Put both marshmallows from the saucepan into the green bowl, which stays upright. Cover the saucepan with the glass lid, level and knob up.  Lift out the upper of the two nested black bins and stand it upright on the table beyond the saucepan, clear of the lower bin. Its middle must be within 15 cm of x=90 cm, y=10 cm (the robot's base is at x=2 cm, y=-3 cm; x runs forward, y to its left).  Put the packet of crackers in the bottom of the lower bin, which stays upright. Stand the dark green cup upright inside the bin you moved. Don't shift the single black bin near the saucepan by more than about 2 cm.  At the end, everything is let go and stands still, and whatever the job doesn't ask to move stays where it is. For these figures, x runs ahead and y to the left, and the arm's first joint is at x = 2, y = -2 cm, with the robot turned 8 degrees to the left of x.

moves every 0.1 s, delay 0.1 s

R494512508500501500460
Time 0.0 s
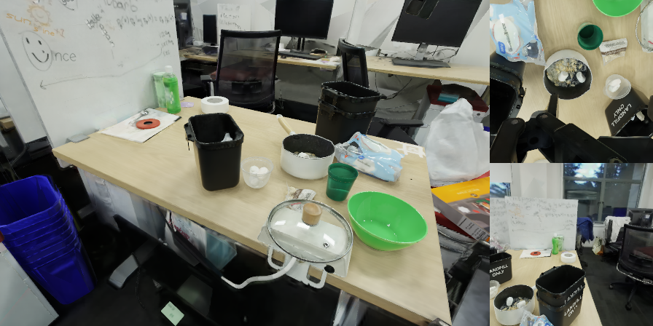C532 R583505386481598508432493427089e653437274

R488523516500502499460
R477542530499506498460
R468557541498510497469
R462567548496514496478
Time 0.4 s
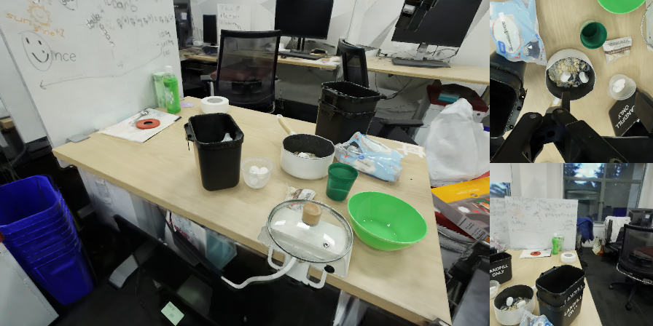C532 R580511389483598509430494429063e649437279

R458571552496517496487
R456569556496518496495
R455567558496518495500
R456566558496518495500
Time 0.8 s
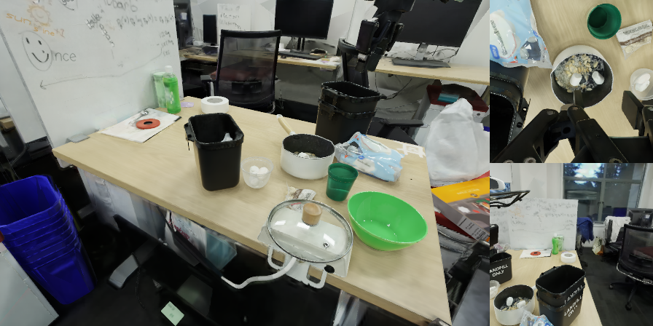C532 R571533401489599507420495440045e635439295

R456566559496519496500
R459570555496519496500
R462574551496519496500
R468577542497517496500
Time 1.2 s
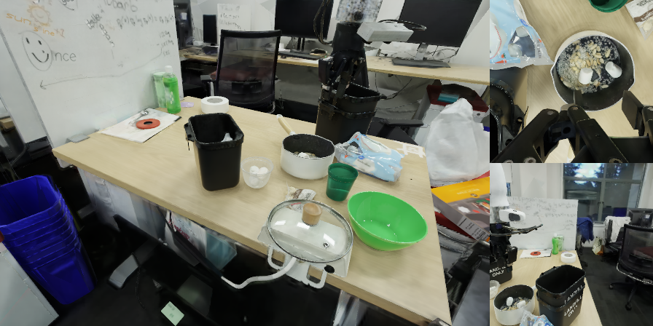C532 R561554414496600504410498455045e619448312

R473578535498515497500
R480565526499511498500
R485552520500508499500
R489528515500505501500
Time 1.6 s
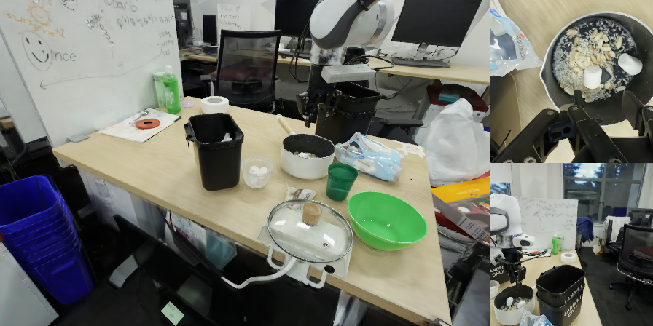C532 R555577421501600501406501467045e607460325

R491510511501504501500
R492498508501503502500
R493494507501502502500
R494494506
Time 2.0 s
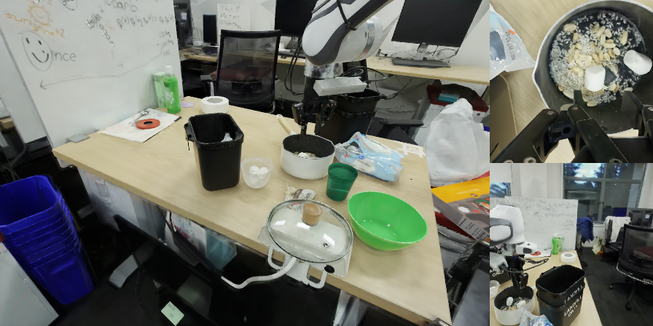C532 R554583423502600501405502469045e604464328

R495496504
R497498503
R498499502
hold
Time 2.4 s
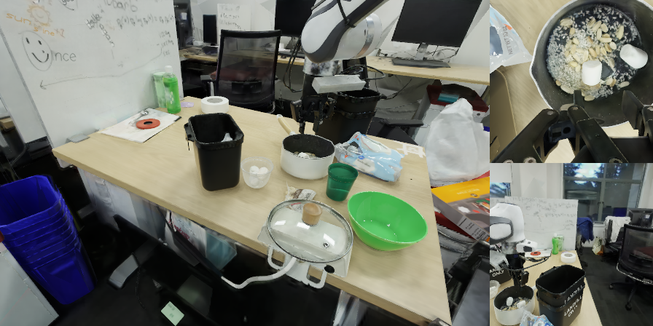C532 R553582424500600502405501470045e604464328

hold
hold
hold
hold
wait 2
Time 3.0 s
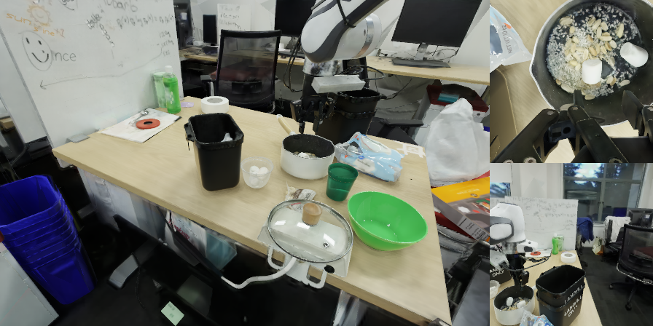C532 R553582425500600502404501471045e604465329

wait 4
R501515499
R500531499499501500500
R500547500
R499558503500502500500
R498557505
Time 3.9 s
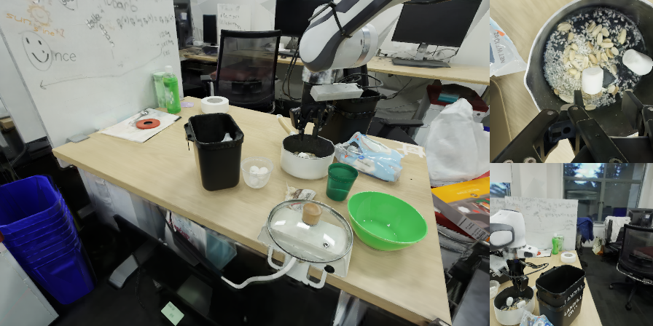C532 R553590423501600499404500472045e603468331

R497552506
R497539507
R496528507
R497515507
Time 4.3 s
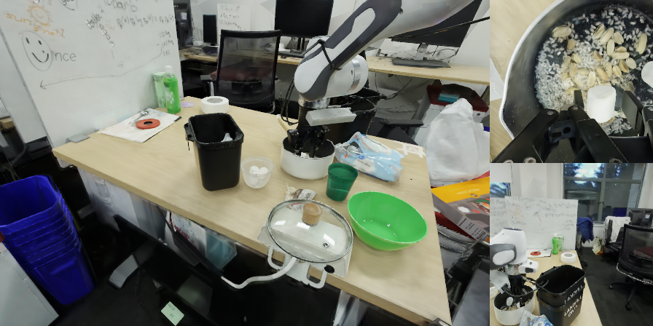C532 R553605423501600498404501473045e599475335

R497506507
R497502506
R498502504
R498502504
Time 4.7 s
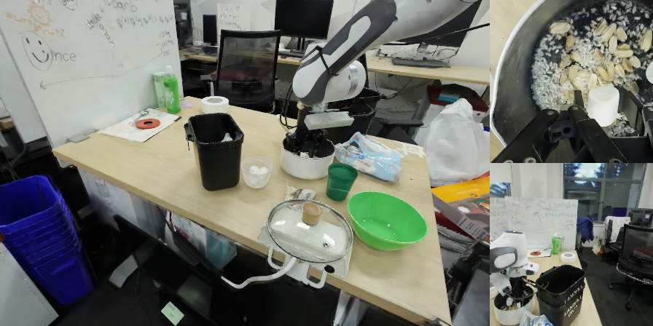C532 R553607424501600499404501473045e599477336

R499502503
R499502503
R500502502
R500502500
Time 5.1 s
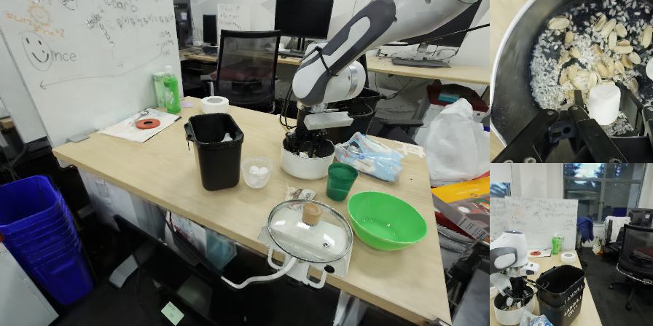C532 R552607425500600500404500473045e599478336

R501502499
R501502499
R501502499
R501502499
R501502499
R501502499500499500460
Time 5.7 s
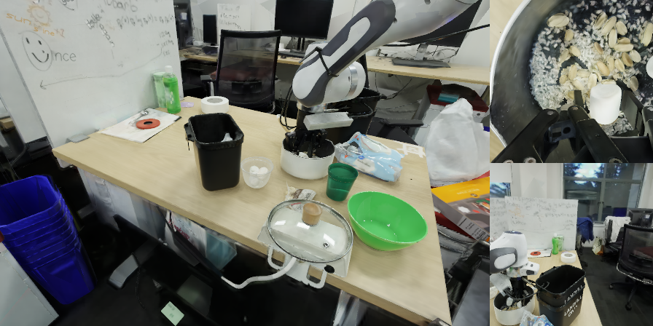C532 R552607425500600501404500473045e599478336

R501501499500499500460
R501502498500499500460
R500502496499499500468
R500503495499499499477
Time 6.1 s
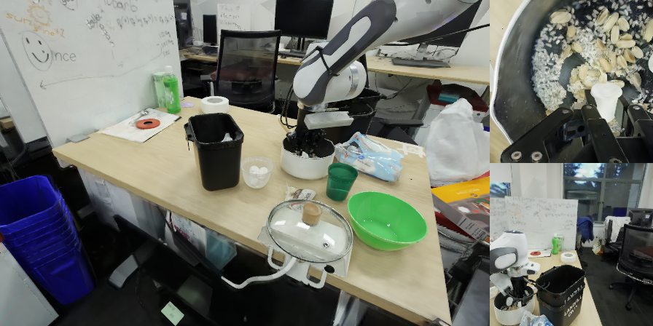C532 R553607426500600501404500473021e599478336

R500503494499499499482
R500503495499499499482
R500503495499499499482
R500503495
R500503495
R500503495
R500503495
R500503495
R500503495
R500487494
R500472493
R503448484499504499490
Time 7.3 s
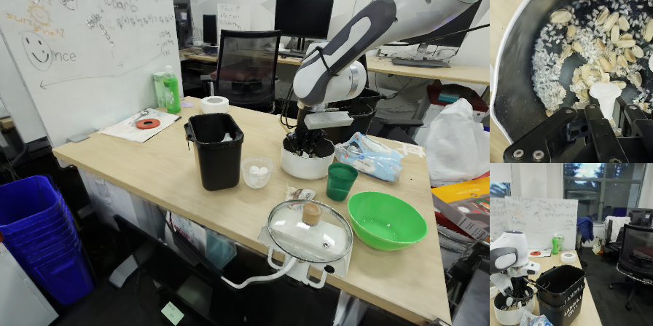C532 R552607426500600501404500473019e599477336

R507424475498508498490
R516416452497515496490
R525416433496519495490
R533434414496522495490
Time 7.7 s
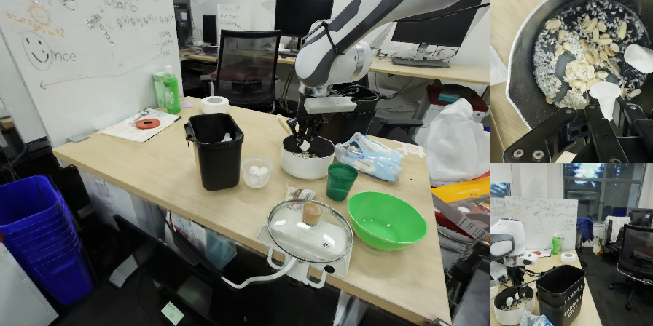C532 R551593423499600501402500481019e601469330

R539451402496523494490
R544470395496523494490
R545481393496523494490
R544488396497523495490
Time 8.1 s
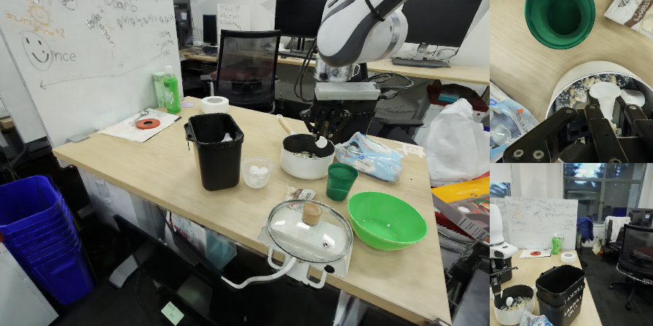C532 R558581400504600497400504502019e608453315

R542492399498524496490
R541496401499524497490
R540499403500523497490
R538510407500522497490
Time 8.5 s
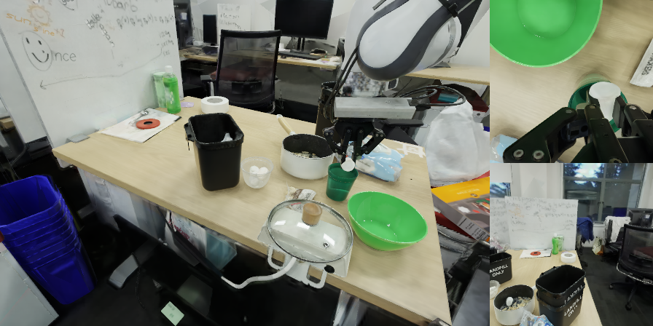C532 R568583372508599492404509525019e618444303

R535519411500521498490
R529535427500515499490
R523548441500510499490
R515547463500506500490
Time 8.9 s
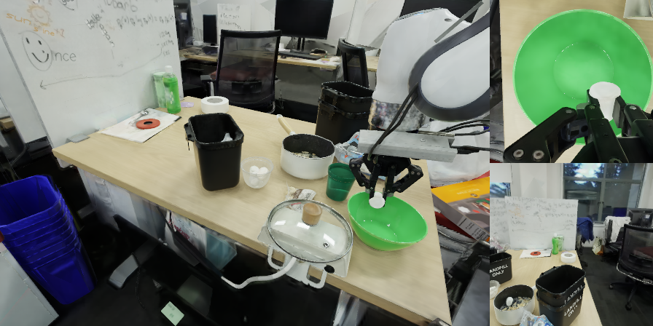C532 R577591349508599490410512541019e624440296

R509544479500504499490
R504529492
R501516498
R499505499
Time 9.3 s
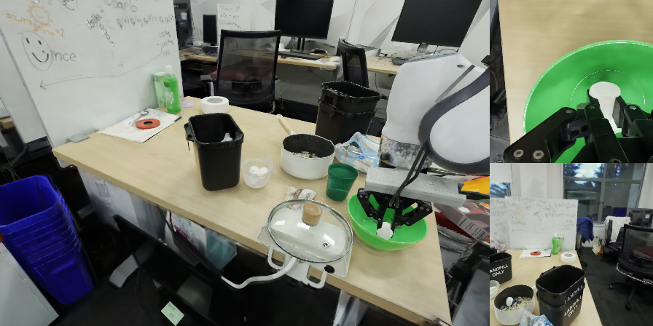C532 R580604342508599490412512546019e617443299

R497498500
R496496500
R496496500
R497496499
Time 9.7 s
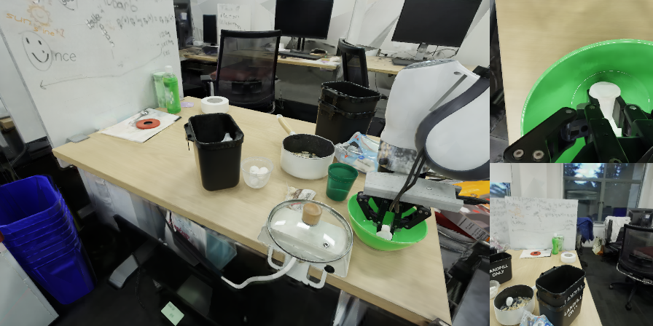C532 R580605342509599491412512546019e615444300

R498496498
R500497498
R501497498
R501497498
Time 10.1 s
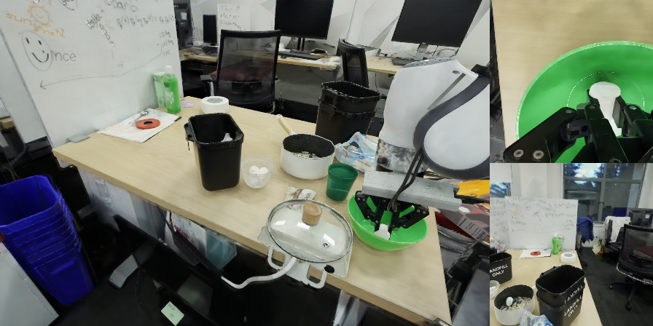C532 R579605342508599491412512545019e615444300

R501497499
R501497499
R501498500
hold
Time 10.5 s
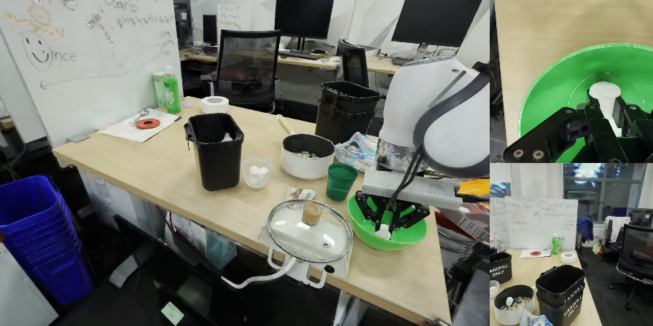C532 R579604342509599490412512545019e616444300

hold
hold
hold
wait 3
R501501499500500500525
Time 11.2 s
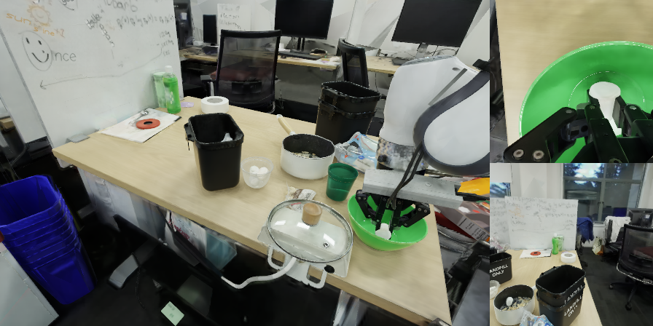C532 R580604342509599490412512545019e616443299

R501501499500500500525
R501501499500500500525
R501501499500500500516
R501501499500500500507
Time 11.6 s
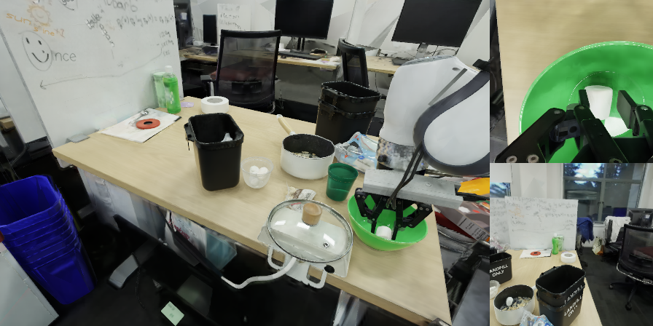C532 R580604342509599490412512545040e616443299

hold
hold
hold
hold
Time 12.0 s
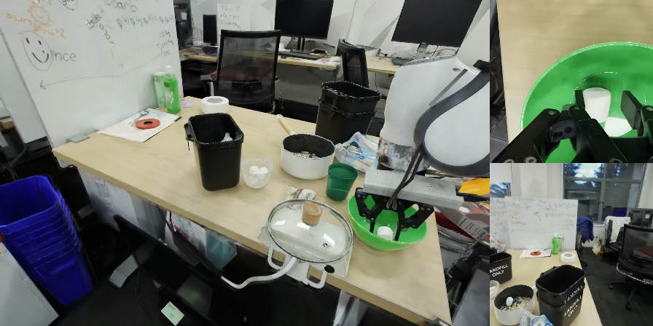C532 R580604342509599490412512545043e617443299

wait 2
R499484501
R499468502
R493447516499507503506
R488430530497514506506
R480434553496521509506
R475445570494525510500
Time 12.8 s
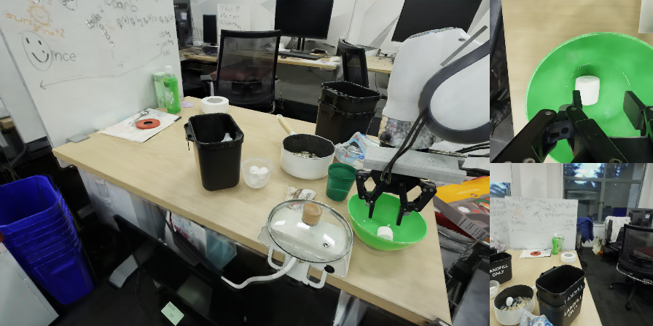C532 R578592346504599487414510550049e624440296

R472467582493527510500
R470486589492526509500
R469502594492525508500
R467513596491525507500
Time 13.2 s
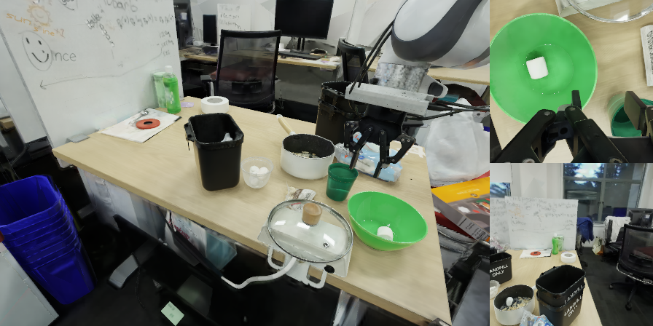C532 R569578367485597482430502572049e627441299

R466518598491525507500
R465519599491525508500
R465518596491522507500
R465517593492520507500
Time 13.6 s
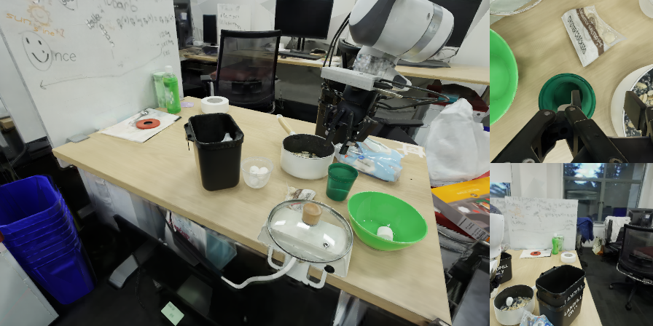C532 R560578393470593481451502587049e615449313

R469516578493515504500
R473515563494510502500
R481514541495506500500
R486512524496504499500
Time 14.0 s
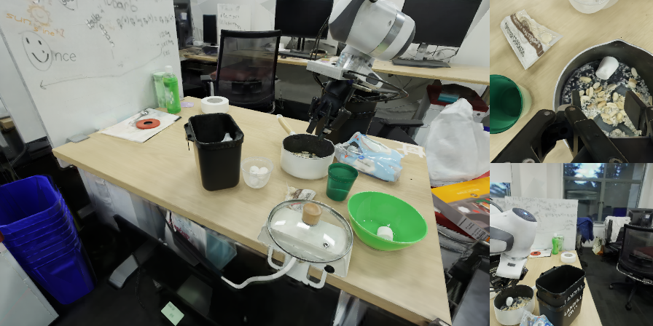C532 R553580413462591482463503593049e608460325

R491510513496504499500
R494508507497503499500
R496506505497503499500
R498506504497503499500
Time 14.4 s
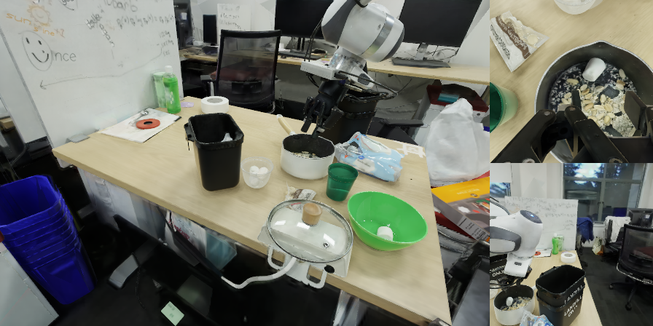C532 R551581417462590482463503593049e606463329

R499506504497503499500
R501506503
R501504502
hold
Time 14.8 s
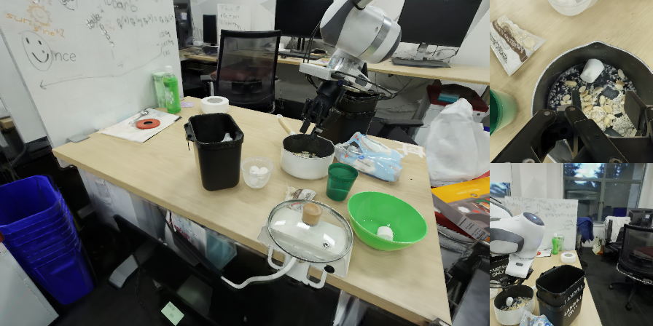C532 R550583418461590480466506594049e606465330

hold
R501498499
R501498498
R502499498
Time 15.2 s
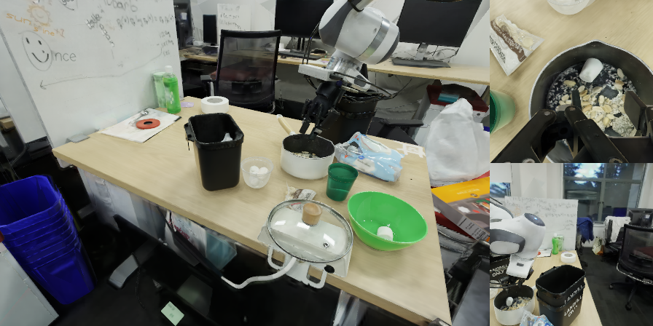C532 R550583418462590480466506594049e606466331

R501499498
R501499498
R501499498
R501499498
R501499498
R501499498
R501499498
R501499498
R501499498
R501499498
R501499498
R495509496
R490520494
R483535492499500499500
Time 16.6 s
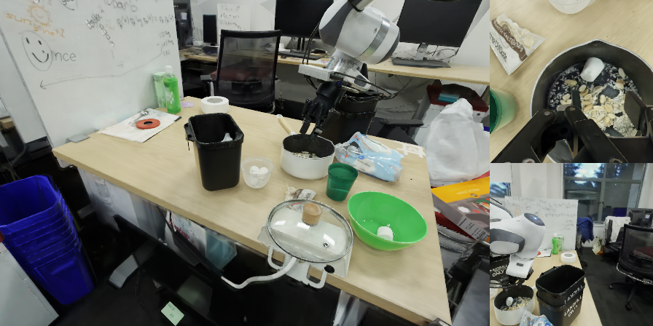C532 R550583417462590480466507594049e605466331

R478547493
R477553497
R477555500
R479549504502502501500
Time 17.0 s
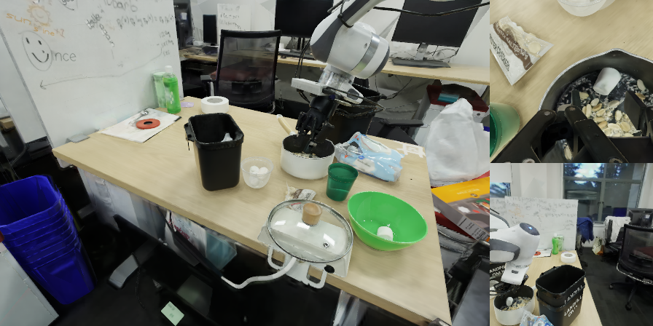C532 R546593412464590477465510593049e603469332

R481542507503502501500
R483533510503501502500
R485527512503501502500
R487519512503501502500
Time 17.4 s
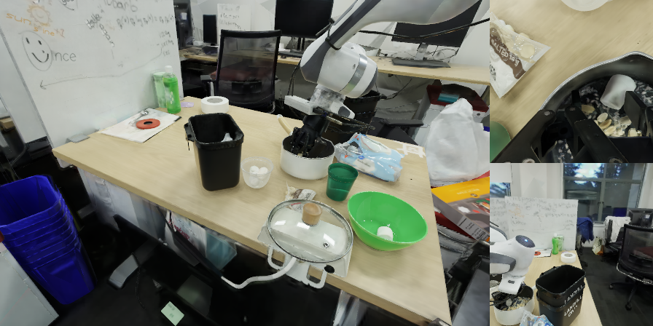C532 R543603409465591477466511593049e599474333

R488515512503500502500
R490512511503500502500
R491511511503500502500
R491511511503500502500
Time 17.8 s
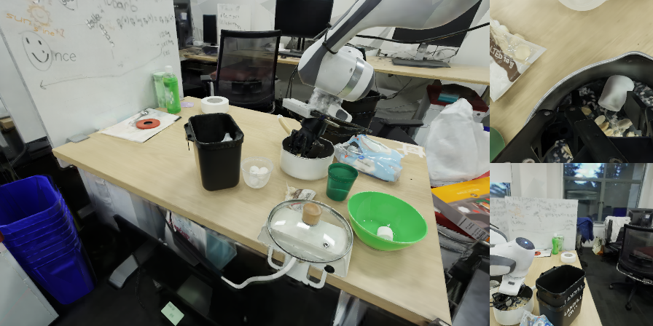C532 R542605410465591477466510593049e599476334

R491511511503500502500
R493510510502500502500
R496508507
R498504505
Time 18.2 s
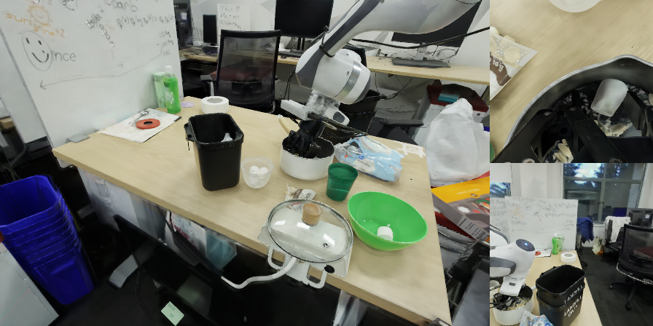C532 R540607411463590479466508594049e598477335

R500501503
R502501502
R502501501
R503501501
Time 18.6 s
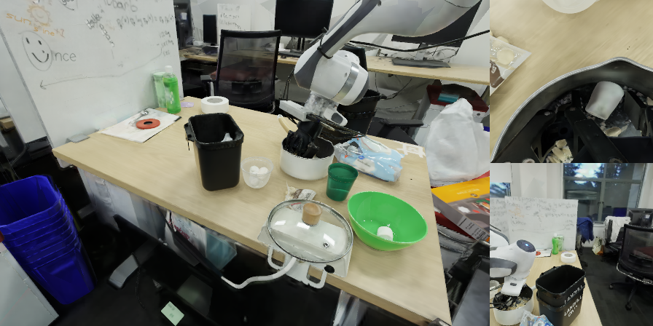C532 R539607412462590479466508594049e597478335

R503501500
R502501500500500500460
R502501500500500500460
R502501498500500500460
R501501496499500499463
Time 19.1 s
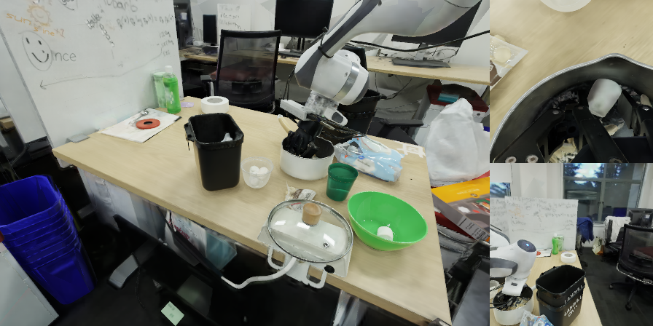C532 R539607413462590480466507594033e598478336

R501501495499500499472
R500501495499500499481
R500501495499500499485
R500501495499500499485
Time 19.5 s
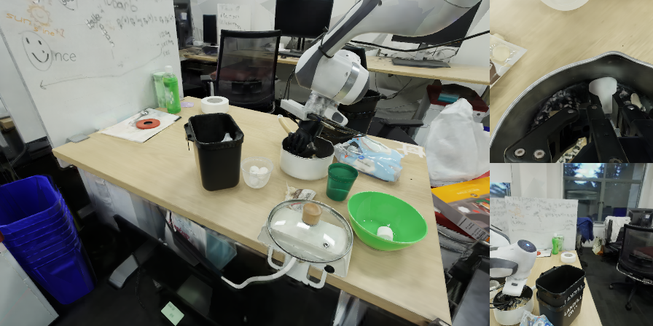C532 R539607414462590480466507594016e598478336

R500501495499500499485
R500501495
R500501495
R501501495
R501501495
R501501495
R507486498
R513471501500499499490
R527447498501492497490
R539423493503485495490
R548412474505478493490
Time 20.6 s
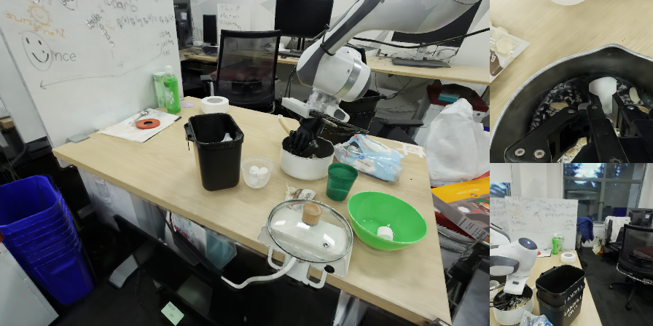C532 R543604415465591479463507593015e599476334

R553411455506473492490
R553427431507470492490
R552443414507469491490
R550462402507469491490
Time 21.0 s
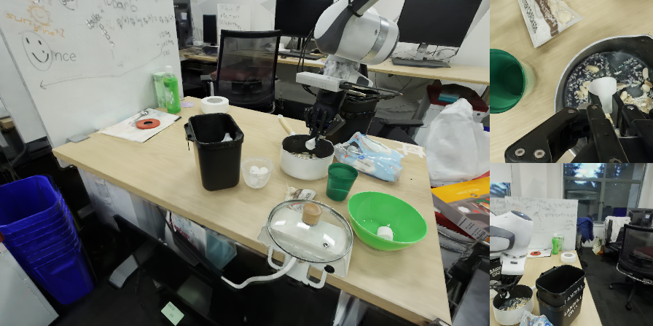C532 R556584407480596478441506580015e606461324

R549474399508469492490
R547486399509468493490
R547494400509468494490
R544511407508470495490
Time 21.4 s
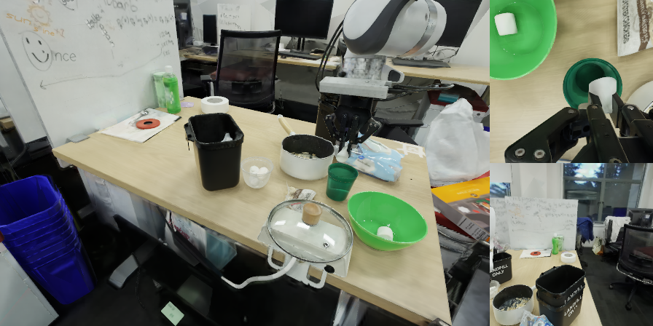C532 R569580381499598481419510558015e615447308

R540524413508472496490
R531542432506480499490
R523556449504487501490
R514553471503493502490
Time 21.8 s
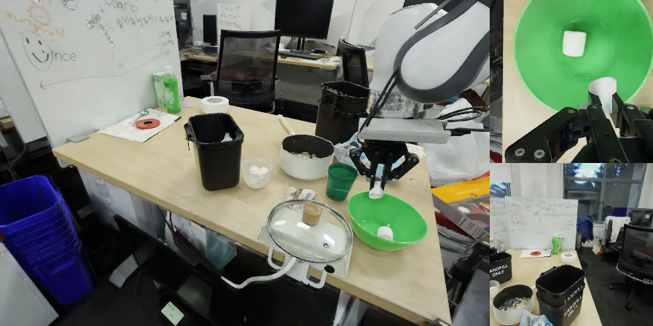C532 R580590357509599488408513536015e623441299

R508548488502497501490
R502530500
R498515505
R495503507
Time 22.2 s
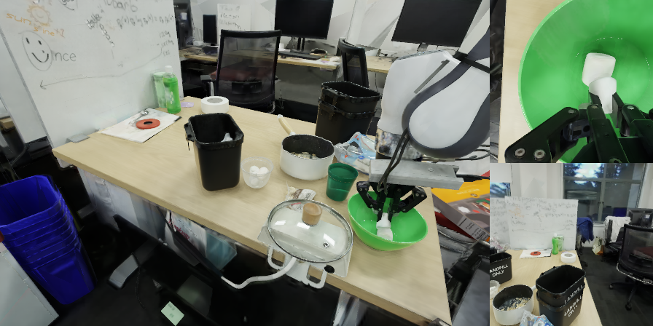C532 R584604351510599489407513533015e616444302

R495498505
R496497504
R496497503
R497498503
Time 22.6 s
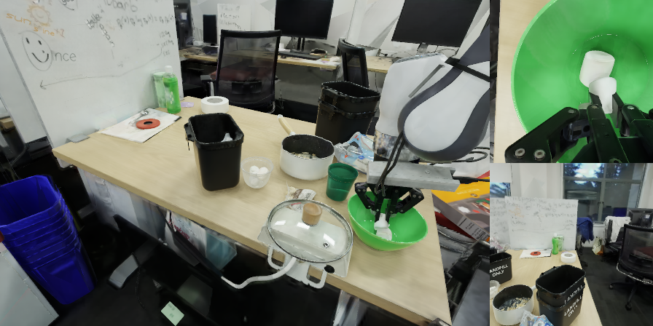C532 R583604351510599490406513533015e614445303

R498498502
R499498502
hold
hold
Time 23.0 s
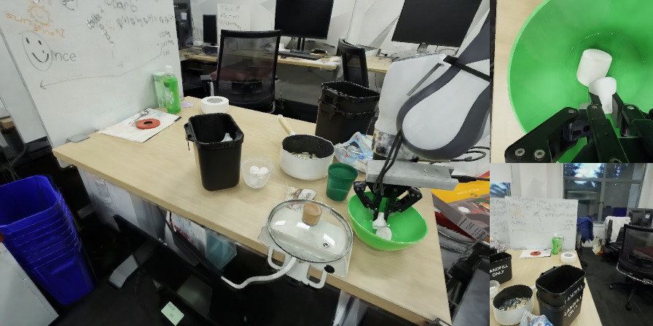C532 R582604352509599490406512533015e614445303

hold
hold
hold
R500499499500500501528
R500499499500500501528
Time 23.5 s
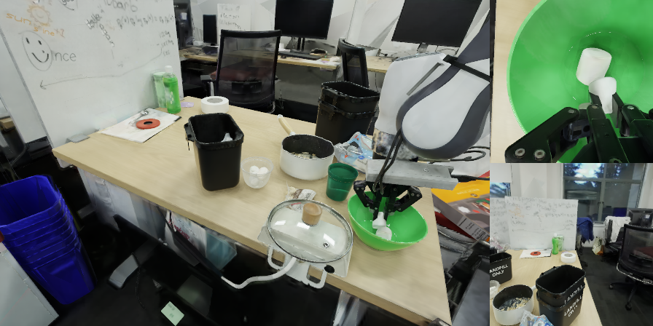C532 R582604352509599490406512533015e614445303

R501499499500500500527
R501499499500500500519
R501499499500500500510
hold
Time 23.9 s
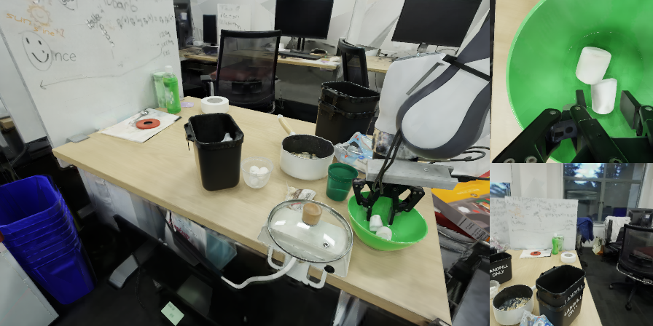C532 R582604352509599490406511533042e614445303

hold
hold
hold
hold
hold
R501499499
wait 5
R500485500
R500470500
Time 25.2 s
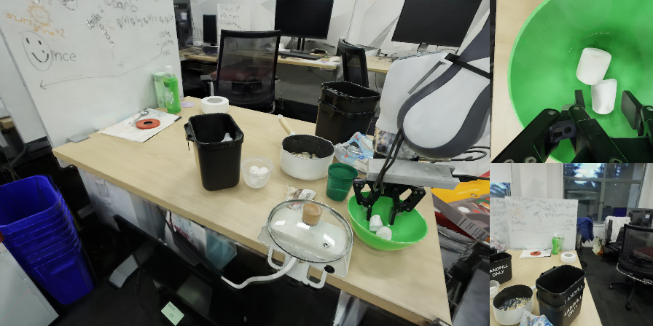C532 R582604352508599490406511533043e616444302

R488447495501494501519
R476429490501490503519
R456427481502486504516
R442431475503484505507
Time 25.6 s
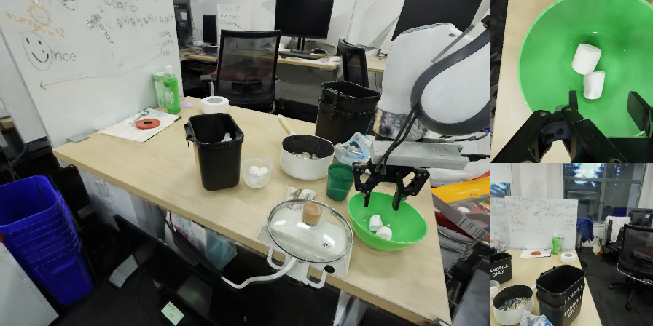C532 R578591352508599492404509525059e624441297

R430445472503483504500
R423459471503482503500
R421472474503483502500
R421480476503484501500
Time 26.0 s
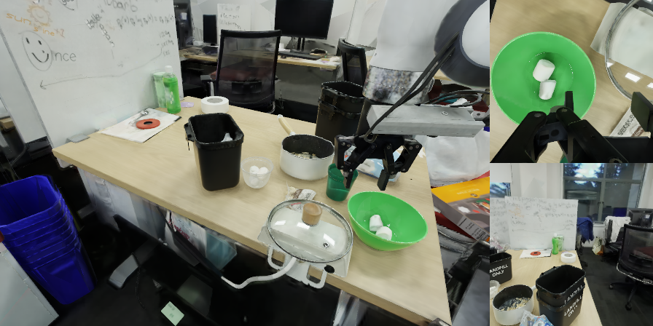C532 R559573344501600497400501506062e634437289

R433488482501489500500
R444494487500494499500
R463501494499498498500
R477505498498501497500
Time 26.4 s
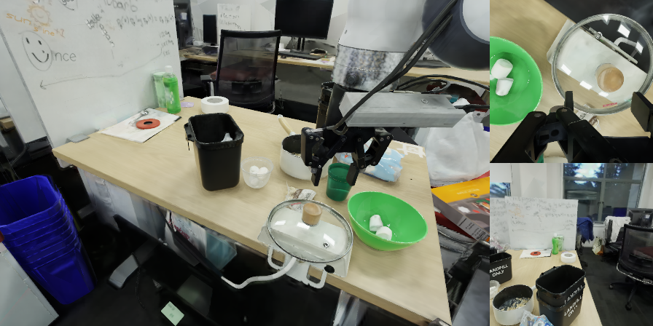C532 R541567337498600501400498492062e630438288

R486507499498502497500
R490506498498502497500
R491506498498502498500
R491505497498502498500
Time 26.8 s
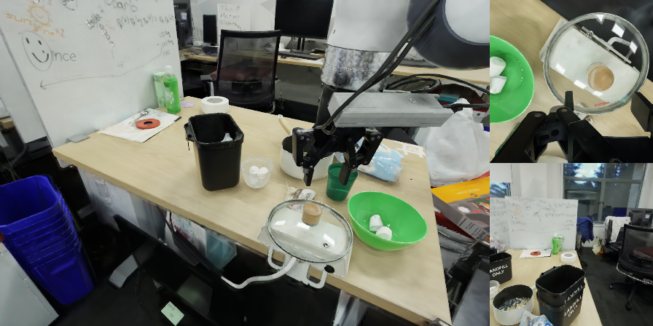C532 R539567337499600501400499491062e627438288

R491505498498502498500
R493504498
R495503499
R498501500
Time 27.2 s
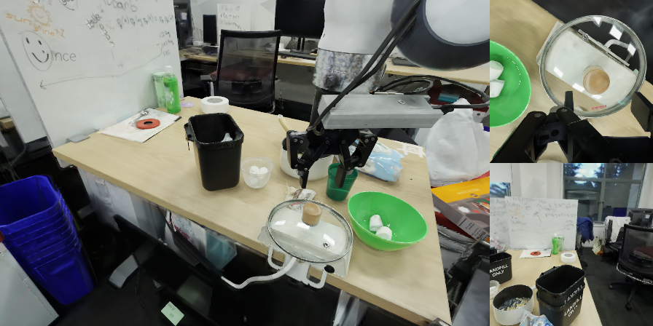C532 R537568337500600499400500493062e625439289

hold
R502498500
R502498500
R502498500
R502498500
R502498500
R502498500
R502498500
R502498500
R503498500
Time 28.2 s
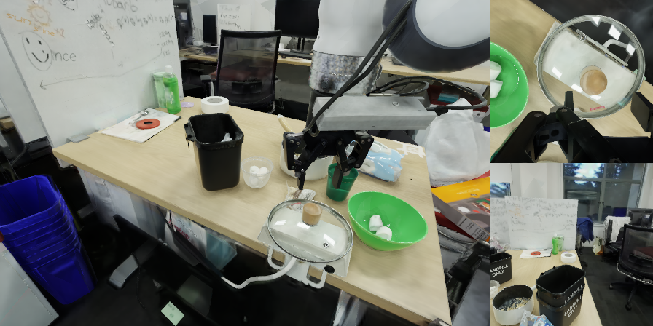C532 R536569337501600499400501493062e624439289

R503499499
R503500500
R503501500
R502501500
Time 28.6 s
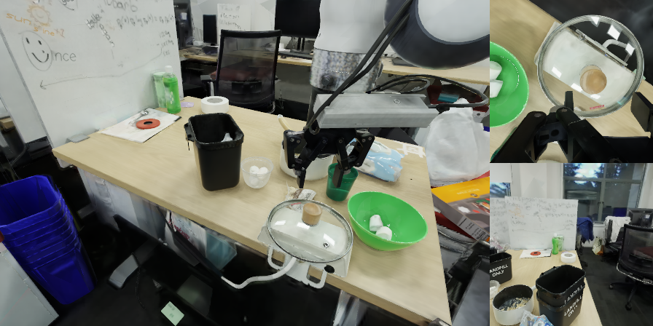C532 R536568337501600499400501493062e624439289

R502501499
hold
hold
hold
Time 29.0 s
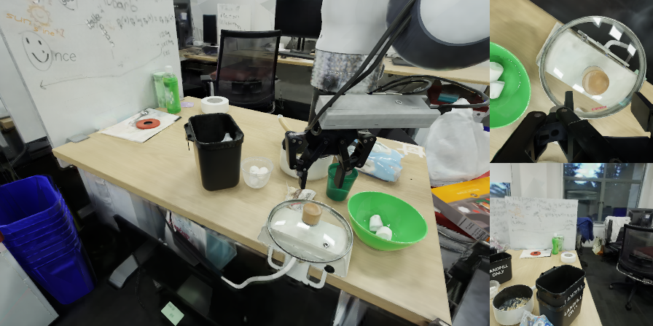C532 R537568337501600498400501493062e624439289

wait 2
R499512500
R499524499
R498536499
R496545500
R494546501
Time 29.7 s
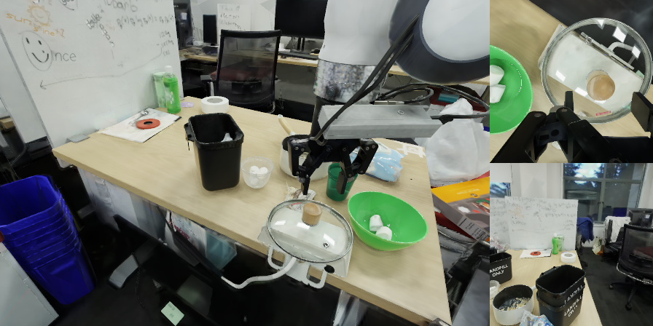C532 R538573336501600498400501494062e623440290

R493543501
R492535501
R492528501
R492519501
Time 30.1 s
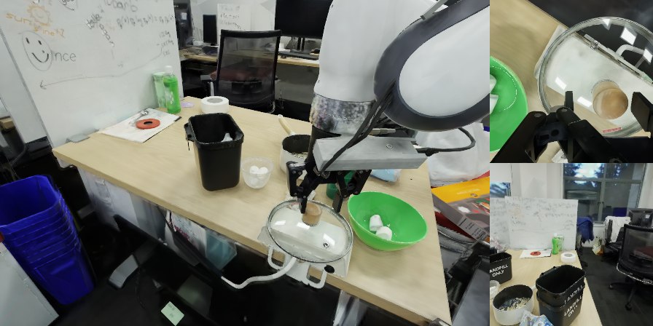C532 R539583336502600498400501495062e616442292

R492513501
R492508501
R492506501
R492506501
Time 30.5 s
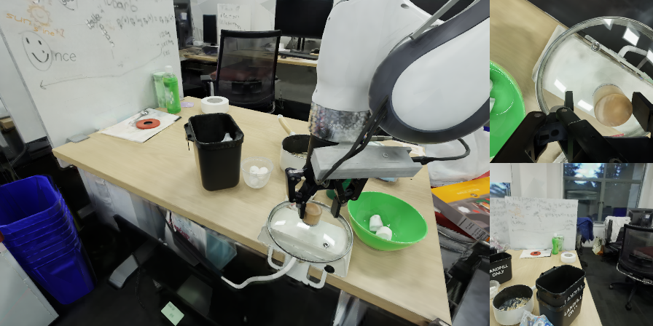C532 R539586336502600499400502495062e614443292

R492506501
R493506501
R495505502
R496503502
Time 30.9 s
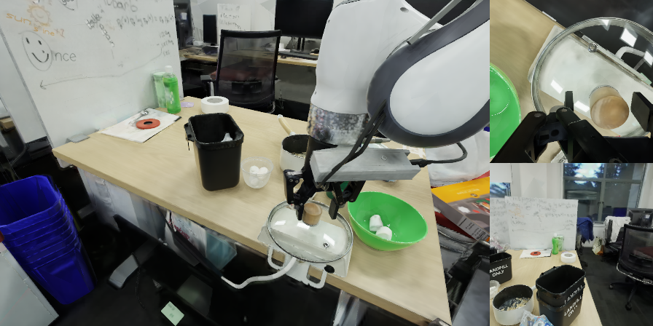C532 R538587336501600499400501493062e613443293

R497501503
R498499502
hold
hold
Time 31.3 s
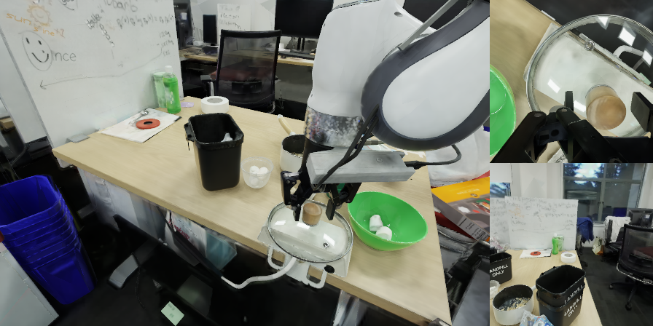C532 R537587336500600499400500493062e612444293

hold
hold
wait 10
R501499499500500500460
R501499499500500500460
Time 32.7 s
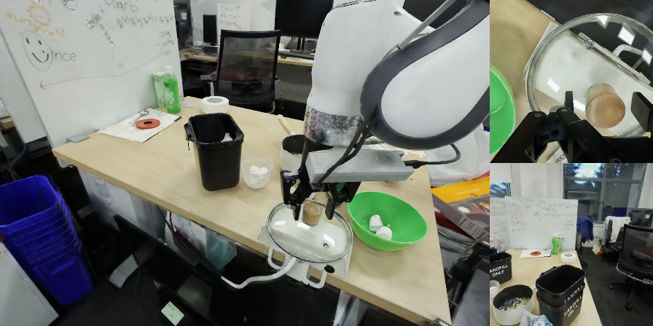C532 R536587336500600499400500493060e612444293

R501499499500500500460
R501499499500500500460
R501499500500500500460
R501499500500500500464
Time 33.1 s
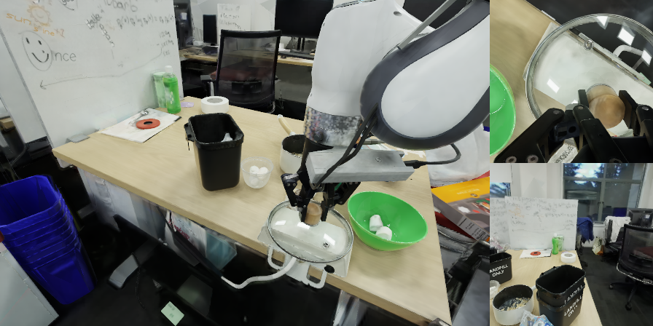C532 R536587336501600499400500493037e612444293

R501499500500500500464
R501499500500500500464
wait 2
R501484501
R501469503
R505455525
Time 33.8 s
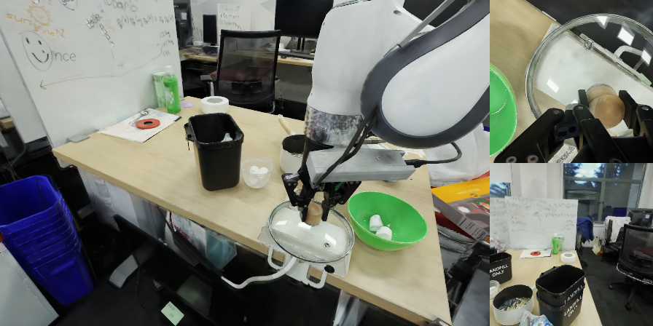C532 R537586336501600498400501493037e613443293

R508446547501498501490
R513456571502496501490
R516469587502495500490
R516485593502495499490
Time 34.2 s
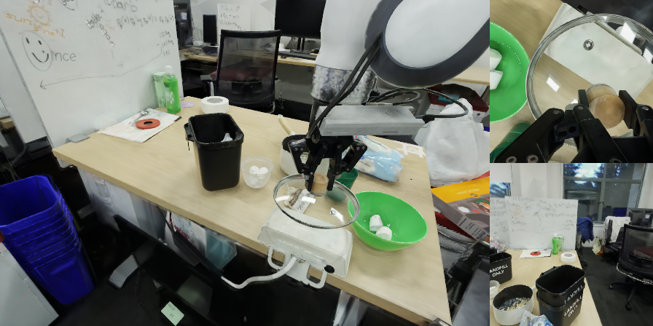C532 R540573347500600497400500492037e620441293

R514495595502494499490
R510502595501494498490
R507505596501494498490
R505506597501494498490
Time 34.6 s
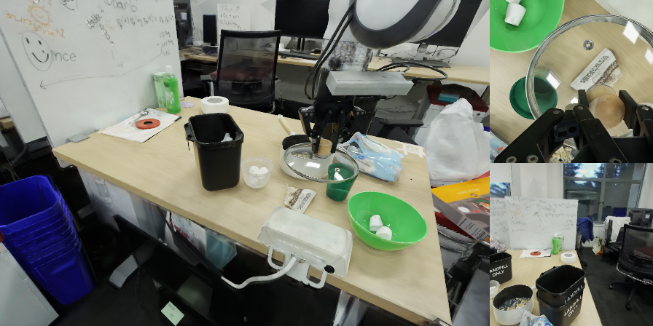C532 R548568373499600498401499487037e619443299

R505506598501494499490
R504506596501495499490
R504506594500495499490
R501506580500496499490
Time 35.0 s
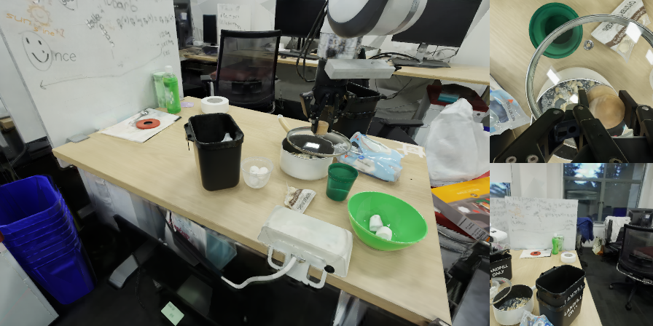C532 R553568398499600499402499482037e613448310

R498507567501497499490
R493507545
R490507527
R489506516
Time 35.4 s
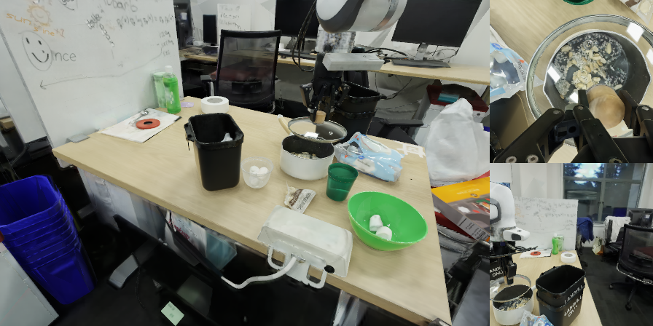C532 R556568415499600498402499480037e609454319

R490505511
R491504509
R491504509
R493504508
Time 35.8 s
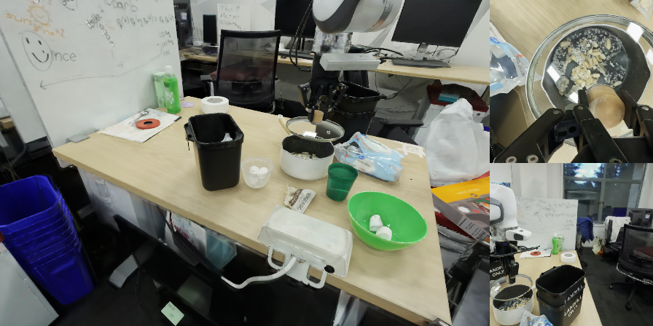C532 R555568416500600499402499479037e608456320

R495504506
R499503504
R501501502
R502499501
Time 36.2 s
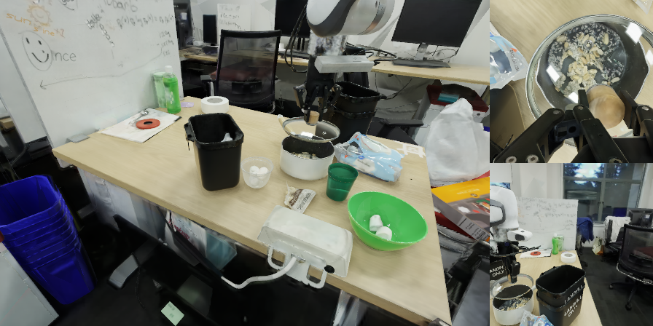C532 R553570418500600499402500479037e606458321

R502498499
R501498499
R501499498
R500499498
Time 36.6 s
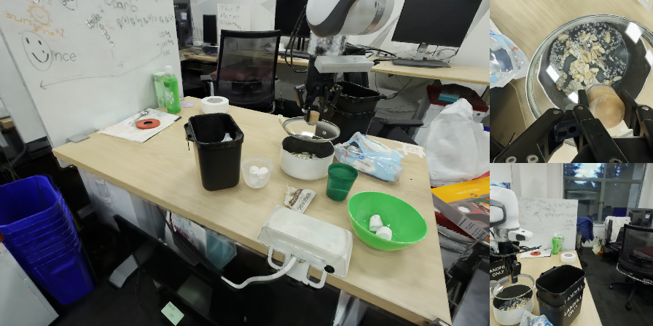C532 R553570419500600499402500479037e606458321

R500499498
R500499498
R500499498
R501499498
R501499498
R501499498
R501499498
R501499498
R501499498
R501499498
R501500498
R501500498
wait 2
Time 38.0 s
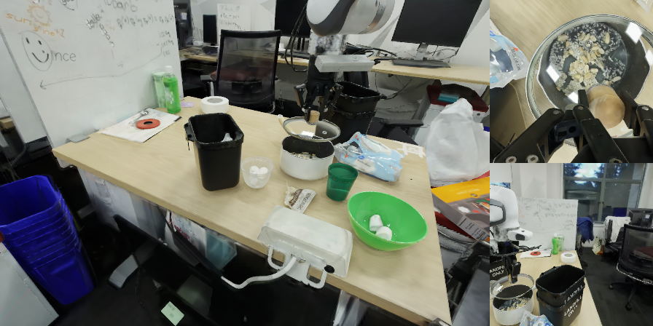C532 R553569418500600499402500479037e606458321

hold
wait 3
R499511498
R500522494
R499530495
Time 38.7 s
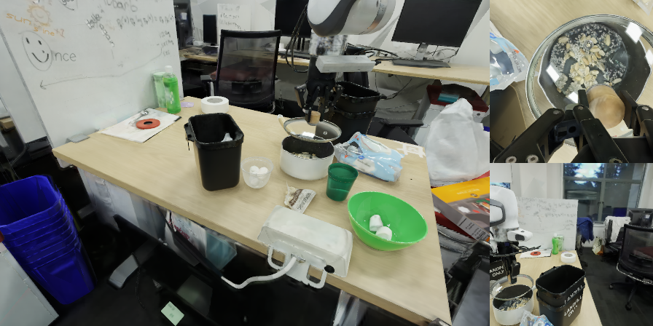C532 R554570417501600499402500479037e606458321

R498535498
R497533502
R497529506
R496521508
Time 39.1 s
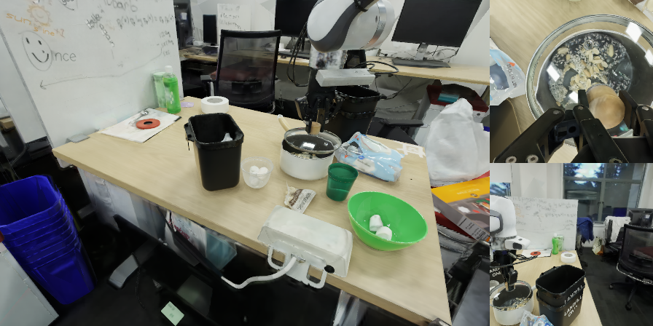C532 R554578414501600498402500479037e605458321

R496514509
R496508508
R495506508
R495506508
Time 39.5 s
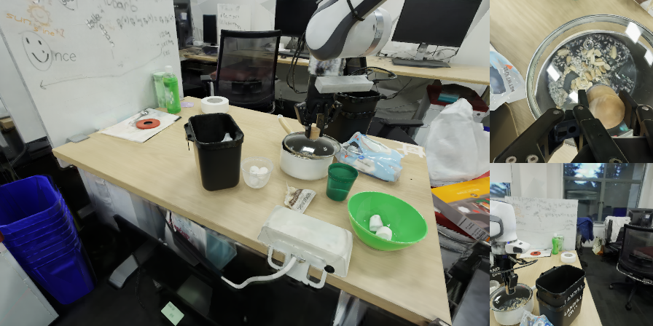C532 R555581414501600498402501479037e604460322

R496506507
R497505506
R498503505
R498501504
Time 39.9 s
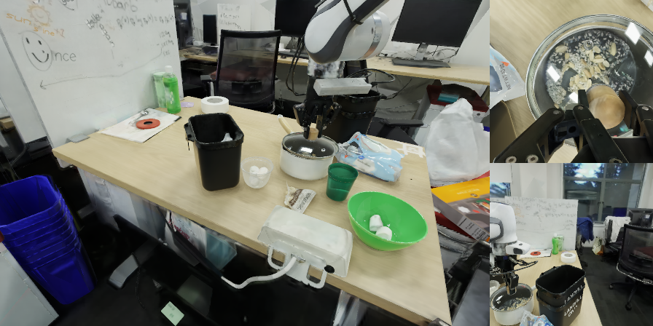C532 R554582415500600499402500479037e603460322

R499501503
R500501502
hold
hold
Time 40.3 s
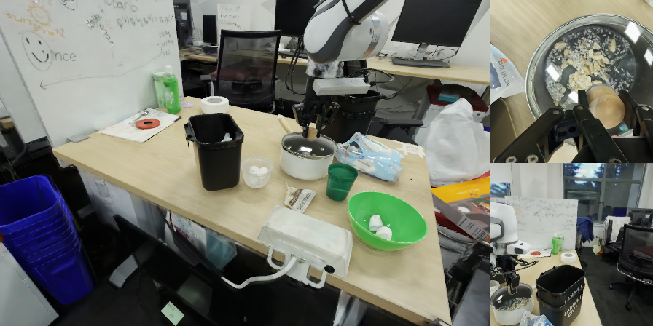C532 R553582416500600500402500479037e603461323

R501500499499500499520
R501500499499500499520
R501500499499500499520
R501500498499500499513
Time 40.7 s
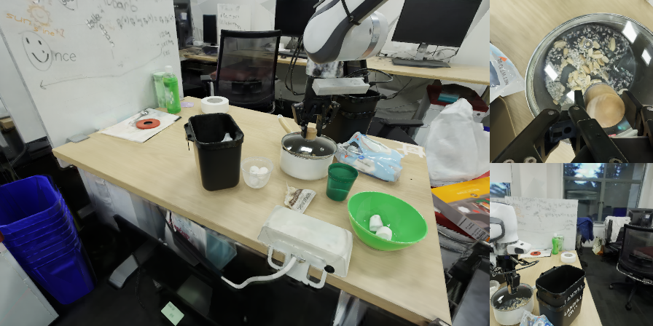C532 R553582417500600500402500479048e603461323

R502500497
R502500497
R501500498
hold
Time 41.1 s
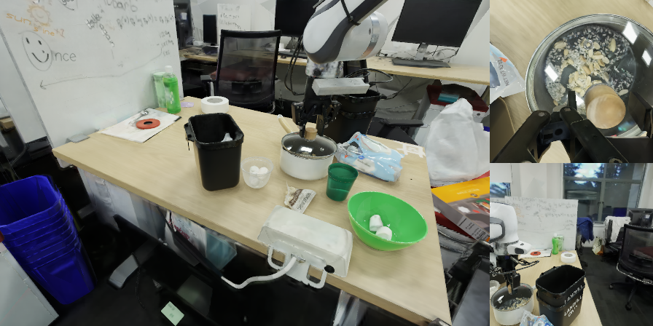C532 R553582417500600499402500479057e603461323

hold
hold
hold
R501485500
R501470501
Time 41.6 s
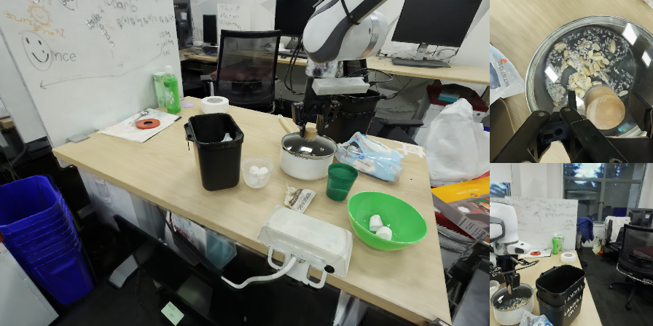C532 R553582416501600499402500479057e603461323

R508447506
R516427510
R532421519502498501488
R543422526502497502489
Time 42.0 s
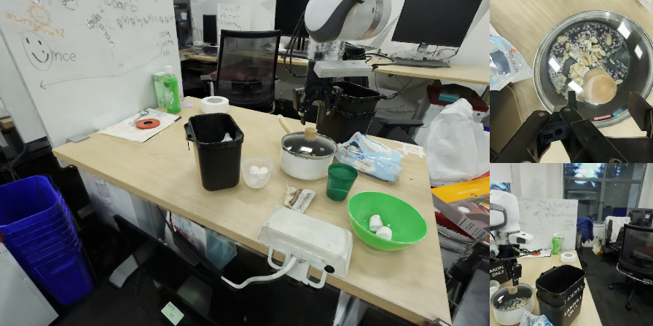C532 R554569419501600499402500478055e606458322

R556437535502495502492
R563451541502495502500
R567467546502494501500
R566477549502494501500
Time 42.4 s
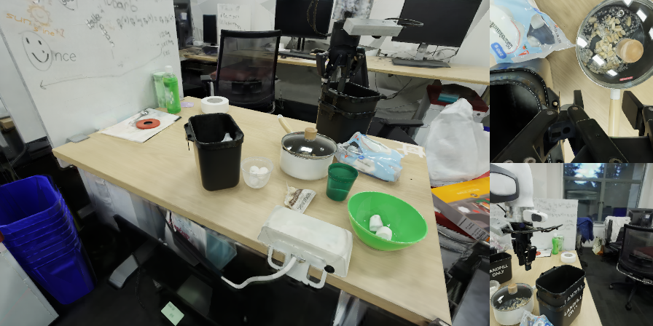C532 R570550431498600501403498475045e614454322

R564485551502494502500
R561491554502494503500
R558495554502494503500
R555498554502494502500
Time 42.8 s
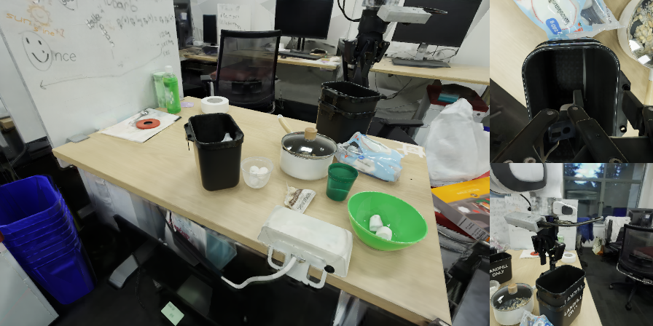C532 R591544445496600503405497469045e620456328

R543499546502496502500
R532499539501497501500
R516499526
R503499517
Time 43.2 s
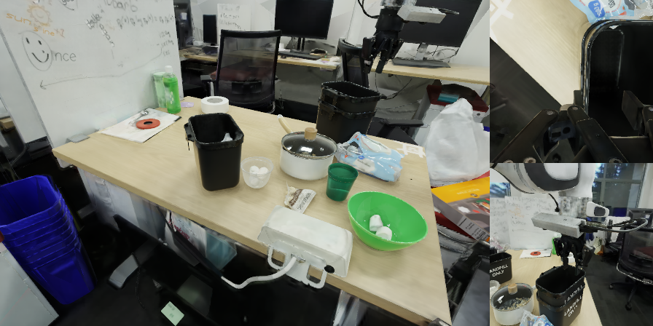C532 R606543457494600503406496466045e624461336

R496499510
R494499506
R496499504
R496499503
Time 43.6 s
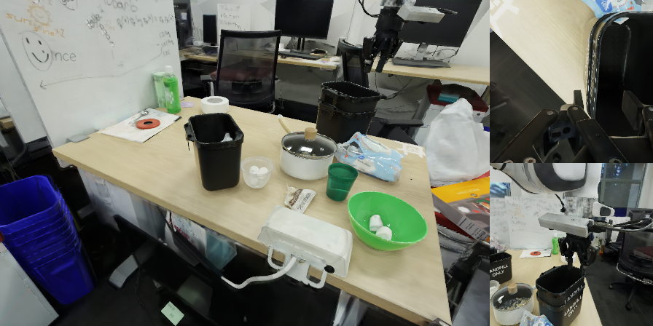C532 R607543460495600503406496465045e624464338

R497499502
hold
hold
hold
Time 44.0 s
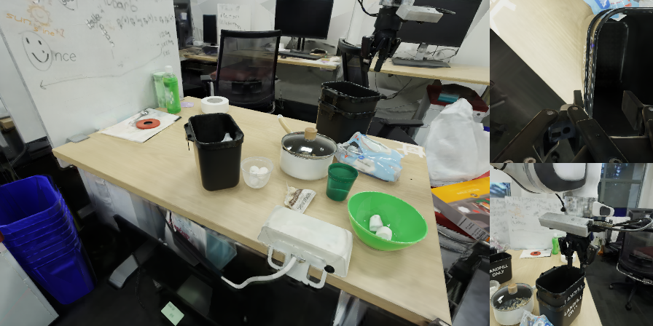C532 R606543461494600504406496465045e624464339

hold
hold
hold
hold
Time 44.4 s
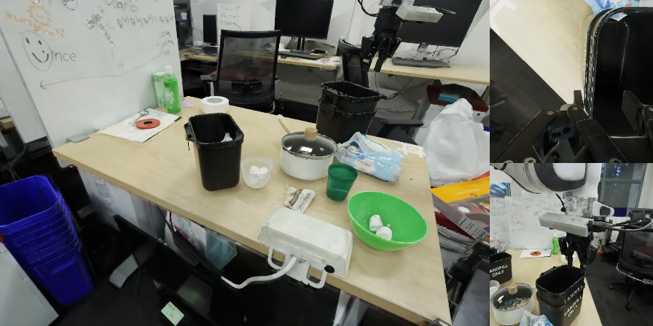C532 R606543461494600504406496465045e623464339

hold
R500514501
R499527502
R498540503
R497548505501499500500
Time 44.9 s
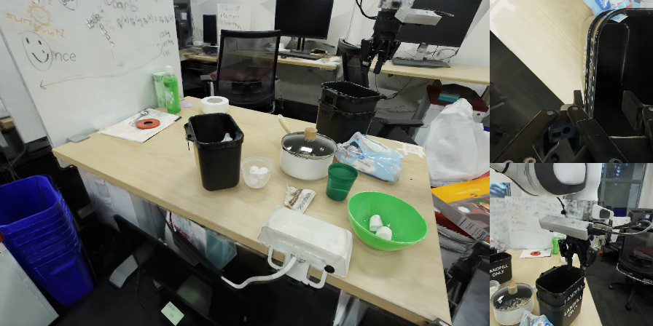C532 R606546460494600503406495465045e623466340

R497547505
R497542504
R496532503
R496523502
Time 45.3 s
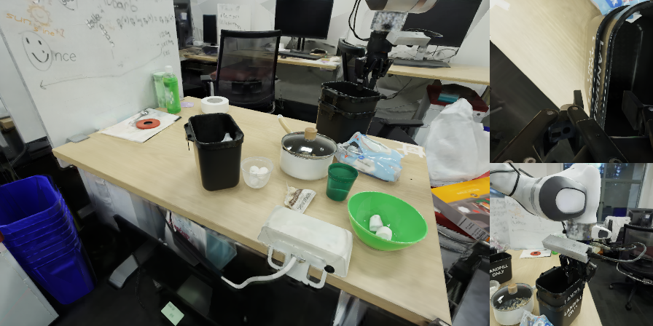C532 R606560462495600502407496464045e621470343

R496513501503500502500
R496506500503500502500
R497502499
R497501499
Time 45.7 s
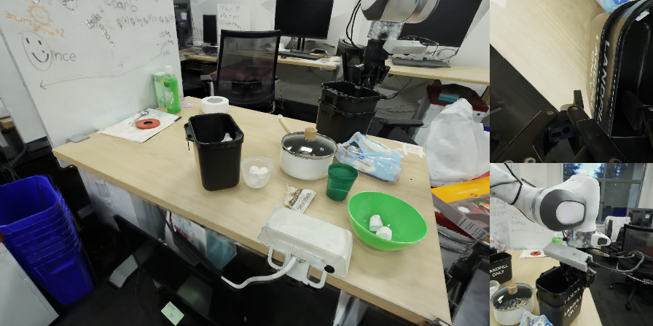C532 R606564462495600502407496464045e621472344

R497501498
R497501498
R497500497
R498499496
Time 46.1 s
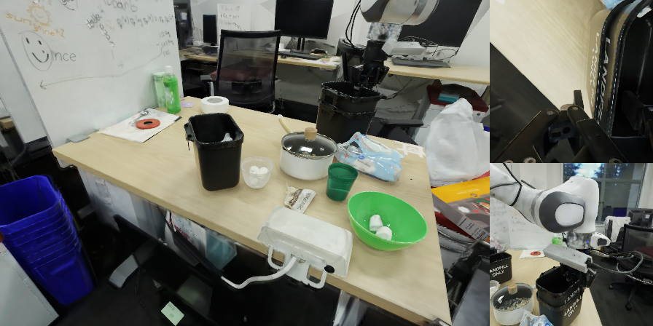C532 R605565463495600504407497464045e621471344

R500496496
R501496497
R502497498
R502499499
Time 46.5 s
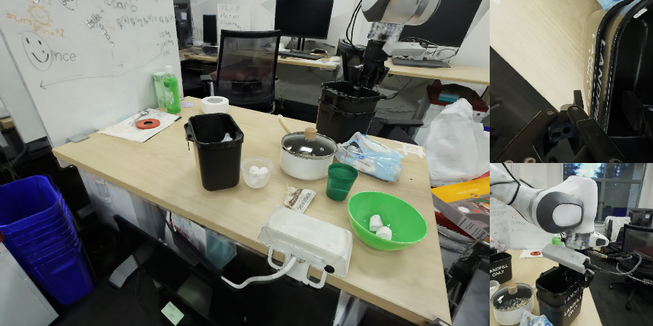C532 R605564462493600504407495464045e621470343

hold
R500502501
R500502502
R500501502
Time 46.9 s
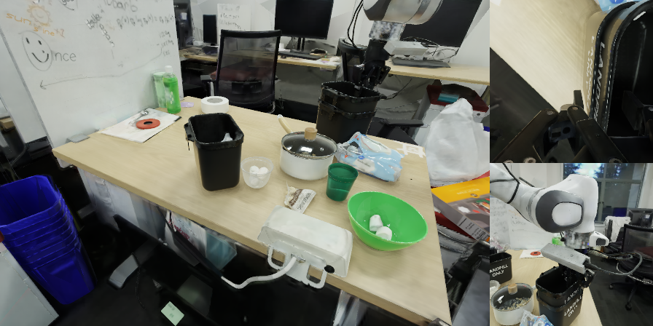C532 R605564461493600504407495464045e621469342

R501501502
R501501502
R501501502
R501501502
R501501502
R501501502
R501501502
R500501502
R500501502
R500501502500500500460
R500500502500500500460
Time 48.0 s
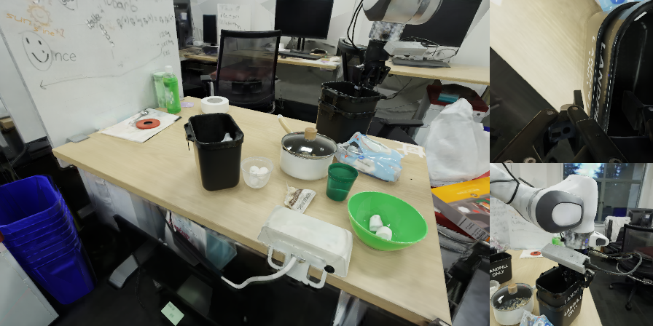C532 R605564461494600504407495464044e621469342

R500500502500500500460
R500499502500500500467
R500499502500500500476
R500499501500500500485
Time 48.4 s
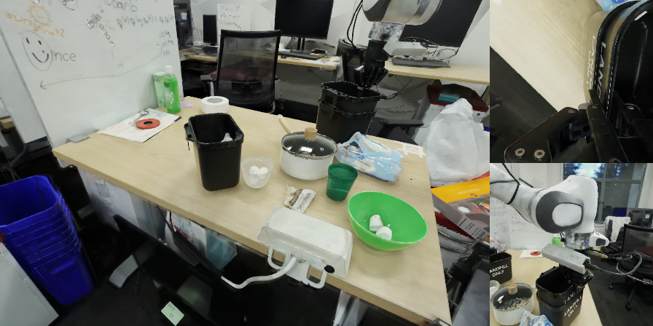C532 R605564462494600504407496464011e621470342

R501499501499500500494
hold
hold
hold
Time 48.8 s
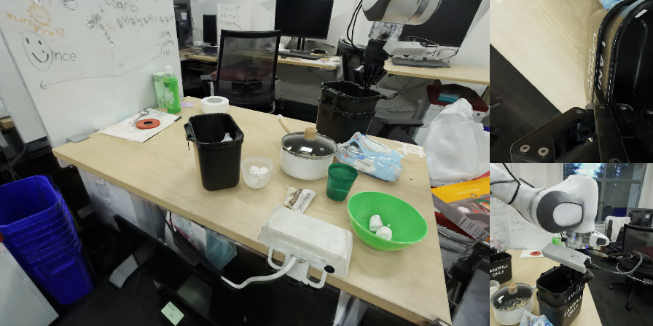C532 R605564463494600505407496464004e621470343

R500500498
R500500497
R500500497
R500500497
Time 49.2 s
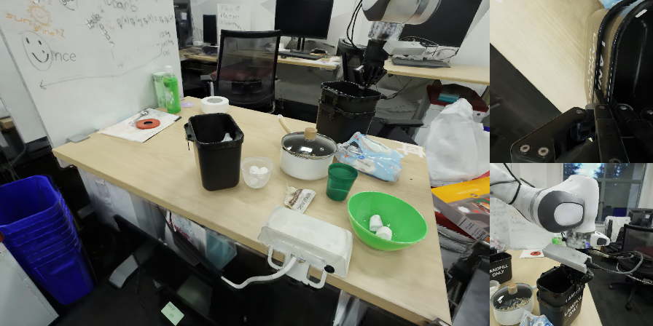C532 R605564463494600504407496464004e621470343

R500500498
hold
hold
hold
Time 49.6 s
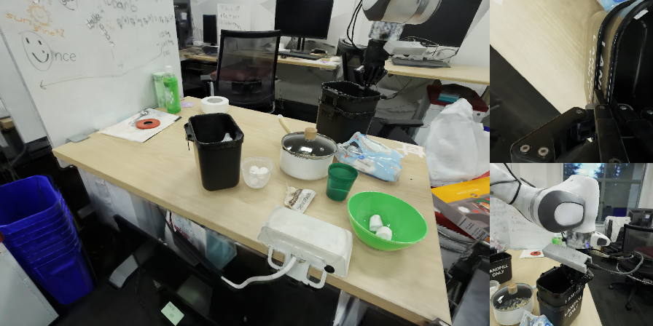C532 R605564462494600504407495464004e622470343

hold
R499484499
R499468499
R499446500
R501427500
R501415499
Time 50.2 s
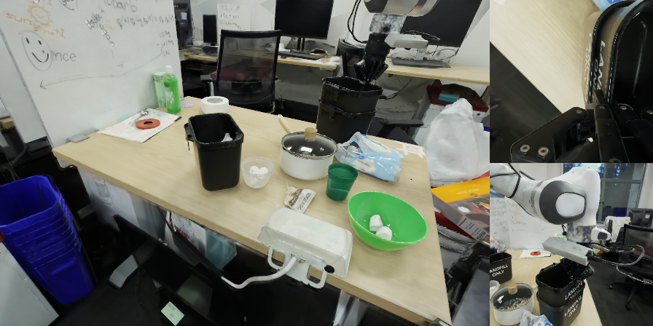C532 R605557462494600502407495463004e622470343

R501411498
R485421492502504500497
R470434487502506499497
R450460480501514499497
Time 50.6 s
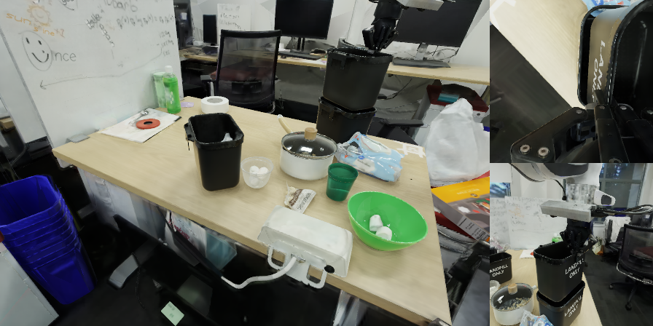C532 R603533461493600503407494463004e623466340

R436481474501522499496
R429498471500529499497
R429507468500534499497
R432510468501536499497
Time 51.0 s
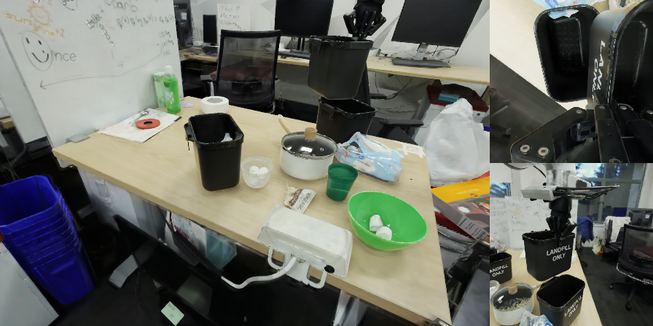C532 R584527454494600503402495482004e618464336

R435509470503538499496
R437508470503538499497
R437507470503538500497
R437507471504538500497
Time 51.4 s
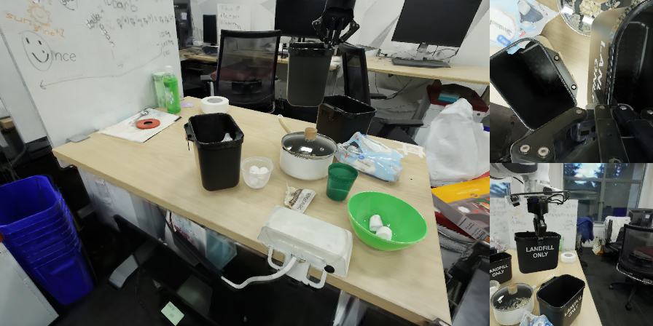C532 R562531445498600503402497518004e609464331

R436508473504538500497
R436512476504538500497
R435516478504538500497
R439526484504536500497
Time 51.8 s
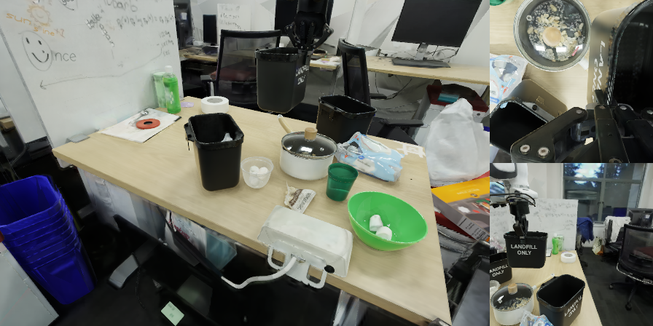C532 R542534433500600504415498553004e601465326

R443535488504533500497
R460539496504524500497
R473539503504516501497
R486525508504509502497
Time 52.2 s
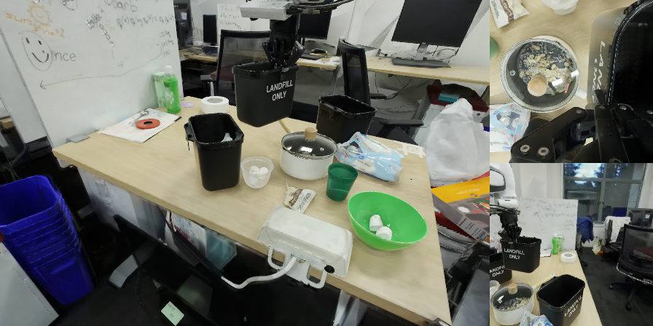C532 R527545426504600504433500575004e594470325

R492510510503506503497
R495499509503504503497
R494493507503503504497
R493493505503502504496
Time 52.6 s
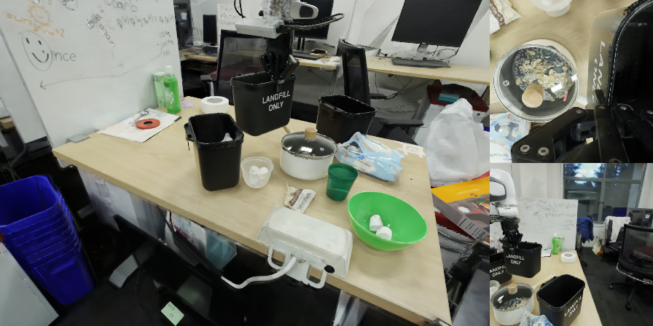C532 R526551427506600505437500577004e591474326

R492494504502502504497
R494495502502502503497
R496497501
R498498499
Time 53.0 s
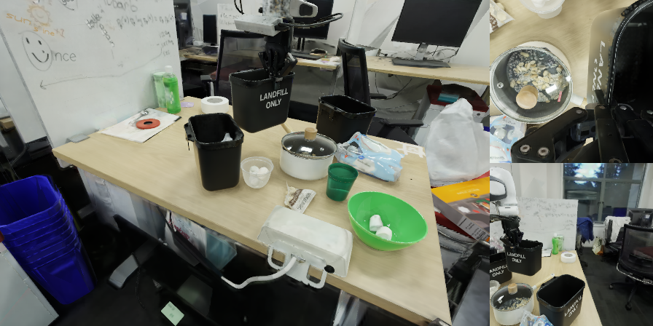C532 R524550428503600507438496578004e591474325

hold
R501500498
R502500498
R503500498
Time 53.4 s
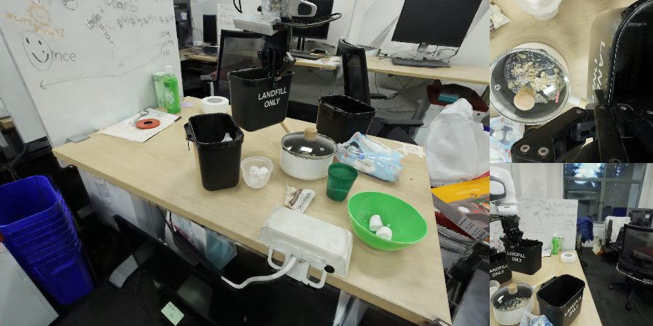C532 R524549429502600508439495579004e591473325

R502501498
R502501498
R501500498
R501500498
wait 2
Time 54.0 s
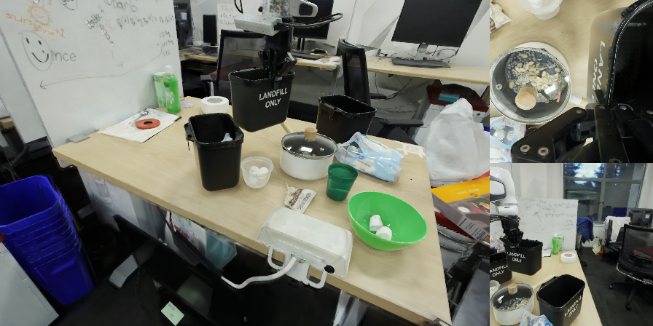C532 R524549428502600507439496579004e591473325

hold
hold
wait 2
R500516501
R500532501
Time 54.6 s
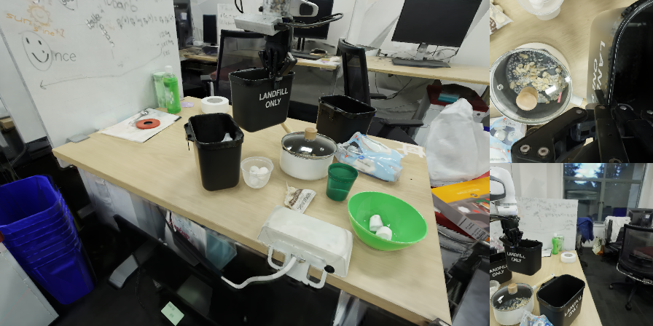C532 R524550428502600507439496579004e591473325

R499550500
R499562500
R498562501
R498557502
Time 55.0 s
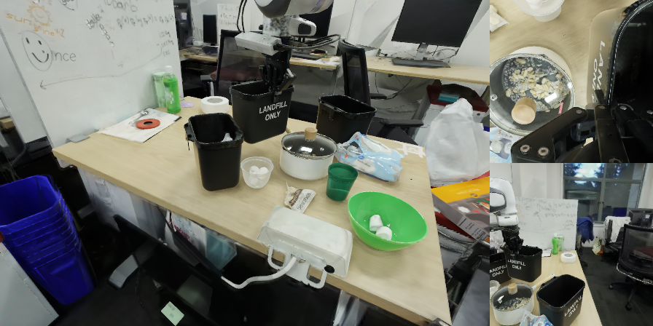C532 R525562427502600507439496579004e590474325

R497544503
R497533504
R496520504
R496511504
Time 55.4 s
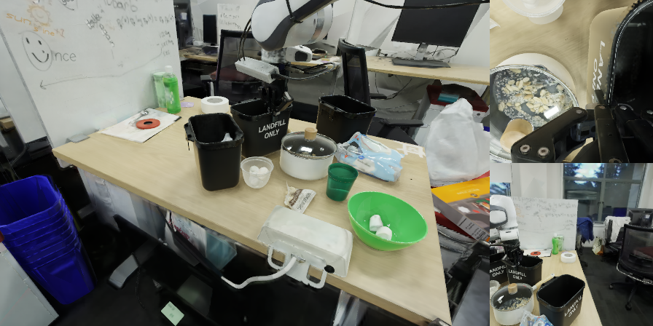C532 R525575427503600507440496580004e588478326

R496505504
R496504504
R497504504
R497504504
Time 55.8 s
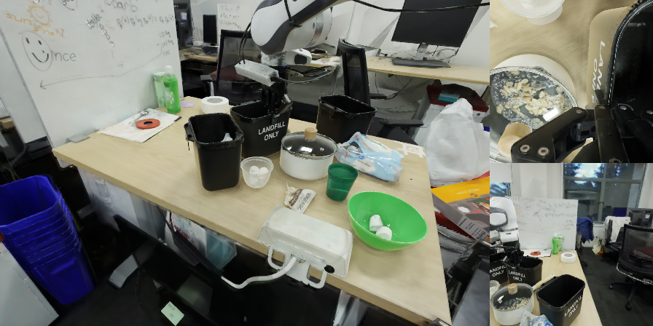C532 R525576427503600507439496579004e588478326

R497503504
R497502504
R498501504
R499501503
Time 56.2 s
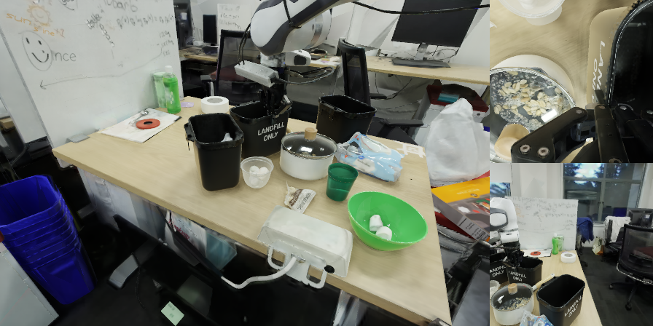C532 R525577427502600507439496579004e588479326

R499501502
hold
hold
R501500498
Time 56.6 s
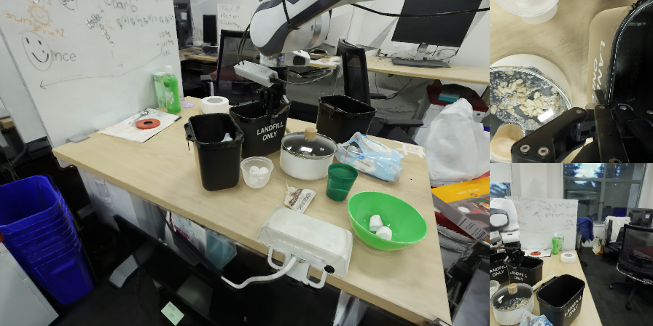C532 R524577429502600508438495579004e588480327

R501500498
R502500498
R501500498
R501500498
R502500498
R501500498
R501500498
R501500498
R501500498
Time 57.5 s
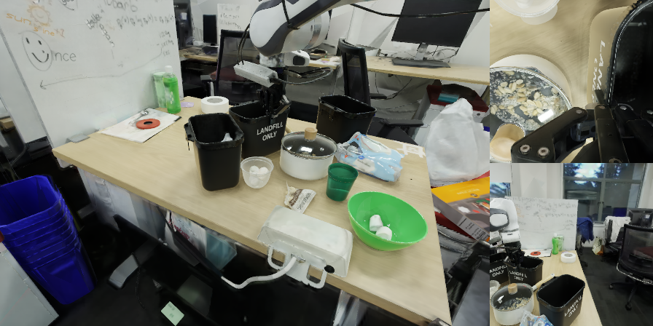C532 R524577428502600507438495579004e588480327

hold
R501500499500500500529
R501500499500500500529
R501499499500500500526
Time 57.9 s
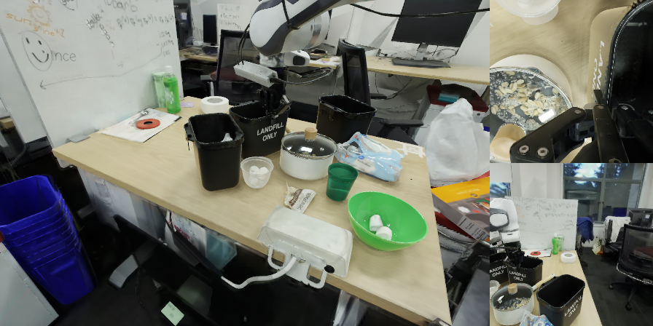C532 R524577428502600507438496579010e588480327

R500499500500500500518
R500499500500500500509
hold
hold
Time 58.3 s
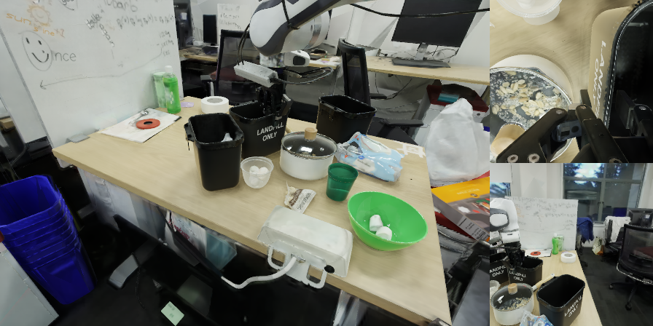C532 R524577428502600507438496579033e588480327

hold
R500484500
R500469500
R508452492501489499540
R518439485502480499540
R532449471502469497540
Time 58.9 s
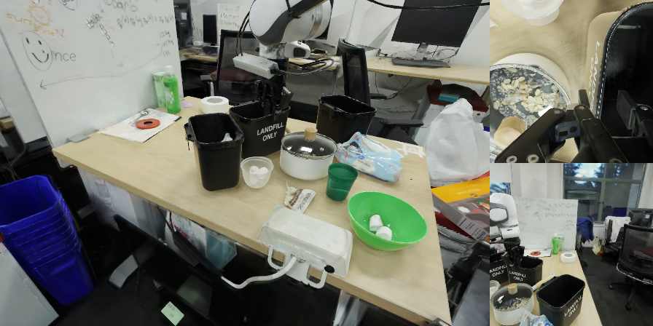C532 R523570428501600508435495576040e589477326

R544464456502463497540
R552487445502460496536
R554503440503458497528
R553515436503457498519
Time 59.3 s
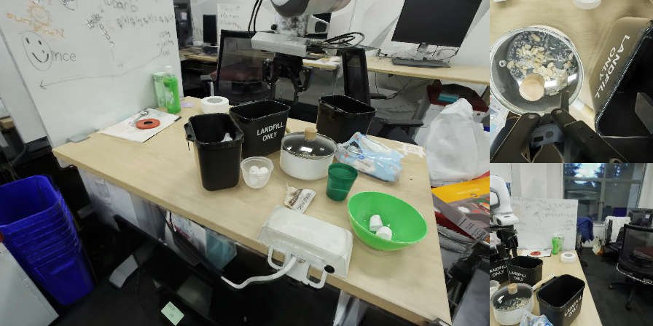C532 R533558421501600510413496549074e597463318

R552520436504456499511
R552521437504456499500
R552520438504456499500
R551518439504456500500
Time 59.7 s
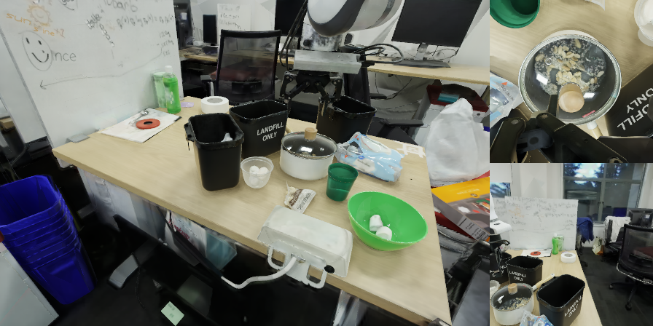C532 R546564407499599511400498509089e608451310

R550517441505455500500
R550516443505457501500
R550516443505459501500
R544513450504470501500
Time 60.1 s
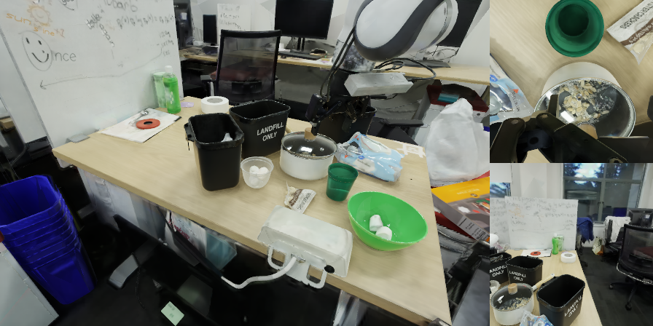C532 R559571392496599512406500467089e619444303

R537510457504480501500
R524504471504488501500
R513499483504493502500
R506497491503495502500
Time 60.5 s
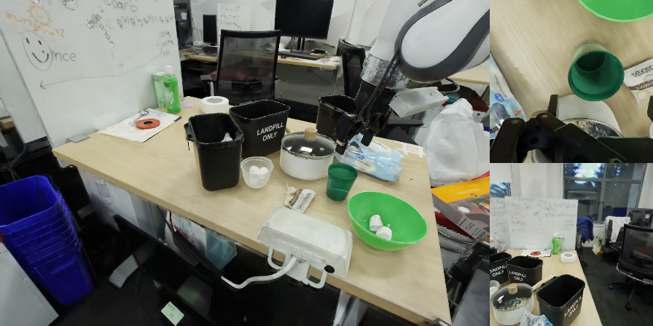C532 R569575381494599512414500450089e627440298

R503496496503497502500
R503497499503497501500
R503498499503498501500
R503498499
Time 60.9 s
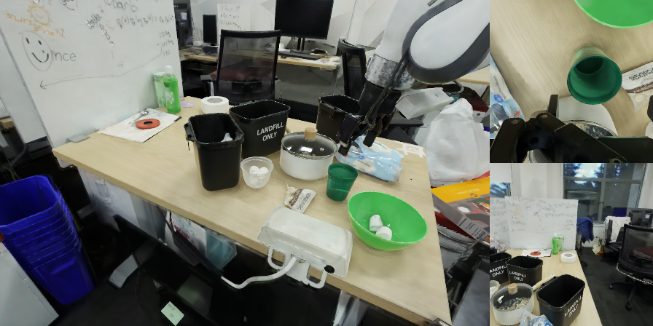C532 R570575380493599513415500448089e629440297

R502498498
R501498499
hold
hold
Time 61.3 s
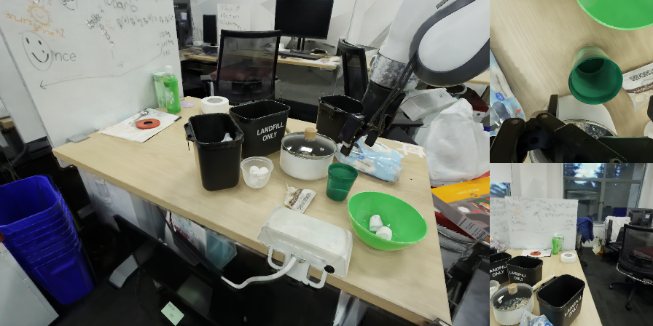C532 R571574380492599514416501446089e630439296

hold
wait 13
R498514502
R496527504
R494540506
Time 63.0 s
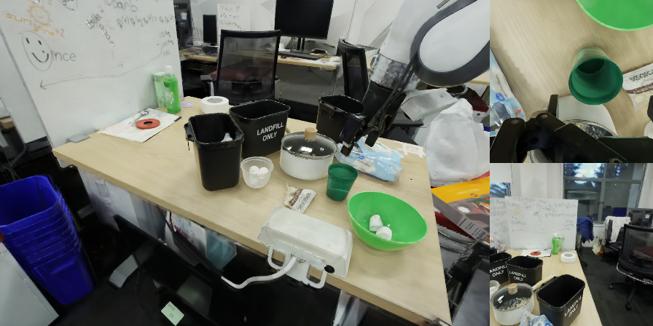C532 R571575380492599514415501447089e629440297

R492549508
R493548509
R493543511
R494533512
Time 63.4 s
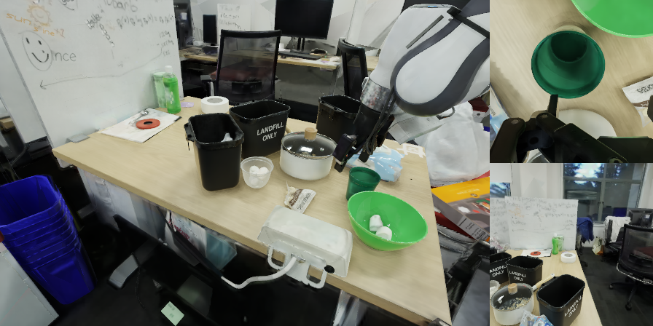C532 R570588380492599514415501448089e620443303

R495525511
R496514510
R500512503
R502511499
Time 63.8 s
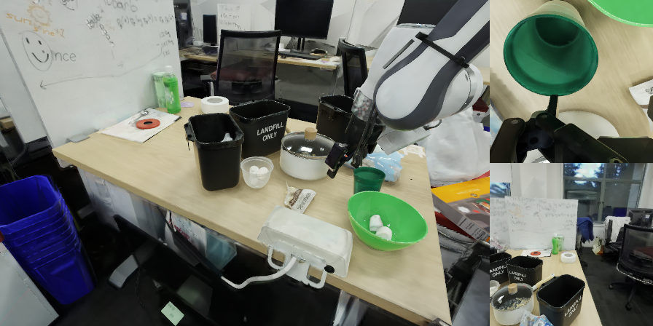C532 R567593383492598515415501448089e614447307

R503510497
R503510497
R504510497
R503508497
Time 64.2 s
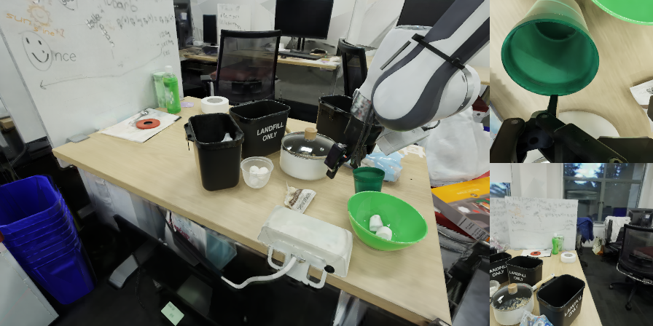C532 R568594383492599515415501447089e614447308

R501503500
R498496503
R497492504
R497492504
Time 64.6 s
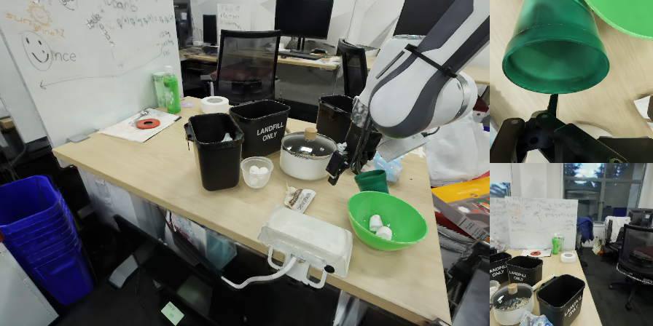C532 R569597382493599513415501447089e612448309

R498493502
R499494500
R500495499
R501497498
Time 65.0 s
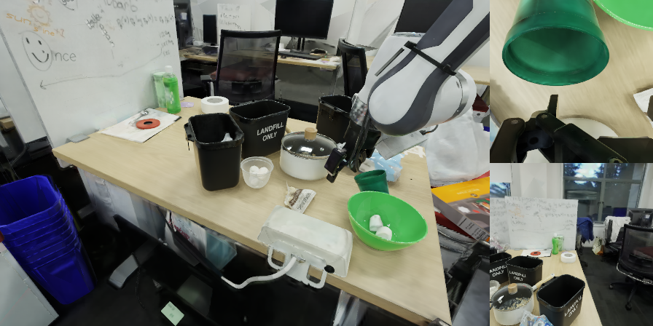C532 R568596383492599514415501447089e612448309

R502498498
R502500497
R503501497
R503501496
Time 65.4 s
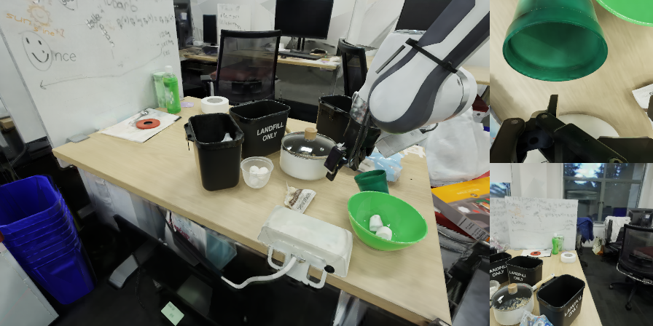C532 R567595384492599515415501447089e613448309

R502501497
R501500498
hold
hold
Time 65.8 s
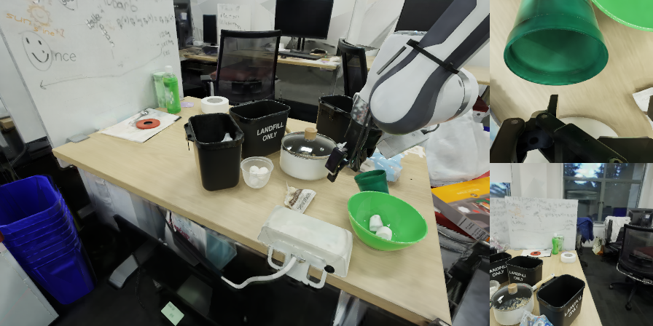C532 R568596383492599514415501447089e613448309

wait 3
R501487499496502497500
R501473499493504493500
R503459501486509486500
R503450503481514480500
R509450506477517475500
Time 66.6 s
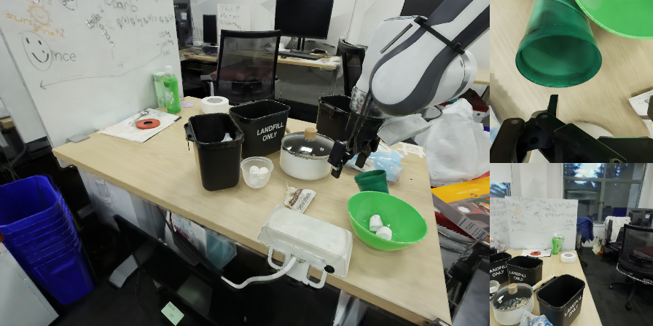C532 R570589380500600503414502449089e615446306

R515455509477518472500
R523473513481515473500
R528491516485513476500
R522506517492509482500
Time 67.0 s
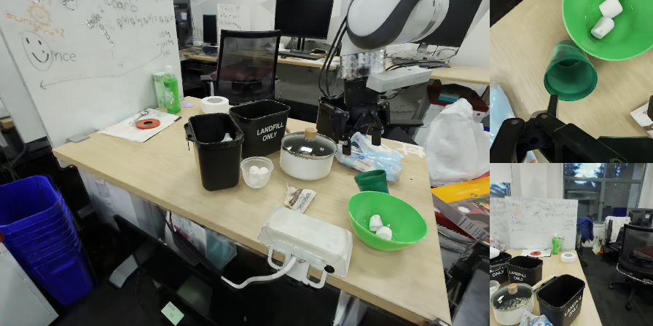C532 R575573377520595476409509460089e616446306

R513513518497506487500
R505512516500504491500
R500508514502503493500
R499505513503502494500
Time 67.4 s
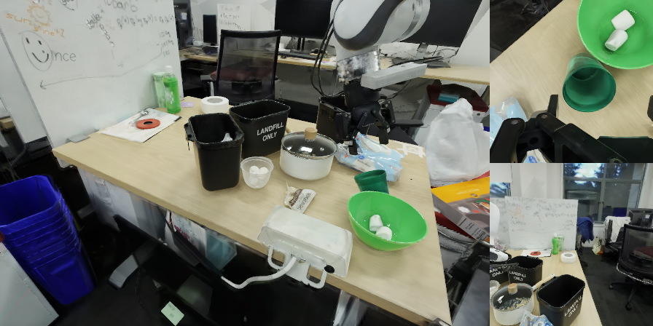C532 R580574379527591468408514463089e611449311

R499505512503502495500
R500505510502502495500
R500505507502501496500
R500503504
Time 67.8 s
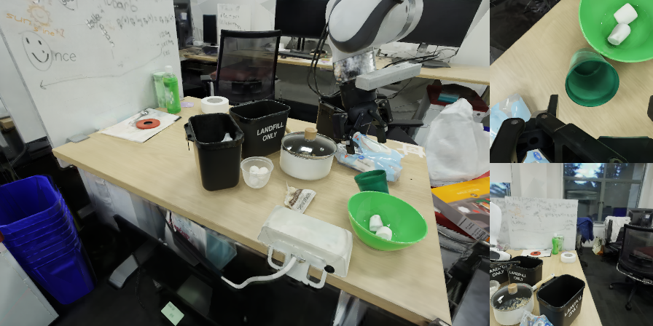C532 R579575381530590469408518465089e610451312

R500501502
hold
R501498499
R501498499
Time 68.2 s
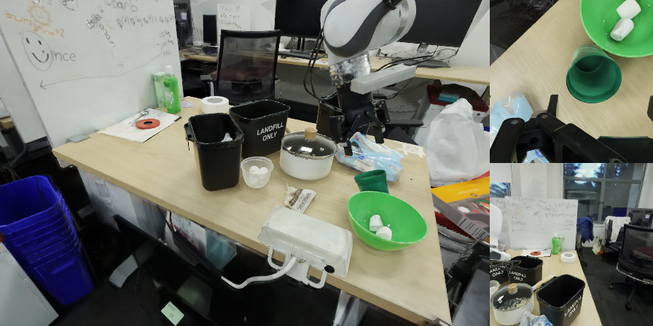C532 R579576382532590470408521466089e608452313

R501498498
R501499498
R500499497
R500499497
R500499498
R501499498
R501499498
R501499498
R501499498
R501499498
R501500498
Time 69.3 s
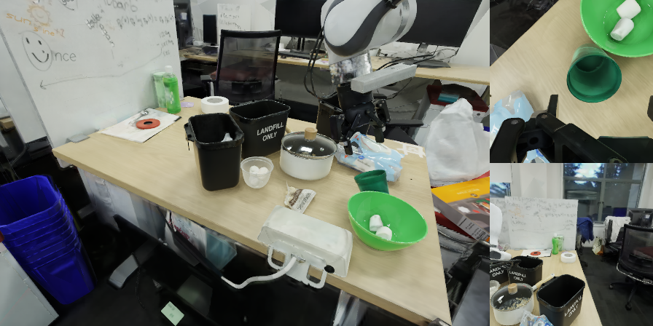C532 R579576382531590470408521466089e608452312

hold
hold
hold
hold
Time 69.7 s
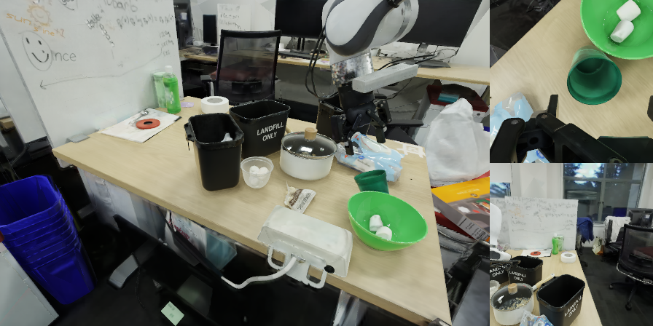C532 R579575382531590470408520466089e609451312

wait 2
R503512497
R507524493
R511536489
R513544488
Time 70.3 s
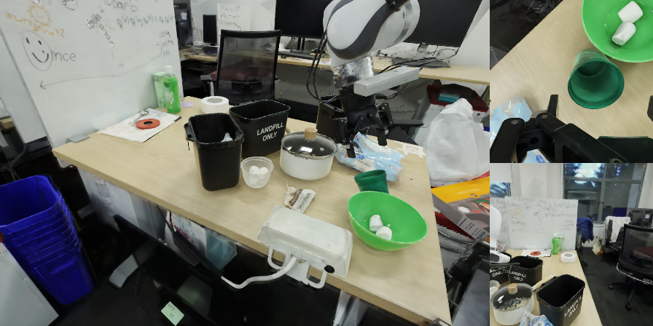C532 R581578380532590470408521466089e608451312

R511545489
R508542491
R504535494
R501529496
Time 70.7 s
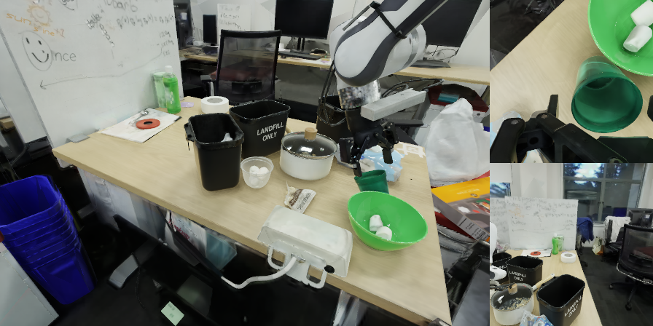C532 R586588376533590470409522465089e607452313

R498520499
R496514501
R494510503
R494509504
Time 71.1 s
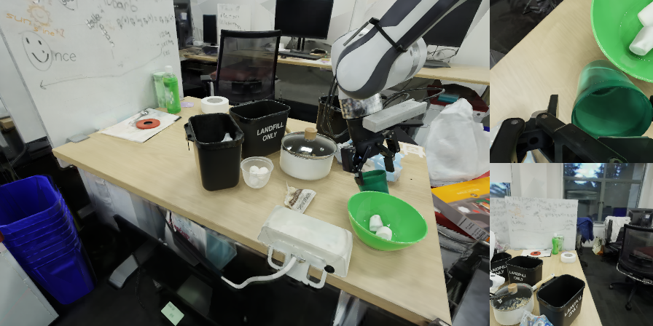C532 R587593374533590470409522465089e606453314

R495508503
R497506503
R498503503
R498501503
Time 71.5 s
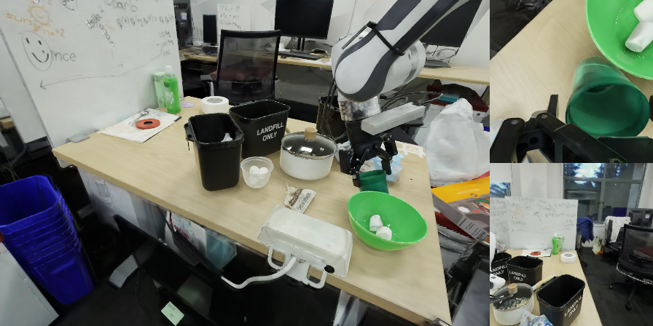C532 R586595375531590470408520465089e606454314

R498499503
R498498502
R499499501
hold
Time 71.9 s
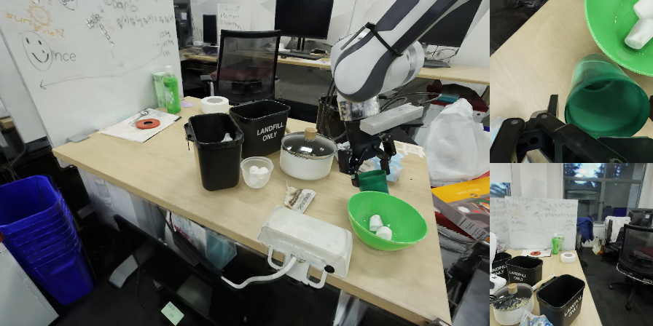C532 R586595375531590471408520466089e605454315

hold
hold
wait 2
R501498499499500499460
R501498499499500499460
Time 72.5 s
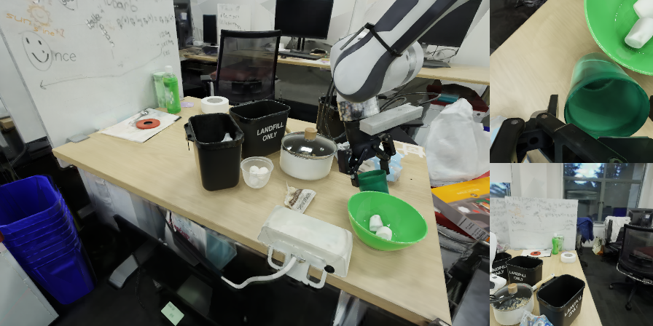C532 R586595376531590471408520465087e605454315

R501498499499500499460
R501499499499500499460
R501499500499500500460
R501499500500500500460
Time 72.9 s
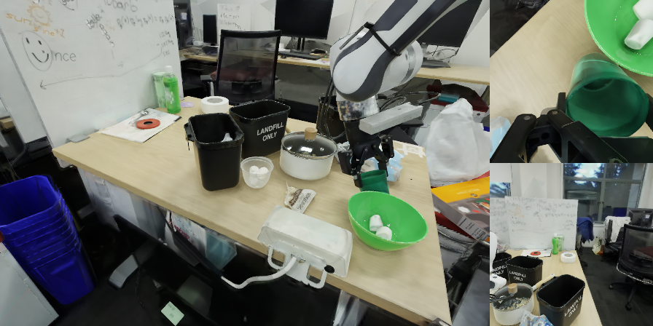C532 R586595375531590470408520465075e605454315

R500499500500500500460
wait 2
R495486504
R491473509
R484450516
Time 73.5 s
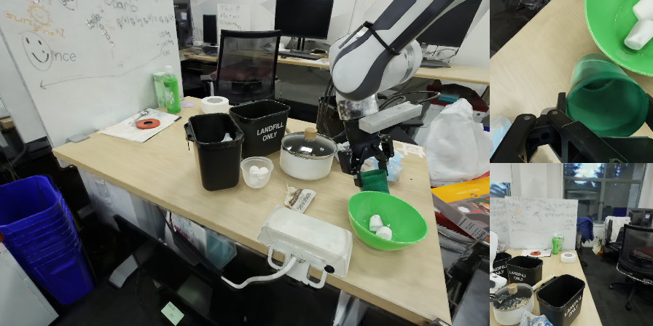C532 R585594376532590469408520465075e605454315

R479432522
R474421528503499502490
R473417532505497503490
R467425538509495506490
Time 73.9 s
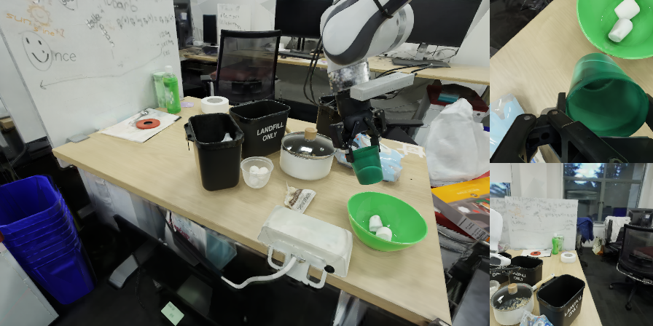C532 R577577382530590469408518464075e607452313

R463434543511492508490
R456448549513490510490
R450458552513489511490
R444470556513488511490
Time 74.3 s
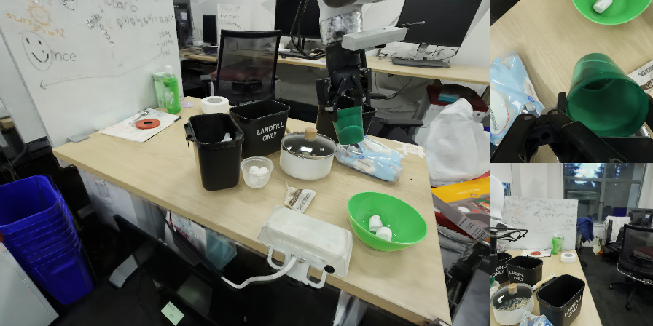C532 R565556394522596480409512460075e610451312

R438480562514488512490
R433492567514488513490
R430499570514489514490
R429504572514489514490
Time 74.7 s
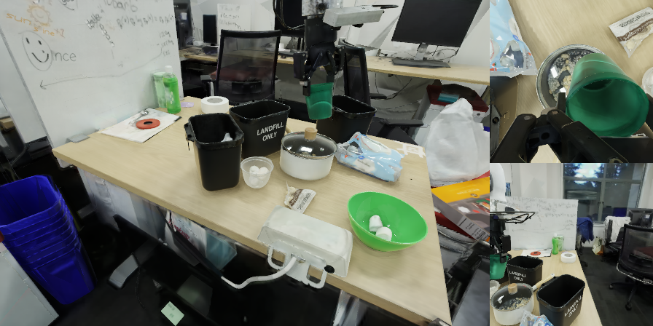C532 R548548409511599495413507451075e606454315

R428506573514489514490
R430506571513490513490
R432505568512491512490
R442504558509493508490
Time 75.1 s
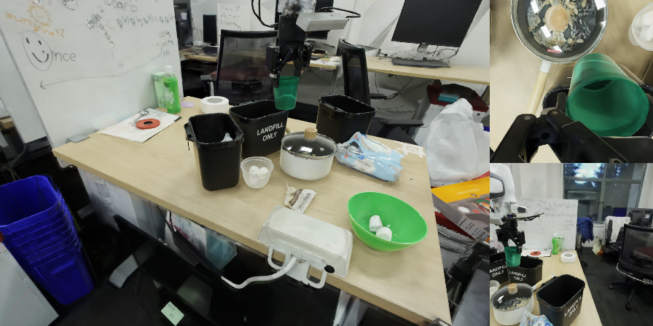C532 R529548427497600506418501442075e599465324

R450503549507495506490
R465503534505497503490
R477502521503498502490
R485500512
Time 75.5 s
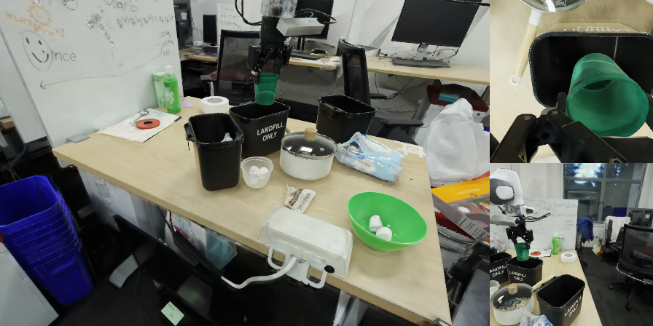C532 R518549439492599512421501439075e594479333

R489498507
R491497504
R493497502
R494499501
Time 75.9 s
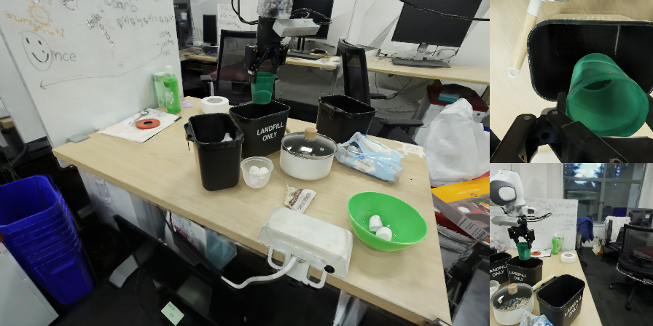C532 R516549441491599513421501439075e593483335

R497501501
R499501500
hold
hold
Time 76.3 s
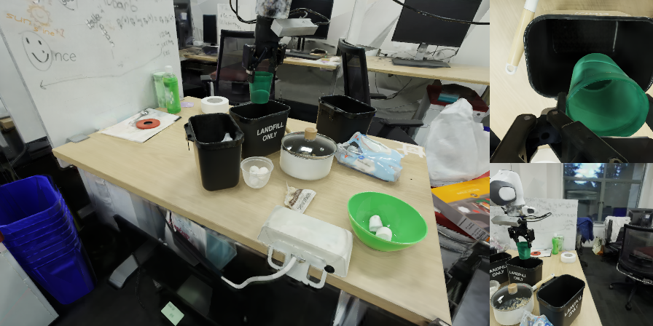C532 R514549441490599513421501438075e593484336

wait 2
R501514500
R501529501
R501548501
R501562502
R501569501
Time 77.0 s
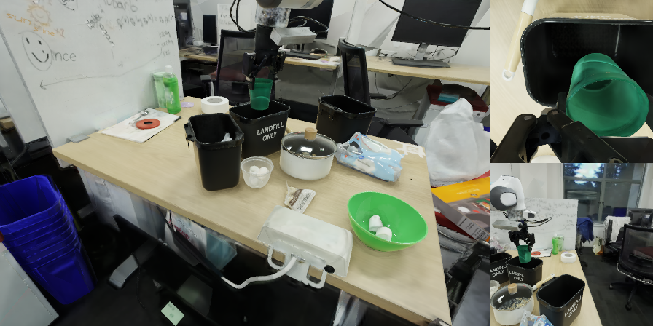C532 R515557441491599512421500439075e592486336

R501569500
R500564499
R500560499
R500551499
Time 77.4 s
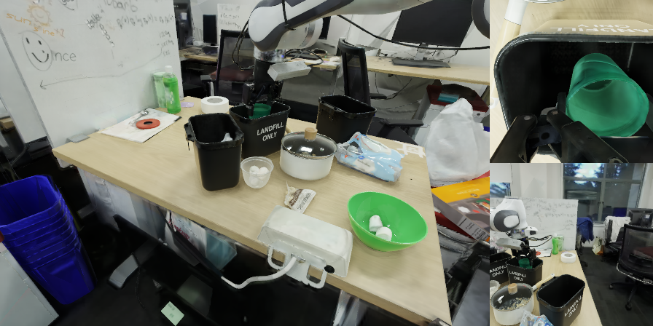C532 R515577441491599512421500439075e591492337

R500544500
R499534500
R499526500
R499515501
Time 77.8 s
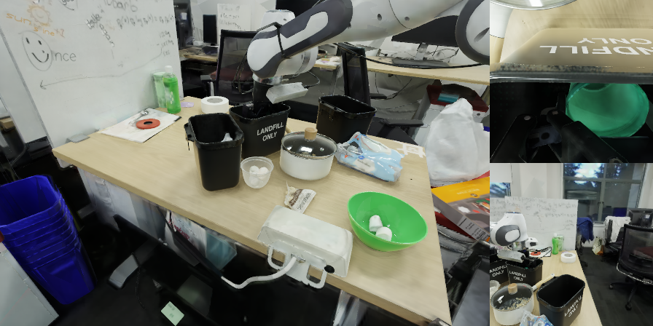C532 R515591441492599512421500439075e589497339

R499507501
R499501501
hold
R499500501502500501514
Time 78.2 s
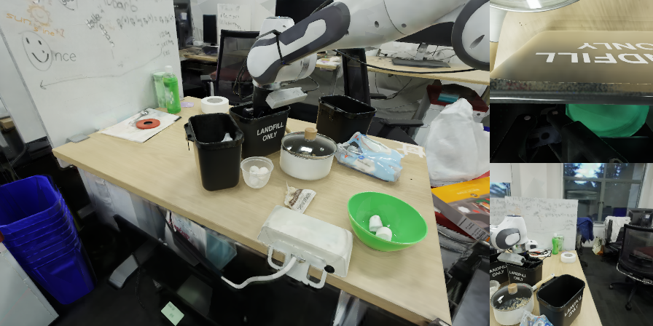C532 R515593441492599512421501439075e589499339

R499500501502500501514
R500501500501500501514
R501501498500500500508
R501501497
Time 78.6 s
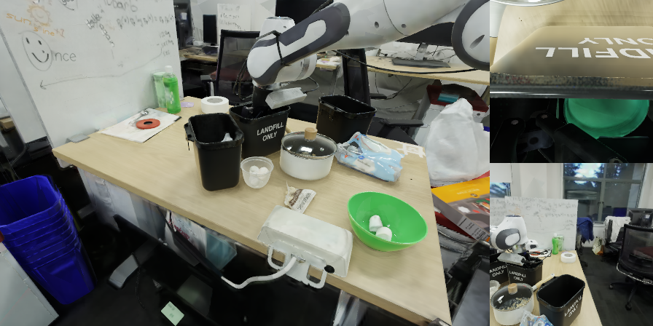C532 R515593442490599513421501439089e589499339

R501500498
R501499498
R501498499
R501498499
R501498499
R501498499
R501498499
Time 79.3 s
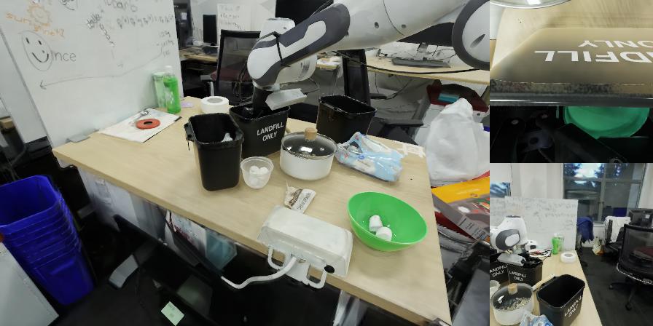C532 R515594442490599513421500439089e589499339

hold
hold
hold
hold
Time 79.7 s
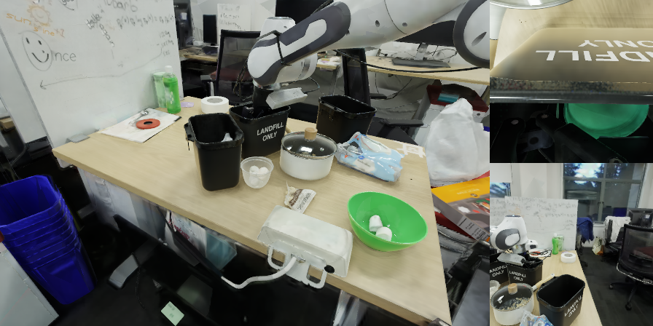C532 R515593441490599513421500439089e589498339

hold
R500486499
R500471499
R501447498
R503429497499502499500
R509420484497511498492
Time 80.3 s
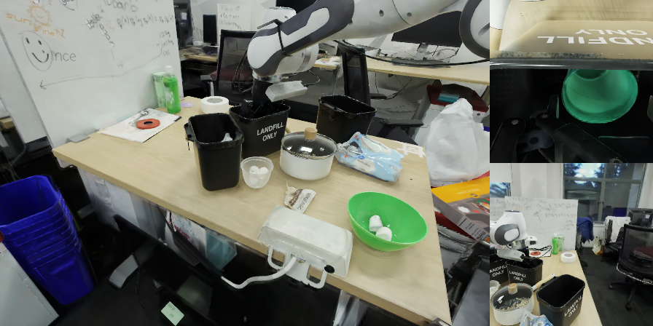C532 R513585442489598514421500439089e590494337

R515420473496520498492
R524444451495530497494
R530467432494536496500
R536497418493539496500
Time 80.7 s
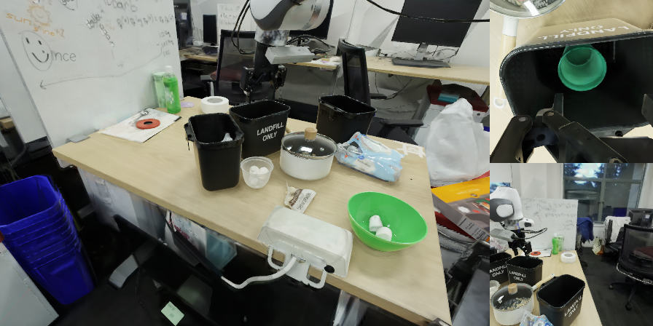C532 R515563435490599512412497453080e592480331

R539515413493540496500
R541528416494540497500
R541534420495540498500
R540536423496541498500
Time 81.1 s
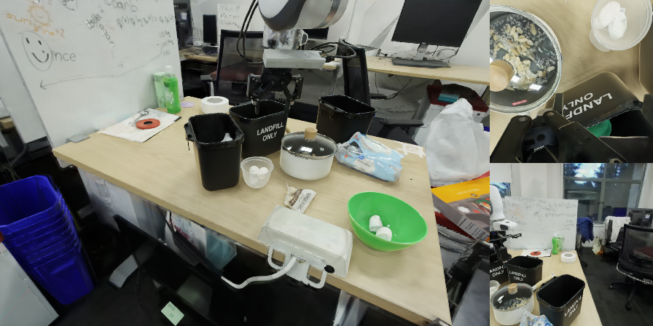C532 R523567410497600505401498489080e595464317

R537535426496541499500
R533532430497538499500
R528529435498534500500
R522521449499525501500
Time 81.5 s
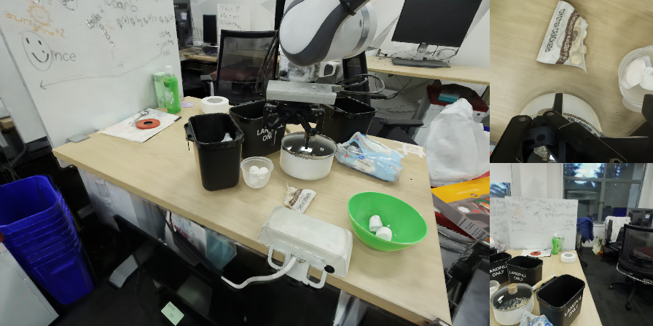C532 R533579387502600499403502526080e598455307

R517515462501517502500
R510505481502511502500
R504498496502507502500
R499493505502505502500
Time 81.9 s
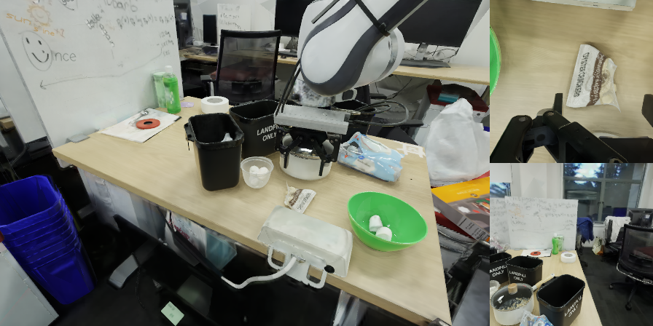C532 R540586373502600497408503539080e601451302

R496492510503505502500
R495493511503504502500
R494494511503504501500
R495496509502503501500
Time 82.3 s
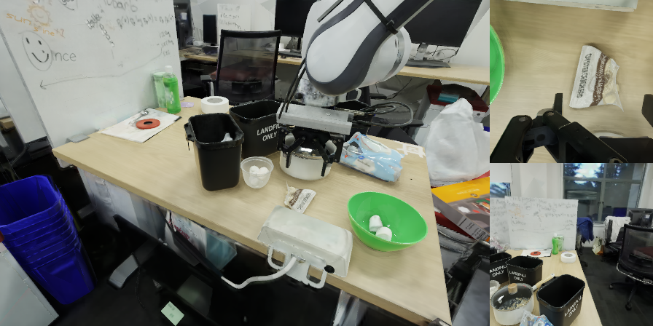C532 R540585373501600498409502541080e602450302

R496497506
R496498505
R496499504
R497500503
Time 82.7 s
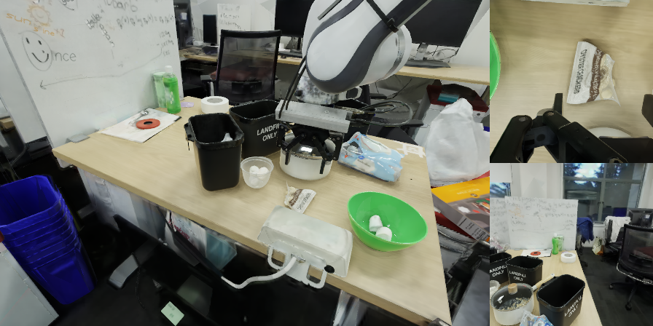C532 R540584374500600499410500543080e603450301

R498501502
R500502501
R500502500
R500503500
R500503500
R500502500
hold
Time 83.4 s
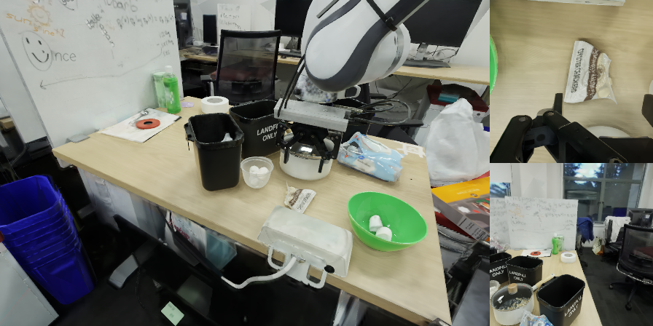C532 R539584375499600499410500543080e602450301

hold
hold
hold
hold
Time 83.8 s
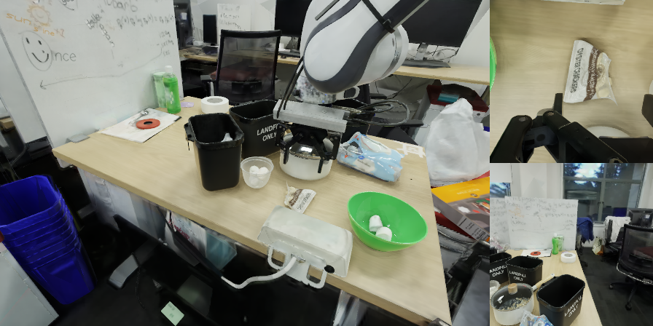C532 R539585375500600500410500543080e602451302

hold
R500515498
R499531497
R499548497
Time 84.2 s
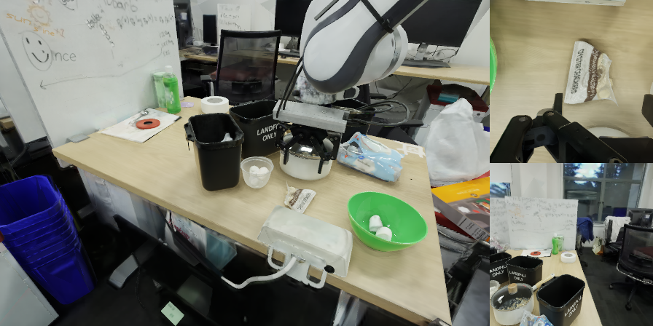C532 R539586374500600499410501544080e601452302

R498560500
R498560503
R498555505
R497542507
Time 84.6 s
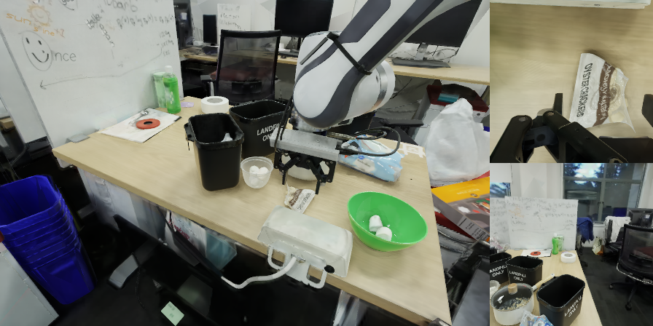C532 R539601372502600498411503545080e594458305

R496531507501498502500
R495518507501498502500
R495508506501498503500
R496502506502498503500
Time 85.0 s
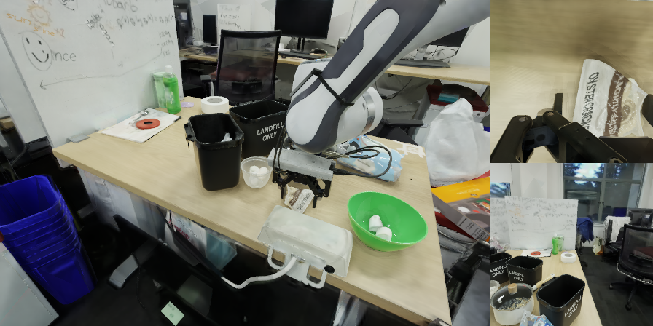C532 R540610373503600497411504545080e589463307

R496500505502498503500
R497500504502498503500
R498500503501498503500
R499501502
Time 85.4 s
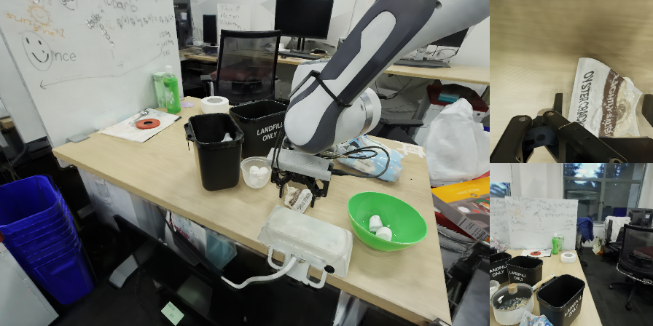C532 R539611374502600498410502544080e588464308

hold
hold
R502500498
R501500497
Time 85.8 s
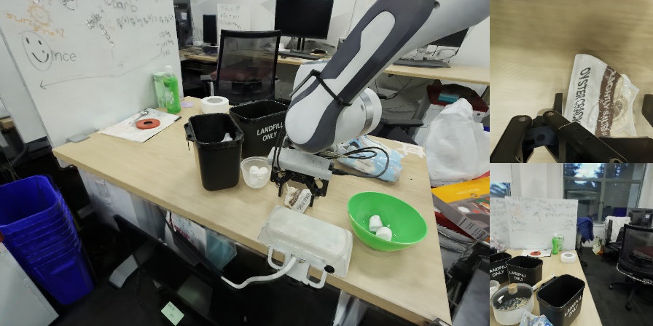C532 R538611375500600499410501543080e589464309

R502500497
R502499498
R502499499
R501498499
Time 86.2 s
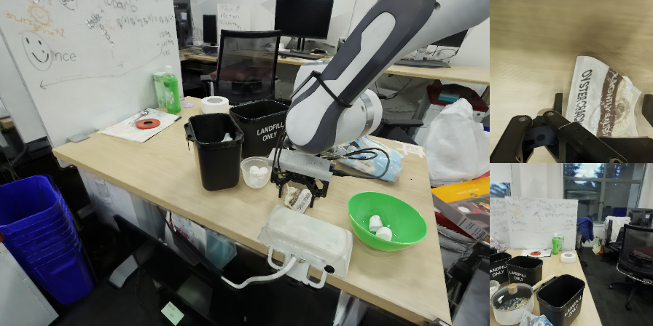C532 R538611374500600498410501543080e589464309

R500498500
R500498500
R500498500
R500498500
R500498500
R500498500
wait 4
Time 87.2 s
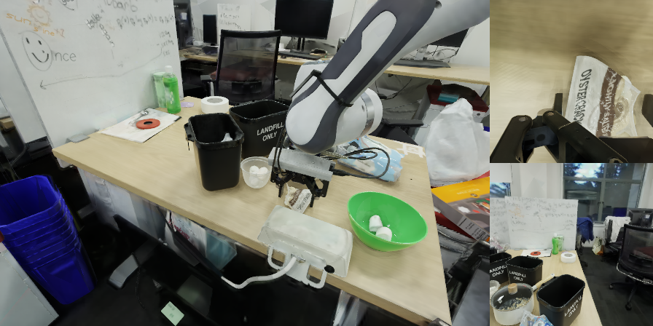C532 R538611374500600499410500543080e589464309

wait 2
R501500499500500499460
R501499499500500499460
R501499499500500499460
R500499499500500500460
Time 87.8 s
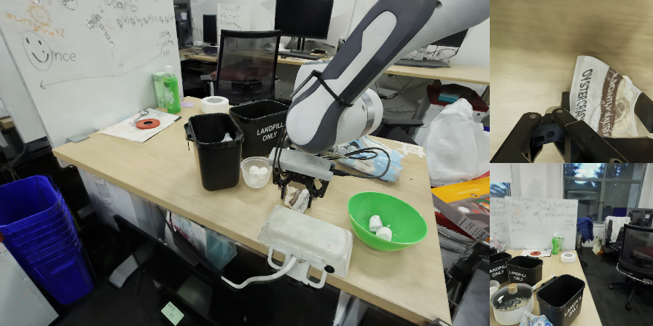C532 R538611374500600499410500543064e589464309

R501500499500500500460
R501500499500500500460
R500500500500500500460
R500500500500500500460
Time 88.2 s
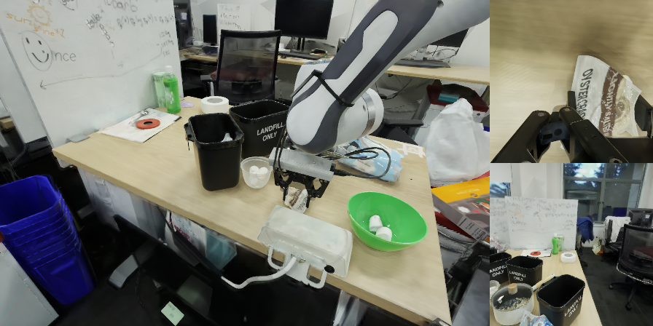C532 R539611374500600499410501543058e589463309

hold
R500484500
R500467500
R502441504500502500490
R506420506499504499490
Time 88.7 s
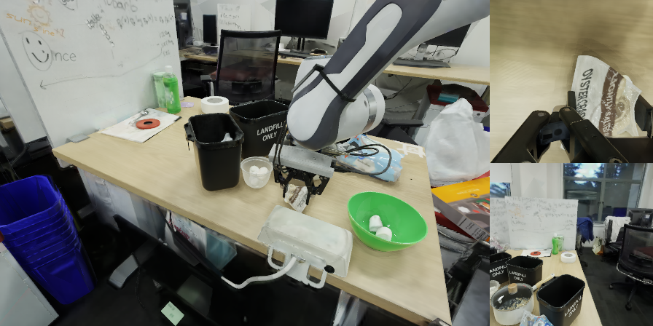C532 R538607375500600499410500543058e591461307

R516412518499510499490
R526412528499515499490
R537427544499519499490
R543441556500521499490
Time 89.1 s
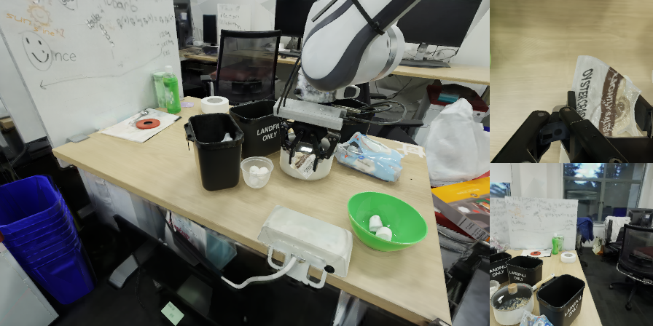C532 R542582381499600499414500551058e602452303

R546458567500522498490
R547470575500522498490
R547480580500522497490
R545487584500521497490
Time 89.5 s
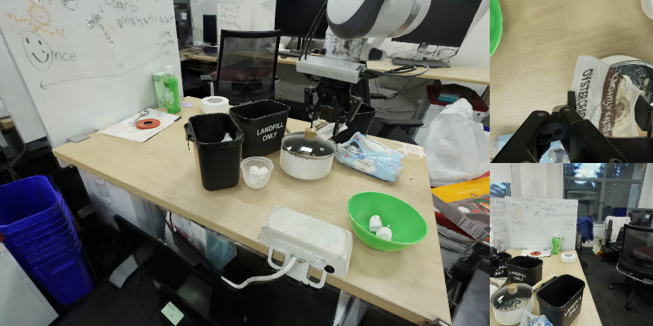C532 R557568399497600499427499568058e610448306

R542494586500522497490
R540498588499522497490
R540500589499522497490
R540500591499521497490
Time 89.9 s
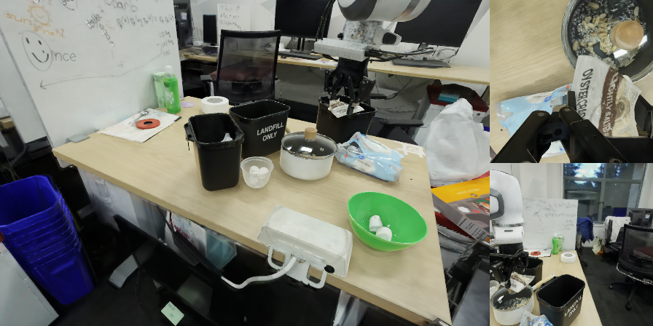C532 R573562421497600499443499582058e609453315

R539501590499519497490
R537501588499517497490
R529503575499512497490
R521505563499507497490
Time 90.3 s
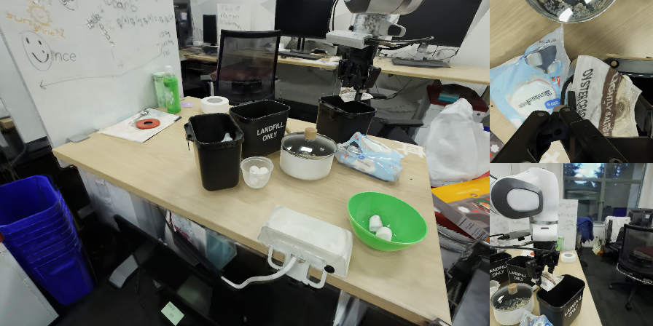C532 R588559444497600500460499592058e608462328

R507508542499503498490
R497509527
R491510516
R489509510
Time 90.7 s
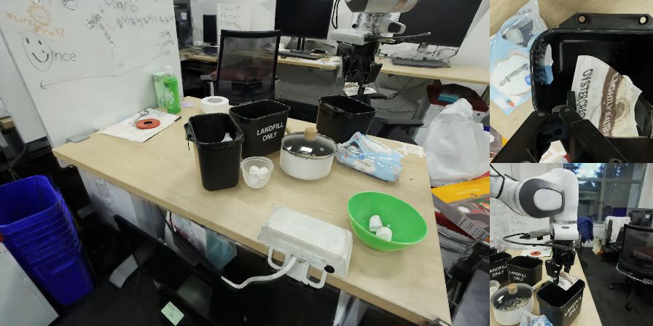C532 R593559455499600500463500593058e609470337

R491508508
R493507507
R495506508
R496503508
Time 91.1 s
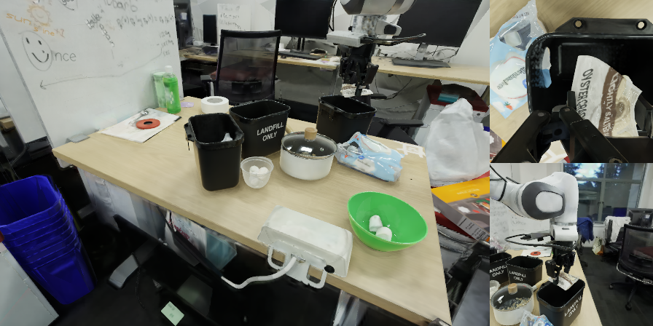C532 R592561455499600498464501593058e608472339

R497499506
R497497503
R498496500
R499497499
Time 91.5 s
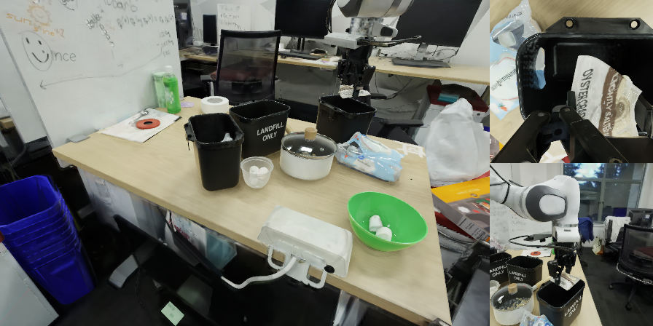C532 R591562457499600499464501593058e609475340

R500498498
R501499497
R501500497
R501500497
R501500497
R501500497
R501500497
R501500497
R501499498
R500499498
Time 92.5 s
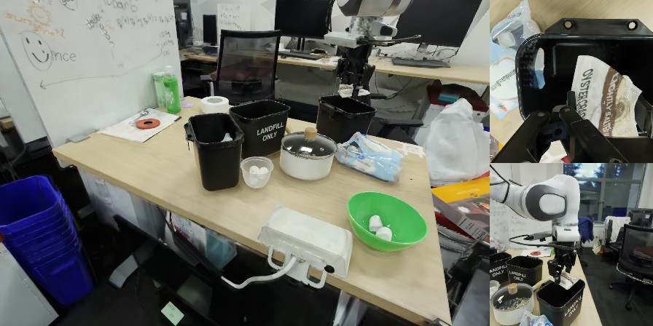C532 R591562457499600499464501593058e609475340

R500498498
R500498498
hold
hold
hold
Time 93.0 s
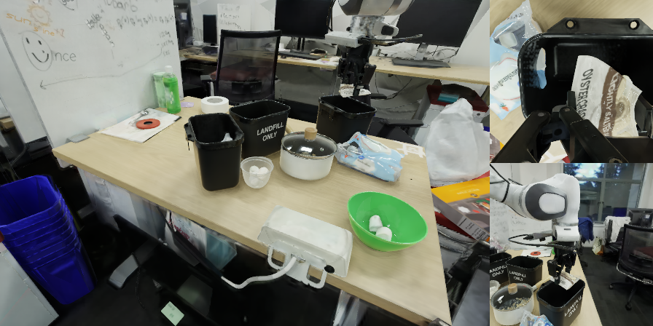C532 R591561457499600498464501593058e609474340

hold
hold
R501501502
R501501502
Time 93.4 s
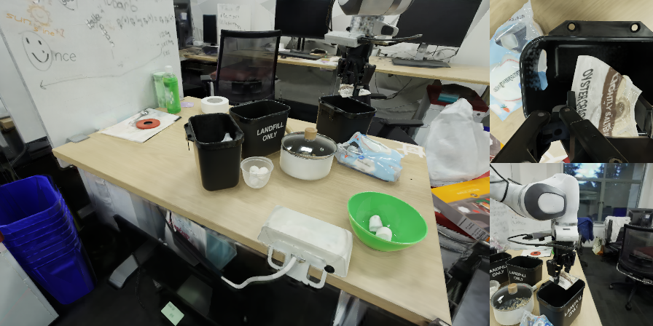C532 R591561456499600498464501593058e609474340

R501515502
R501530503
R501547503
R500561505
R500568506
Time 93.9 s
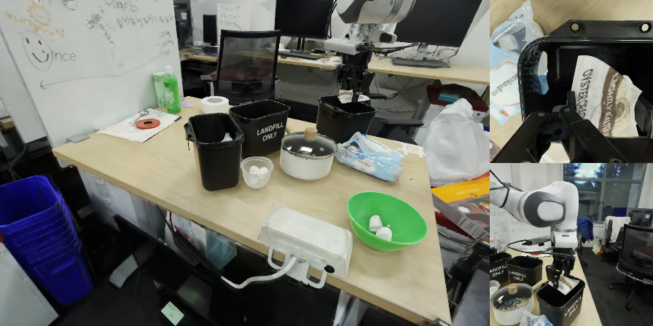C532 R591568455499600498465502593058e608475340

R500571507501498500490
R501568508
R501564509
R501555510
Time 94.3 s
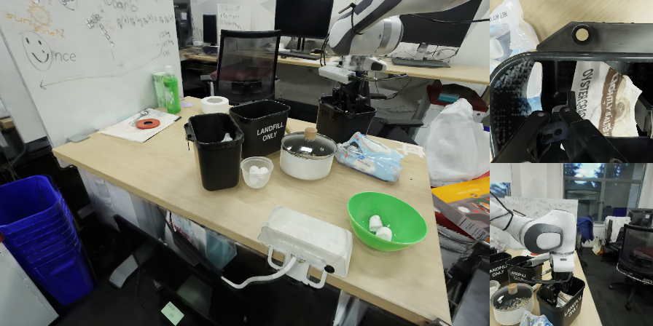C532 R591587454500600498464502593058e605482343

R501548510
R500537510
R499529511
R499519512
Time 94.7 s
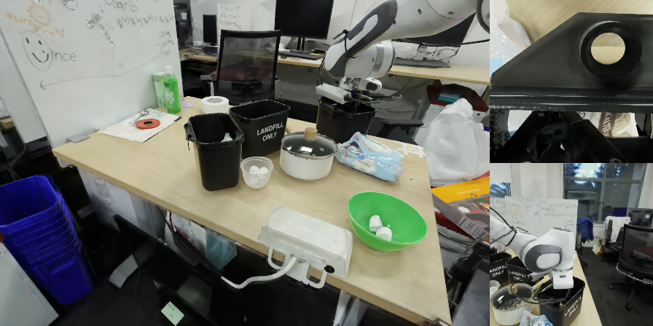C532 R591601454501600497464503593058e604488346

R499512512
R499507513
R498505513
R498505512
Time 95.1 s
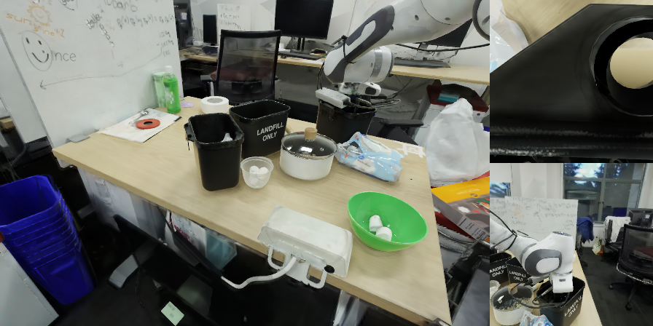C532 R592603454501600497464503593058e604489346

R498506512
R499506511
R499505508
R499503505
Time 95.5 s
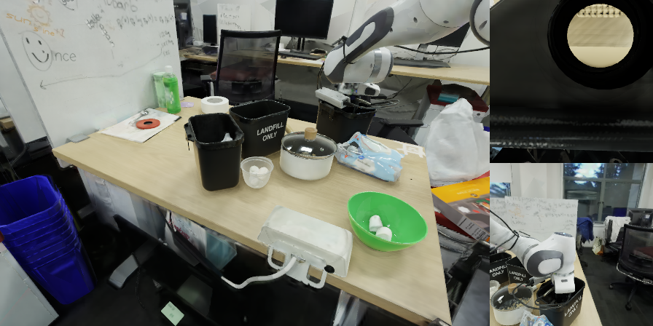C532 R591604456499600498463501593058e605491347

R498501502
R498499500
R499498499
R500498498
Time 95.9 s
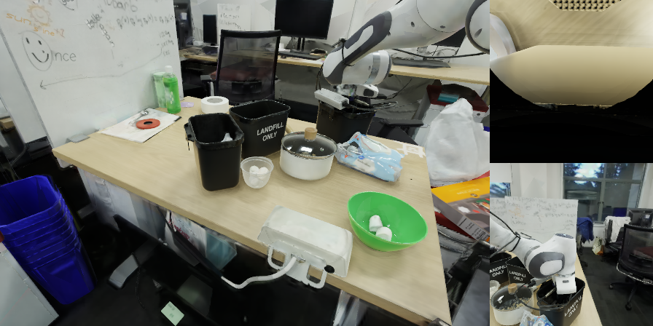C532 R591605457499600499463501593058e605493348

R501498498
R501499497
R501499497
R501499497
R501499497
R501499497
R501499497
R501499497
R501499497
R501499497
R501498498
R501498498
R500498498500500500516
R500498498500500500516
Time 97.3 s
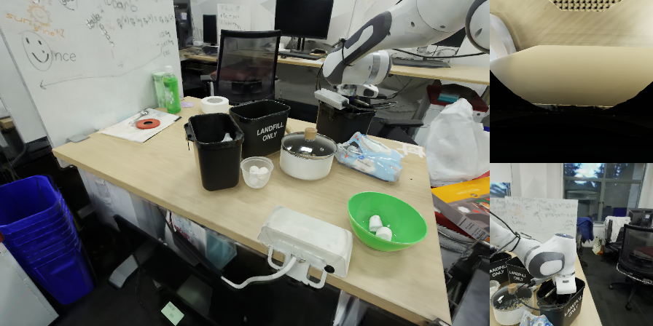C532 R591605457499600499463501593057e605492348

R500498499500500500516
R500498499500500500510
hold
hold
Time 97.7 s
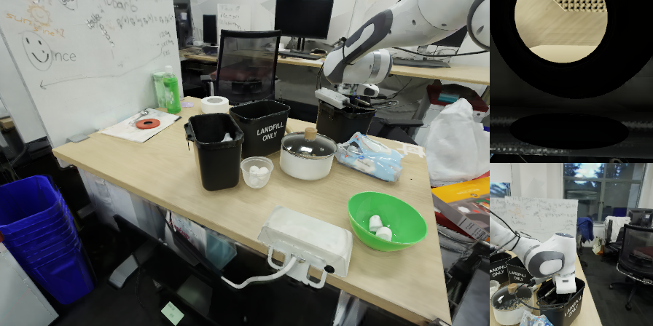C532 R591604457499600499463501593073e605492348

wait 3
R500488501
R500474501
R501452501
R501433499
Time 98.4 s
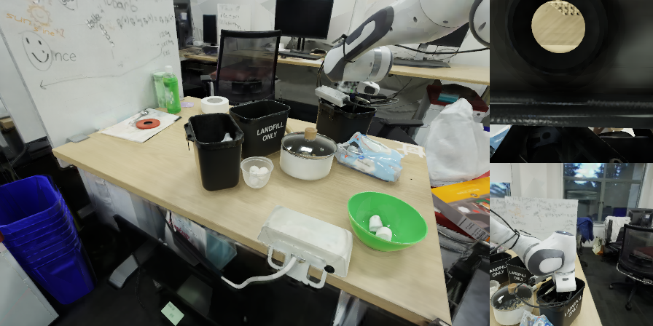C532 R591601457499600499463500593073e605490347

R502421497
R503416496
R503416494
R504419493
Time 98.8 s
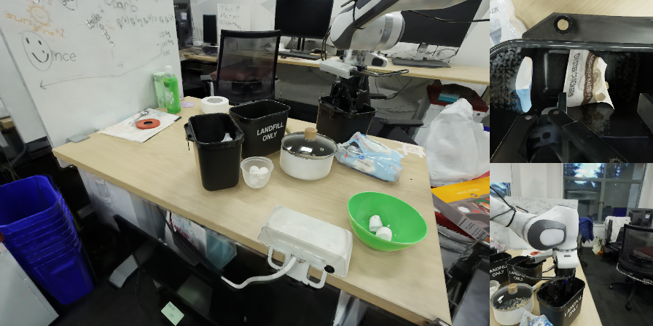C532 R590579458497600500462499592073e607480343

R504425490
R505431487500502497500
R506447485500502497500
R507461482500502497500
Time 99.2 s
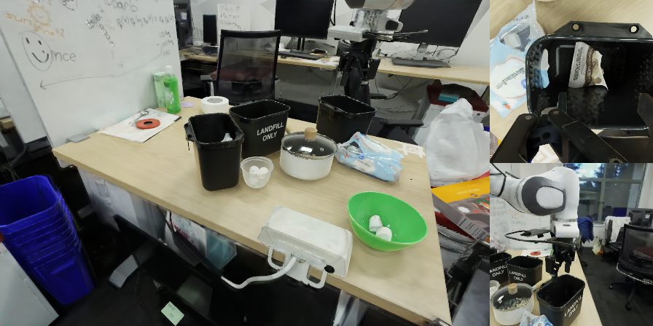C532 R591555455497600499462499592073e610470338

R506480486499501497500
R505493490499501497500
R504500495499502497500
R504502498500502497500
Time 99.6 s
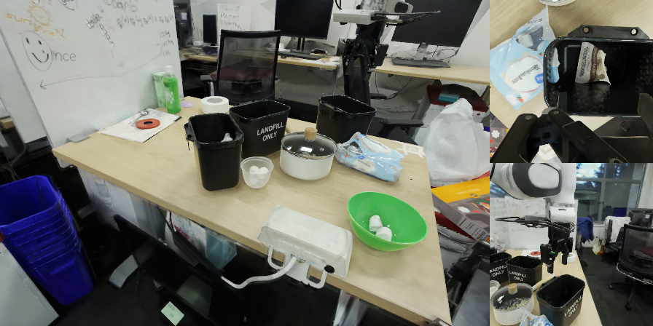C532 R592547451497600499462500592073e611465334

R504501500500502497500
R503499501501502497500
R502499502
R501499502
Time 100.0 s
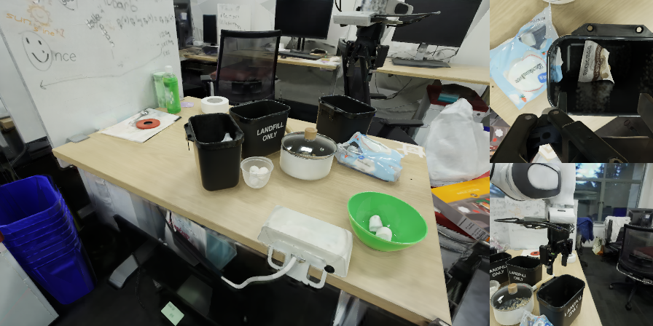C532 R593548450499600498463501593073e611465333

R500499502
R500499502
R500499502
R500500502
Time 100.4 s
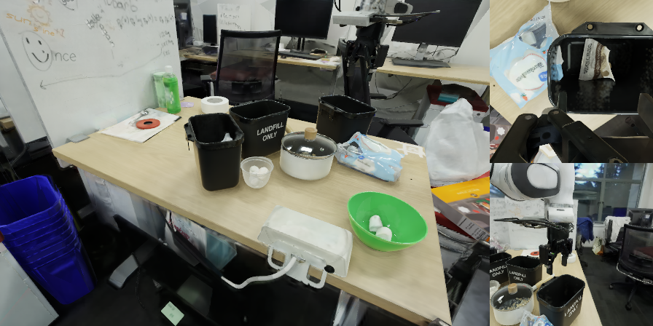C532 R593548450500600499463501593073e611465333

hold
hold
hold
hold
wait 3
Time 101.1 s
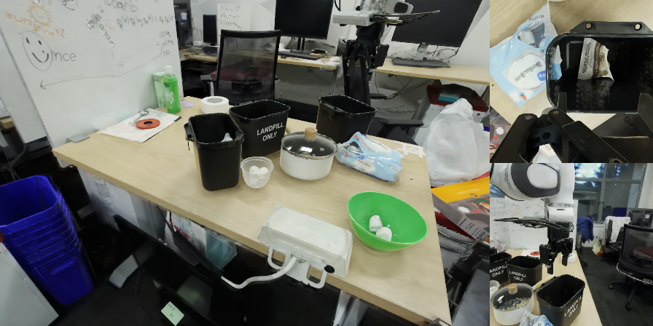C532 R593548451500600499463501593073e611465333

hold
hold
hold
hold
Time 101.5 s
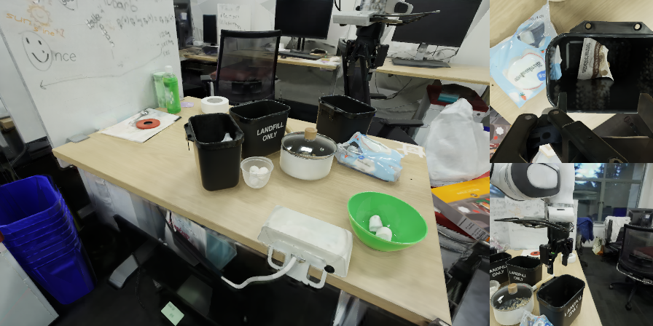C532 R593548451500600499464501593073e611465333

hold
hold
hold
hold
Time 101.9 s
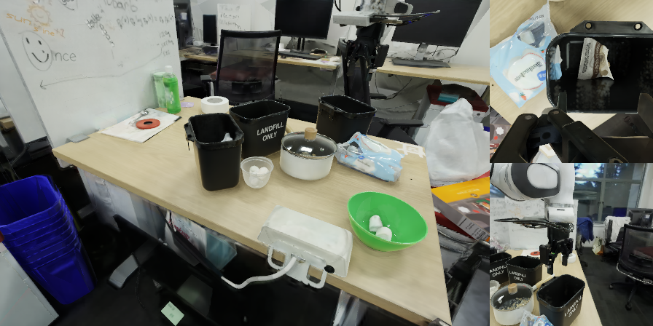C532 R593548451500600499464501593073e611465333

hold
hold
hold
hold
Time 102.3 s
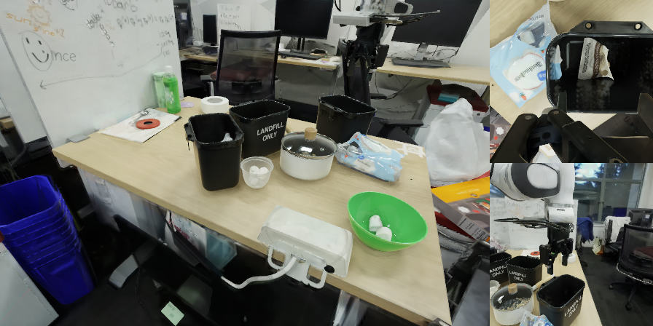C532 R593548451500600499464501593073e611465333

done
